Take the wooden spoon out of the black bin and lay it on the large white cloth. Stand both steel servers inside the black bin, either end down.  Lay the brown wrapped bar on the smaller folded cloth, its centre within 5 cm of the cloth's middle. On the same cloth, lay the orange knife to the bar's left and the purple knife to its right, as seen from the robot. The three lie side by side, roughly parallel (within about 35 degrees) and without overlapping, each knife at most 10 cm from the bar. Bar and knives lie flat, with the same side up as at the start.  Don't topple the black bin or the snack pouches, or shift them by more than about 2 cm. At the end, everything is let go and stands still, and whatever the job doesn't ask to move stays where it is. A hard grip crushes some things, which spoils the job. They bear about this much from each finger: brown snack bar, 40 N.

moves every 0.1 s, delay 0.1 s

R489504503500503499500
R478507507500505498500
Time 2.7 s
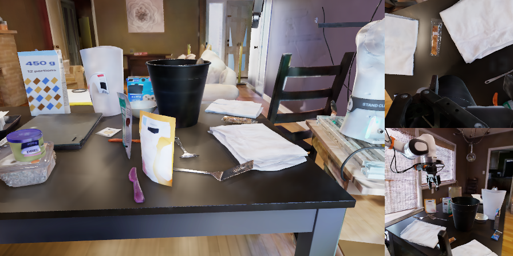C520 R559496499492600505475503403088e677422462

R467510510500508497500
R459511513500509497500
R455512514500510496500
R453511514500510496500
R453511514500510496500
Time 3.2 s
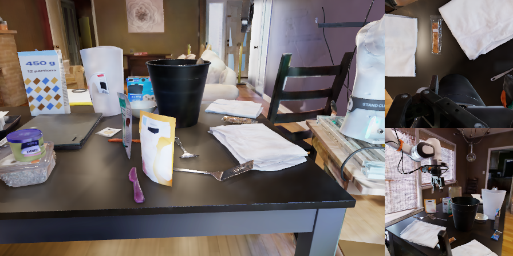C520 R550500502497600505468504405088e667420464

R453510514499511497500
R454510514499511497500
R455510514499511497500
R456509513498510497500
R456509512497510496500
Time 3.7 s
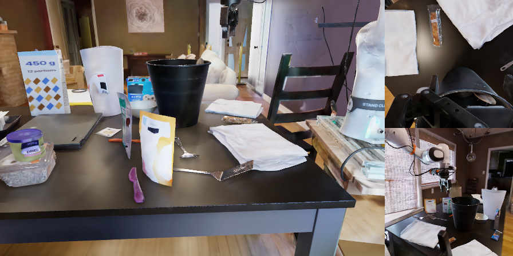C520 R535504507501600505457505410088e648419469

R457509511496510496500
R458509511496510495500
R458509510496510495500
R458509510495510496500
R458509510495510496500
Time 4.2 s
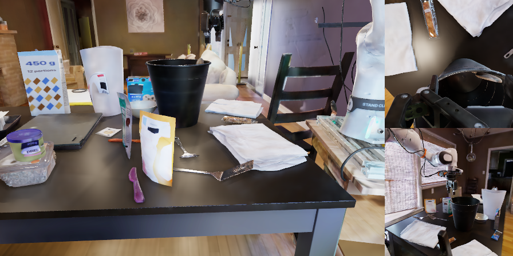C520 R520509512505600502447505415088e629424474

R459508511495510496500
R459508512495510496500
R458508512494510496500
R469505508495507497500
R470505508496507497500
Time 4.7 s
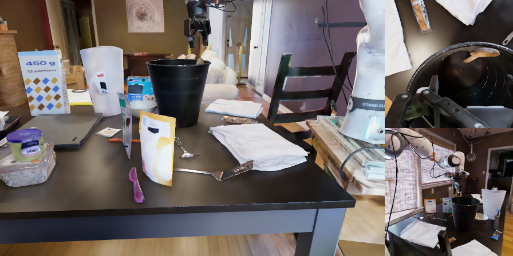C520 R507514516509600497439503420088e614432478

R473504507496507498500
R474502505496507498500
R481501504496505498500
R483500504497504498500
R485500503497504499500
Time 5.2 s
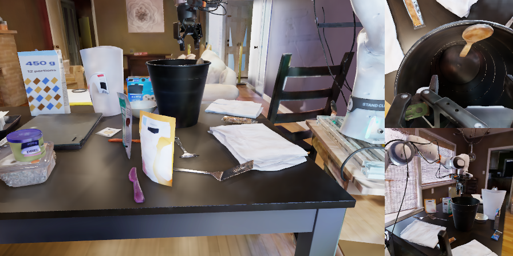C520 R499516518510599494436502423088e605439481

R486499502497504499500
R488500502497504499500
R489500502497504499500
R489500502497504499500
R489500502497504499500
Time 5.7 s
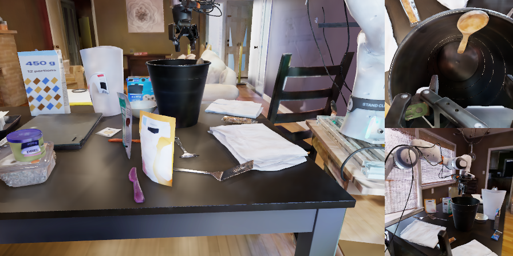C520 R495517520511599492434501425088e600444484

R492499501497504499500
R495498500497503499500
R497498499498503499500
R499497498498502499500
R500497498
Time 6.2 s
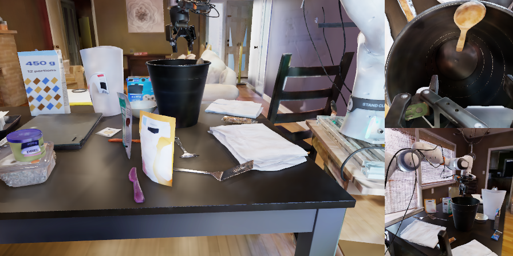C520 R493518520511599491433501426088e597447485

R500497498
R500497498
hold
hold
hold
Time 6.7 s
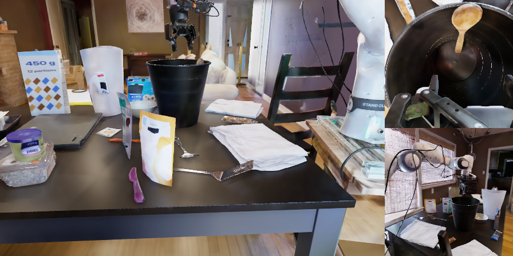C520 R493517520512599490432501427088e597448485

hold
hold
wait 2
R502512498497499497460
R504524495494498494460
R504534494492497491460
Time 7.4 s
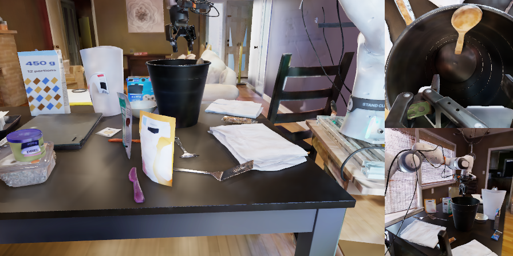C520 R494518519514598487431501427074e595451486

R503540495491495490462
R501542495491494491472
R500541496491493491483
R500540495490493491493
R499538495490493492500
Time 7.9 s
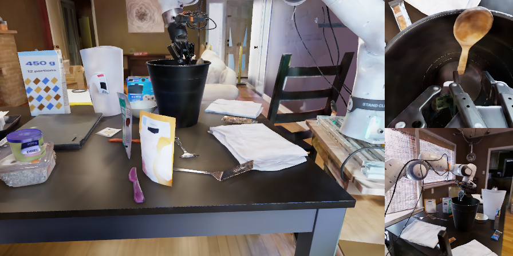C520 R497532516528593478433502425036e588462489

R499539496491494493500
R499540496492494494500e480581512
R501538496494495496500
R502533496496496498500
R503526497498496499500
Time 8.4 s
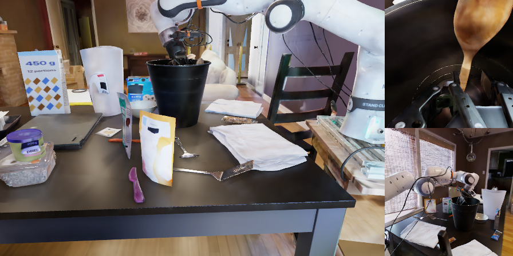C520 R499548512540586468437501423036e581484493

R502514499500496501500
R503509500501497502500e506466495
R504507499501497502500e507461495
R508505498501497501500
R510505498501496500500
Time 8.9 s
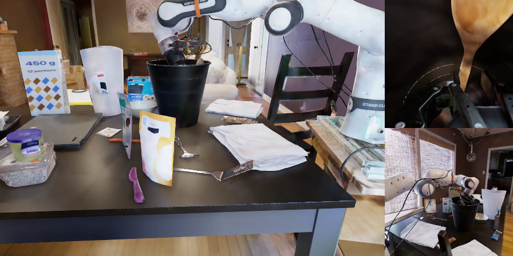C520 R499554511539586467437499423036e581485493

R511506499502496500500
R511507500502496500500
R510507500502496501500
R509505501502496501500
R508502501503496501500
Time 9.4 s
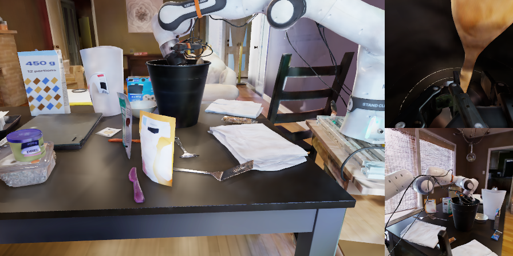C520 R500557510540585466437499423036e582480493

R507500502503496501500
R506499502503496501500
R505499503503496501500
R505500503503496501500
R506500501502497500500
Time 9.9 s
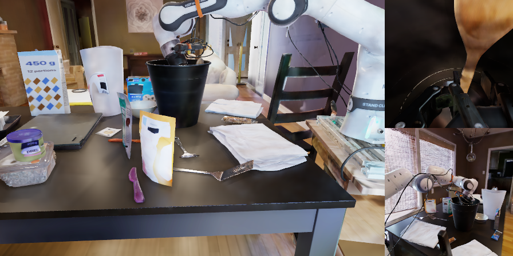C520 R501557510539586467437499422036e583477492

R508503499
R509507498
R507509499
R505508499
R502505500
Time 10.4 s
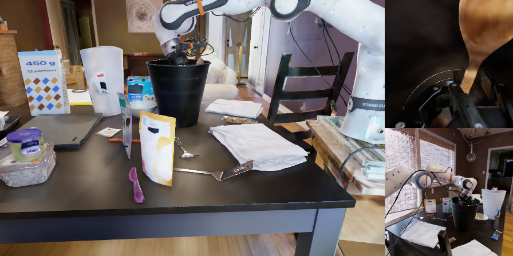C520 R502556510540586470439500421036e584474491

hold
R498499501
R498499501
R498499501
R498499501
R498499501
R498499501
R498499501
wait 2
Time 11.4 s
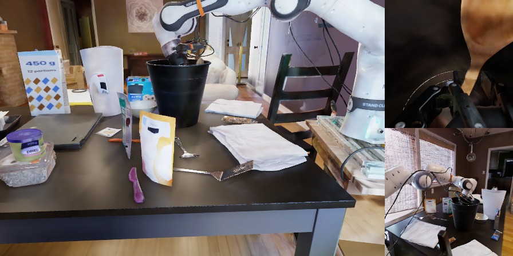C520 R502557510540586470439500421036e584474491

hold
hold
hold
hold
hold
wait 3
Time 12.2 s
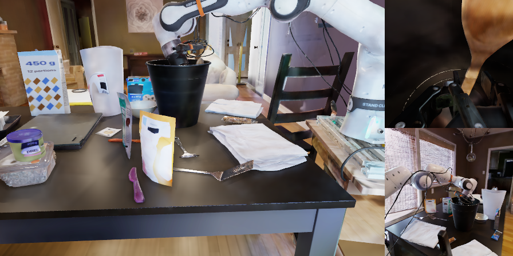C520 R502557510540587470439500421036e583474492

hold
hold
hold
hold
hold
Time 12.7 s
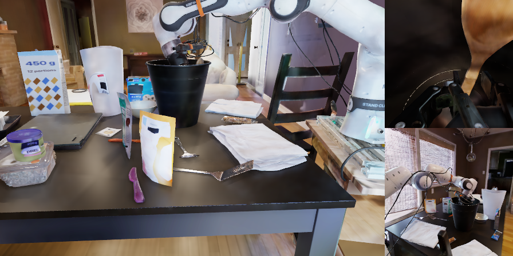C520 R502557510540586470439500421036e583474492

hold
R500500499500500500464
R500499499500500500464
R500499499500500500468
R500499499500500500478
R500499499500500500485
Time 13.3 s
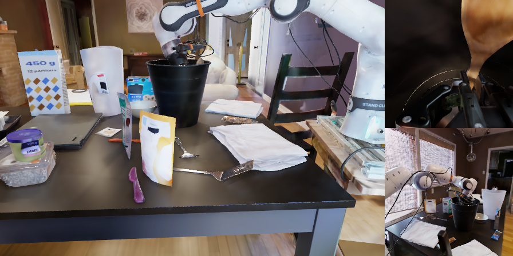C520 R502557510540586470439500421015e583474492

R500499500500500500485
R493480507505500506485
R486462514509500513490
R488445516510496518490
R498434514509491520490
R512432509506486520490
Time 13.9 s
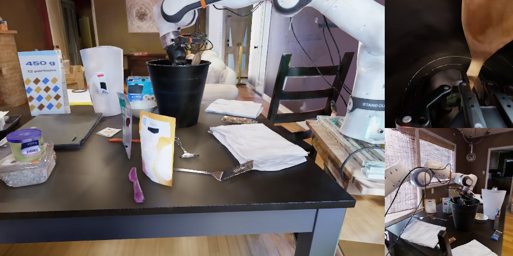C520 R495545514527593475440496420015e588465490

R522436504503482519490
R525459502502486513490
R523481501502490507490
R518499500501494504490
R511508500501496502490
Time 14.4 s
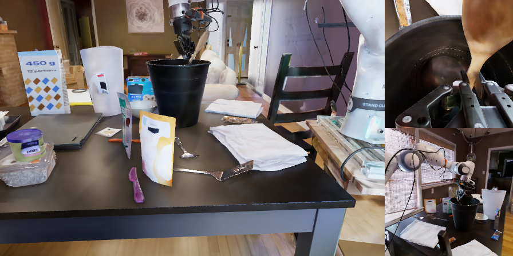C520 R498527515516596479451489414015e598447487

R507508501502496502490
R505505501502497503490
R505501501502497502490
R506500500
R505500499
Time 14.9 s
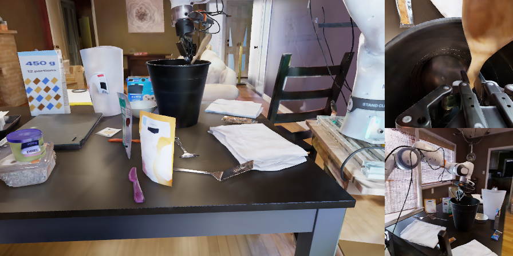C520 R500529515514597480454489412015e601444486

R502502499
R500503500
R499502501
R498501502
R498500502
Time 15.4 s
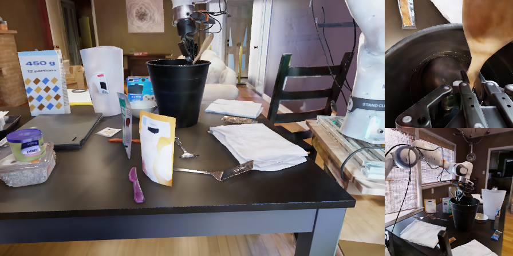C520 R501529515514597481455489411015e602443486

R498500501
R498500501
R497500500
R497500500
R497500501
R498500501
R498500501
R498501501
R498501500
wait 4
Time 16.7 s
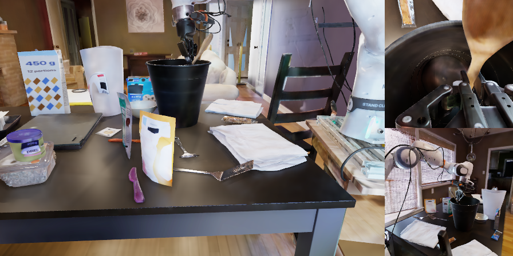C520 R500529515514597481455489412015e601443486

hold
hold
R507485499498495506490
R512471499497490512490
R518459498495486517490
R525452494494485520490
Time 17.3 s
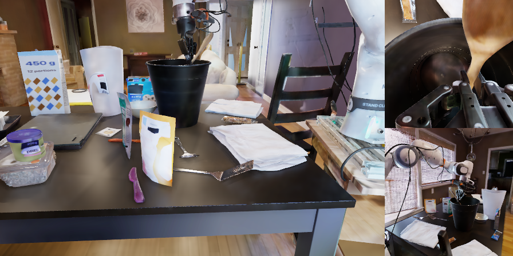C520 R500524516509598481463485408015e605440485

R530453490492484521490
R533457487492483522490
R534463484491482521490
R534468483490482521490
R534474482490482520490
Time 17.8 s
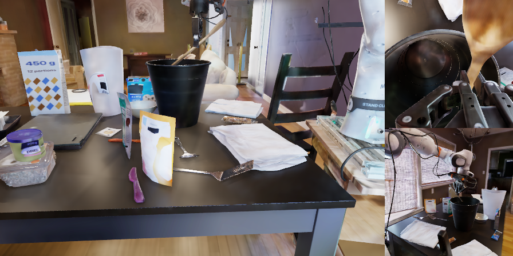C520 R508507514491595471489470405015e620429483

R533479482490481519490
R533487479490480518490
R533492476490480516490
R535502472491479514490
R536508470491478512490
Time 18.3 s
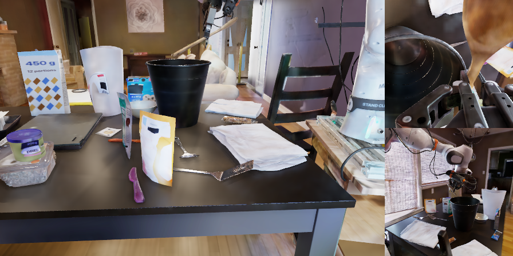C520 R516501510483589458517460410015e630424480

R534516469493478511490
R532521470494480509490
R530525471495482508490
R528527471496483508490
R526527471497483508490
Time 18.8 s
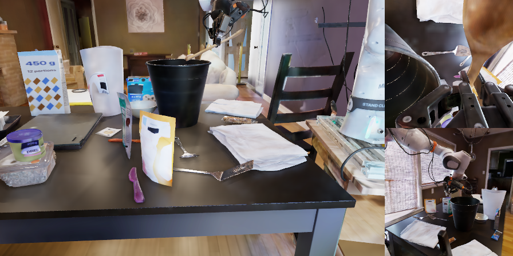C520 R526509501489585448545458421015e634423478

R525527472497484509490
R523527472498484509490
R521528473499485510490
R520529474499485510490
R519530474499485511490
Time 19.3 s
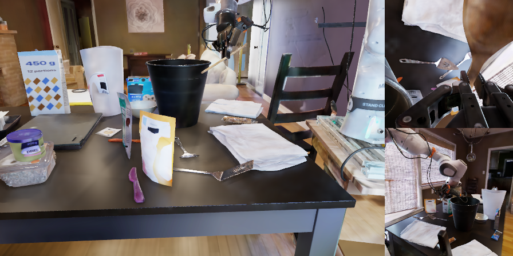C520 R534521492497582443564458436015e635423477

R519530474499486511490
R519530475499486511490
R519530475499486512490
R519530475499486512490
R518530475498486512490
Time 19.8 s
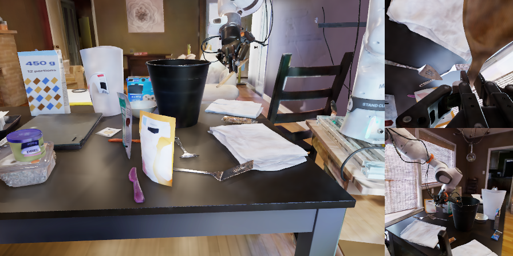C520 R541534483503581442582464454015e634423476

R518531476498486513490
R517532476498486513490
R517533477498486513490
R516534477497485513490
R515535477497485513490
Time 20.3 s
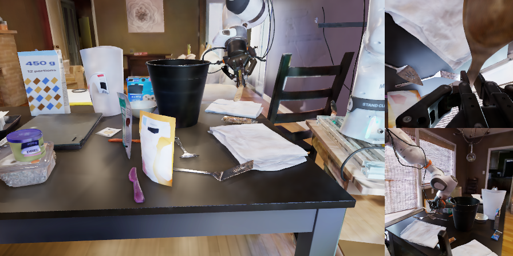C520 R547544476506580440592473472015e633423475

R514536478496485513490
R514537478496486512490
R514537479496486512490
R514537479496486512490
R514537479495486511490
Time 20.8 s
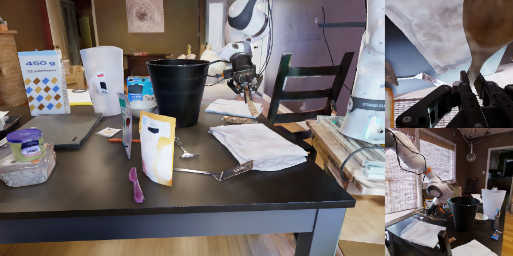C520 R553556468509577437598483494015e629424477

R514537480495486511490
R513538481495487510490
R512539482495487510490
R508529487496492508490
R506528490497494506490
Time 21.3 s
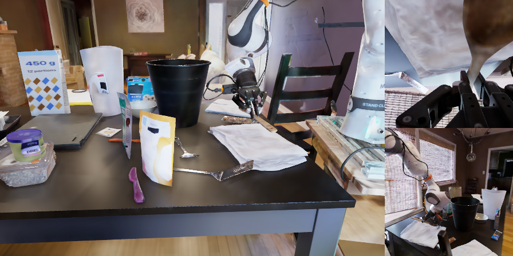C520 R558570460515574434598495516015e621428480

R504526493498496505490
R502526494499497505490
R500519496499499504490
R498518497500501503490
R497516499500502503490
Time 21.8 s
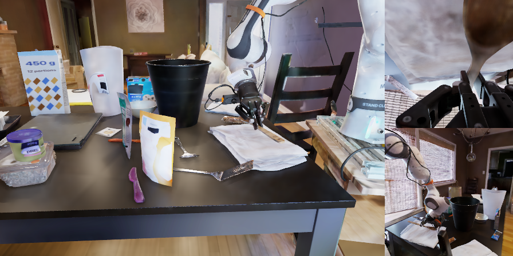C520 R561578458517572433598497522015e615432482

R496515500501502503490
R496514500501502503490
R496514500501502503490e495506510
R497514499501502503490e495506511
R498513500
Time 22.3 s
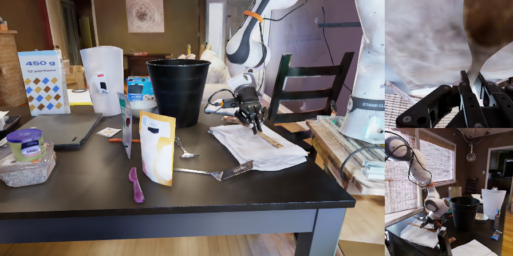C520 R560582457516573433598499522015e613434484

R500511503
R500508504
R500506504
R500504504
R500503504
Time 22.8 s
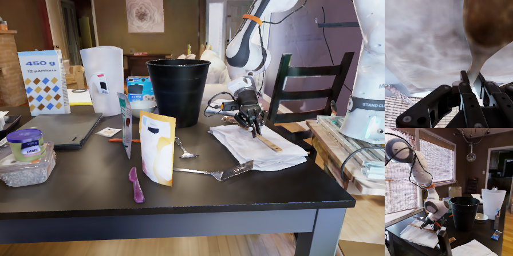C520 R559584457515573433598499521015e611435486

R501502503
R502502502
R502501500
R502500499
R502500498
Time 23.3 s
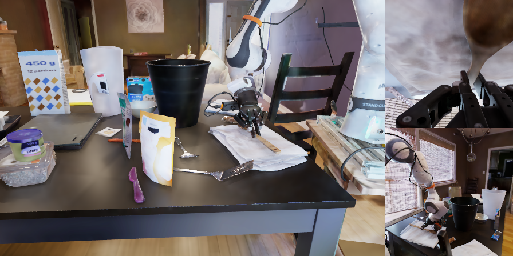C520 R559585458514573433598500521015e611436486

R501499499
hold
hold
hold
hold
R500498500500500500529
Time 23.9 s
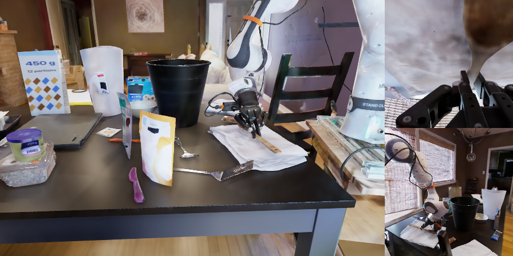C520 R560585458514573433598500520015e611436486

R500498500500500500529
R500498500500500500529
R500498500500500500519
R499477505500499500509
R498455510
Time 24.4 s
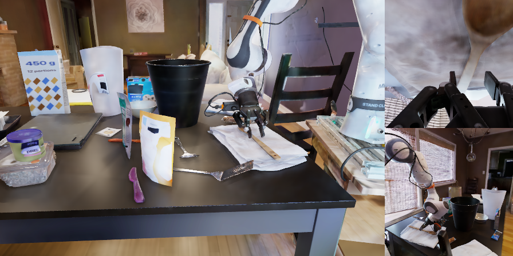C520 R559585458513573433598501520044e613434485

R496453501505494501500
R495458491512489502500
R496475479517485502500
R498489468519483502500
R497501465520482504500
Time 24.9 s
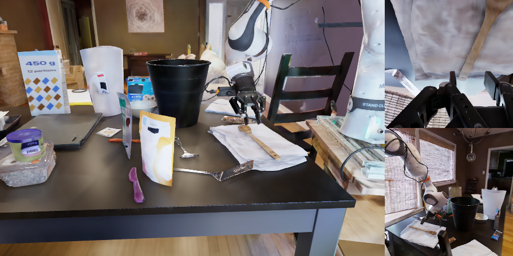C520 R555571455516581443594504533044e620428478

R495507467520483506500
R494508470520483508500
R492507472519484509500
R492505473518484510500
R491503472518484511500
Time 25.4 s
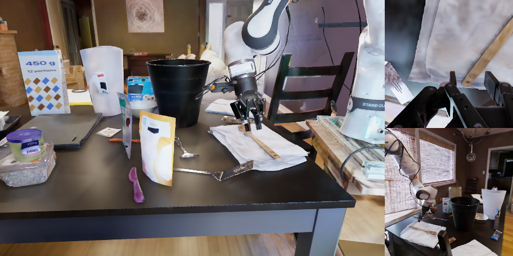C520 R551573441516593466584505555044e622427469

R490502471517484512500
R490502470517485513500
R490501469516485514500
R491501469515485515500
R491500469514485515500
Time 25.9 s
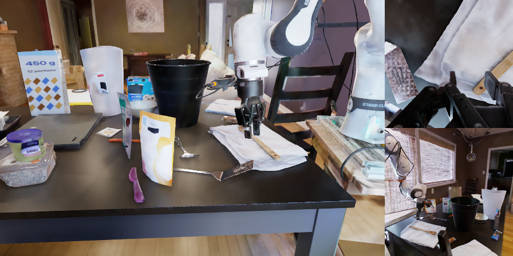C520 R548574431507599486570505571044e622426462

R491499470514486515500
R490499470514486516500
R490499470513486517500
R490499469512486517500
R489500468511487517500
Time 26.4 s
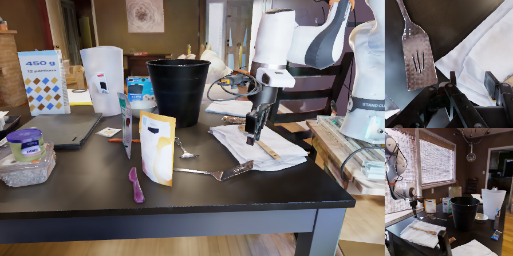C520 R545573417485599505549503587044e623426456

R490501478507492512500
R488501479506493512500
R486501481505493512500
R485502481505493512500
R487504484504495508500
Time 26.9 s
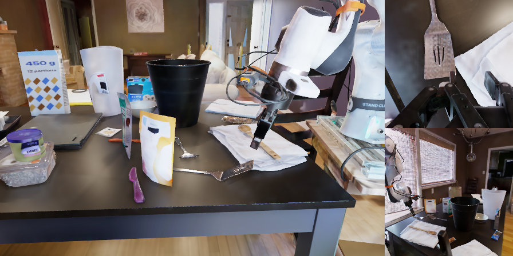C520 R544571410470595510537502593044e624426452

R488506486503496507500
R487506488503497507500
R487506490504497507500
R488506490504497507500
R487505490504497507500
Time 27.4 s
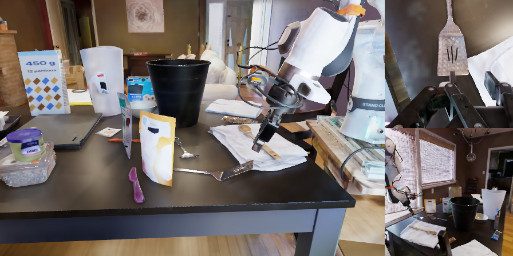C520 R544571405462592510530502595044e624427450

R487505491504497507500
R487505493504499507500
R488505496503500505500
R488505499502501504500
R488505500502502503500
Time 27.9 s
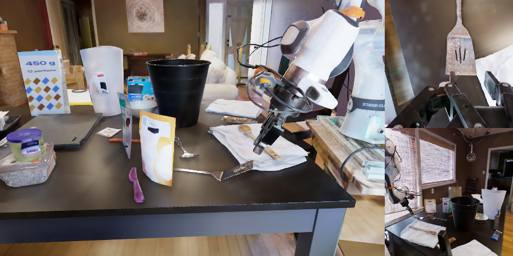C520 R543570401457590510525501597044e623427448

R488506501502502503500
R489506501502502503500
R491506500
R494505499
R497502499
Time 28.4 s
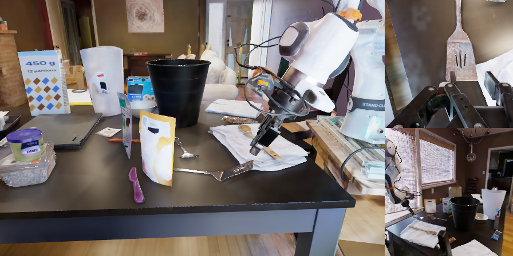C520 R541572402455588512526500597044e622428447

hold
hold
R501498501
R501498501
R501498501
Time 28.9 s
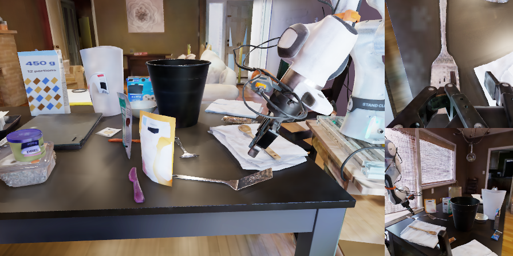C520 R540572401455588512526500596044e621429446

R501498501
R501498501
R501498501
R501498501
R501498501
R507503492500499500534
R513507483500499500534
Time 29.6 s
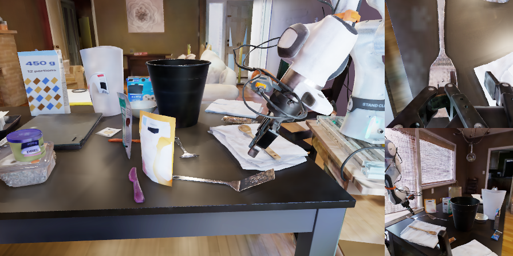C520 R540572401455588512526500597047e621429446

R519511475500499500531
R522515470500499499521
R517515477500499499511
R512519481
R506522484
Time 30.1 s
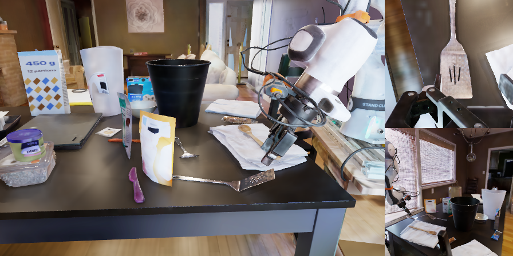C520 R546574393454588511524500597078e621430443

R504524484
R502520486
R499519489
R497518492
R496518493
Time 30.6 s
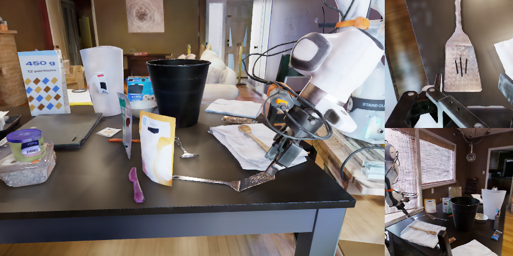C520 R548579391454588512524500597078e618432440

R496518494
R495518495
R495517495
R495517496
R496514496
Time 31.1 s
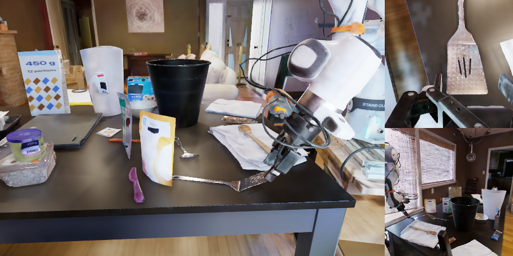C520 R547583390454588512524500597078e616434439

R497512497
R497509497
R497508497
R498507497
R498507497
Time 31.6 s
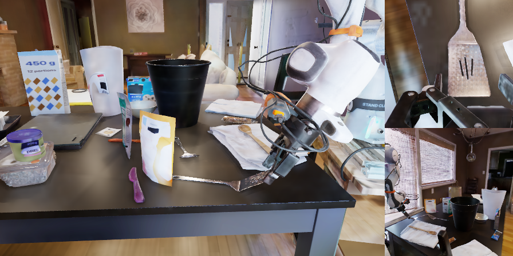C520 R546584390454588512525500597078e614436438

R499507498
R499505498
R499503499
hold
hold
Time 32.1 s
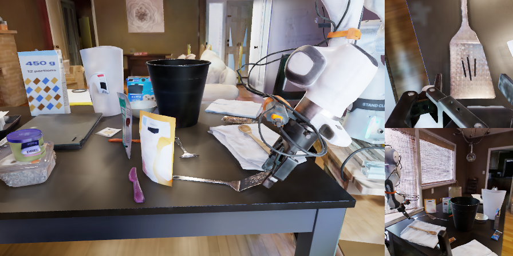C520 R546586389455588512525500597078e613437437

hold
hold
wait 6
R501499500500499500460
R501499500500499500460
R502499500500499500460
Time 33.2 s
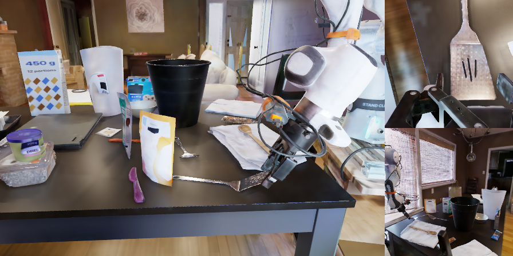C520 R546586390454588512524500597064e613437437

R502499500500500500460
R502499500500500499460
R502499500500500499460
R502499500500500499460
R502499500
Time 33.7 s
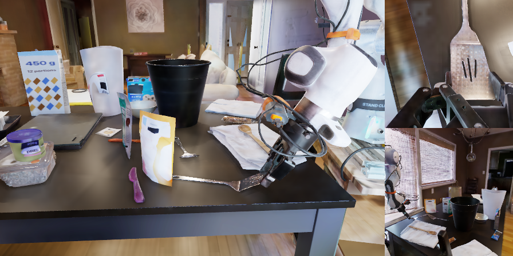C520 R546586389454588511524500597054e613437437

R502499500
R502499500
hold
hold
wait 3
R507483509
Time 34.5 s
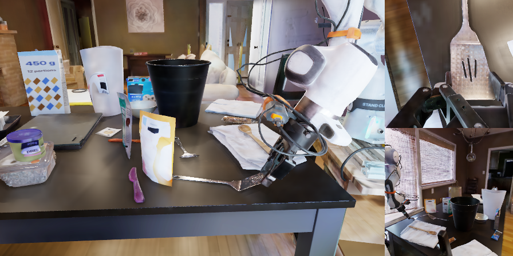C520 R546586389455589511524500597054e614436438

R514467517
R515451526500501501490
R513439532500502502490
R503435537501504503490
R496436539502506504490
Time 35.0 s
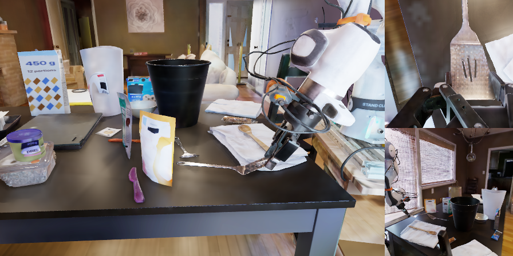C520 R549572397456589512526500596054e623429445

R495454530502504503490
R497473519502503503490
R500489510503501502490
R501497505
R499499502
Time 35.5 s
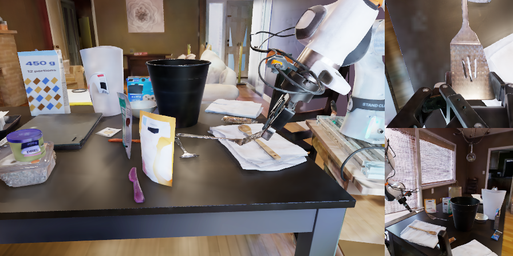C520 R548561404454588514529500596054e634423452

R497498501
R496498500
R496498499
R496497498
R497498497
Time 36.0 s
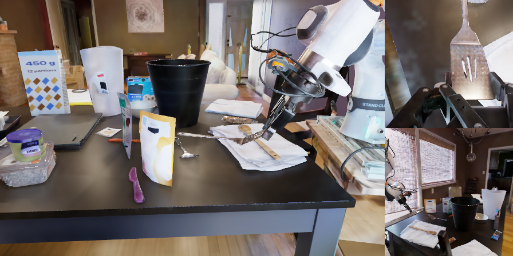C520 R548561405454587516530498595054e635423452

R498499497
R499500498
hold
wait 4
R490483511499503499490
R480465522499506499490
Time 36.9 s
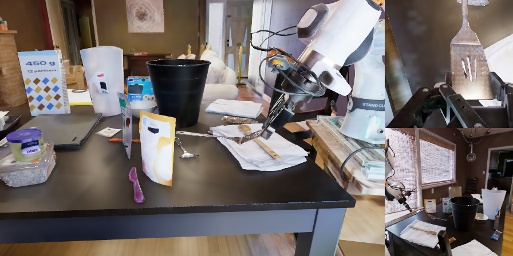C520 R548560404454587516530498595054e635422452

R471448533499507499490
R466437540499507500490
R467435544500508500490
R468436545500508500490
R469439545500508499490
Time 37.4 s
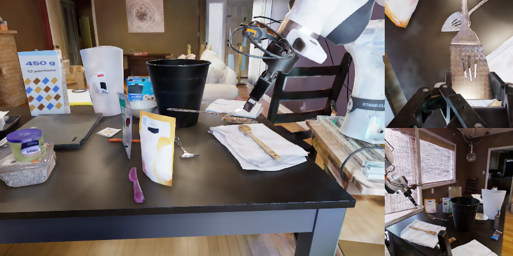C520 R536540416458588521542498591054e644420458

R469441545499509499490
R467443547499509498490
R466445548499510497490
R465447549498511496490
R464448550498512496490
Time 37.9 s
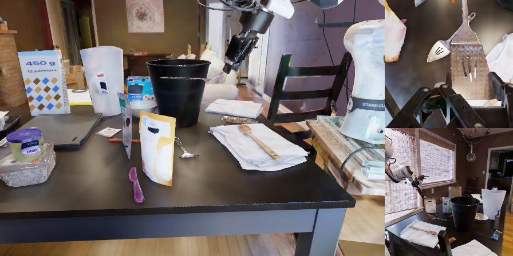C520 R526521431463590524552498585054e650419462

R466455547498511496490
R469462544498510496490
R471471538498509495490
R472477535498509495490
R472481534498509495490
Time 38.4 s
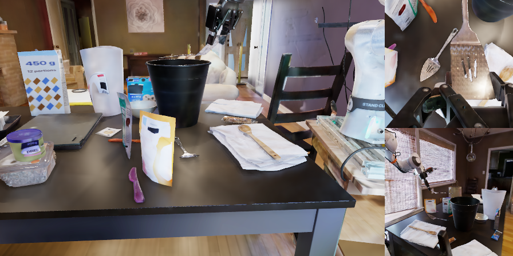C520 R517504447472592526564498577054e648419464

R472483535497509495490
R472485537497510495490
R472485539497511495490
R472487541496511494490
R472489541496512494490
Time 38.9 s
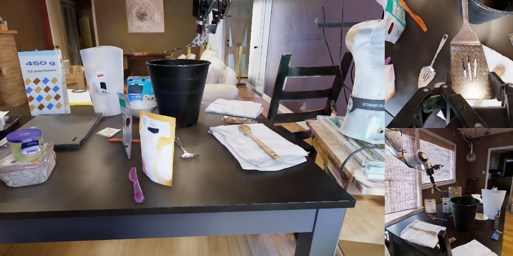C520 R511497458481595525574496568054e641420463

R472492543495512494490
R472494543494513493490
R472496544493514493490
R471497545492514493490
R470499545490515493490
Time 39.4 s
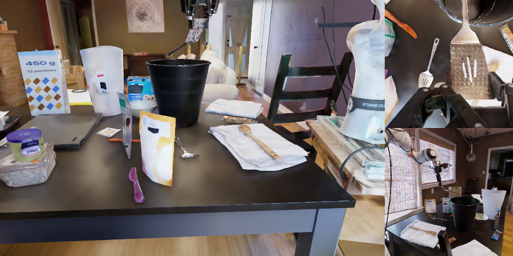C520 R505494473495598518584495553054e628424464

R470501545489516493490
R470505545487517493490
R470508545486517493490
R470512543484517493490
R470514542483517494490
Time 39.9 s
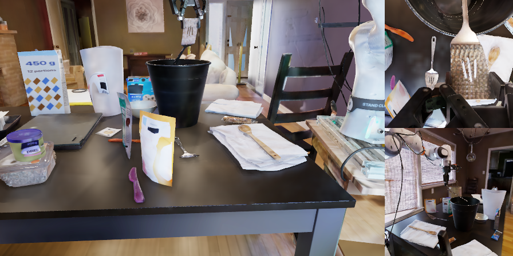C520 R499494485507600499593494535054e613432469

R472518538482517495490
R473520536482517496490
R476523532481517497490
R478525530481518497490
R480527526480518498490
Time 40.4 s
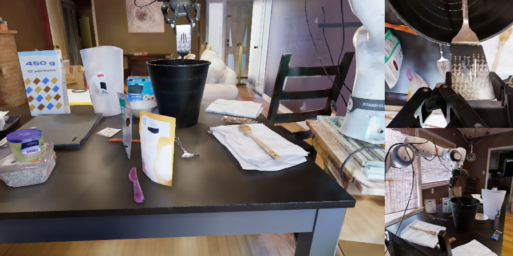C520 R493500493510596473598496520054e600442477

R481529524480518498490
R483530522479518499490
R484530522478518500490
R486531522478518501490
R486532523478519502490
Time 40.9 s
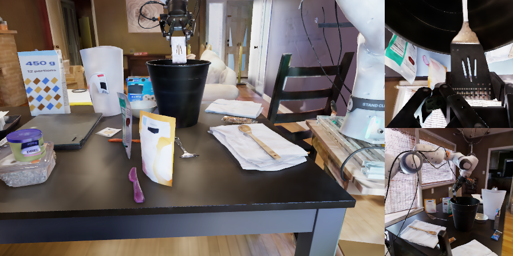C520 R488510499502583444600498502054e595452489

R487534521481518502490
R488535519484516502490
R490532516487513502490
R493524512492510501490
R495521511496507501490
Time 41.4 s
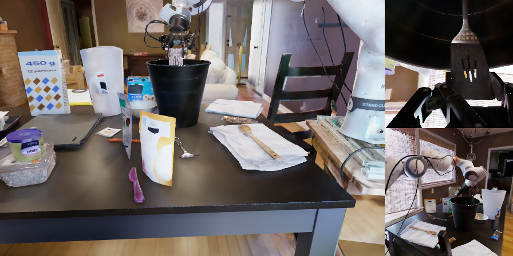C520 R485520502492569428599499487054e594457495

R497519510499505501490
R498518510500504502490
R498519511500504502490
R499520512500504501490
R499520512501504501490
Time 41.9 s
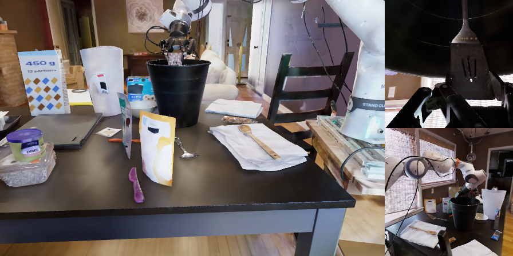C520 R484524502491568427599498486054e594457496

R499520512501504501490
R499518512501504502490
R499515512501503501490
R499513512501503501490
R499511512501503501490
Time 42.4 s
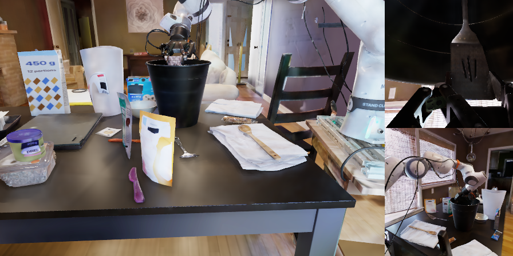C520 R484526502490568427599498486054e594458496

R499511512501503501490
R499511512501503501490
R500510511
R501507508
R501503504
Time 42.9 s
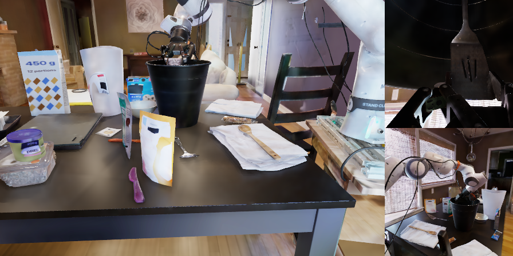C520 R484529505488568428599499483054e594458497

hold
hold
hold
hold
hold
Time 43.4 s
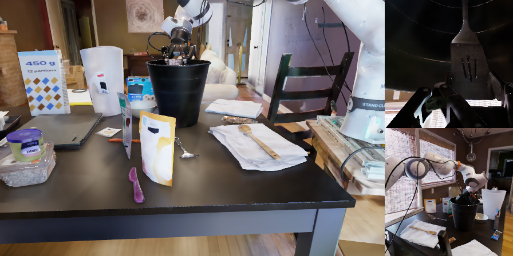C520 R484529505488568428599500483054e594458497

hold
hold
hold
hold
hold
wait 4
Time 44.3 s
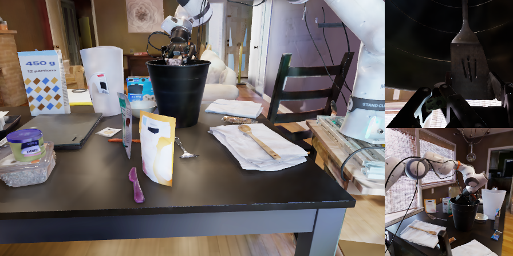C520 R484529505488568428599500483054e594458497

hold
hold
R501500500500500500522
R501500500500500500522
R501500500500500500522
R500500500500500500514
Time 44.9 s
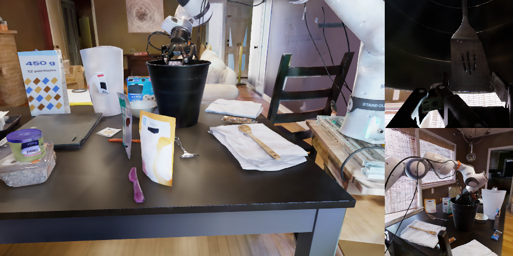C520 R484529505488568428599500483071e594458497

R500501500500500500505
hold
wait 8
R502485517503500499500
R505470534507500499500
R510462526513499499500
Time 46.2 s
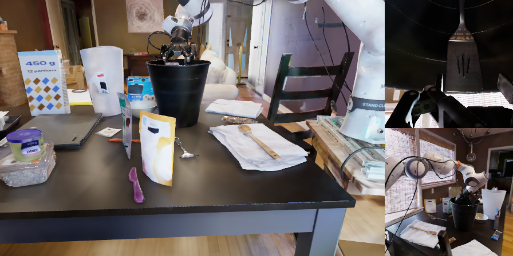C520 R484527508487570430599501483076e595456496

R515459510516497498500
R516468486517496498500
R516479468517496498500
R516491459516497498500
R517498457515498499500
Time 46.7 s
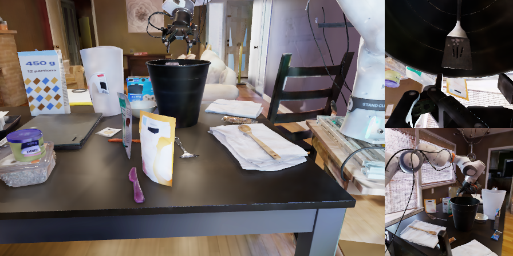C520 R487516508490582444599505489076e599448491

R519502459515498499500
R520504461515498500500
R520506462515499500500
R519508462515499500500
R518511463516499500500
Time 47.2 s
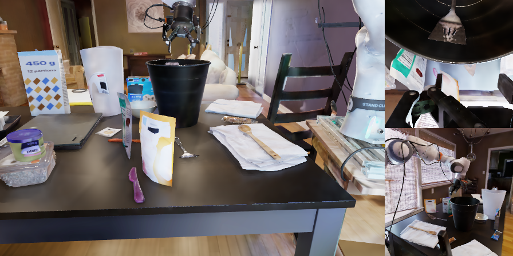C520 R491517491492593463600507497076e608436477

R516514464517499500500
R514517465517499501500
R513519466517499501500
R512521467517499501500
R511522469517499501500
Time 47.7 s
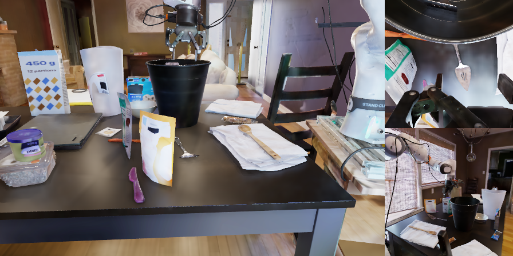C520 R495524478493598484600508504076e615430469

R509523470516500502500
R507524470516500502500
R505524471516500502500
R504524472516500502500
R502525472515500502500
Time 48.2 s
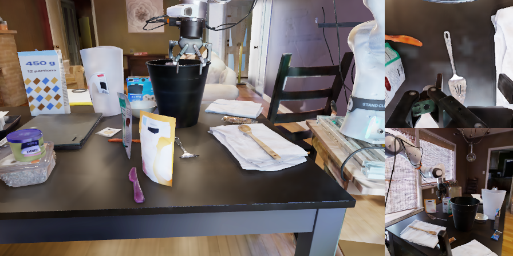C520 R499534467493600506599507510076e617429463

R500526472515500502500
R498528473515499503500
R496530473515499503500
R494531473514500503500
R493532473514500503500
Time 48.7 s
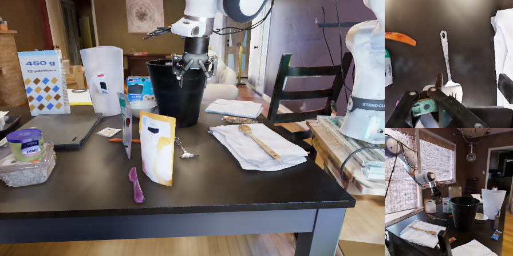C520 R502542457491597523599505516076e616430458

R492532474514500503500
R491532475514500503500
R490532475514500504500
R488531476515500504500
R486530476515500504500
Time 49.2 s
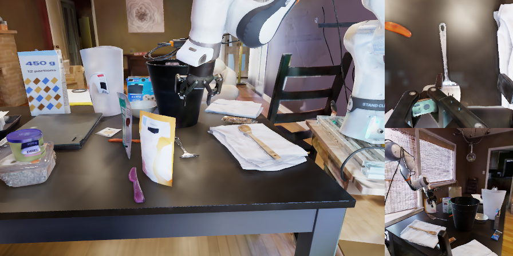C520 R504554447488592539597503522076e611434450

R486530476516500504500
R486530477516500504500
R486530477516500504500
R485528479516500504500
R485524481514501504500
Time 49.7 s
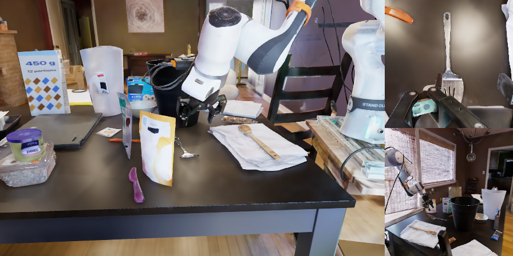C520 R505567436484583554596500529076e605442439

R485520485513501505500
R485513491509502505500
R485510493508503505500
R486508494507503504500
R487507494507503504500
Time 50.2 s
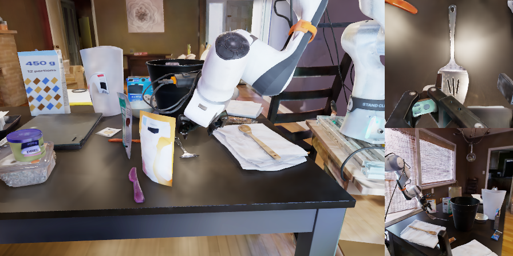C520 R504573431481577561595499532076e602449432

R488507494507503504500
R489508494507502504500
R489508494507502504500
R489508494506502505500
R489506495505503505500
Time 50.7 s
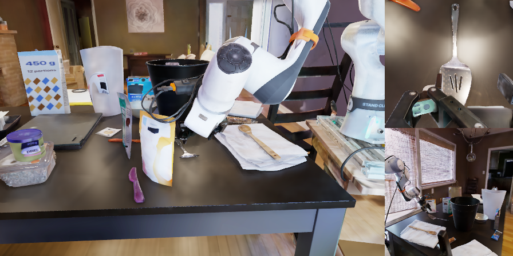C520 R504576429480574564594497533076e601452429

R490503497504503504500
R490501499504504504500
R490500500503504504500
R490500500503504504500
R491500500503504504500
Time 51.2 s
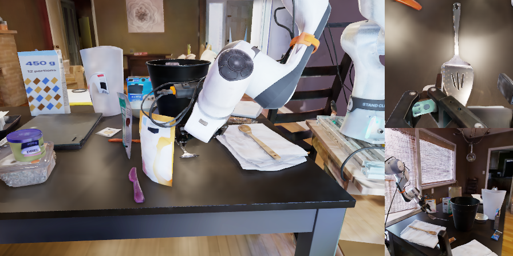C520 R503577428479573565595498532076e600454427

R492501499502503503500
R494502498502502502500
R497501499
hold
hold
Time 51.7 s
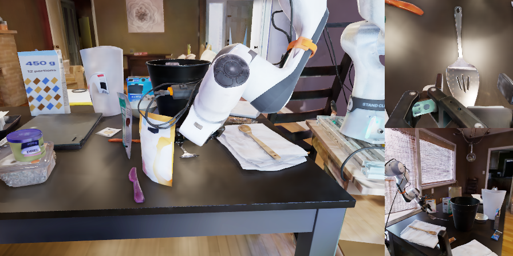C520 R501577428479570568595500530076e599456426

hold
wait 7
R507494502495506498506
R513488503491513497506
R519484503486519497500
R521482502483522497500
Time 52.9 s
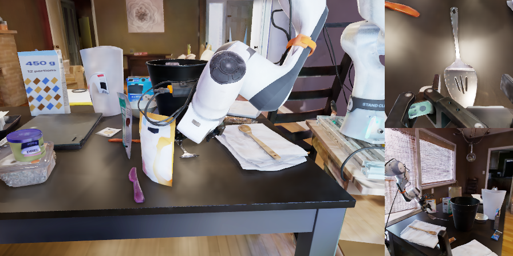C520 R503575429485573566598500521083e599455428

R522482500482523497500
R524483500481523497500
R526485499481523498500
R527486498481524499500
R527486498482524501500
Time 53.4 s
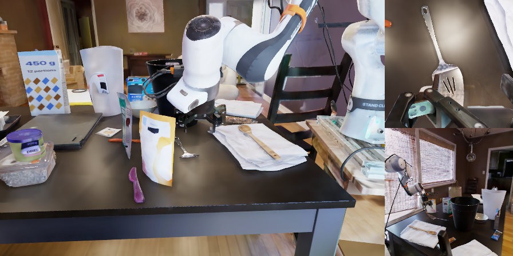C520 R507568431501584554600501496083e600449435

R526485497482524501500
R525485496482524503500
R523485496482524504500
R521486495482524506500
R520487495482524507500
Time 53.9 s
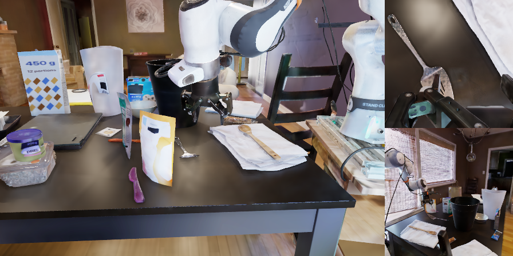C520 R515562432513593536594500467083e605441442

R519487495483524508500
R518487495483524509500
R517486495484524510500
R517486495485524511500
R516486496486524512500
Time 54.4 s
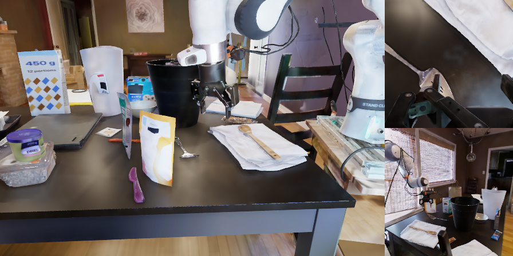C520 R520557433511598514579500439083e613432450

R515487497486524513500
R514487498487525513500
R513487499488525514500
R511487499489525514500
R510488500490525514500
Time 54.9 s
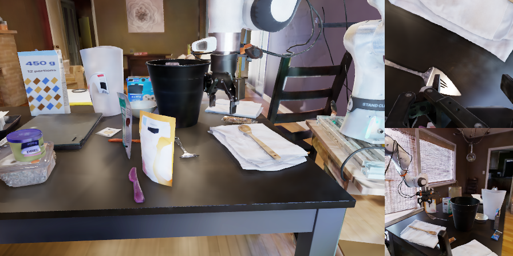C520 R525554432498600501558502418083e624426455

R508489500491525515500
R507490501492525515500
R504492501493525515500
R503493501494525515500
R500495500496525515500
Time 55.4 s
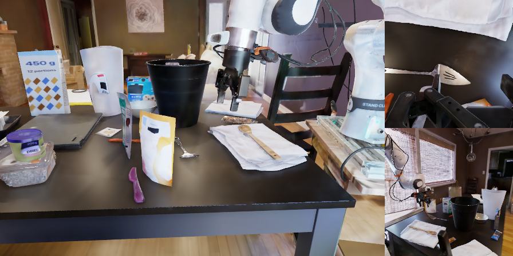C520 R527552432483598496532502405083e631423458

R498497498497525514500
R495500497497525514500
R492502496497525513500
R489504497498525513500
R486507496498525513500
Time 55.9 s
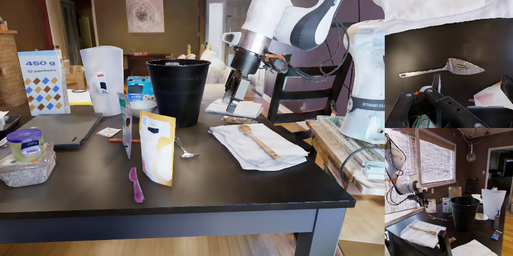C520 R527553432467594504501505400083e633422459

R482510495498526512500
R478513494499526512500
R474515493500526511500
R472516494502526510500
R470517494503526510500
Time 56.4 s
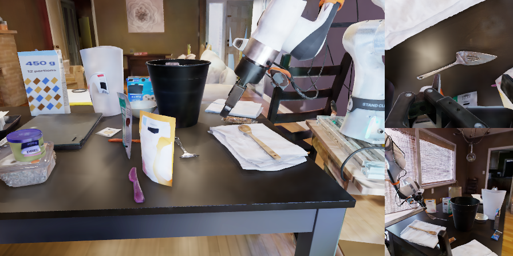C520 R524557431457589518466502406083e629424456

R469518494504526510500
R468519494505526509500
R468521495505526509500
R467522494506526508500
R467524493506526508500
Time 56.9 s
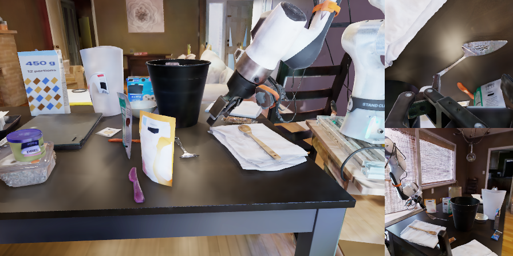C520 R517562431457582537437502423083e620430446

R468526492506527507500
R469528490506527506500
R471528489505526505500
R473527488505523504500
R476525489504519503500
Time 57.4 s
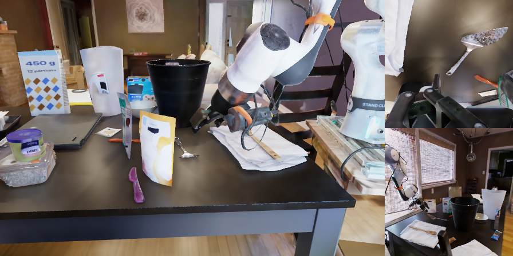C520 R509568430464576555417501444083e611439436

R483520490503513501500
R486517491502511501500
R489515492501510500500
R490514492501510500500
R491514492501510500500
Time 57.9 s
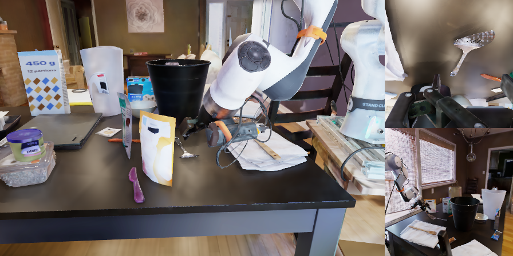C520 R504573429471572563409500459083e604448429

R491515492501510500500
R492516491501510500500
R493515491501508499500
R495513492500506499500
R497511492500504499500
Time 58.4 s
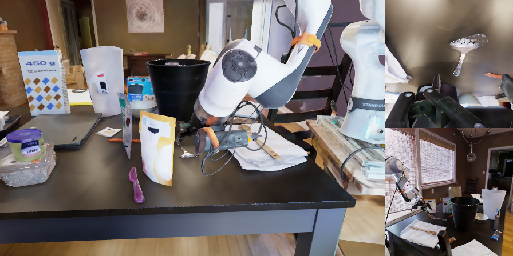C520 R501575429476570567406499467083e601454427

R500509493499503499500
R501508494
R502508494
R501507495
R500505496
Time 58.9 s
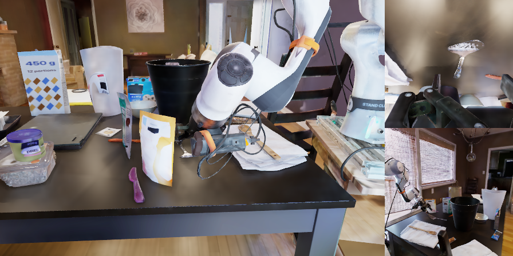C520 R501577427478570568405499469083e600456426

R500503498
hold
hold
hold
hold
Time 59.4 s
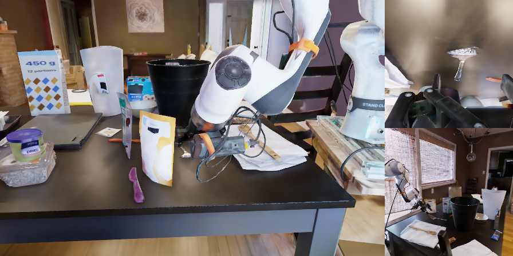C520 R501578427478570568405500470083e599457425

hold
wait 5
R499508507
R497518512
R497518512
R495524513
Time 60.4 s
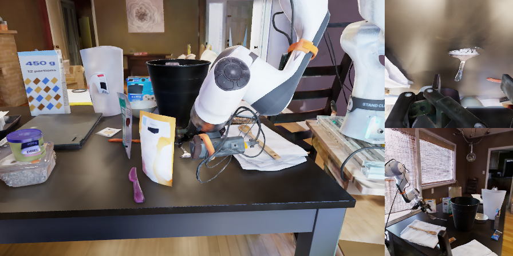C520 R501579429480570568404501470083e598458425

R493525512
R491525511
R491519508
R490517506
R490515505499498502500
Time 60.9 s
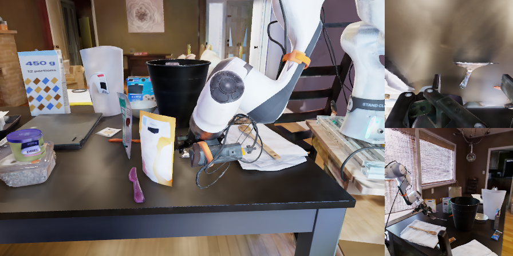C520 R501586433481570568404503471083e596461425

R489514504499498503500
R489514504499498503500
R489513504499498503500
R489513504499499503500
R489512504499499503500
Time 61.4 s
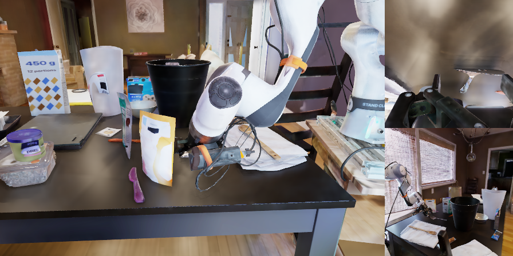C520 R501589434481571568404503471083e595462425

R489512503499498503500
R489510502499498503500
R490509501499498503500
R490507501499498503500
R490506500499498503500
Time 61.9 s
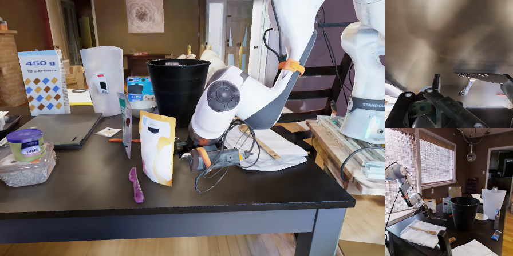C520 R501590435482571568404503471083e595464425

R490505500499498503500
R490505500499498503500
R492505501500499503500
R494503501
R497502500
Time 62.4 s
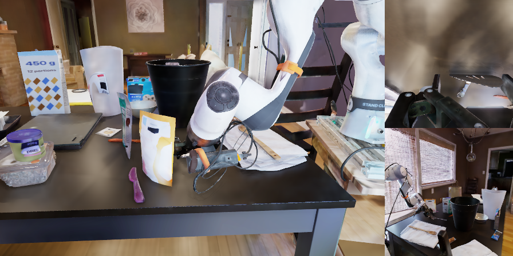C520 R499592435480571567405502469083e594464425

hold
hold
hold
hold
hold
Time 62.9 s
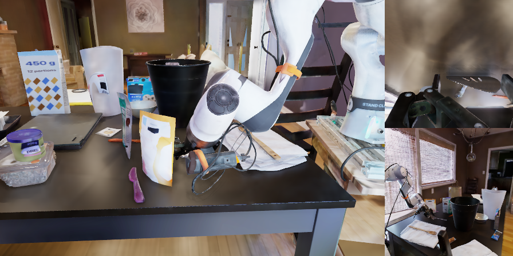C520 R498592435479571568405500470083e594465425

hold
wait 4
R501499500500500500460
R501499501500500500460
R501499501500500500460
R501499501500500500460
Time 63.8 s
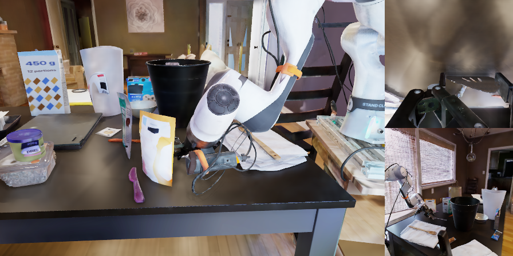C520 R498592435478571568405500469065e594465425

R501499501500500500460
R501499501500500500460
R512482499500500500460
R522466498
R528449499499498499490
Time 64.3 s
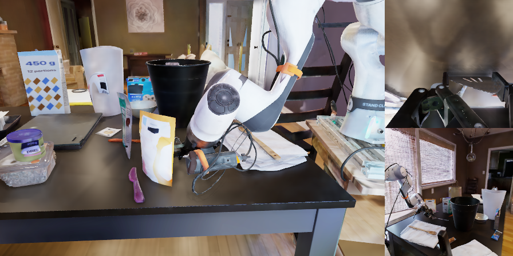C520 R499591435478571567405500469061e595463425

R531437502499497499490
R525430510497493497490
R520429518496490496490
R515448518497491495490
R512469513497493496490
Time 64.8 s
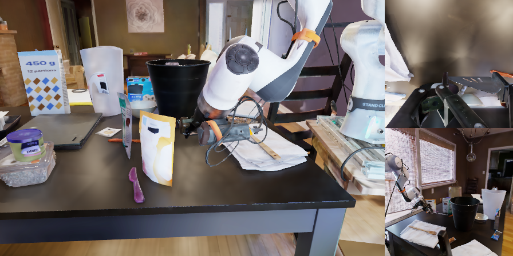C520 R504568436474572564407499463061e604448430

R510488507498495496490
R506498503499496497490
R502501501499497497490
R500500501499497498490
R499498500
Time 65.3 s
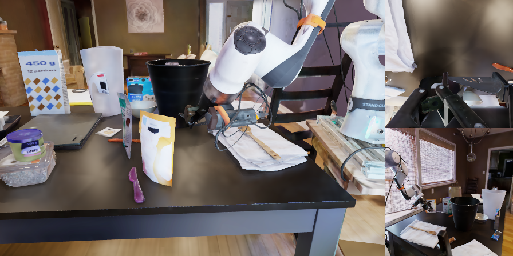C520 R507566437474573563408501461061e608442434

R499497501
R499497501
R500498501
hold
hold
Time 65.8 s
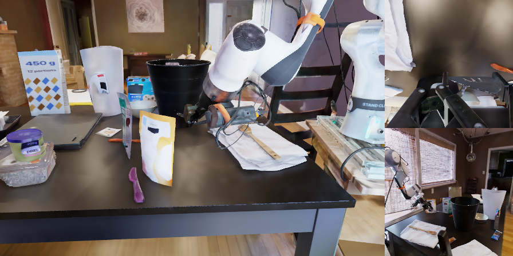C520 R506565438473574562409501459061e608441435

hold
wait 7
R496480510499493498490
R493459519498486495490
R492441528497479493490
R494430535496476491490
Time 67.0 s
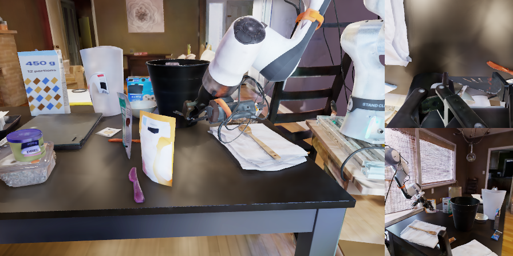C520 R503558441470575558414504450061e612437440

R497428537496475491490
R500430537496475490490
R501434536497474489490
R502437535497475488490
R502439534497475488490
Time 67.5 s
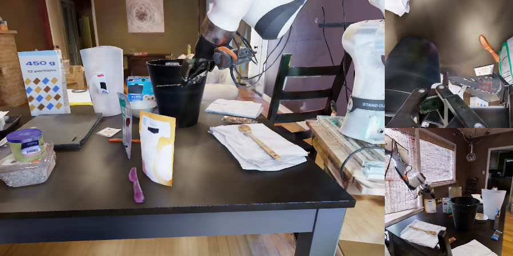C520 R499531456462581545435511425061e625426455

R500440534497475487490
R500442536498475487490
R498443537498476486490
R497444540500477486490
R497445542501477484490
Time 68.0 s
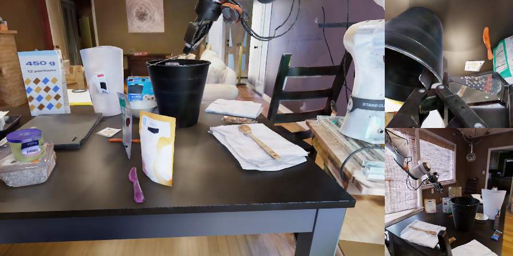C520 R499508471463587532464518409061e637421464

R497451542502479483490
R498456542502481483490
R498467538502485483490
R498476534501488484490
R498487532501491484490
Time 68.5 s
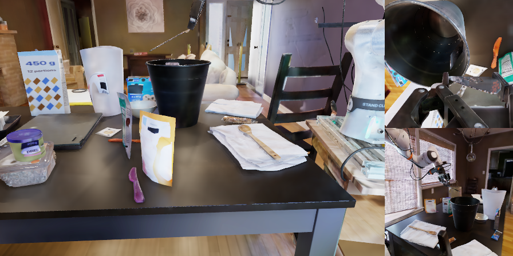C520 R501491488472591529487526404061e639421467

R497495532501493484490
R497503533501494484490
R497507534501495483490
R497511534500495483490
R496513533500494483490
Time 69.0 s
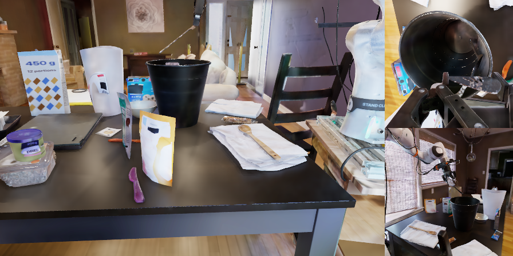C520 R506490504488595530502531405061e632422468

R494518531499493483490
R494521529498493483490
R492525526497492484490
R491528525496492484490
R490531522496491484490
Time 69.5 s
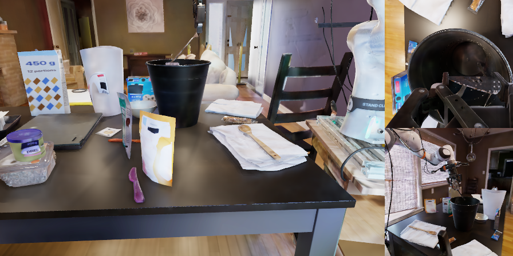C520 R508497518504595530517529406061e622427469

R490533520496491485490
R489535517495491485490
R489536515495491485490
R488537513495490486490
R487538512495490486490
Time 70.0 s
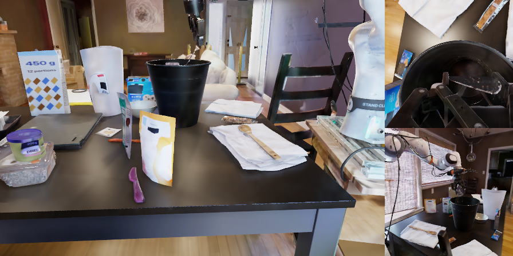C520 R509508526517595528530522407061e611433470

R487539510495490486490
R487539509495490486490
R486540508495490486490
R486540508495490487490
R486540507496490487490
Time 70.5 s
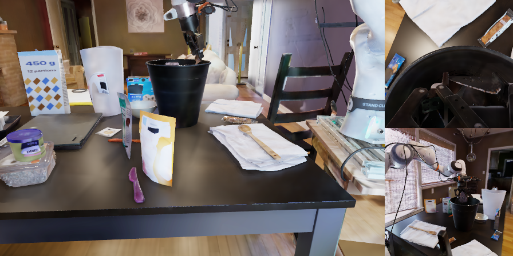C520 R509522533530592527545512411061e600442473

R487541507496490487490
R488529502497493491490
R488528501498494492490
R489525499498494493490
R490523499498494493490
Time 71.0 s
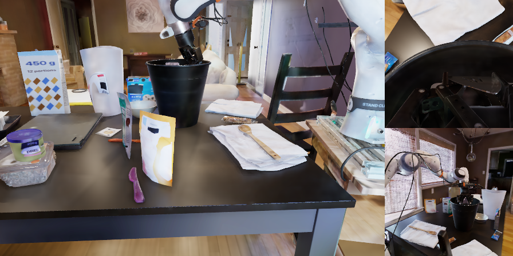C520 R508535538538588528554504416061e591452475

R491518497499496495490
R492516496499497496490
R493515494499498498490
R493514494
R493514494
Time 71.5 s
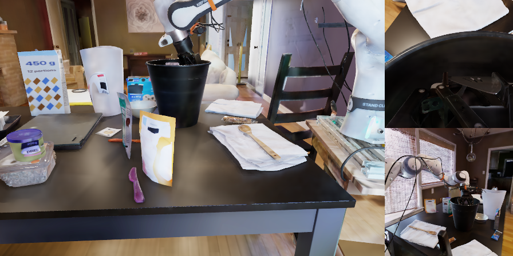C520 R507541539541587529557501418061e588456476

R492515494
R492516494
R491516494
R491515494
R491512494
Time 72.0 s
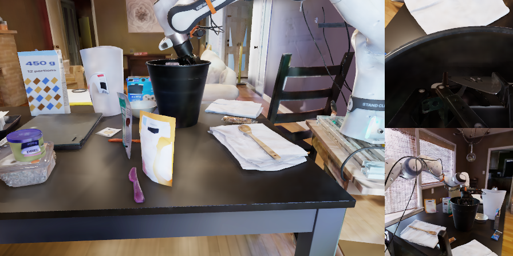C520 R508543539542586529557500418061e587457476

R491510494
R492508493
R492508493
R492507493
R492507493
R493507494
R494505495
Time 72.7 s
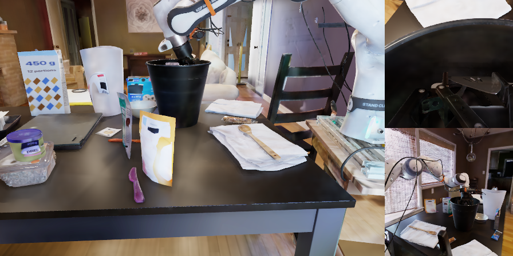C520 R507546539541587529558500419061e587458476

R495503497
R496500498
R498499499
hold
R501498500
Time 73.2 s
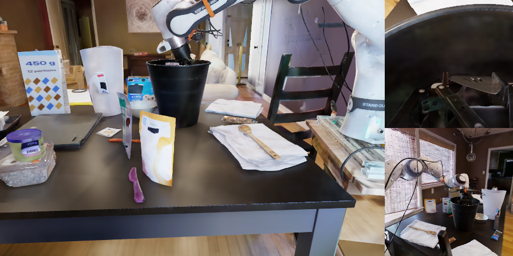C520 R505547538540587529558500419061e586459476

R502499500
R502499501
R502499501
R502499500
R502499500
R502499499
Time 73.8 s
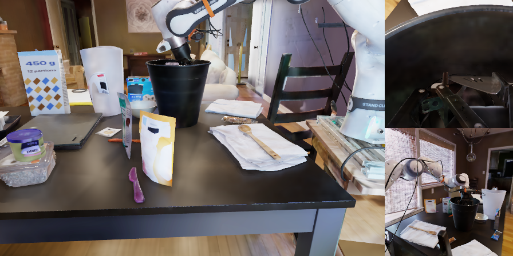C520 R505546538540587529558500419061e586460476

R502500499
R502500499500501499521
R502500499500501499521
R501500500500500499521
R500500500500500500513
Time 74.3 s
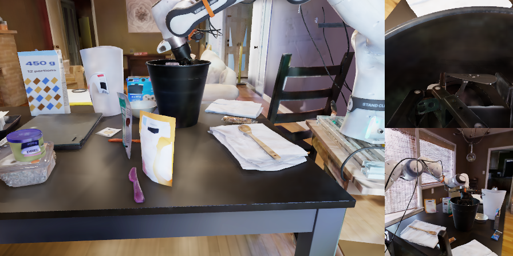C520 R506546538541587529558500418073e586460476

hold
hold
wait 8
R490479493499500502500
R480459486497500504500
R479445472496505508500
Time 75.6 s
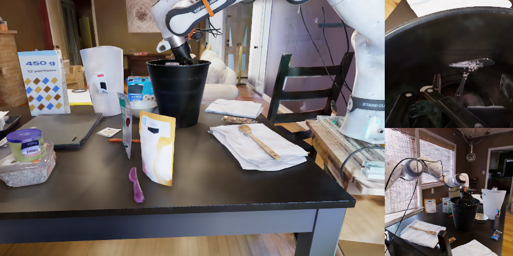C520 R504543537540587528557500418082e587459476

R482440461494510512500
R492446455494515514500
R501453452494519515500
R509462454495519514500
R514470456496518513500
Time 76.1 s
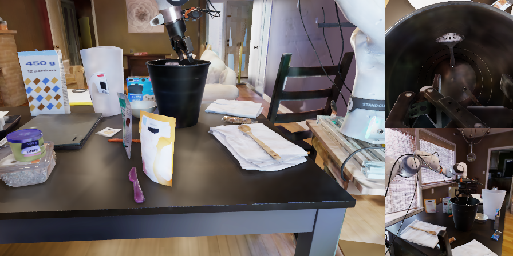C520 R497523522528594518544504410082e591452473

R515479456497518513500
R515484456498517514500
R515490455499517515500
R516493453499517516500
R517498452500517516500
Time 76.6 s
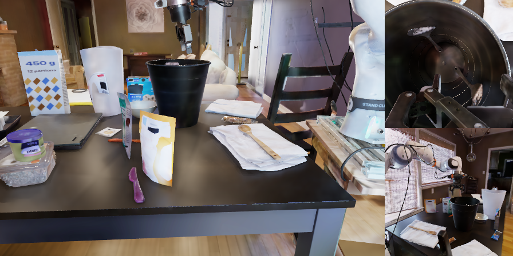C520 R497516508514598513523510403082e602439468

R517501452501516516500
R518505454502515516500
R518507456504514515500
R518509458506514515500
R516511458507513515500
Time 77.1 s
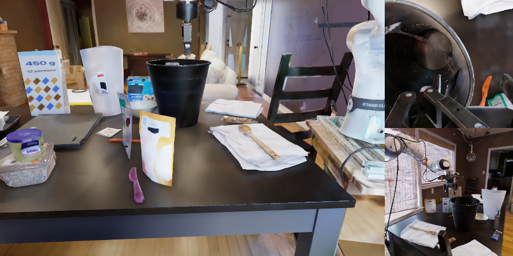C520 R497517491498599514500514401082e615430464

R514513459507512514500
R512515460507510514500
R508519463506508514500
R503522465505507515500
R498525470504505514500
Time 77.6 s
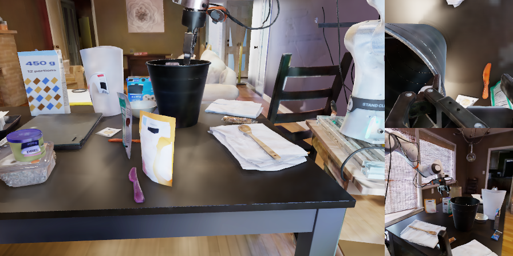C520 R498523478487596523484521403082e621427461

R494527473503504514500
R490529478503502513500
R485532480502501513500
R482534483501500512500
R479535485501499512500
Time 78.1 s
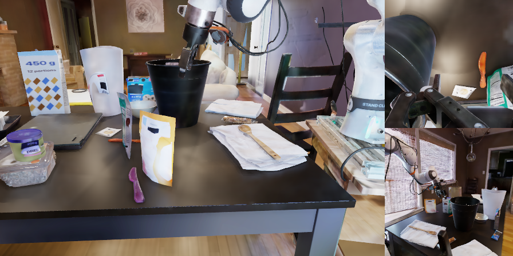C520 R493535469472592527475520405082e619428458

R477535488500498512500
R476535490500497511500
R476535492499497511500
R475535493499496510500
R474534494499496510500
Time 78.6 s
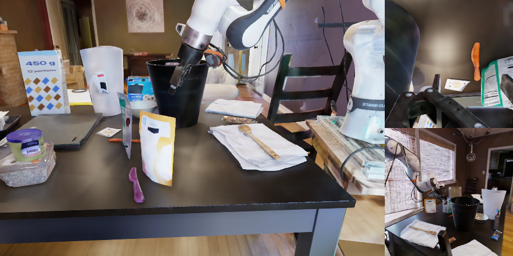C520 R484548467460588525474515405082e610434455

R472534494498496510500
R470533495498496510500
R469534495498495510500
R468534496498495510500
R468534496497495510500
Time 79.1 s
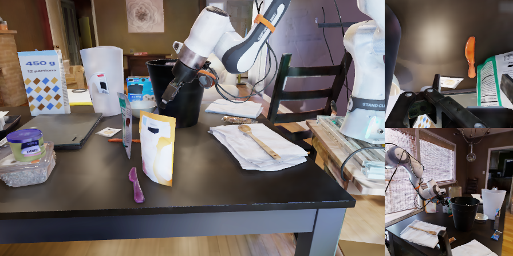C520 R476559467450584521476510404082e601442452

R469533497497495509500e468536501
R472530498497496508500
R475525498497496506500
R482516497497496505500
R485513494497496504500
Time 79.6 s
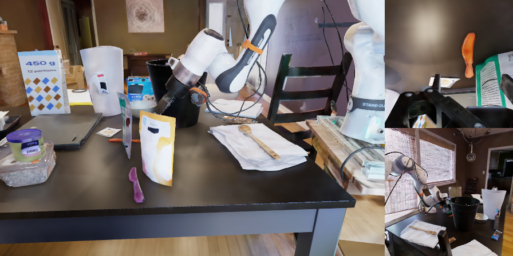C520 R467570468442580518478505403082e591453451

R488511492497496503500
R489511492497497503500
R490511492497497503500
R491511492497497503500
R492511493497497503500
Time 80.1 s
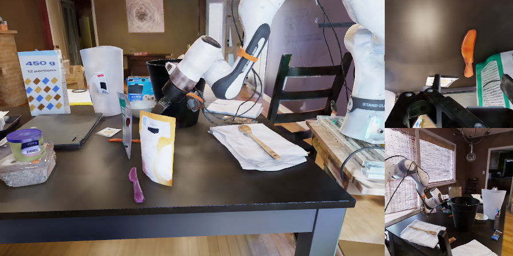C520 R463573468439578516480504402082e587458451

R492510494497497502500
R494509495497497502500
R495506494497497502500
R497504493497498501500
R499503492497498501500
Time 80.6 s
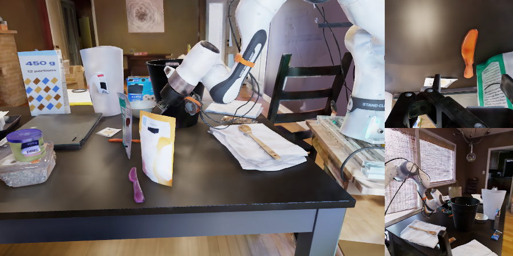C520 R461576469438577515480503402082e585461452

R500502491497498501500
R501502491497498501500
R501503493
R501502496
hold
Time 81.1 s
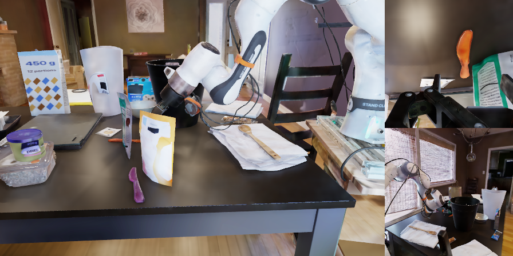C520 R461576467437577512482500402082e585462453

hold
hold
hold
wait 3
R495511502500500499464
R491521503500500499464
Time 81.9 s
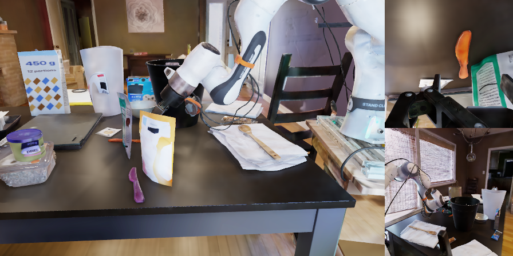C520 R460576467437576511482500402080e584463453

R487529505501500499468
R485532506501500500478
R485529505501500500489
R485524503
R487518502
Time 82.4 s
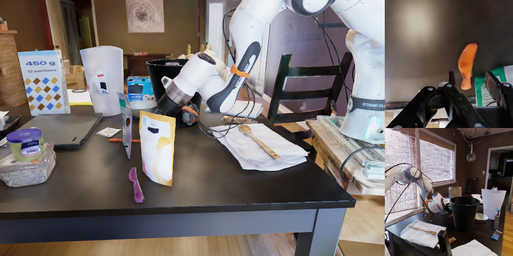C520 R457586468437577511483500402046e581470455

R488514502
R490511502
R492508501
R493507501
R494508501
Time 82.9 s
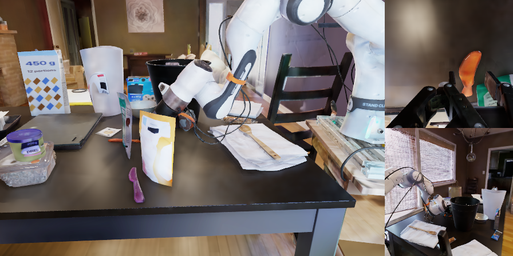C520 R455590468437577511483500401046e579475456

R495508502
R495508502
R496506502
R497504502
R498503502
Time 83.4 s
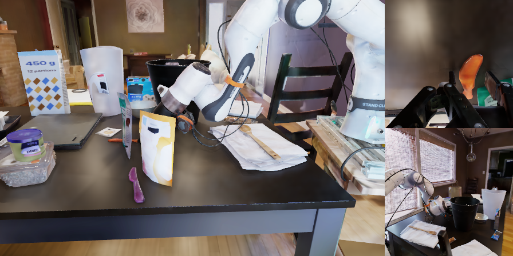C520 R453592468436576511483500401046e578477456

R499503501
R499503501
R500503501
R501503501
R501503501
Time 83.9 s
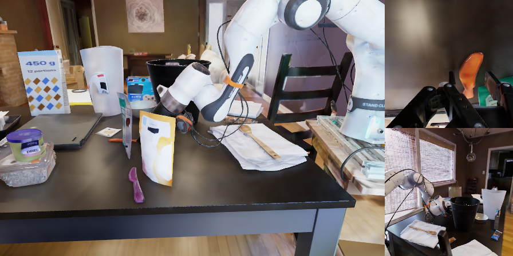C520 R453592468436576511482499402046e578478456

R502503501
R502503501
R502503501
R502503501
R502503501
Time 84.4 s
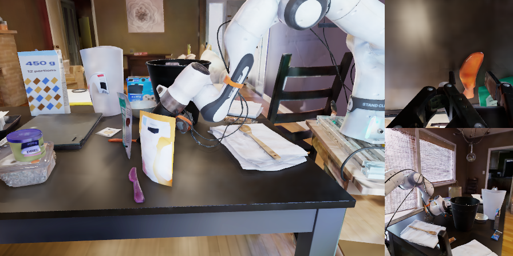C520 R453592468436576511482500402046e578478456

R502501501501500499460
R502499501500500499460
R503497500500500499460
R504498498500499499468
R504497496500499499474
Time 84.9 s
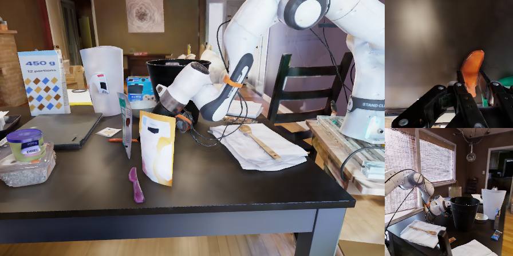C520 R452592470437576512482500402026e578478456

R504497496500499499474
R510488501499506499474
R517479506499513499490
R524469510499520499490
R529458513500524500490
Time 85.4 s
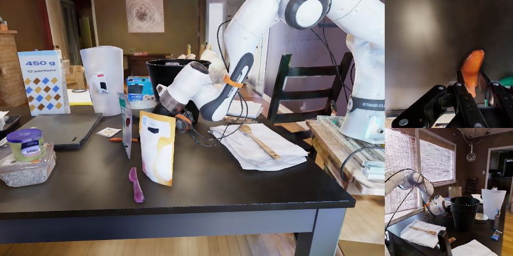C520 R454591471439577517475501403026e579476453

R534454511499521500490
R539454509498517499490
R533464508498511499490
R525472507498507500490
R517479505498505501490
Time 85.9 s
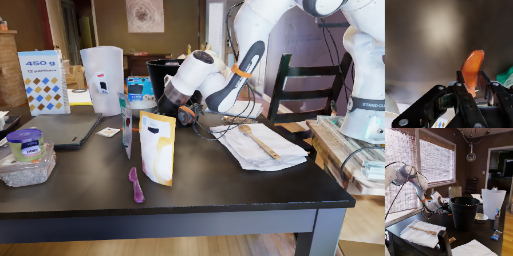C520 R462582474444578527459502409026e584468444

R511482503498504502490
R508483501498503502490
R505482500498503502490
R504483499498502502490
R503488499
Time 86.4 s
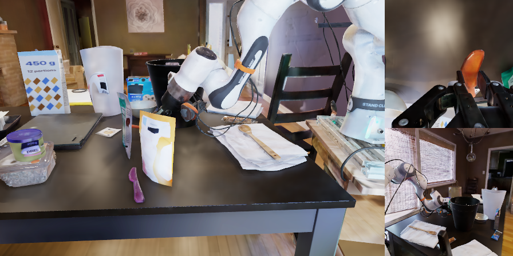C520 R464580475445578528456501410026e586465443

R503494499
hold
hold
R498502500
R497501500
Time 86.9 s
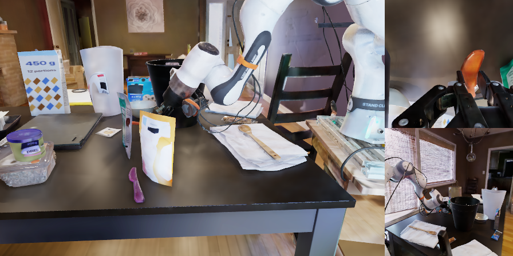C520 R466578475445579528455500411026e587462443

R496501500
R496501500
R496501500
R496501501
R496501501
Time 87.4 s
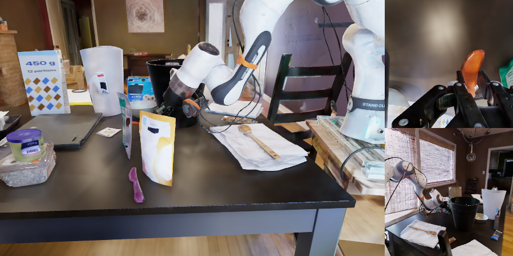C520 R466578474444578528455500410025e587462443

R496501501
R497501501
R497501501
R497502501
R498502500
R498501500
hold
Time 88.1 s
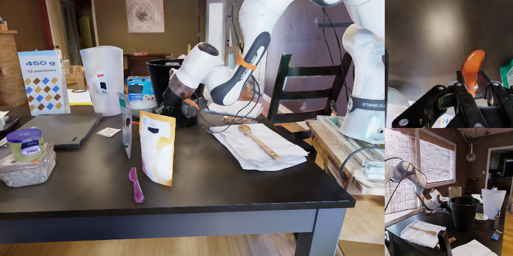C520 R465578475444578528456500410025e587462443

hold
hold
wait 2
R514499500499499498490
R527498501498498496490
R539496502497497494490
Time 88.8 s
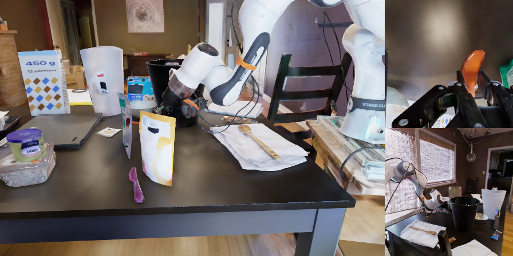C520 R465578475444578528456501410025e587461444

R549493503495497492490
R554489502495496491490
R556487501495495491490
R558486500496495491490
R559487500496494491490
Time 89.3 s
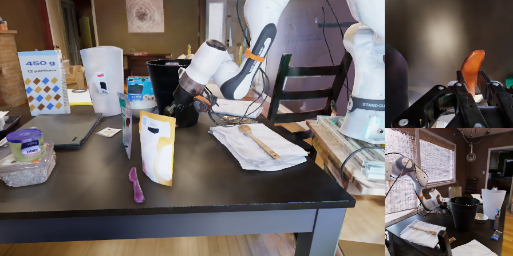C520 R479578478450583523458500409025e591453450

R560488500496494491490
R559488501496494491490
R559488503497495491490
R559488504497495490490
R559488505498495490490
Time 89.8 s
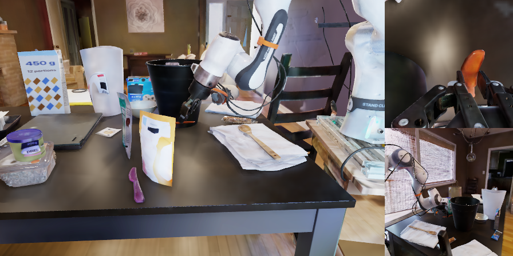C520 R494576480456588517462498408025e599443459

R559489507498495490490
R559488509499495490490
R559489510499496490490
R558489511499496491490
R558489511499496491490
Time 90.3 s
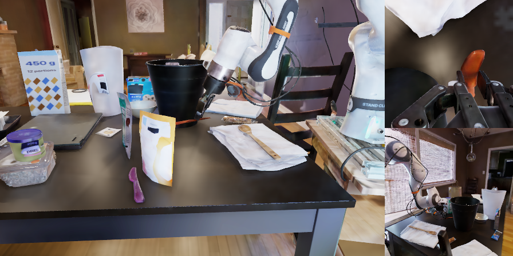C520 R508575483462592513465498406025e607436467

R557490513499496491490
R556491515500497492490
R555491518500497492490
R554492519500498493490
R552492521500498493490
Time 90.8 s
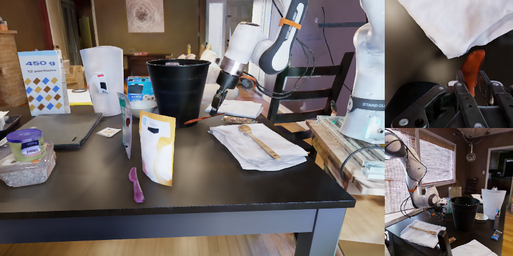C520 R525573491468594510468499405025e617430474

R550493523501499494490
R547494526501499495490
R544494527501500496490
R540495529501500497490
R538495530502500498490
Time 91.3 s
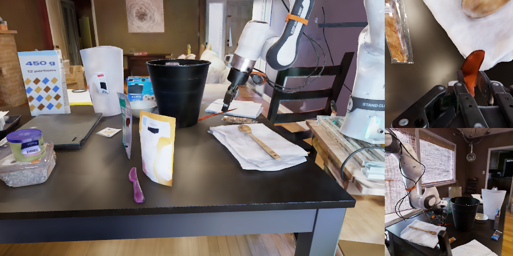C520 R536572501471595511467501406025e624427477

R535495531502501499490
R532495531
R530495533502501501490
R529495535502502501490
R527495534501502502490
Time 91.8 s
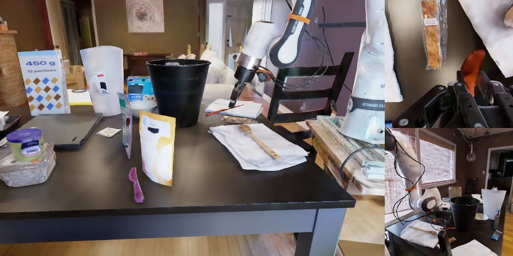C520 R545571516472595514464504407025e628425481

R526496535501502502490
R524496536502502503490
R522497536502503503490
R519498534502503503490
R516500534502503503490
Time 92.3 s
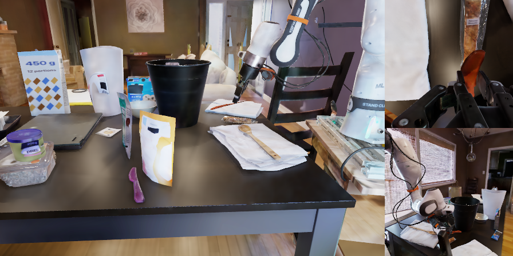C520 R552569532469593518459504409025e631426486

R513501535502504504490
R511503536502504504490
R508504538502503504490
R506505539502503504490
R506507540502503505490
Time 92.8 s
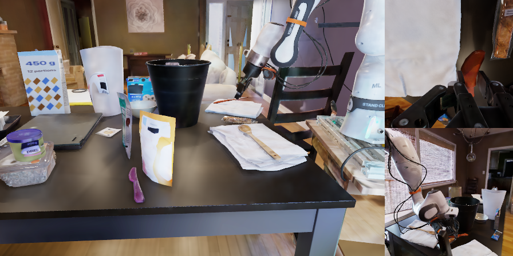C520 R556569546465591523451504413025e633427492

R505508540502503505490
R505513539502503504490
R504517538502503504490
R502515526502501502490
R502522517
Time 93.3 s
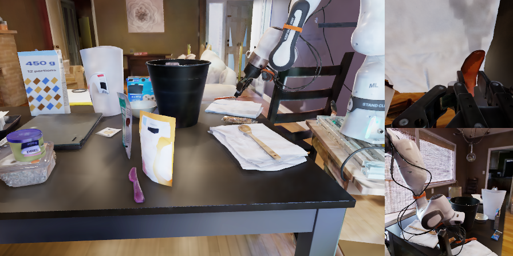C520 R558570559461588527446502416025e632431500

R502526509
R502528505
R501522503
R501520503
R501517503
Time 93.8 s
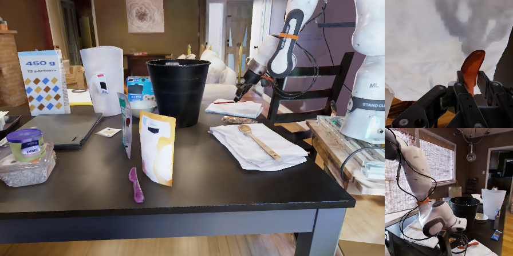C520 R558578562459587527446501416025e627436506

R502515503
R502512502
R503511502
R503511502e493507505
R504511502e494507505
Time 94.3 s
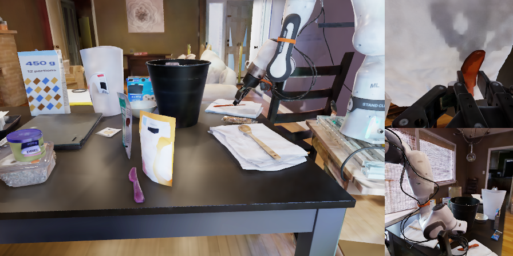C520 R557582563459587527446501416025e625439509

R504513501
R504514500
R505512500
R505510500
R505508500
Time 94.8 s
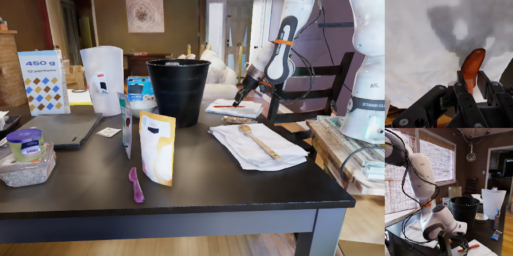C520 R557584563459587528446502416025e623441510

R505507500
R505507500
R505506499
R504505499
R503503499
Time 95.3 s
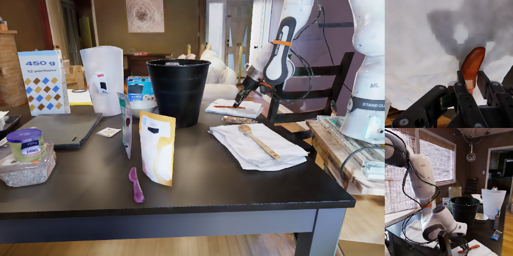C520 R558585563460587528446503416025e623441510

R502501499
hold
hold
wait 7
R500500498500500501519
R500499499500500501519
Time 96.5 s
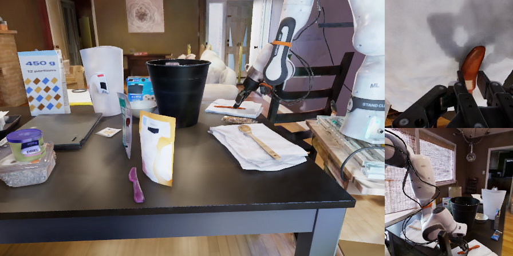C520 R558586563460587528447503416025e623442510

R500499499500500501519
R499498500500500501511
R498497502
R498497502
R498497502
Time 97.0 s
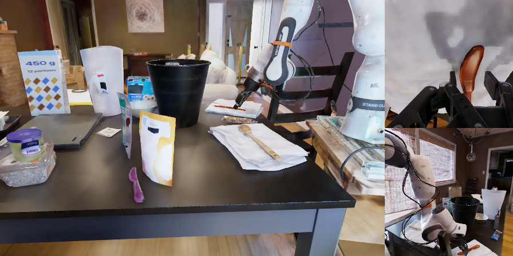C520 R559586563461588528447503416044e623442511

R498497502
R498497502
R498498501
R499499501
R499499500
hold
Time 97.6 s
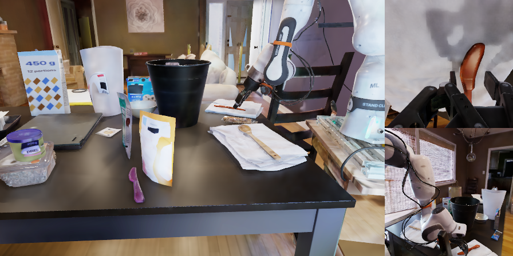C520 R559586563460587528447503415044e624441511

hold
R502477498
R506455495
R507452483499500494500
R511458469499500488500
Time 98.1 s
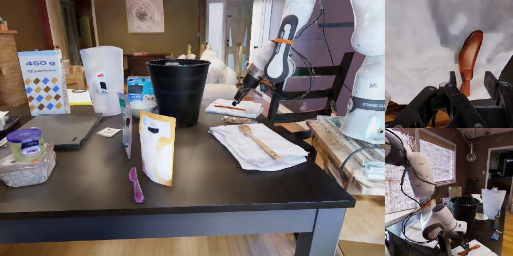C520 R557578564458586528448503415044e625438506

R508474456497499484500
R504487449496499483500
R502495448494498483500
R503500451493497483500
R504501455491497484500
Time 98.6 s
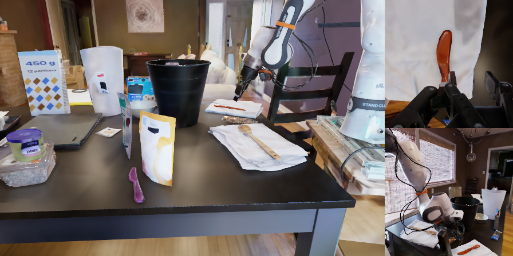C520 R556573550473593524452509413044e627429491

R504500458489497485500
R502499462489497486500
R499498466489496488500
R498499469490495490500
R498499478493496493500
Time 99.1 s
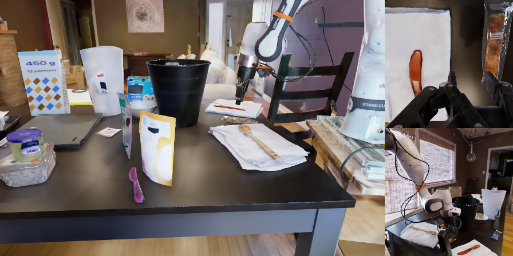C520 R557574536489599512458507409044e628427484

R499500481493497494500
R499500482494497495500
R499499482494497495500
R498499482494497495500
R498499483494497495500
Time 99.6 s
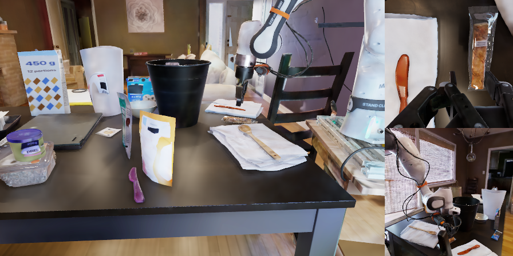C520 R556574531495600507462504408044e627426483

R497499483494497496500
R497500483494498496500
R498500485495498497500
R498500488496499497500
R498500491496499498500
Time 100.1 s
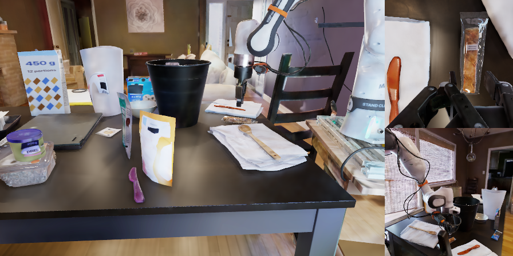C520 R556574527499600503464502407044e627426483

R498500492497499499500
R498501492497499499500
R499501492497499499500
R498501493497500499500
R498500496
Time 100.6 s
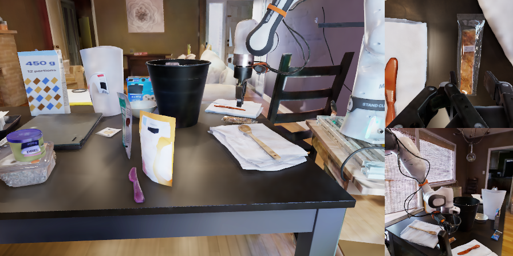C520 R556574526500600501465501406044e627426483

R499501498
hold
R501502501
R501501502
R501501502
R501501502
hold
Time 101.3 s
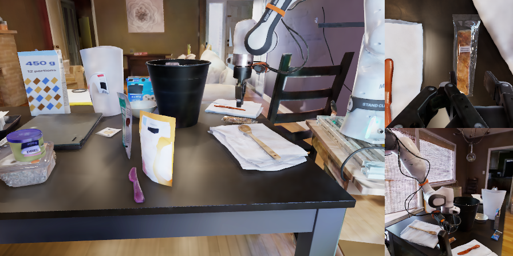C520 R556574525500600500465500406044e626427483

hold
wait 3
R499511500500499500510
R498523500500499500510
R498531500501499500508
R496534501
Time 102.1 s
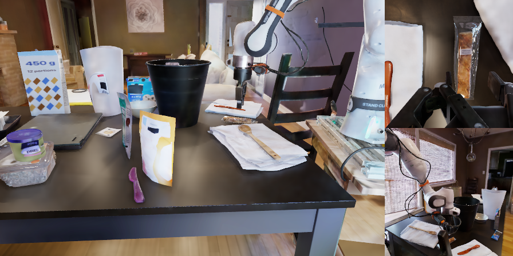C520 R556577525501600499465500406054e625428484

R496531501
R495521502
R495516503
R495512503
R496511502
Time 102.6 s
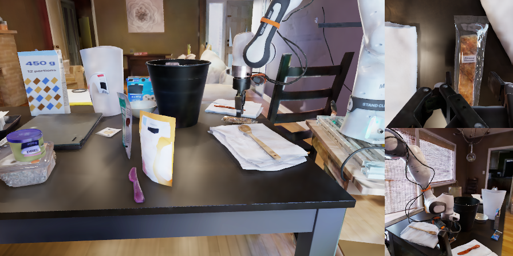C520 R556586524502600499466500406054e618432487

R497511502
R497511502
R497510502
R497509502
R497509501
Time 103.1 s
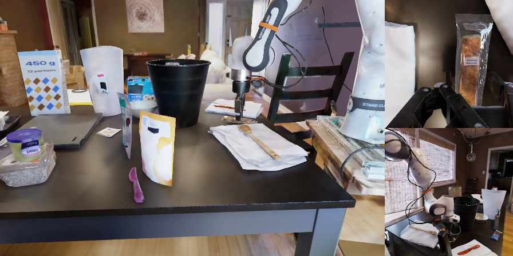C520 R556590524502600499466500406054e615434489

R497506501
R497504501
R497502501
R497501501
R497500501
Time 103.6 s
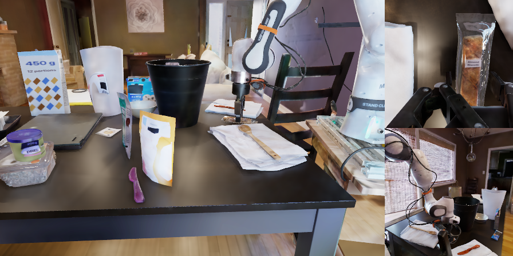C520 R556591525502600499466500406054e614435489

hold
hold
hold
hold
R502500499
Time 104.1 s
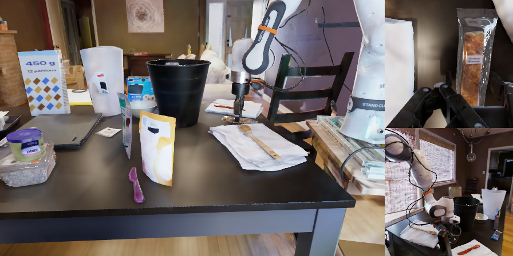C520 R555592525500600500466500406054e614435489

R502500498
R502500499
hold
hold
hold
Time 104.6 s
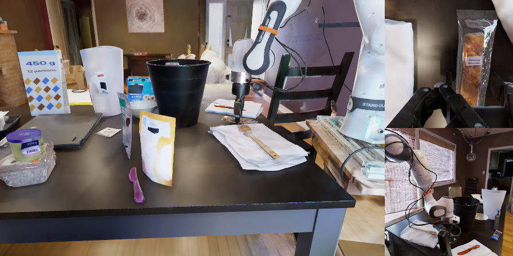C520 R555592525501600501466501406054e614435489

hold
hold
R500499500499500500460
R500499500499500500460
R500499500499500500460
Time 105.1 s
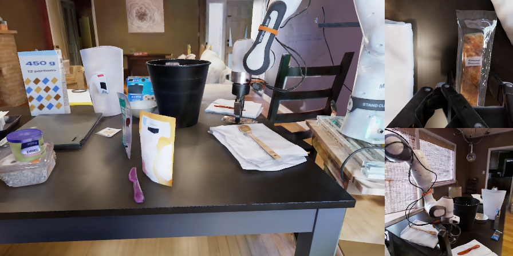C520 R555592525500600500466500406040e614435490

R500499500500499500460
R500499500500499500470
R500499500500499500474
R500499500500499500475
R500499500500499500475
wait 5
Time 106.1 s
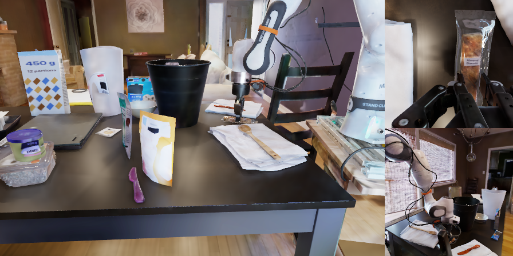C520 R555592525500600500466500406025e614435490

hold
hold
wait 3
R501477500
R501455500
R503446509
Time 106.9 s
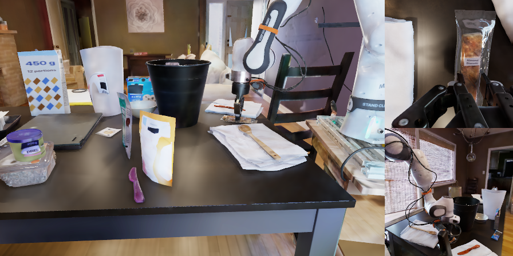C520 R554590525500600500467500406025e615434489

R506444517500501500490
R508462515
R509480510
R508495503
R506502499
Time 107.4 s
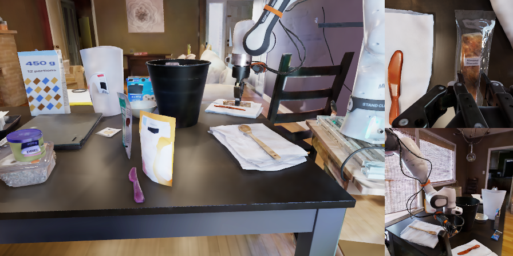C520 R554574530498600501466501406025e626427485

R504504498
R503503499
R502502500
hold
hold
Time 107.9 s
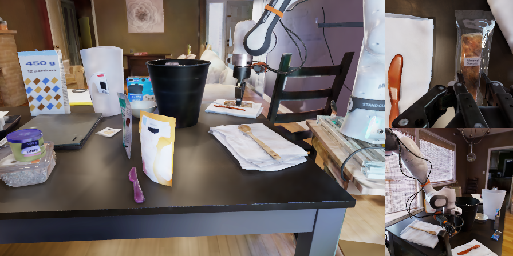C520 R556574529499600501466500406025e626427484

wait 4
R498501500
R498501500
R498501500
R499501512500501500490
R500501525
R501501536500502500490
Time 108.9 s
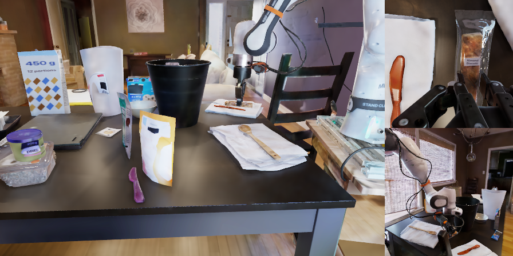C520 R556574531500600501466501406025e626427485

R502501541
R502502543
R502502543499503500490
R501503542
R500503541
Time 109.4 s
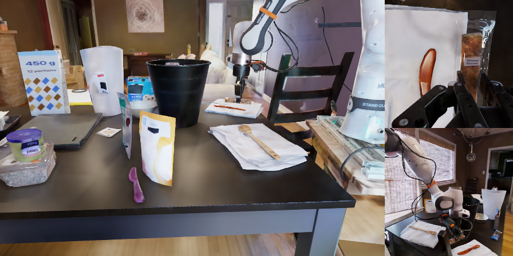C520 R558574546500600502464502407025e624430490

R500503541
R500503541499502501490
R500502541
R500501541
R499500541498502501490
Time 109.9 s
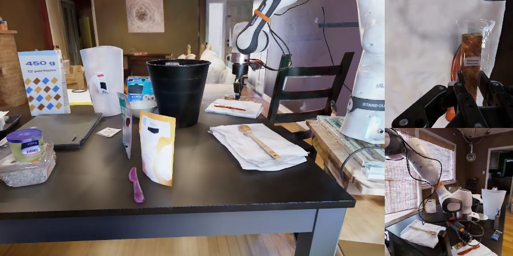C520 R560574561501600502462502407025e622433496

R499499541498503501490
R498499542498503501490
R498501542498502501490
R497502530
R497512522
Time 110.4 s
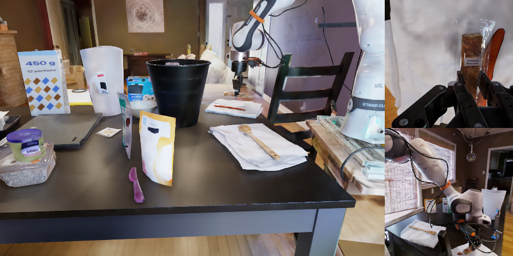C520 R561573576501600501461502408025e621437502

R496519514
R496522510
R496522508
R495519506
R495516505500502502490
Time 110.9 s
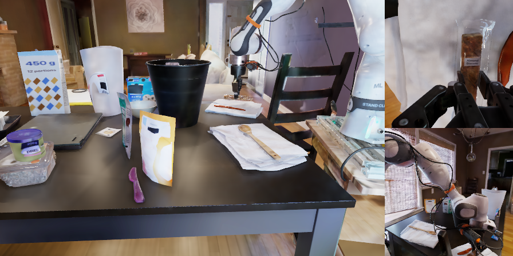C520 R562579580503600499461500408025e618442507

R494513505501502503490
R494512505501502503490
R494512504501502503490
R494512504501502503490
R494510504501502504490
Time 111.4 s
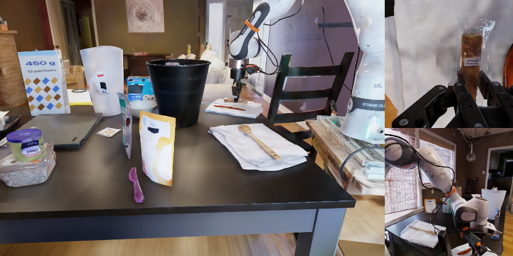C520 R562583580503600499461501408025e616444508

R494507504501502504490
R494504503501502504490
R494502503501502503490
R494501503501501503490
R495502502500501503490
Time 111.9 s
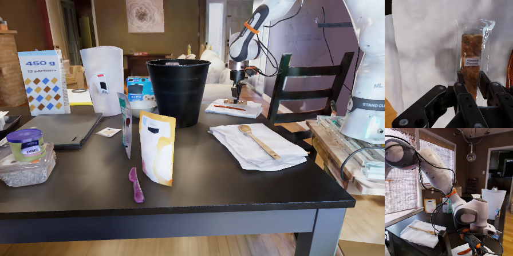C520 R561585581502600500460501408025e616445509

R497502501
R498501500
hold
hold
hold
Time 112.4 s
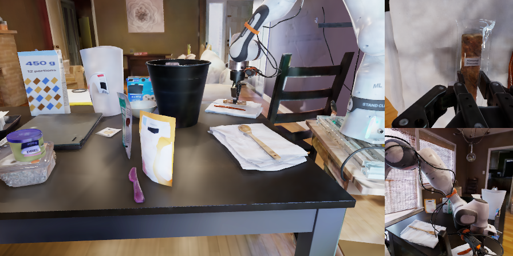C520 R560585581500600500459500409025e616445510

hold
hold
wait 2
R501500500500500500525
R501500500500500500525
R501500500500500500525
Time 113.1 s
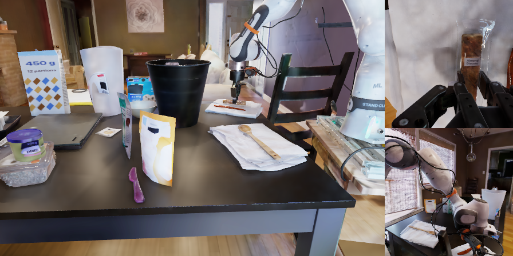C520 R560585581500600500460500409029e616445510

R501500500500500500517
R501478498500500500507
R501456496
R502454480501502500500
R504459463500503499500
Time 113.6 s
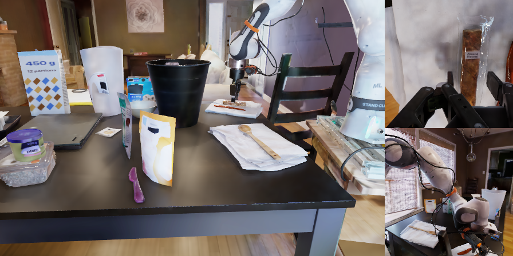C520 R559579582498600501460500408050e618443508

R507474458500504498500
R508486448500505498500
R509493445501506498500
R509495454502505498500
R509495453503505498500
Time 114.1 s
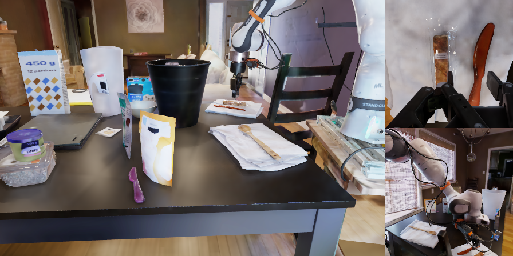C520 R558574570498600500457499410050e621436500

R509494452503505499500
R509494459503505499500
R509495456503505499500
R509495453504505499500
R508495459504505499500
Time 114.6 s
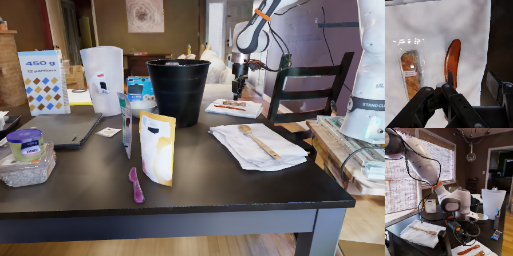C520 R558574554498600501453500412050e623431493

R508496455504505500500
R508496453504505500500
R508496460503505500500
R508496456503505500500
R507496454503505500500
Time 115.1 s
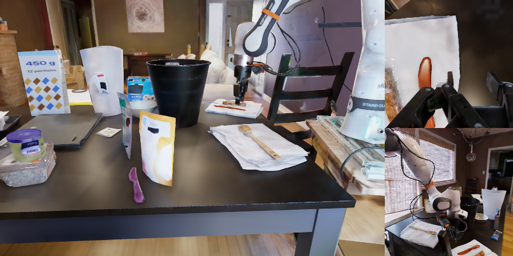C520 R558575540498600503449502414050e625429488

R507496460503505500500
R507496457503505500500
R507496455504505500500
R507496461504505500500
R507496457503505501500
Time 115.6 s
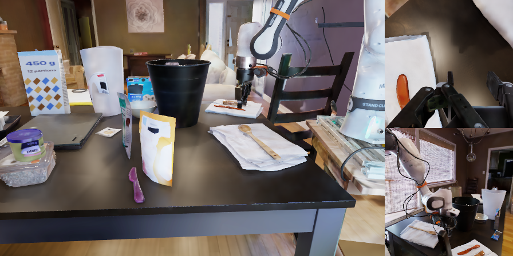C520 R558576526499600505446504416050e627426483

R507497455503505501500
R507496461503505501500
R507497458503505501500
R507496455503505501500
R507496462502505501500
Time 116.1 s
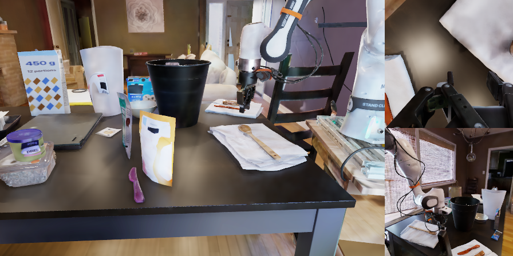C520 R559577510499600507442505419050e629425478

R507496459502505502500
R506496457503505502500
R507496462503505502500
R507497458503505502500
R507497456502505502500
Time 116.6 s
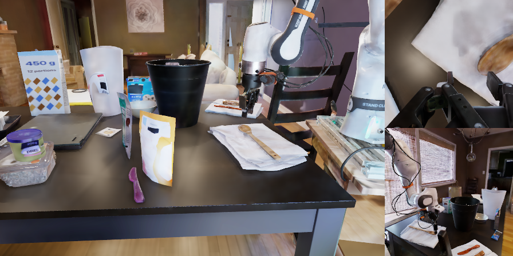C520 R559578496498600509438506421050e630424474

R507496463502505502500
R507496460502505502500
R507496458502505502500
R507496464502505502500
R507497461502505502500
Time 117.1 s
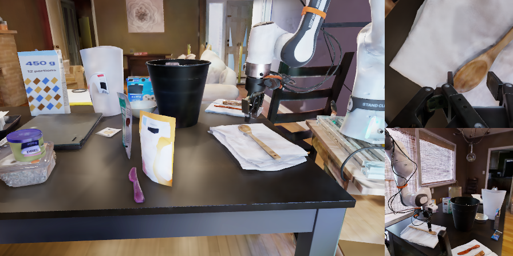C520 R559578481497600509435505424050e631423470

R507497459503505502500
R507497464503505502500
R507497461503505502500
R507496459502505502500
R507496466502505502500
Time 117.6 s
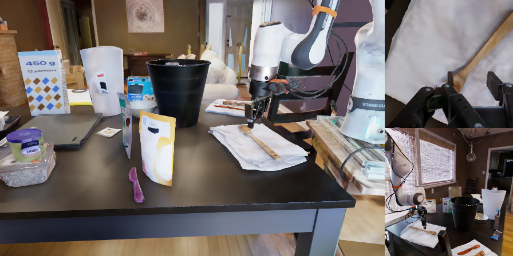C520 R559578466496599510431505427050e630423467

R508497464503505502500
R508497462503505502500
R508497468503505502500
R508498465503505501500
R507498463504506501500
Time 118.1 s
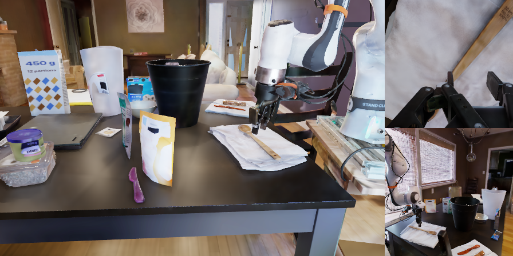C520 R559578453494599510429503430050e630423464

R506498470504505501500
R505498466504505501500
R503499464504505501500
R503500469504505501500
R501501465504505501500
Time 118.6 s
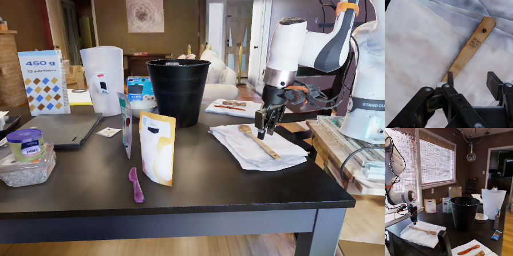C520 R561578439492599511426501433050e631423460

R500502463505506501500
R499502469505505501500
R496502466505505502500
R493502463504505502500
R493502470504505502500
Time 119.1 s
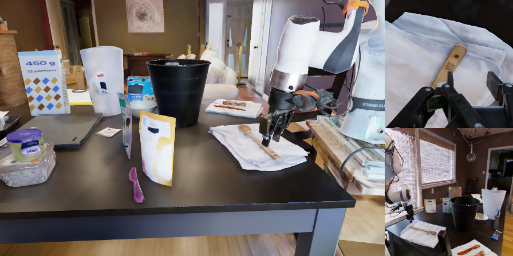C520 R561577425490599513423501436050e628424457

R489503467504505502500
R485503465505505503500
R486503471505504502500e484510483
R481503469505504503500e482512481
R477503469506504503500
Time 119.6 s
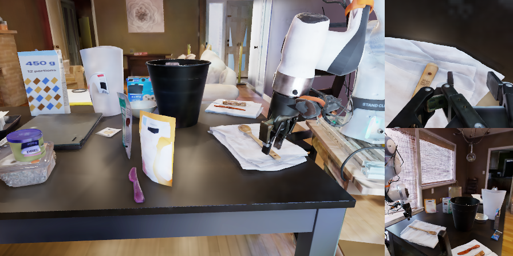C520 R556577410488598514421499439050e623427452

R479503475505504503500
R473503476506504503500
R468503476506504504500
R470503481506504504500
R466503480506504504500
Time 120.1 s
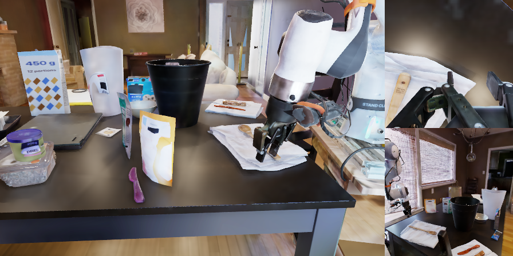C520 R549577399486598516419499441050e617431447

R463503480506503505500
R466503485506503505500
R463503485506503505500
R459503485506503505500
R464502488506503505500
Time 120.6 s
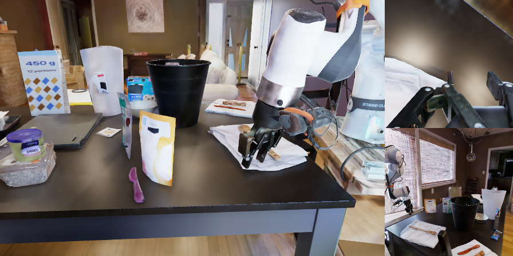C520 R538576391484597518419497442050e611436443

R460502487506502505500
R457502488507502505500
R462502491506502505500
R458502491507501505500
R455502491507501505500
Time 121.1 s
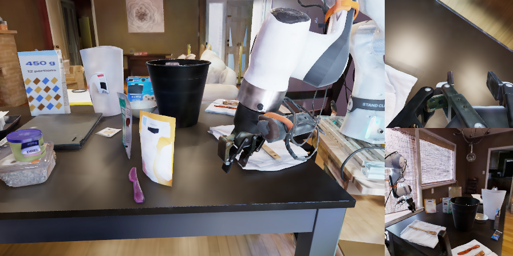C520 R525576385480596521418496443050e605442439

R460502493507500505500
R457501493507500505500
R454501493507499505500
R459500495507499504500
R456500496507499504500
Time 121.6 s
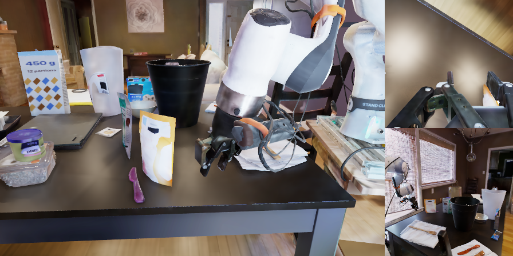C520 R511576381477595523418494443050e599450436

R453500496507499505500
R459500497507499505500
R456500497507499505500
R453500497507499505500
R459500498507499504500
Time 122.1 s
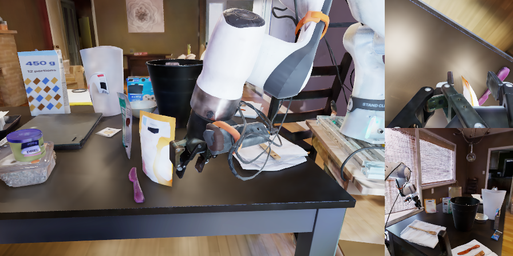C520 R496575379473593525419492442050e593459432

R457500498507499504500
R458500498507499504500
R459499498507499505500
R469500499506499504500
R474500499506499504500
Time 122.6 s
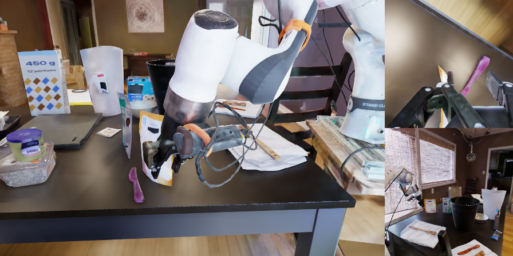C520 R482575378470592526420491441050e589469430

R477499500506499503500
R478498501507500503500
R480498502506500503500
R483498502506500503500
R486499502506500503500
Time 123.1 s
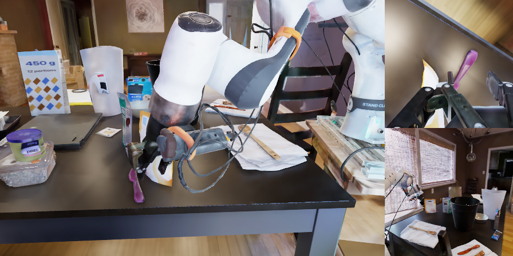C520 R476575377469591527421490440050e587476428

R487498502506500503500
R488498502506500502500
R489498502506500502500
R491498502505500502500
R495498502505501502500
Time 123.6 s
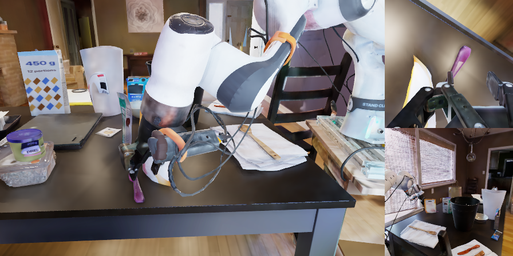C520 R472575377468591527421490439050e586481427

R497498503505501502500
R499498503505501501500
R500497504505501501500
R500497504505501501500
R500498503504500501500
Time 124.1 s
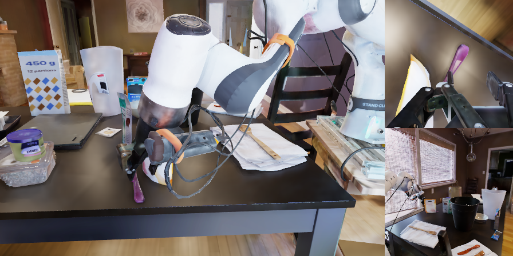C520 R471575377467590529421491440050e586483426

R500499501503500501500
hold
R499500502
R498500502
R499500502
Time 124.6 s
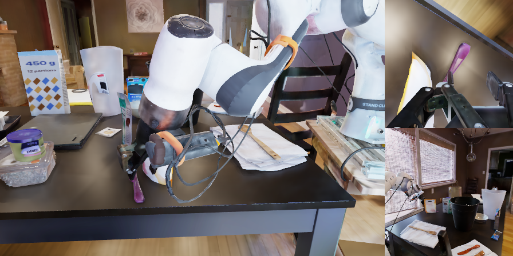C520 R471575377467589532421492439050e587484425

hold
hold
hold
R499512502499500499500
R497523504498500498500
R495531506497500498500
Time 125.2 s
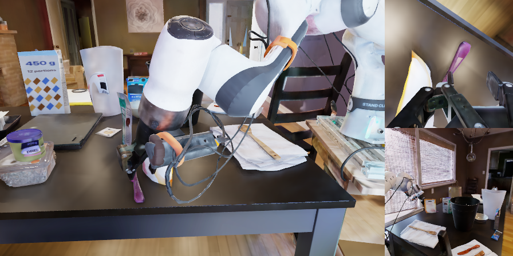C520 R471576378467589532421493439050e586485425

R493533505497500498500
R492529502496500499500
R492519497496499500500
R492515495496498500500
R493512495496498500500
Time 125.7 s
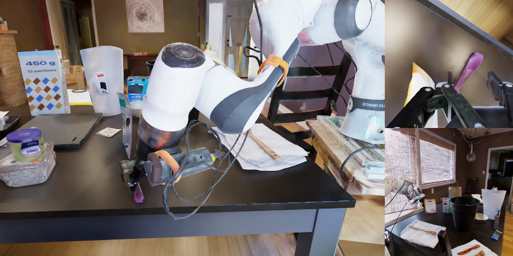C520 R471586381469589533420494441050e585491425

R493511496496498500500
R493512496496498500500
R494509496496498500500
R494509496496498500500
R494509496496498500500
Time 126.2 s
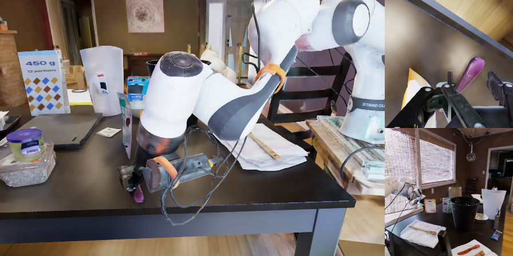C520 R470590382469589533420494441050e584495425

R494509496497498500500
R495509497497498500500
R495507496497498500500
R496505496497498500500
R495503496497498500500
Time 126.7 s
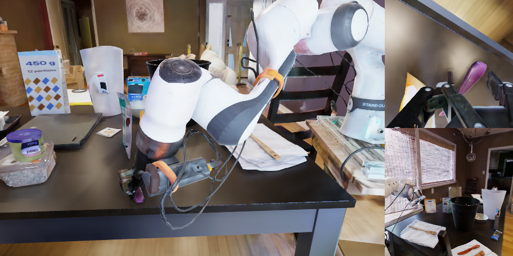C520 R469592382469589532420494440050e584497425

R496502496497498500500
R496501496497498500500
R496502496497498500500
R497502496497499500500
R499502497
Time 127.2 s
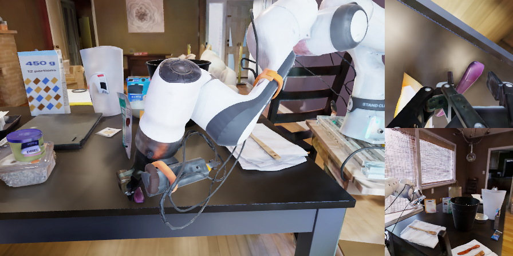C520 R468592381468590531421493439050e584498425

R500502498
R501501498
R502501498
R502501499
hold
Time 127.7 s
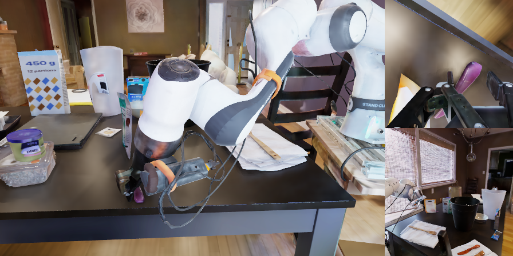C520 R468592381468590530421492439050e584498426

hold
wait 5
R502500499500500499460
R502500499500500499460
R500500500500500500460
R500500500500500500463
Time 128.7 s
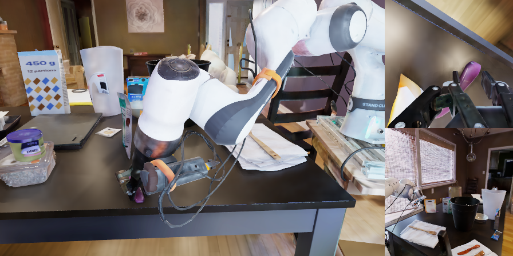C520 R468592381468590529421492440027e584498426

R500500500500500500474
R500500501500500500474
R500500501500500500474
R500497501
R500494501
R500483501
R500473501
R500457502
R502445503
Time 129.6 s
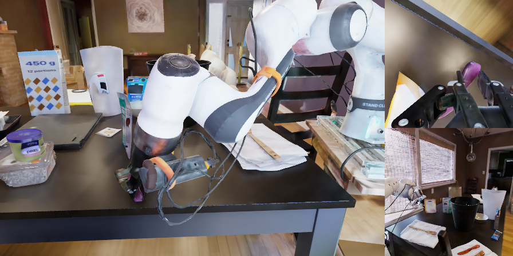C520 R467588380467590528421490440026e584496426

R504455505
R508469507503500498490
R509484508503501497490
R510492509503501497490
R508494509503501497490
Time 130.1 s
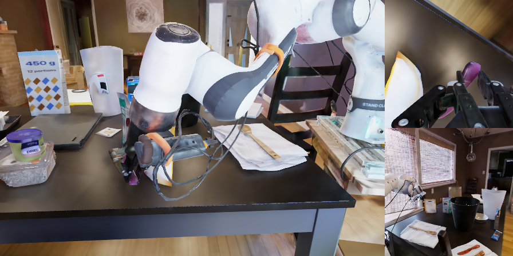C520 R466579379466590527421489439026e584489427

R507493508503501498490
R505491506
R504492504
R502495502
R501498501
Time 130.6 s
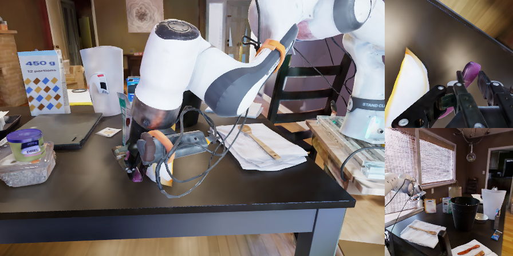C520 R468577380468590529421491440026e585487427

hold
R499502500
R498502500
R497501500
R497500499
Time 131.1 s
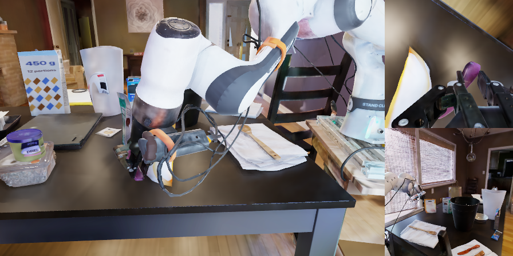C520 R468577381469590529421492440026e585486427

R497500499
R497500499
R497500499
R497500499
R496477499501499501490
R494454498
R494433499503498502490
R496420500505497502490
R500417503507497502490
R503419505509496502490
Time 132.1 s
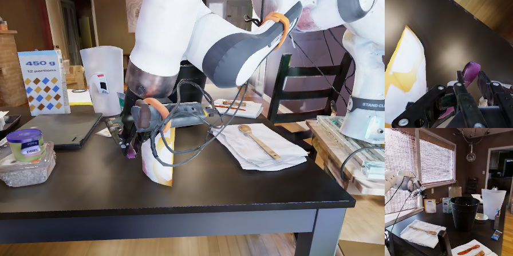C520 R465559381466589530422491438026e586480427

R514433515508500501490
R523445525506504500490
R532463534504508498490
R538476541503510497490
R535488537502510497490
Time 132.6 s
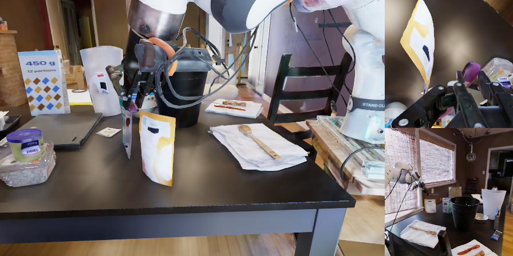C520 R469535385465587536421494439026e591467429

R539495538500512497490
R543498538498513497490
R539500532498512497490
R541500533496512497490
R542501534495513498490
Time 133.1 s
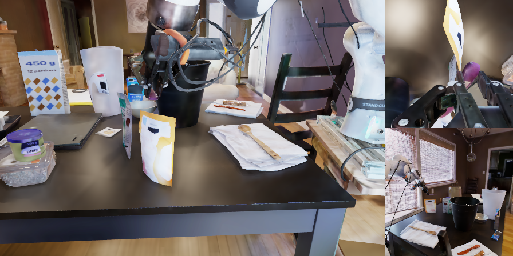C520 R478532398472587541415497448026e596454435

R537502528495512498490
R537503530495512499490
R538504531494513499490
R532505526495511500490
R533505529494512500490
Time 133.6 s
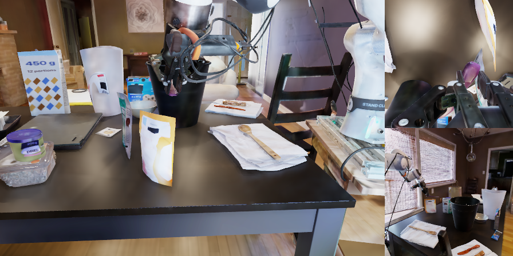C520 R491533410482589542408500461026e602443442

R535505531494513501490
R530504527494512501490
R532504530495513501490
R533505532494514501490
R529505526495512501490
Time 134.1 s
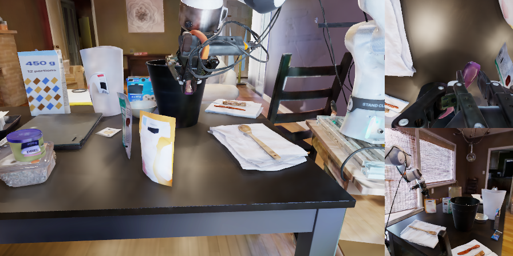C520 R500534419487590542404500471026e608437447

R529505529494513502490
R531505531494514502490
R527505527495512502490
R528505530495513502490
R530505531494514503490
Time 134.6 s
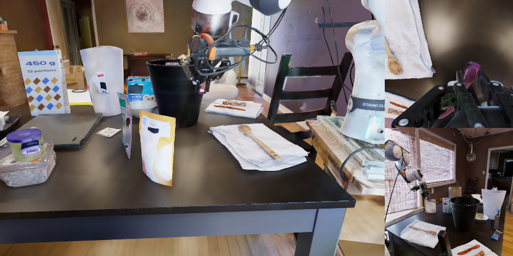C520 R509537430494591541401500484025e614432451

R526505526494512503490
R527505528494513503490
R529505530494514503490
R525504525495513503490
R526505528495513503490
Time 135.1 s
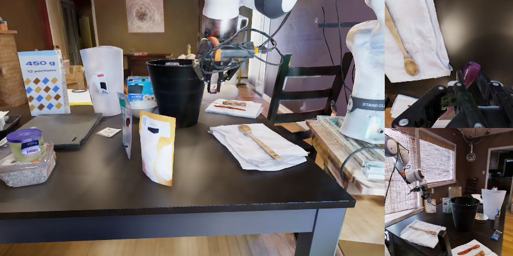C520 R519539443499592539400500498025e621427456

R528505529495514503490
R523505524495513503490
R525505527494513503490
R526505529494514504490
R522504524495513504490
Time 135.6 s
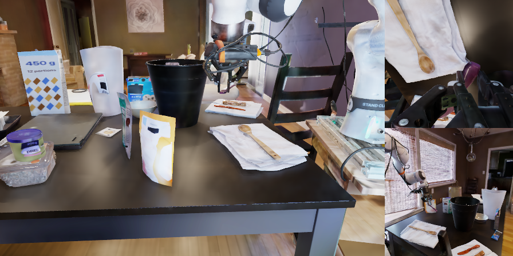C520 R528542454504593538401500511025e627424459

R524505527495514504490
R526505528495514504490
R521505523495513504490
R523505526495513504490
R524505528495514505490
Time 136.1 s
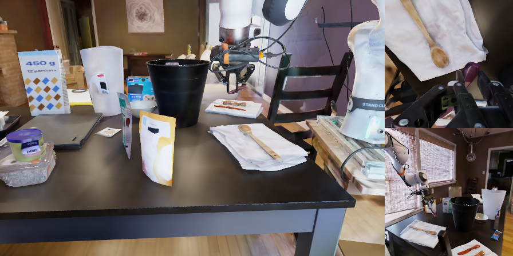C520 R537544464508593536402500522025e633422462

R520504523495513505490
R522505526495514505490
R523505528495515505490
R519504523495513505490
R519505526495514505490
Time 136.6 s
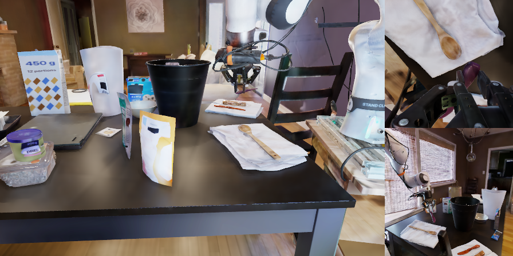C520 R546547477512594533407499536025e639421464

R520506529496515505490
R516504524496514505490
R517505527496514505490
R518505530496515505490
R514504526497513505490
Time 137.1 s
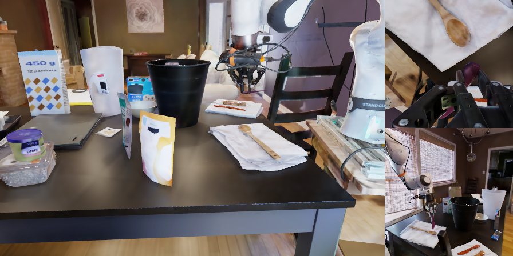C520 R554550488515594530412499548025e643420467

R515505529497514505490
R515505532498515505490
R512504528498514505490
R511505532498515505490
R511505536499515505490
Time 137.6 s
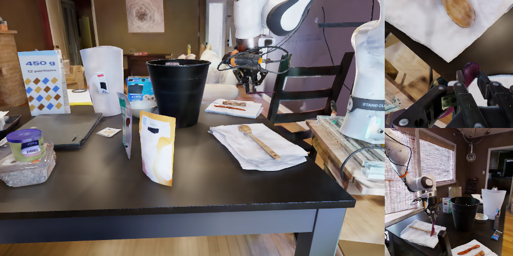C520 R561553499519595526420499560025e645420469

R508504531499513505490
R508505535500514505490
R508506538500515505490
R506506534501513504490
R505508539501514504490
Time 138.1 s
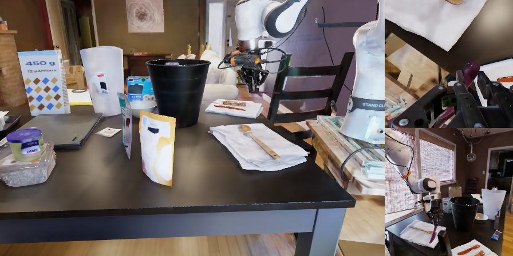C520 R567555510520595522429499570025e645420471

R504510542502515503490
R501509538502514503490
R499509543502515503490
R497509547502516502490
R495507542502514502490
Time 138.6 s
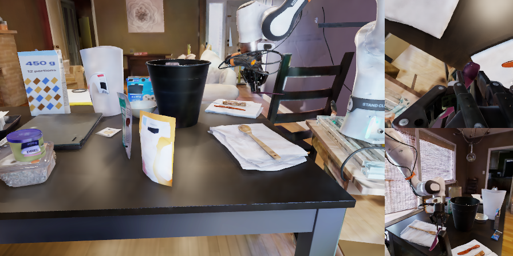C520 R571557522523596519440498580025e643420474

R493508546502515502490
R491509548503516502490
R490508542502514502490
R488509545502515501490
R486510547502517501490
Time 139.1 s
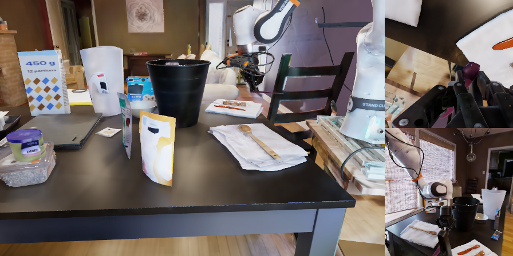C520 R573560538526595518453497588025e635423478

R487508542502515501490
R486509545502516500490
R485508548502517499490
R485507542502515499490
R484506545502515498490
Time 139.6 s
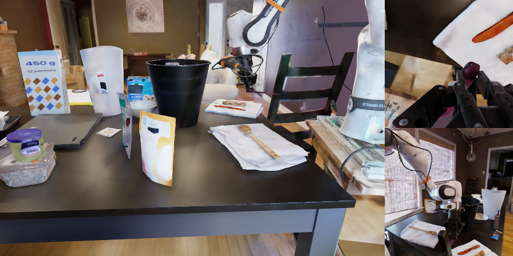C520 R571562552529595515467495594025e626427483

R482507547502516498490
R483505541502514498490
R482506545502515498490
R481507547502516497490
R483506541502515497490
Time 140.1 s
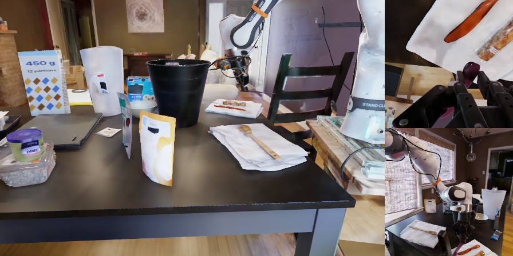C520 R567564565533594512480495598025e616434489

R481508545502515497490
R480509547502516497490
R481507541502514498490
R480509545502514498490
R480510547502515497490
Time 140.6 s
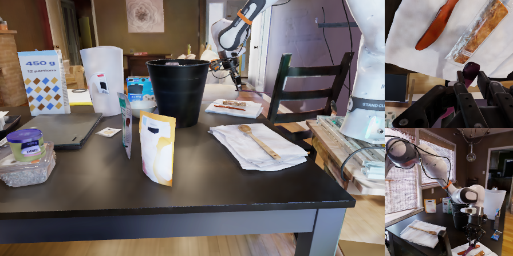C520 R563566578538592508494494600025e607444496

R481508541501513498490
R480511544501514498490
R478513545502514497490e472559528
R479512539502512498490e476555525
R479519538502511498490
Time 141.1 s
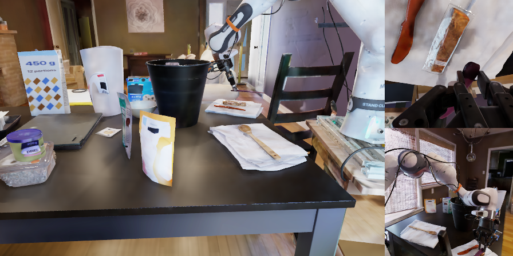C520 R560569592542591502508494600025e600457505

R480523533502509498490
R481524531502508499490
R484525524502506499490
R486523517501504500490
R487520511501503501490
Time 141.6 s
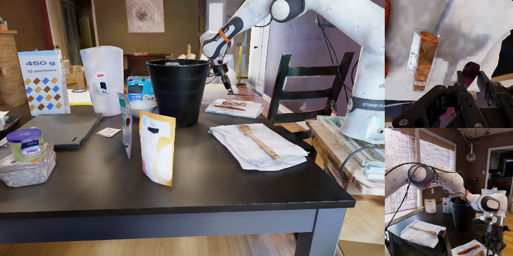C520 R557578601544590500514493599025e596471512

R487516507501503501490
R488512505501503501490
R489510504501503501490
R490508504501503502490
R491508503500503502490
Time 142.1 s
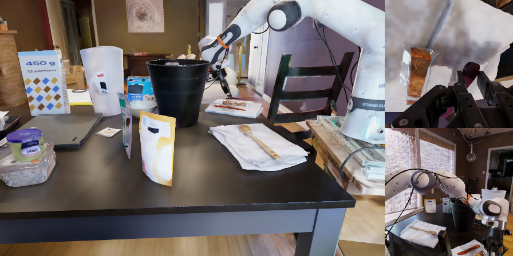C520 R556582602545589501513492599025e595477514

R491509502500503502490
R491508501500503502490
R491506500501503502490
R491504500501503502490
R491502500501503502490
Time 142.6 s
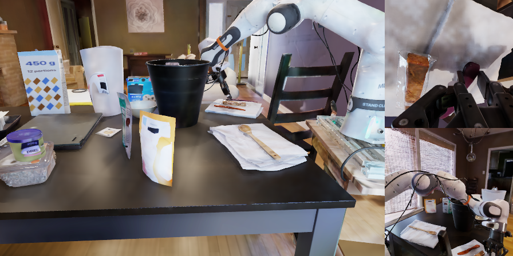C520 R557585603545589500514493599025e595479514

R490501500501503502490
R490501500501503502490
R492501501
R496501501
hold
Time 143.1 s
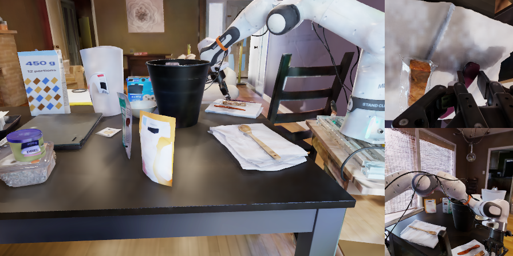C520 R554585603543590500516492598025e594480515

hold
hold
hold
hold
hold
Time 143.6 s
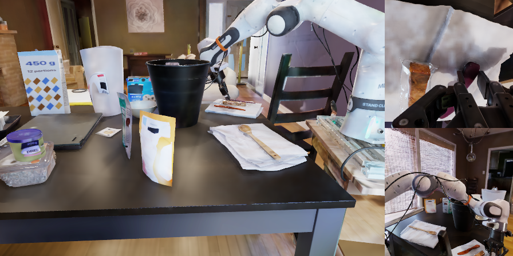C520 R554585603543590500517492598025e594481515

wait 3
R500500499500499500519
R500500499500499500519
R500500499500499500519
R500500499500499500511
R496476499
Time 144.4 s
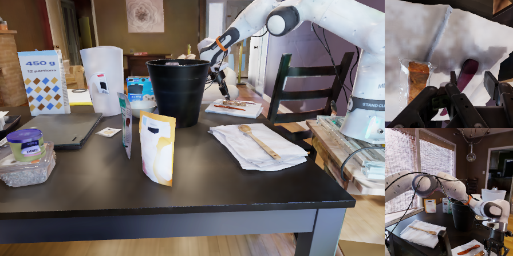C520 R554585603543590500517492598044e594480515

R493453499
R490431498
R488417498
R493437498
R498462499
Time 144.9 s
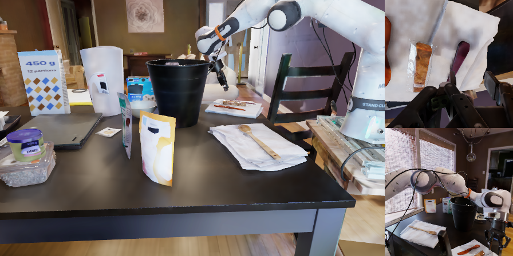C520 R551568603543590500518491598044e595476513

R503487500
R505499500
R505502501
R504501501
R504500501
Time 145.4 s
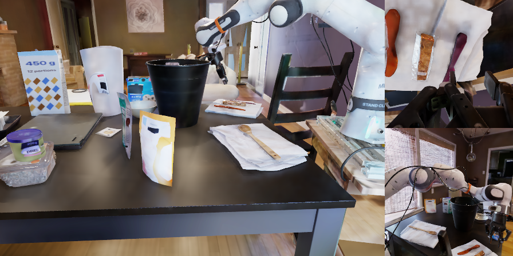C520 R550561602542591500517492598044e596473513

R503500502
R503499502
R502499501
hold
hold
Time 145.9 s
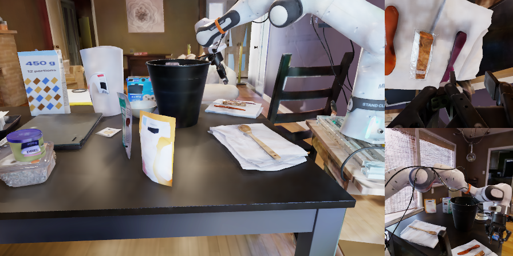C520 R550562603543590500516492598044e596473513

hold
hold
hold
hold
hold
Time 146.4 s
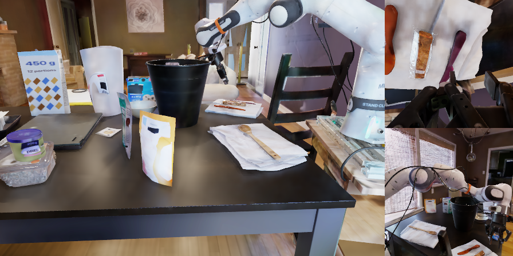C520 R551561603544590500516492598044e596473513

hold
hold
hold
hold
hold
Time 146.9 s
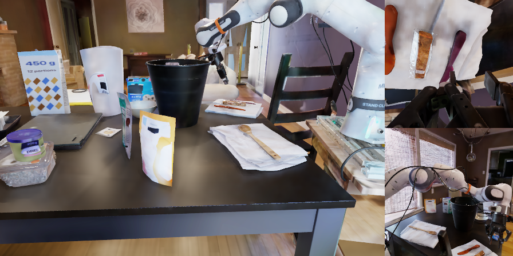C520 R551561603544590500516492598044e596473513

hold
hold
hold
hold
hold
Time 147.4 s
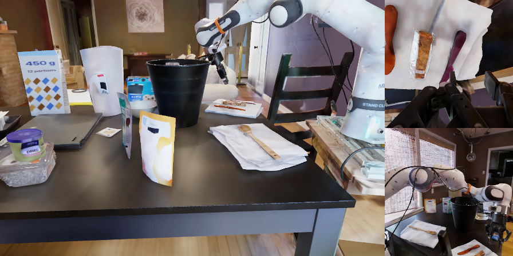C520 R551562603544590500516492598044e596473513

done
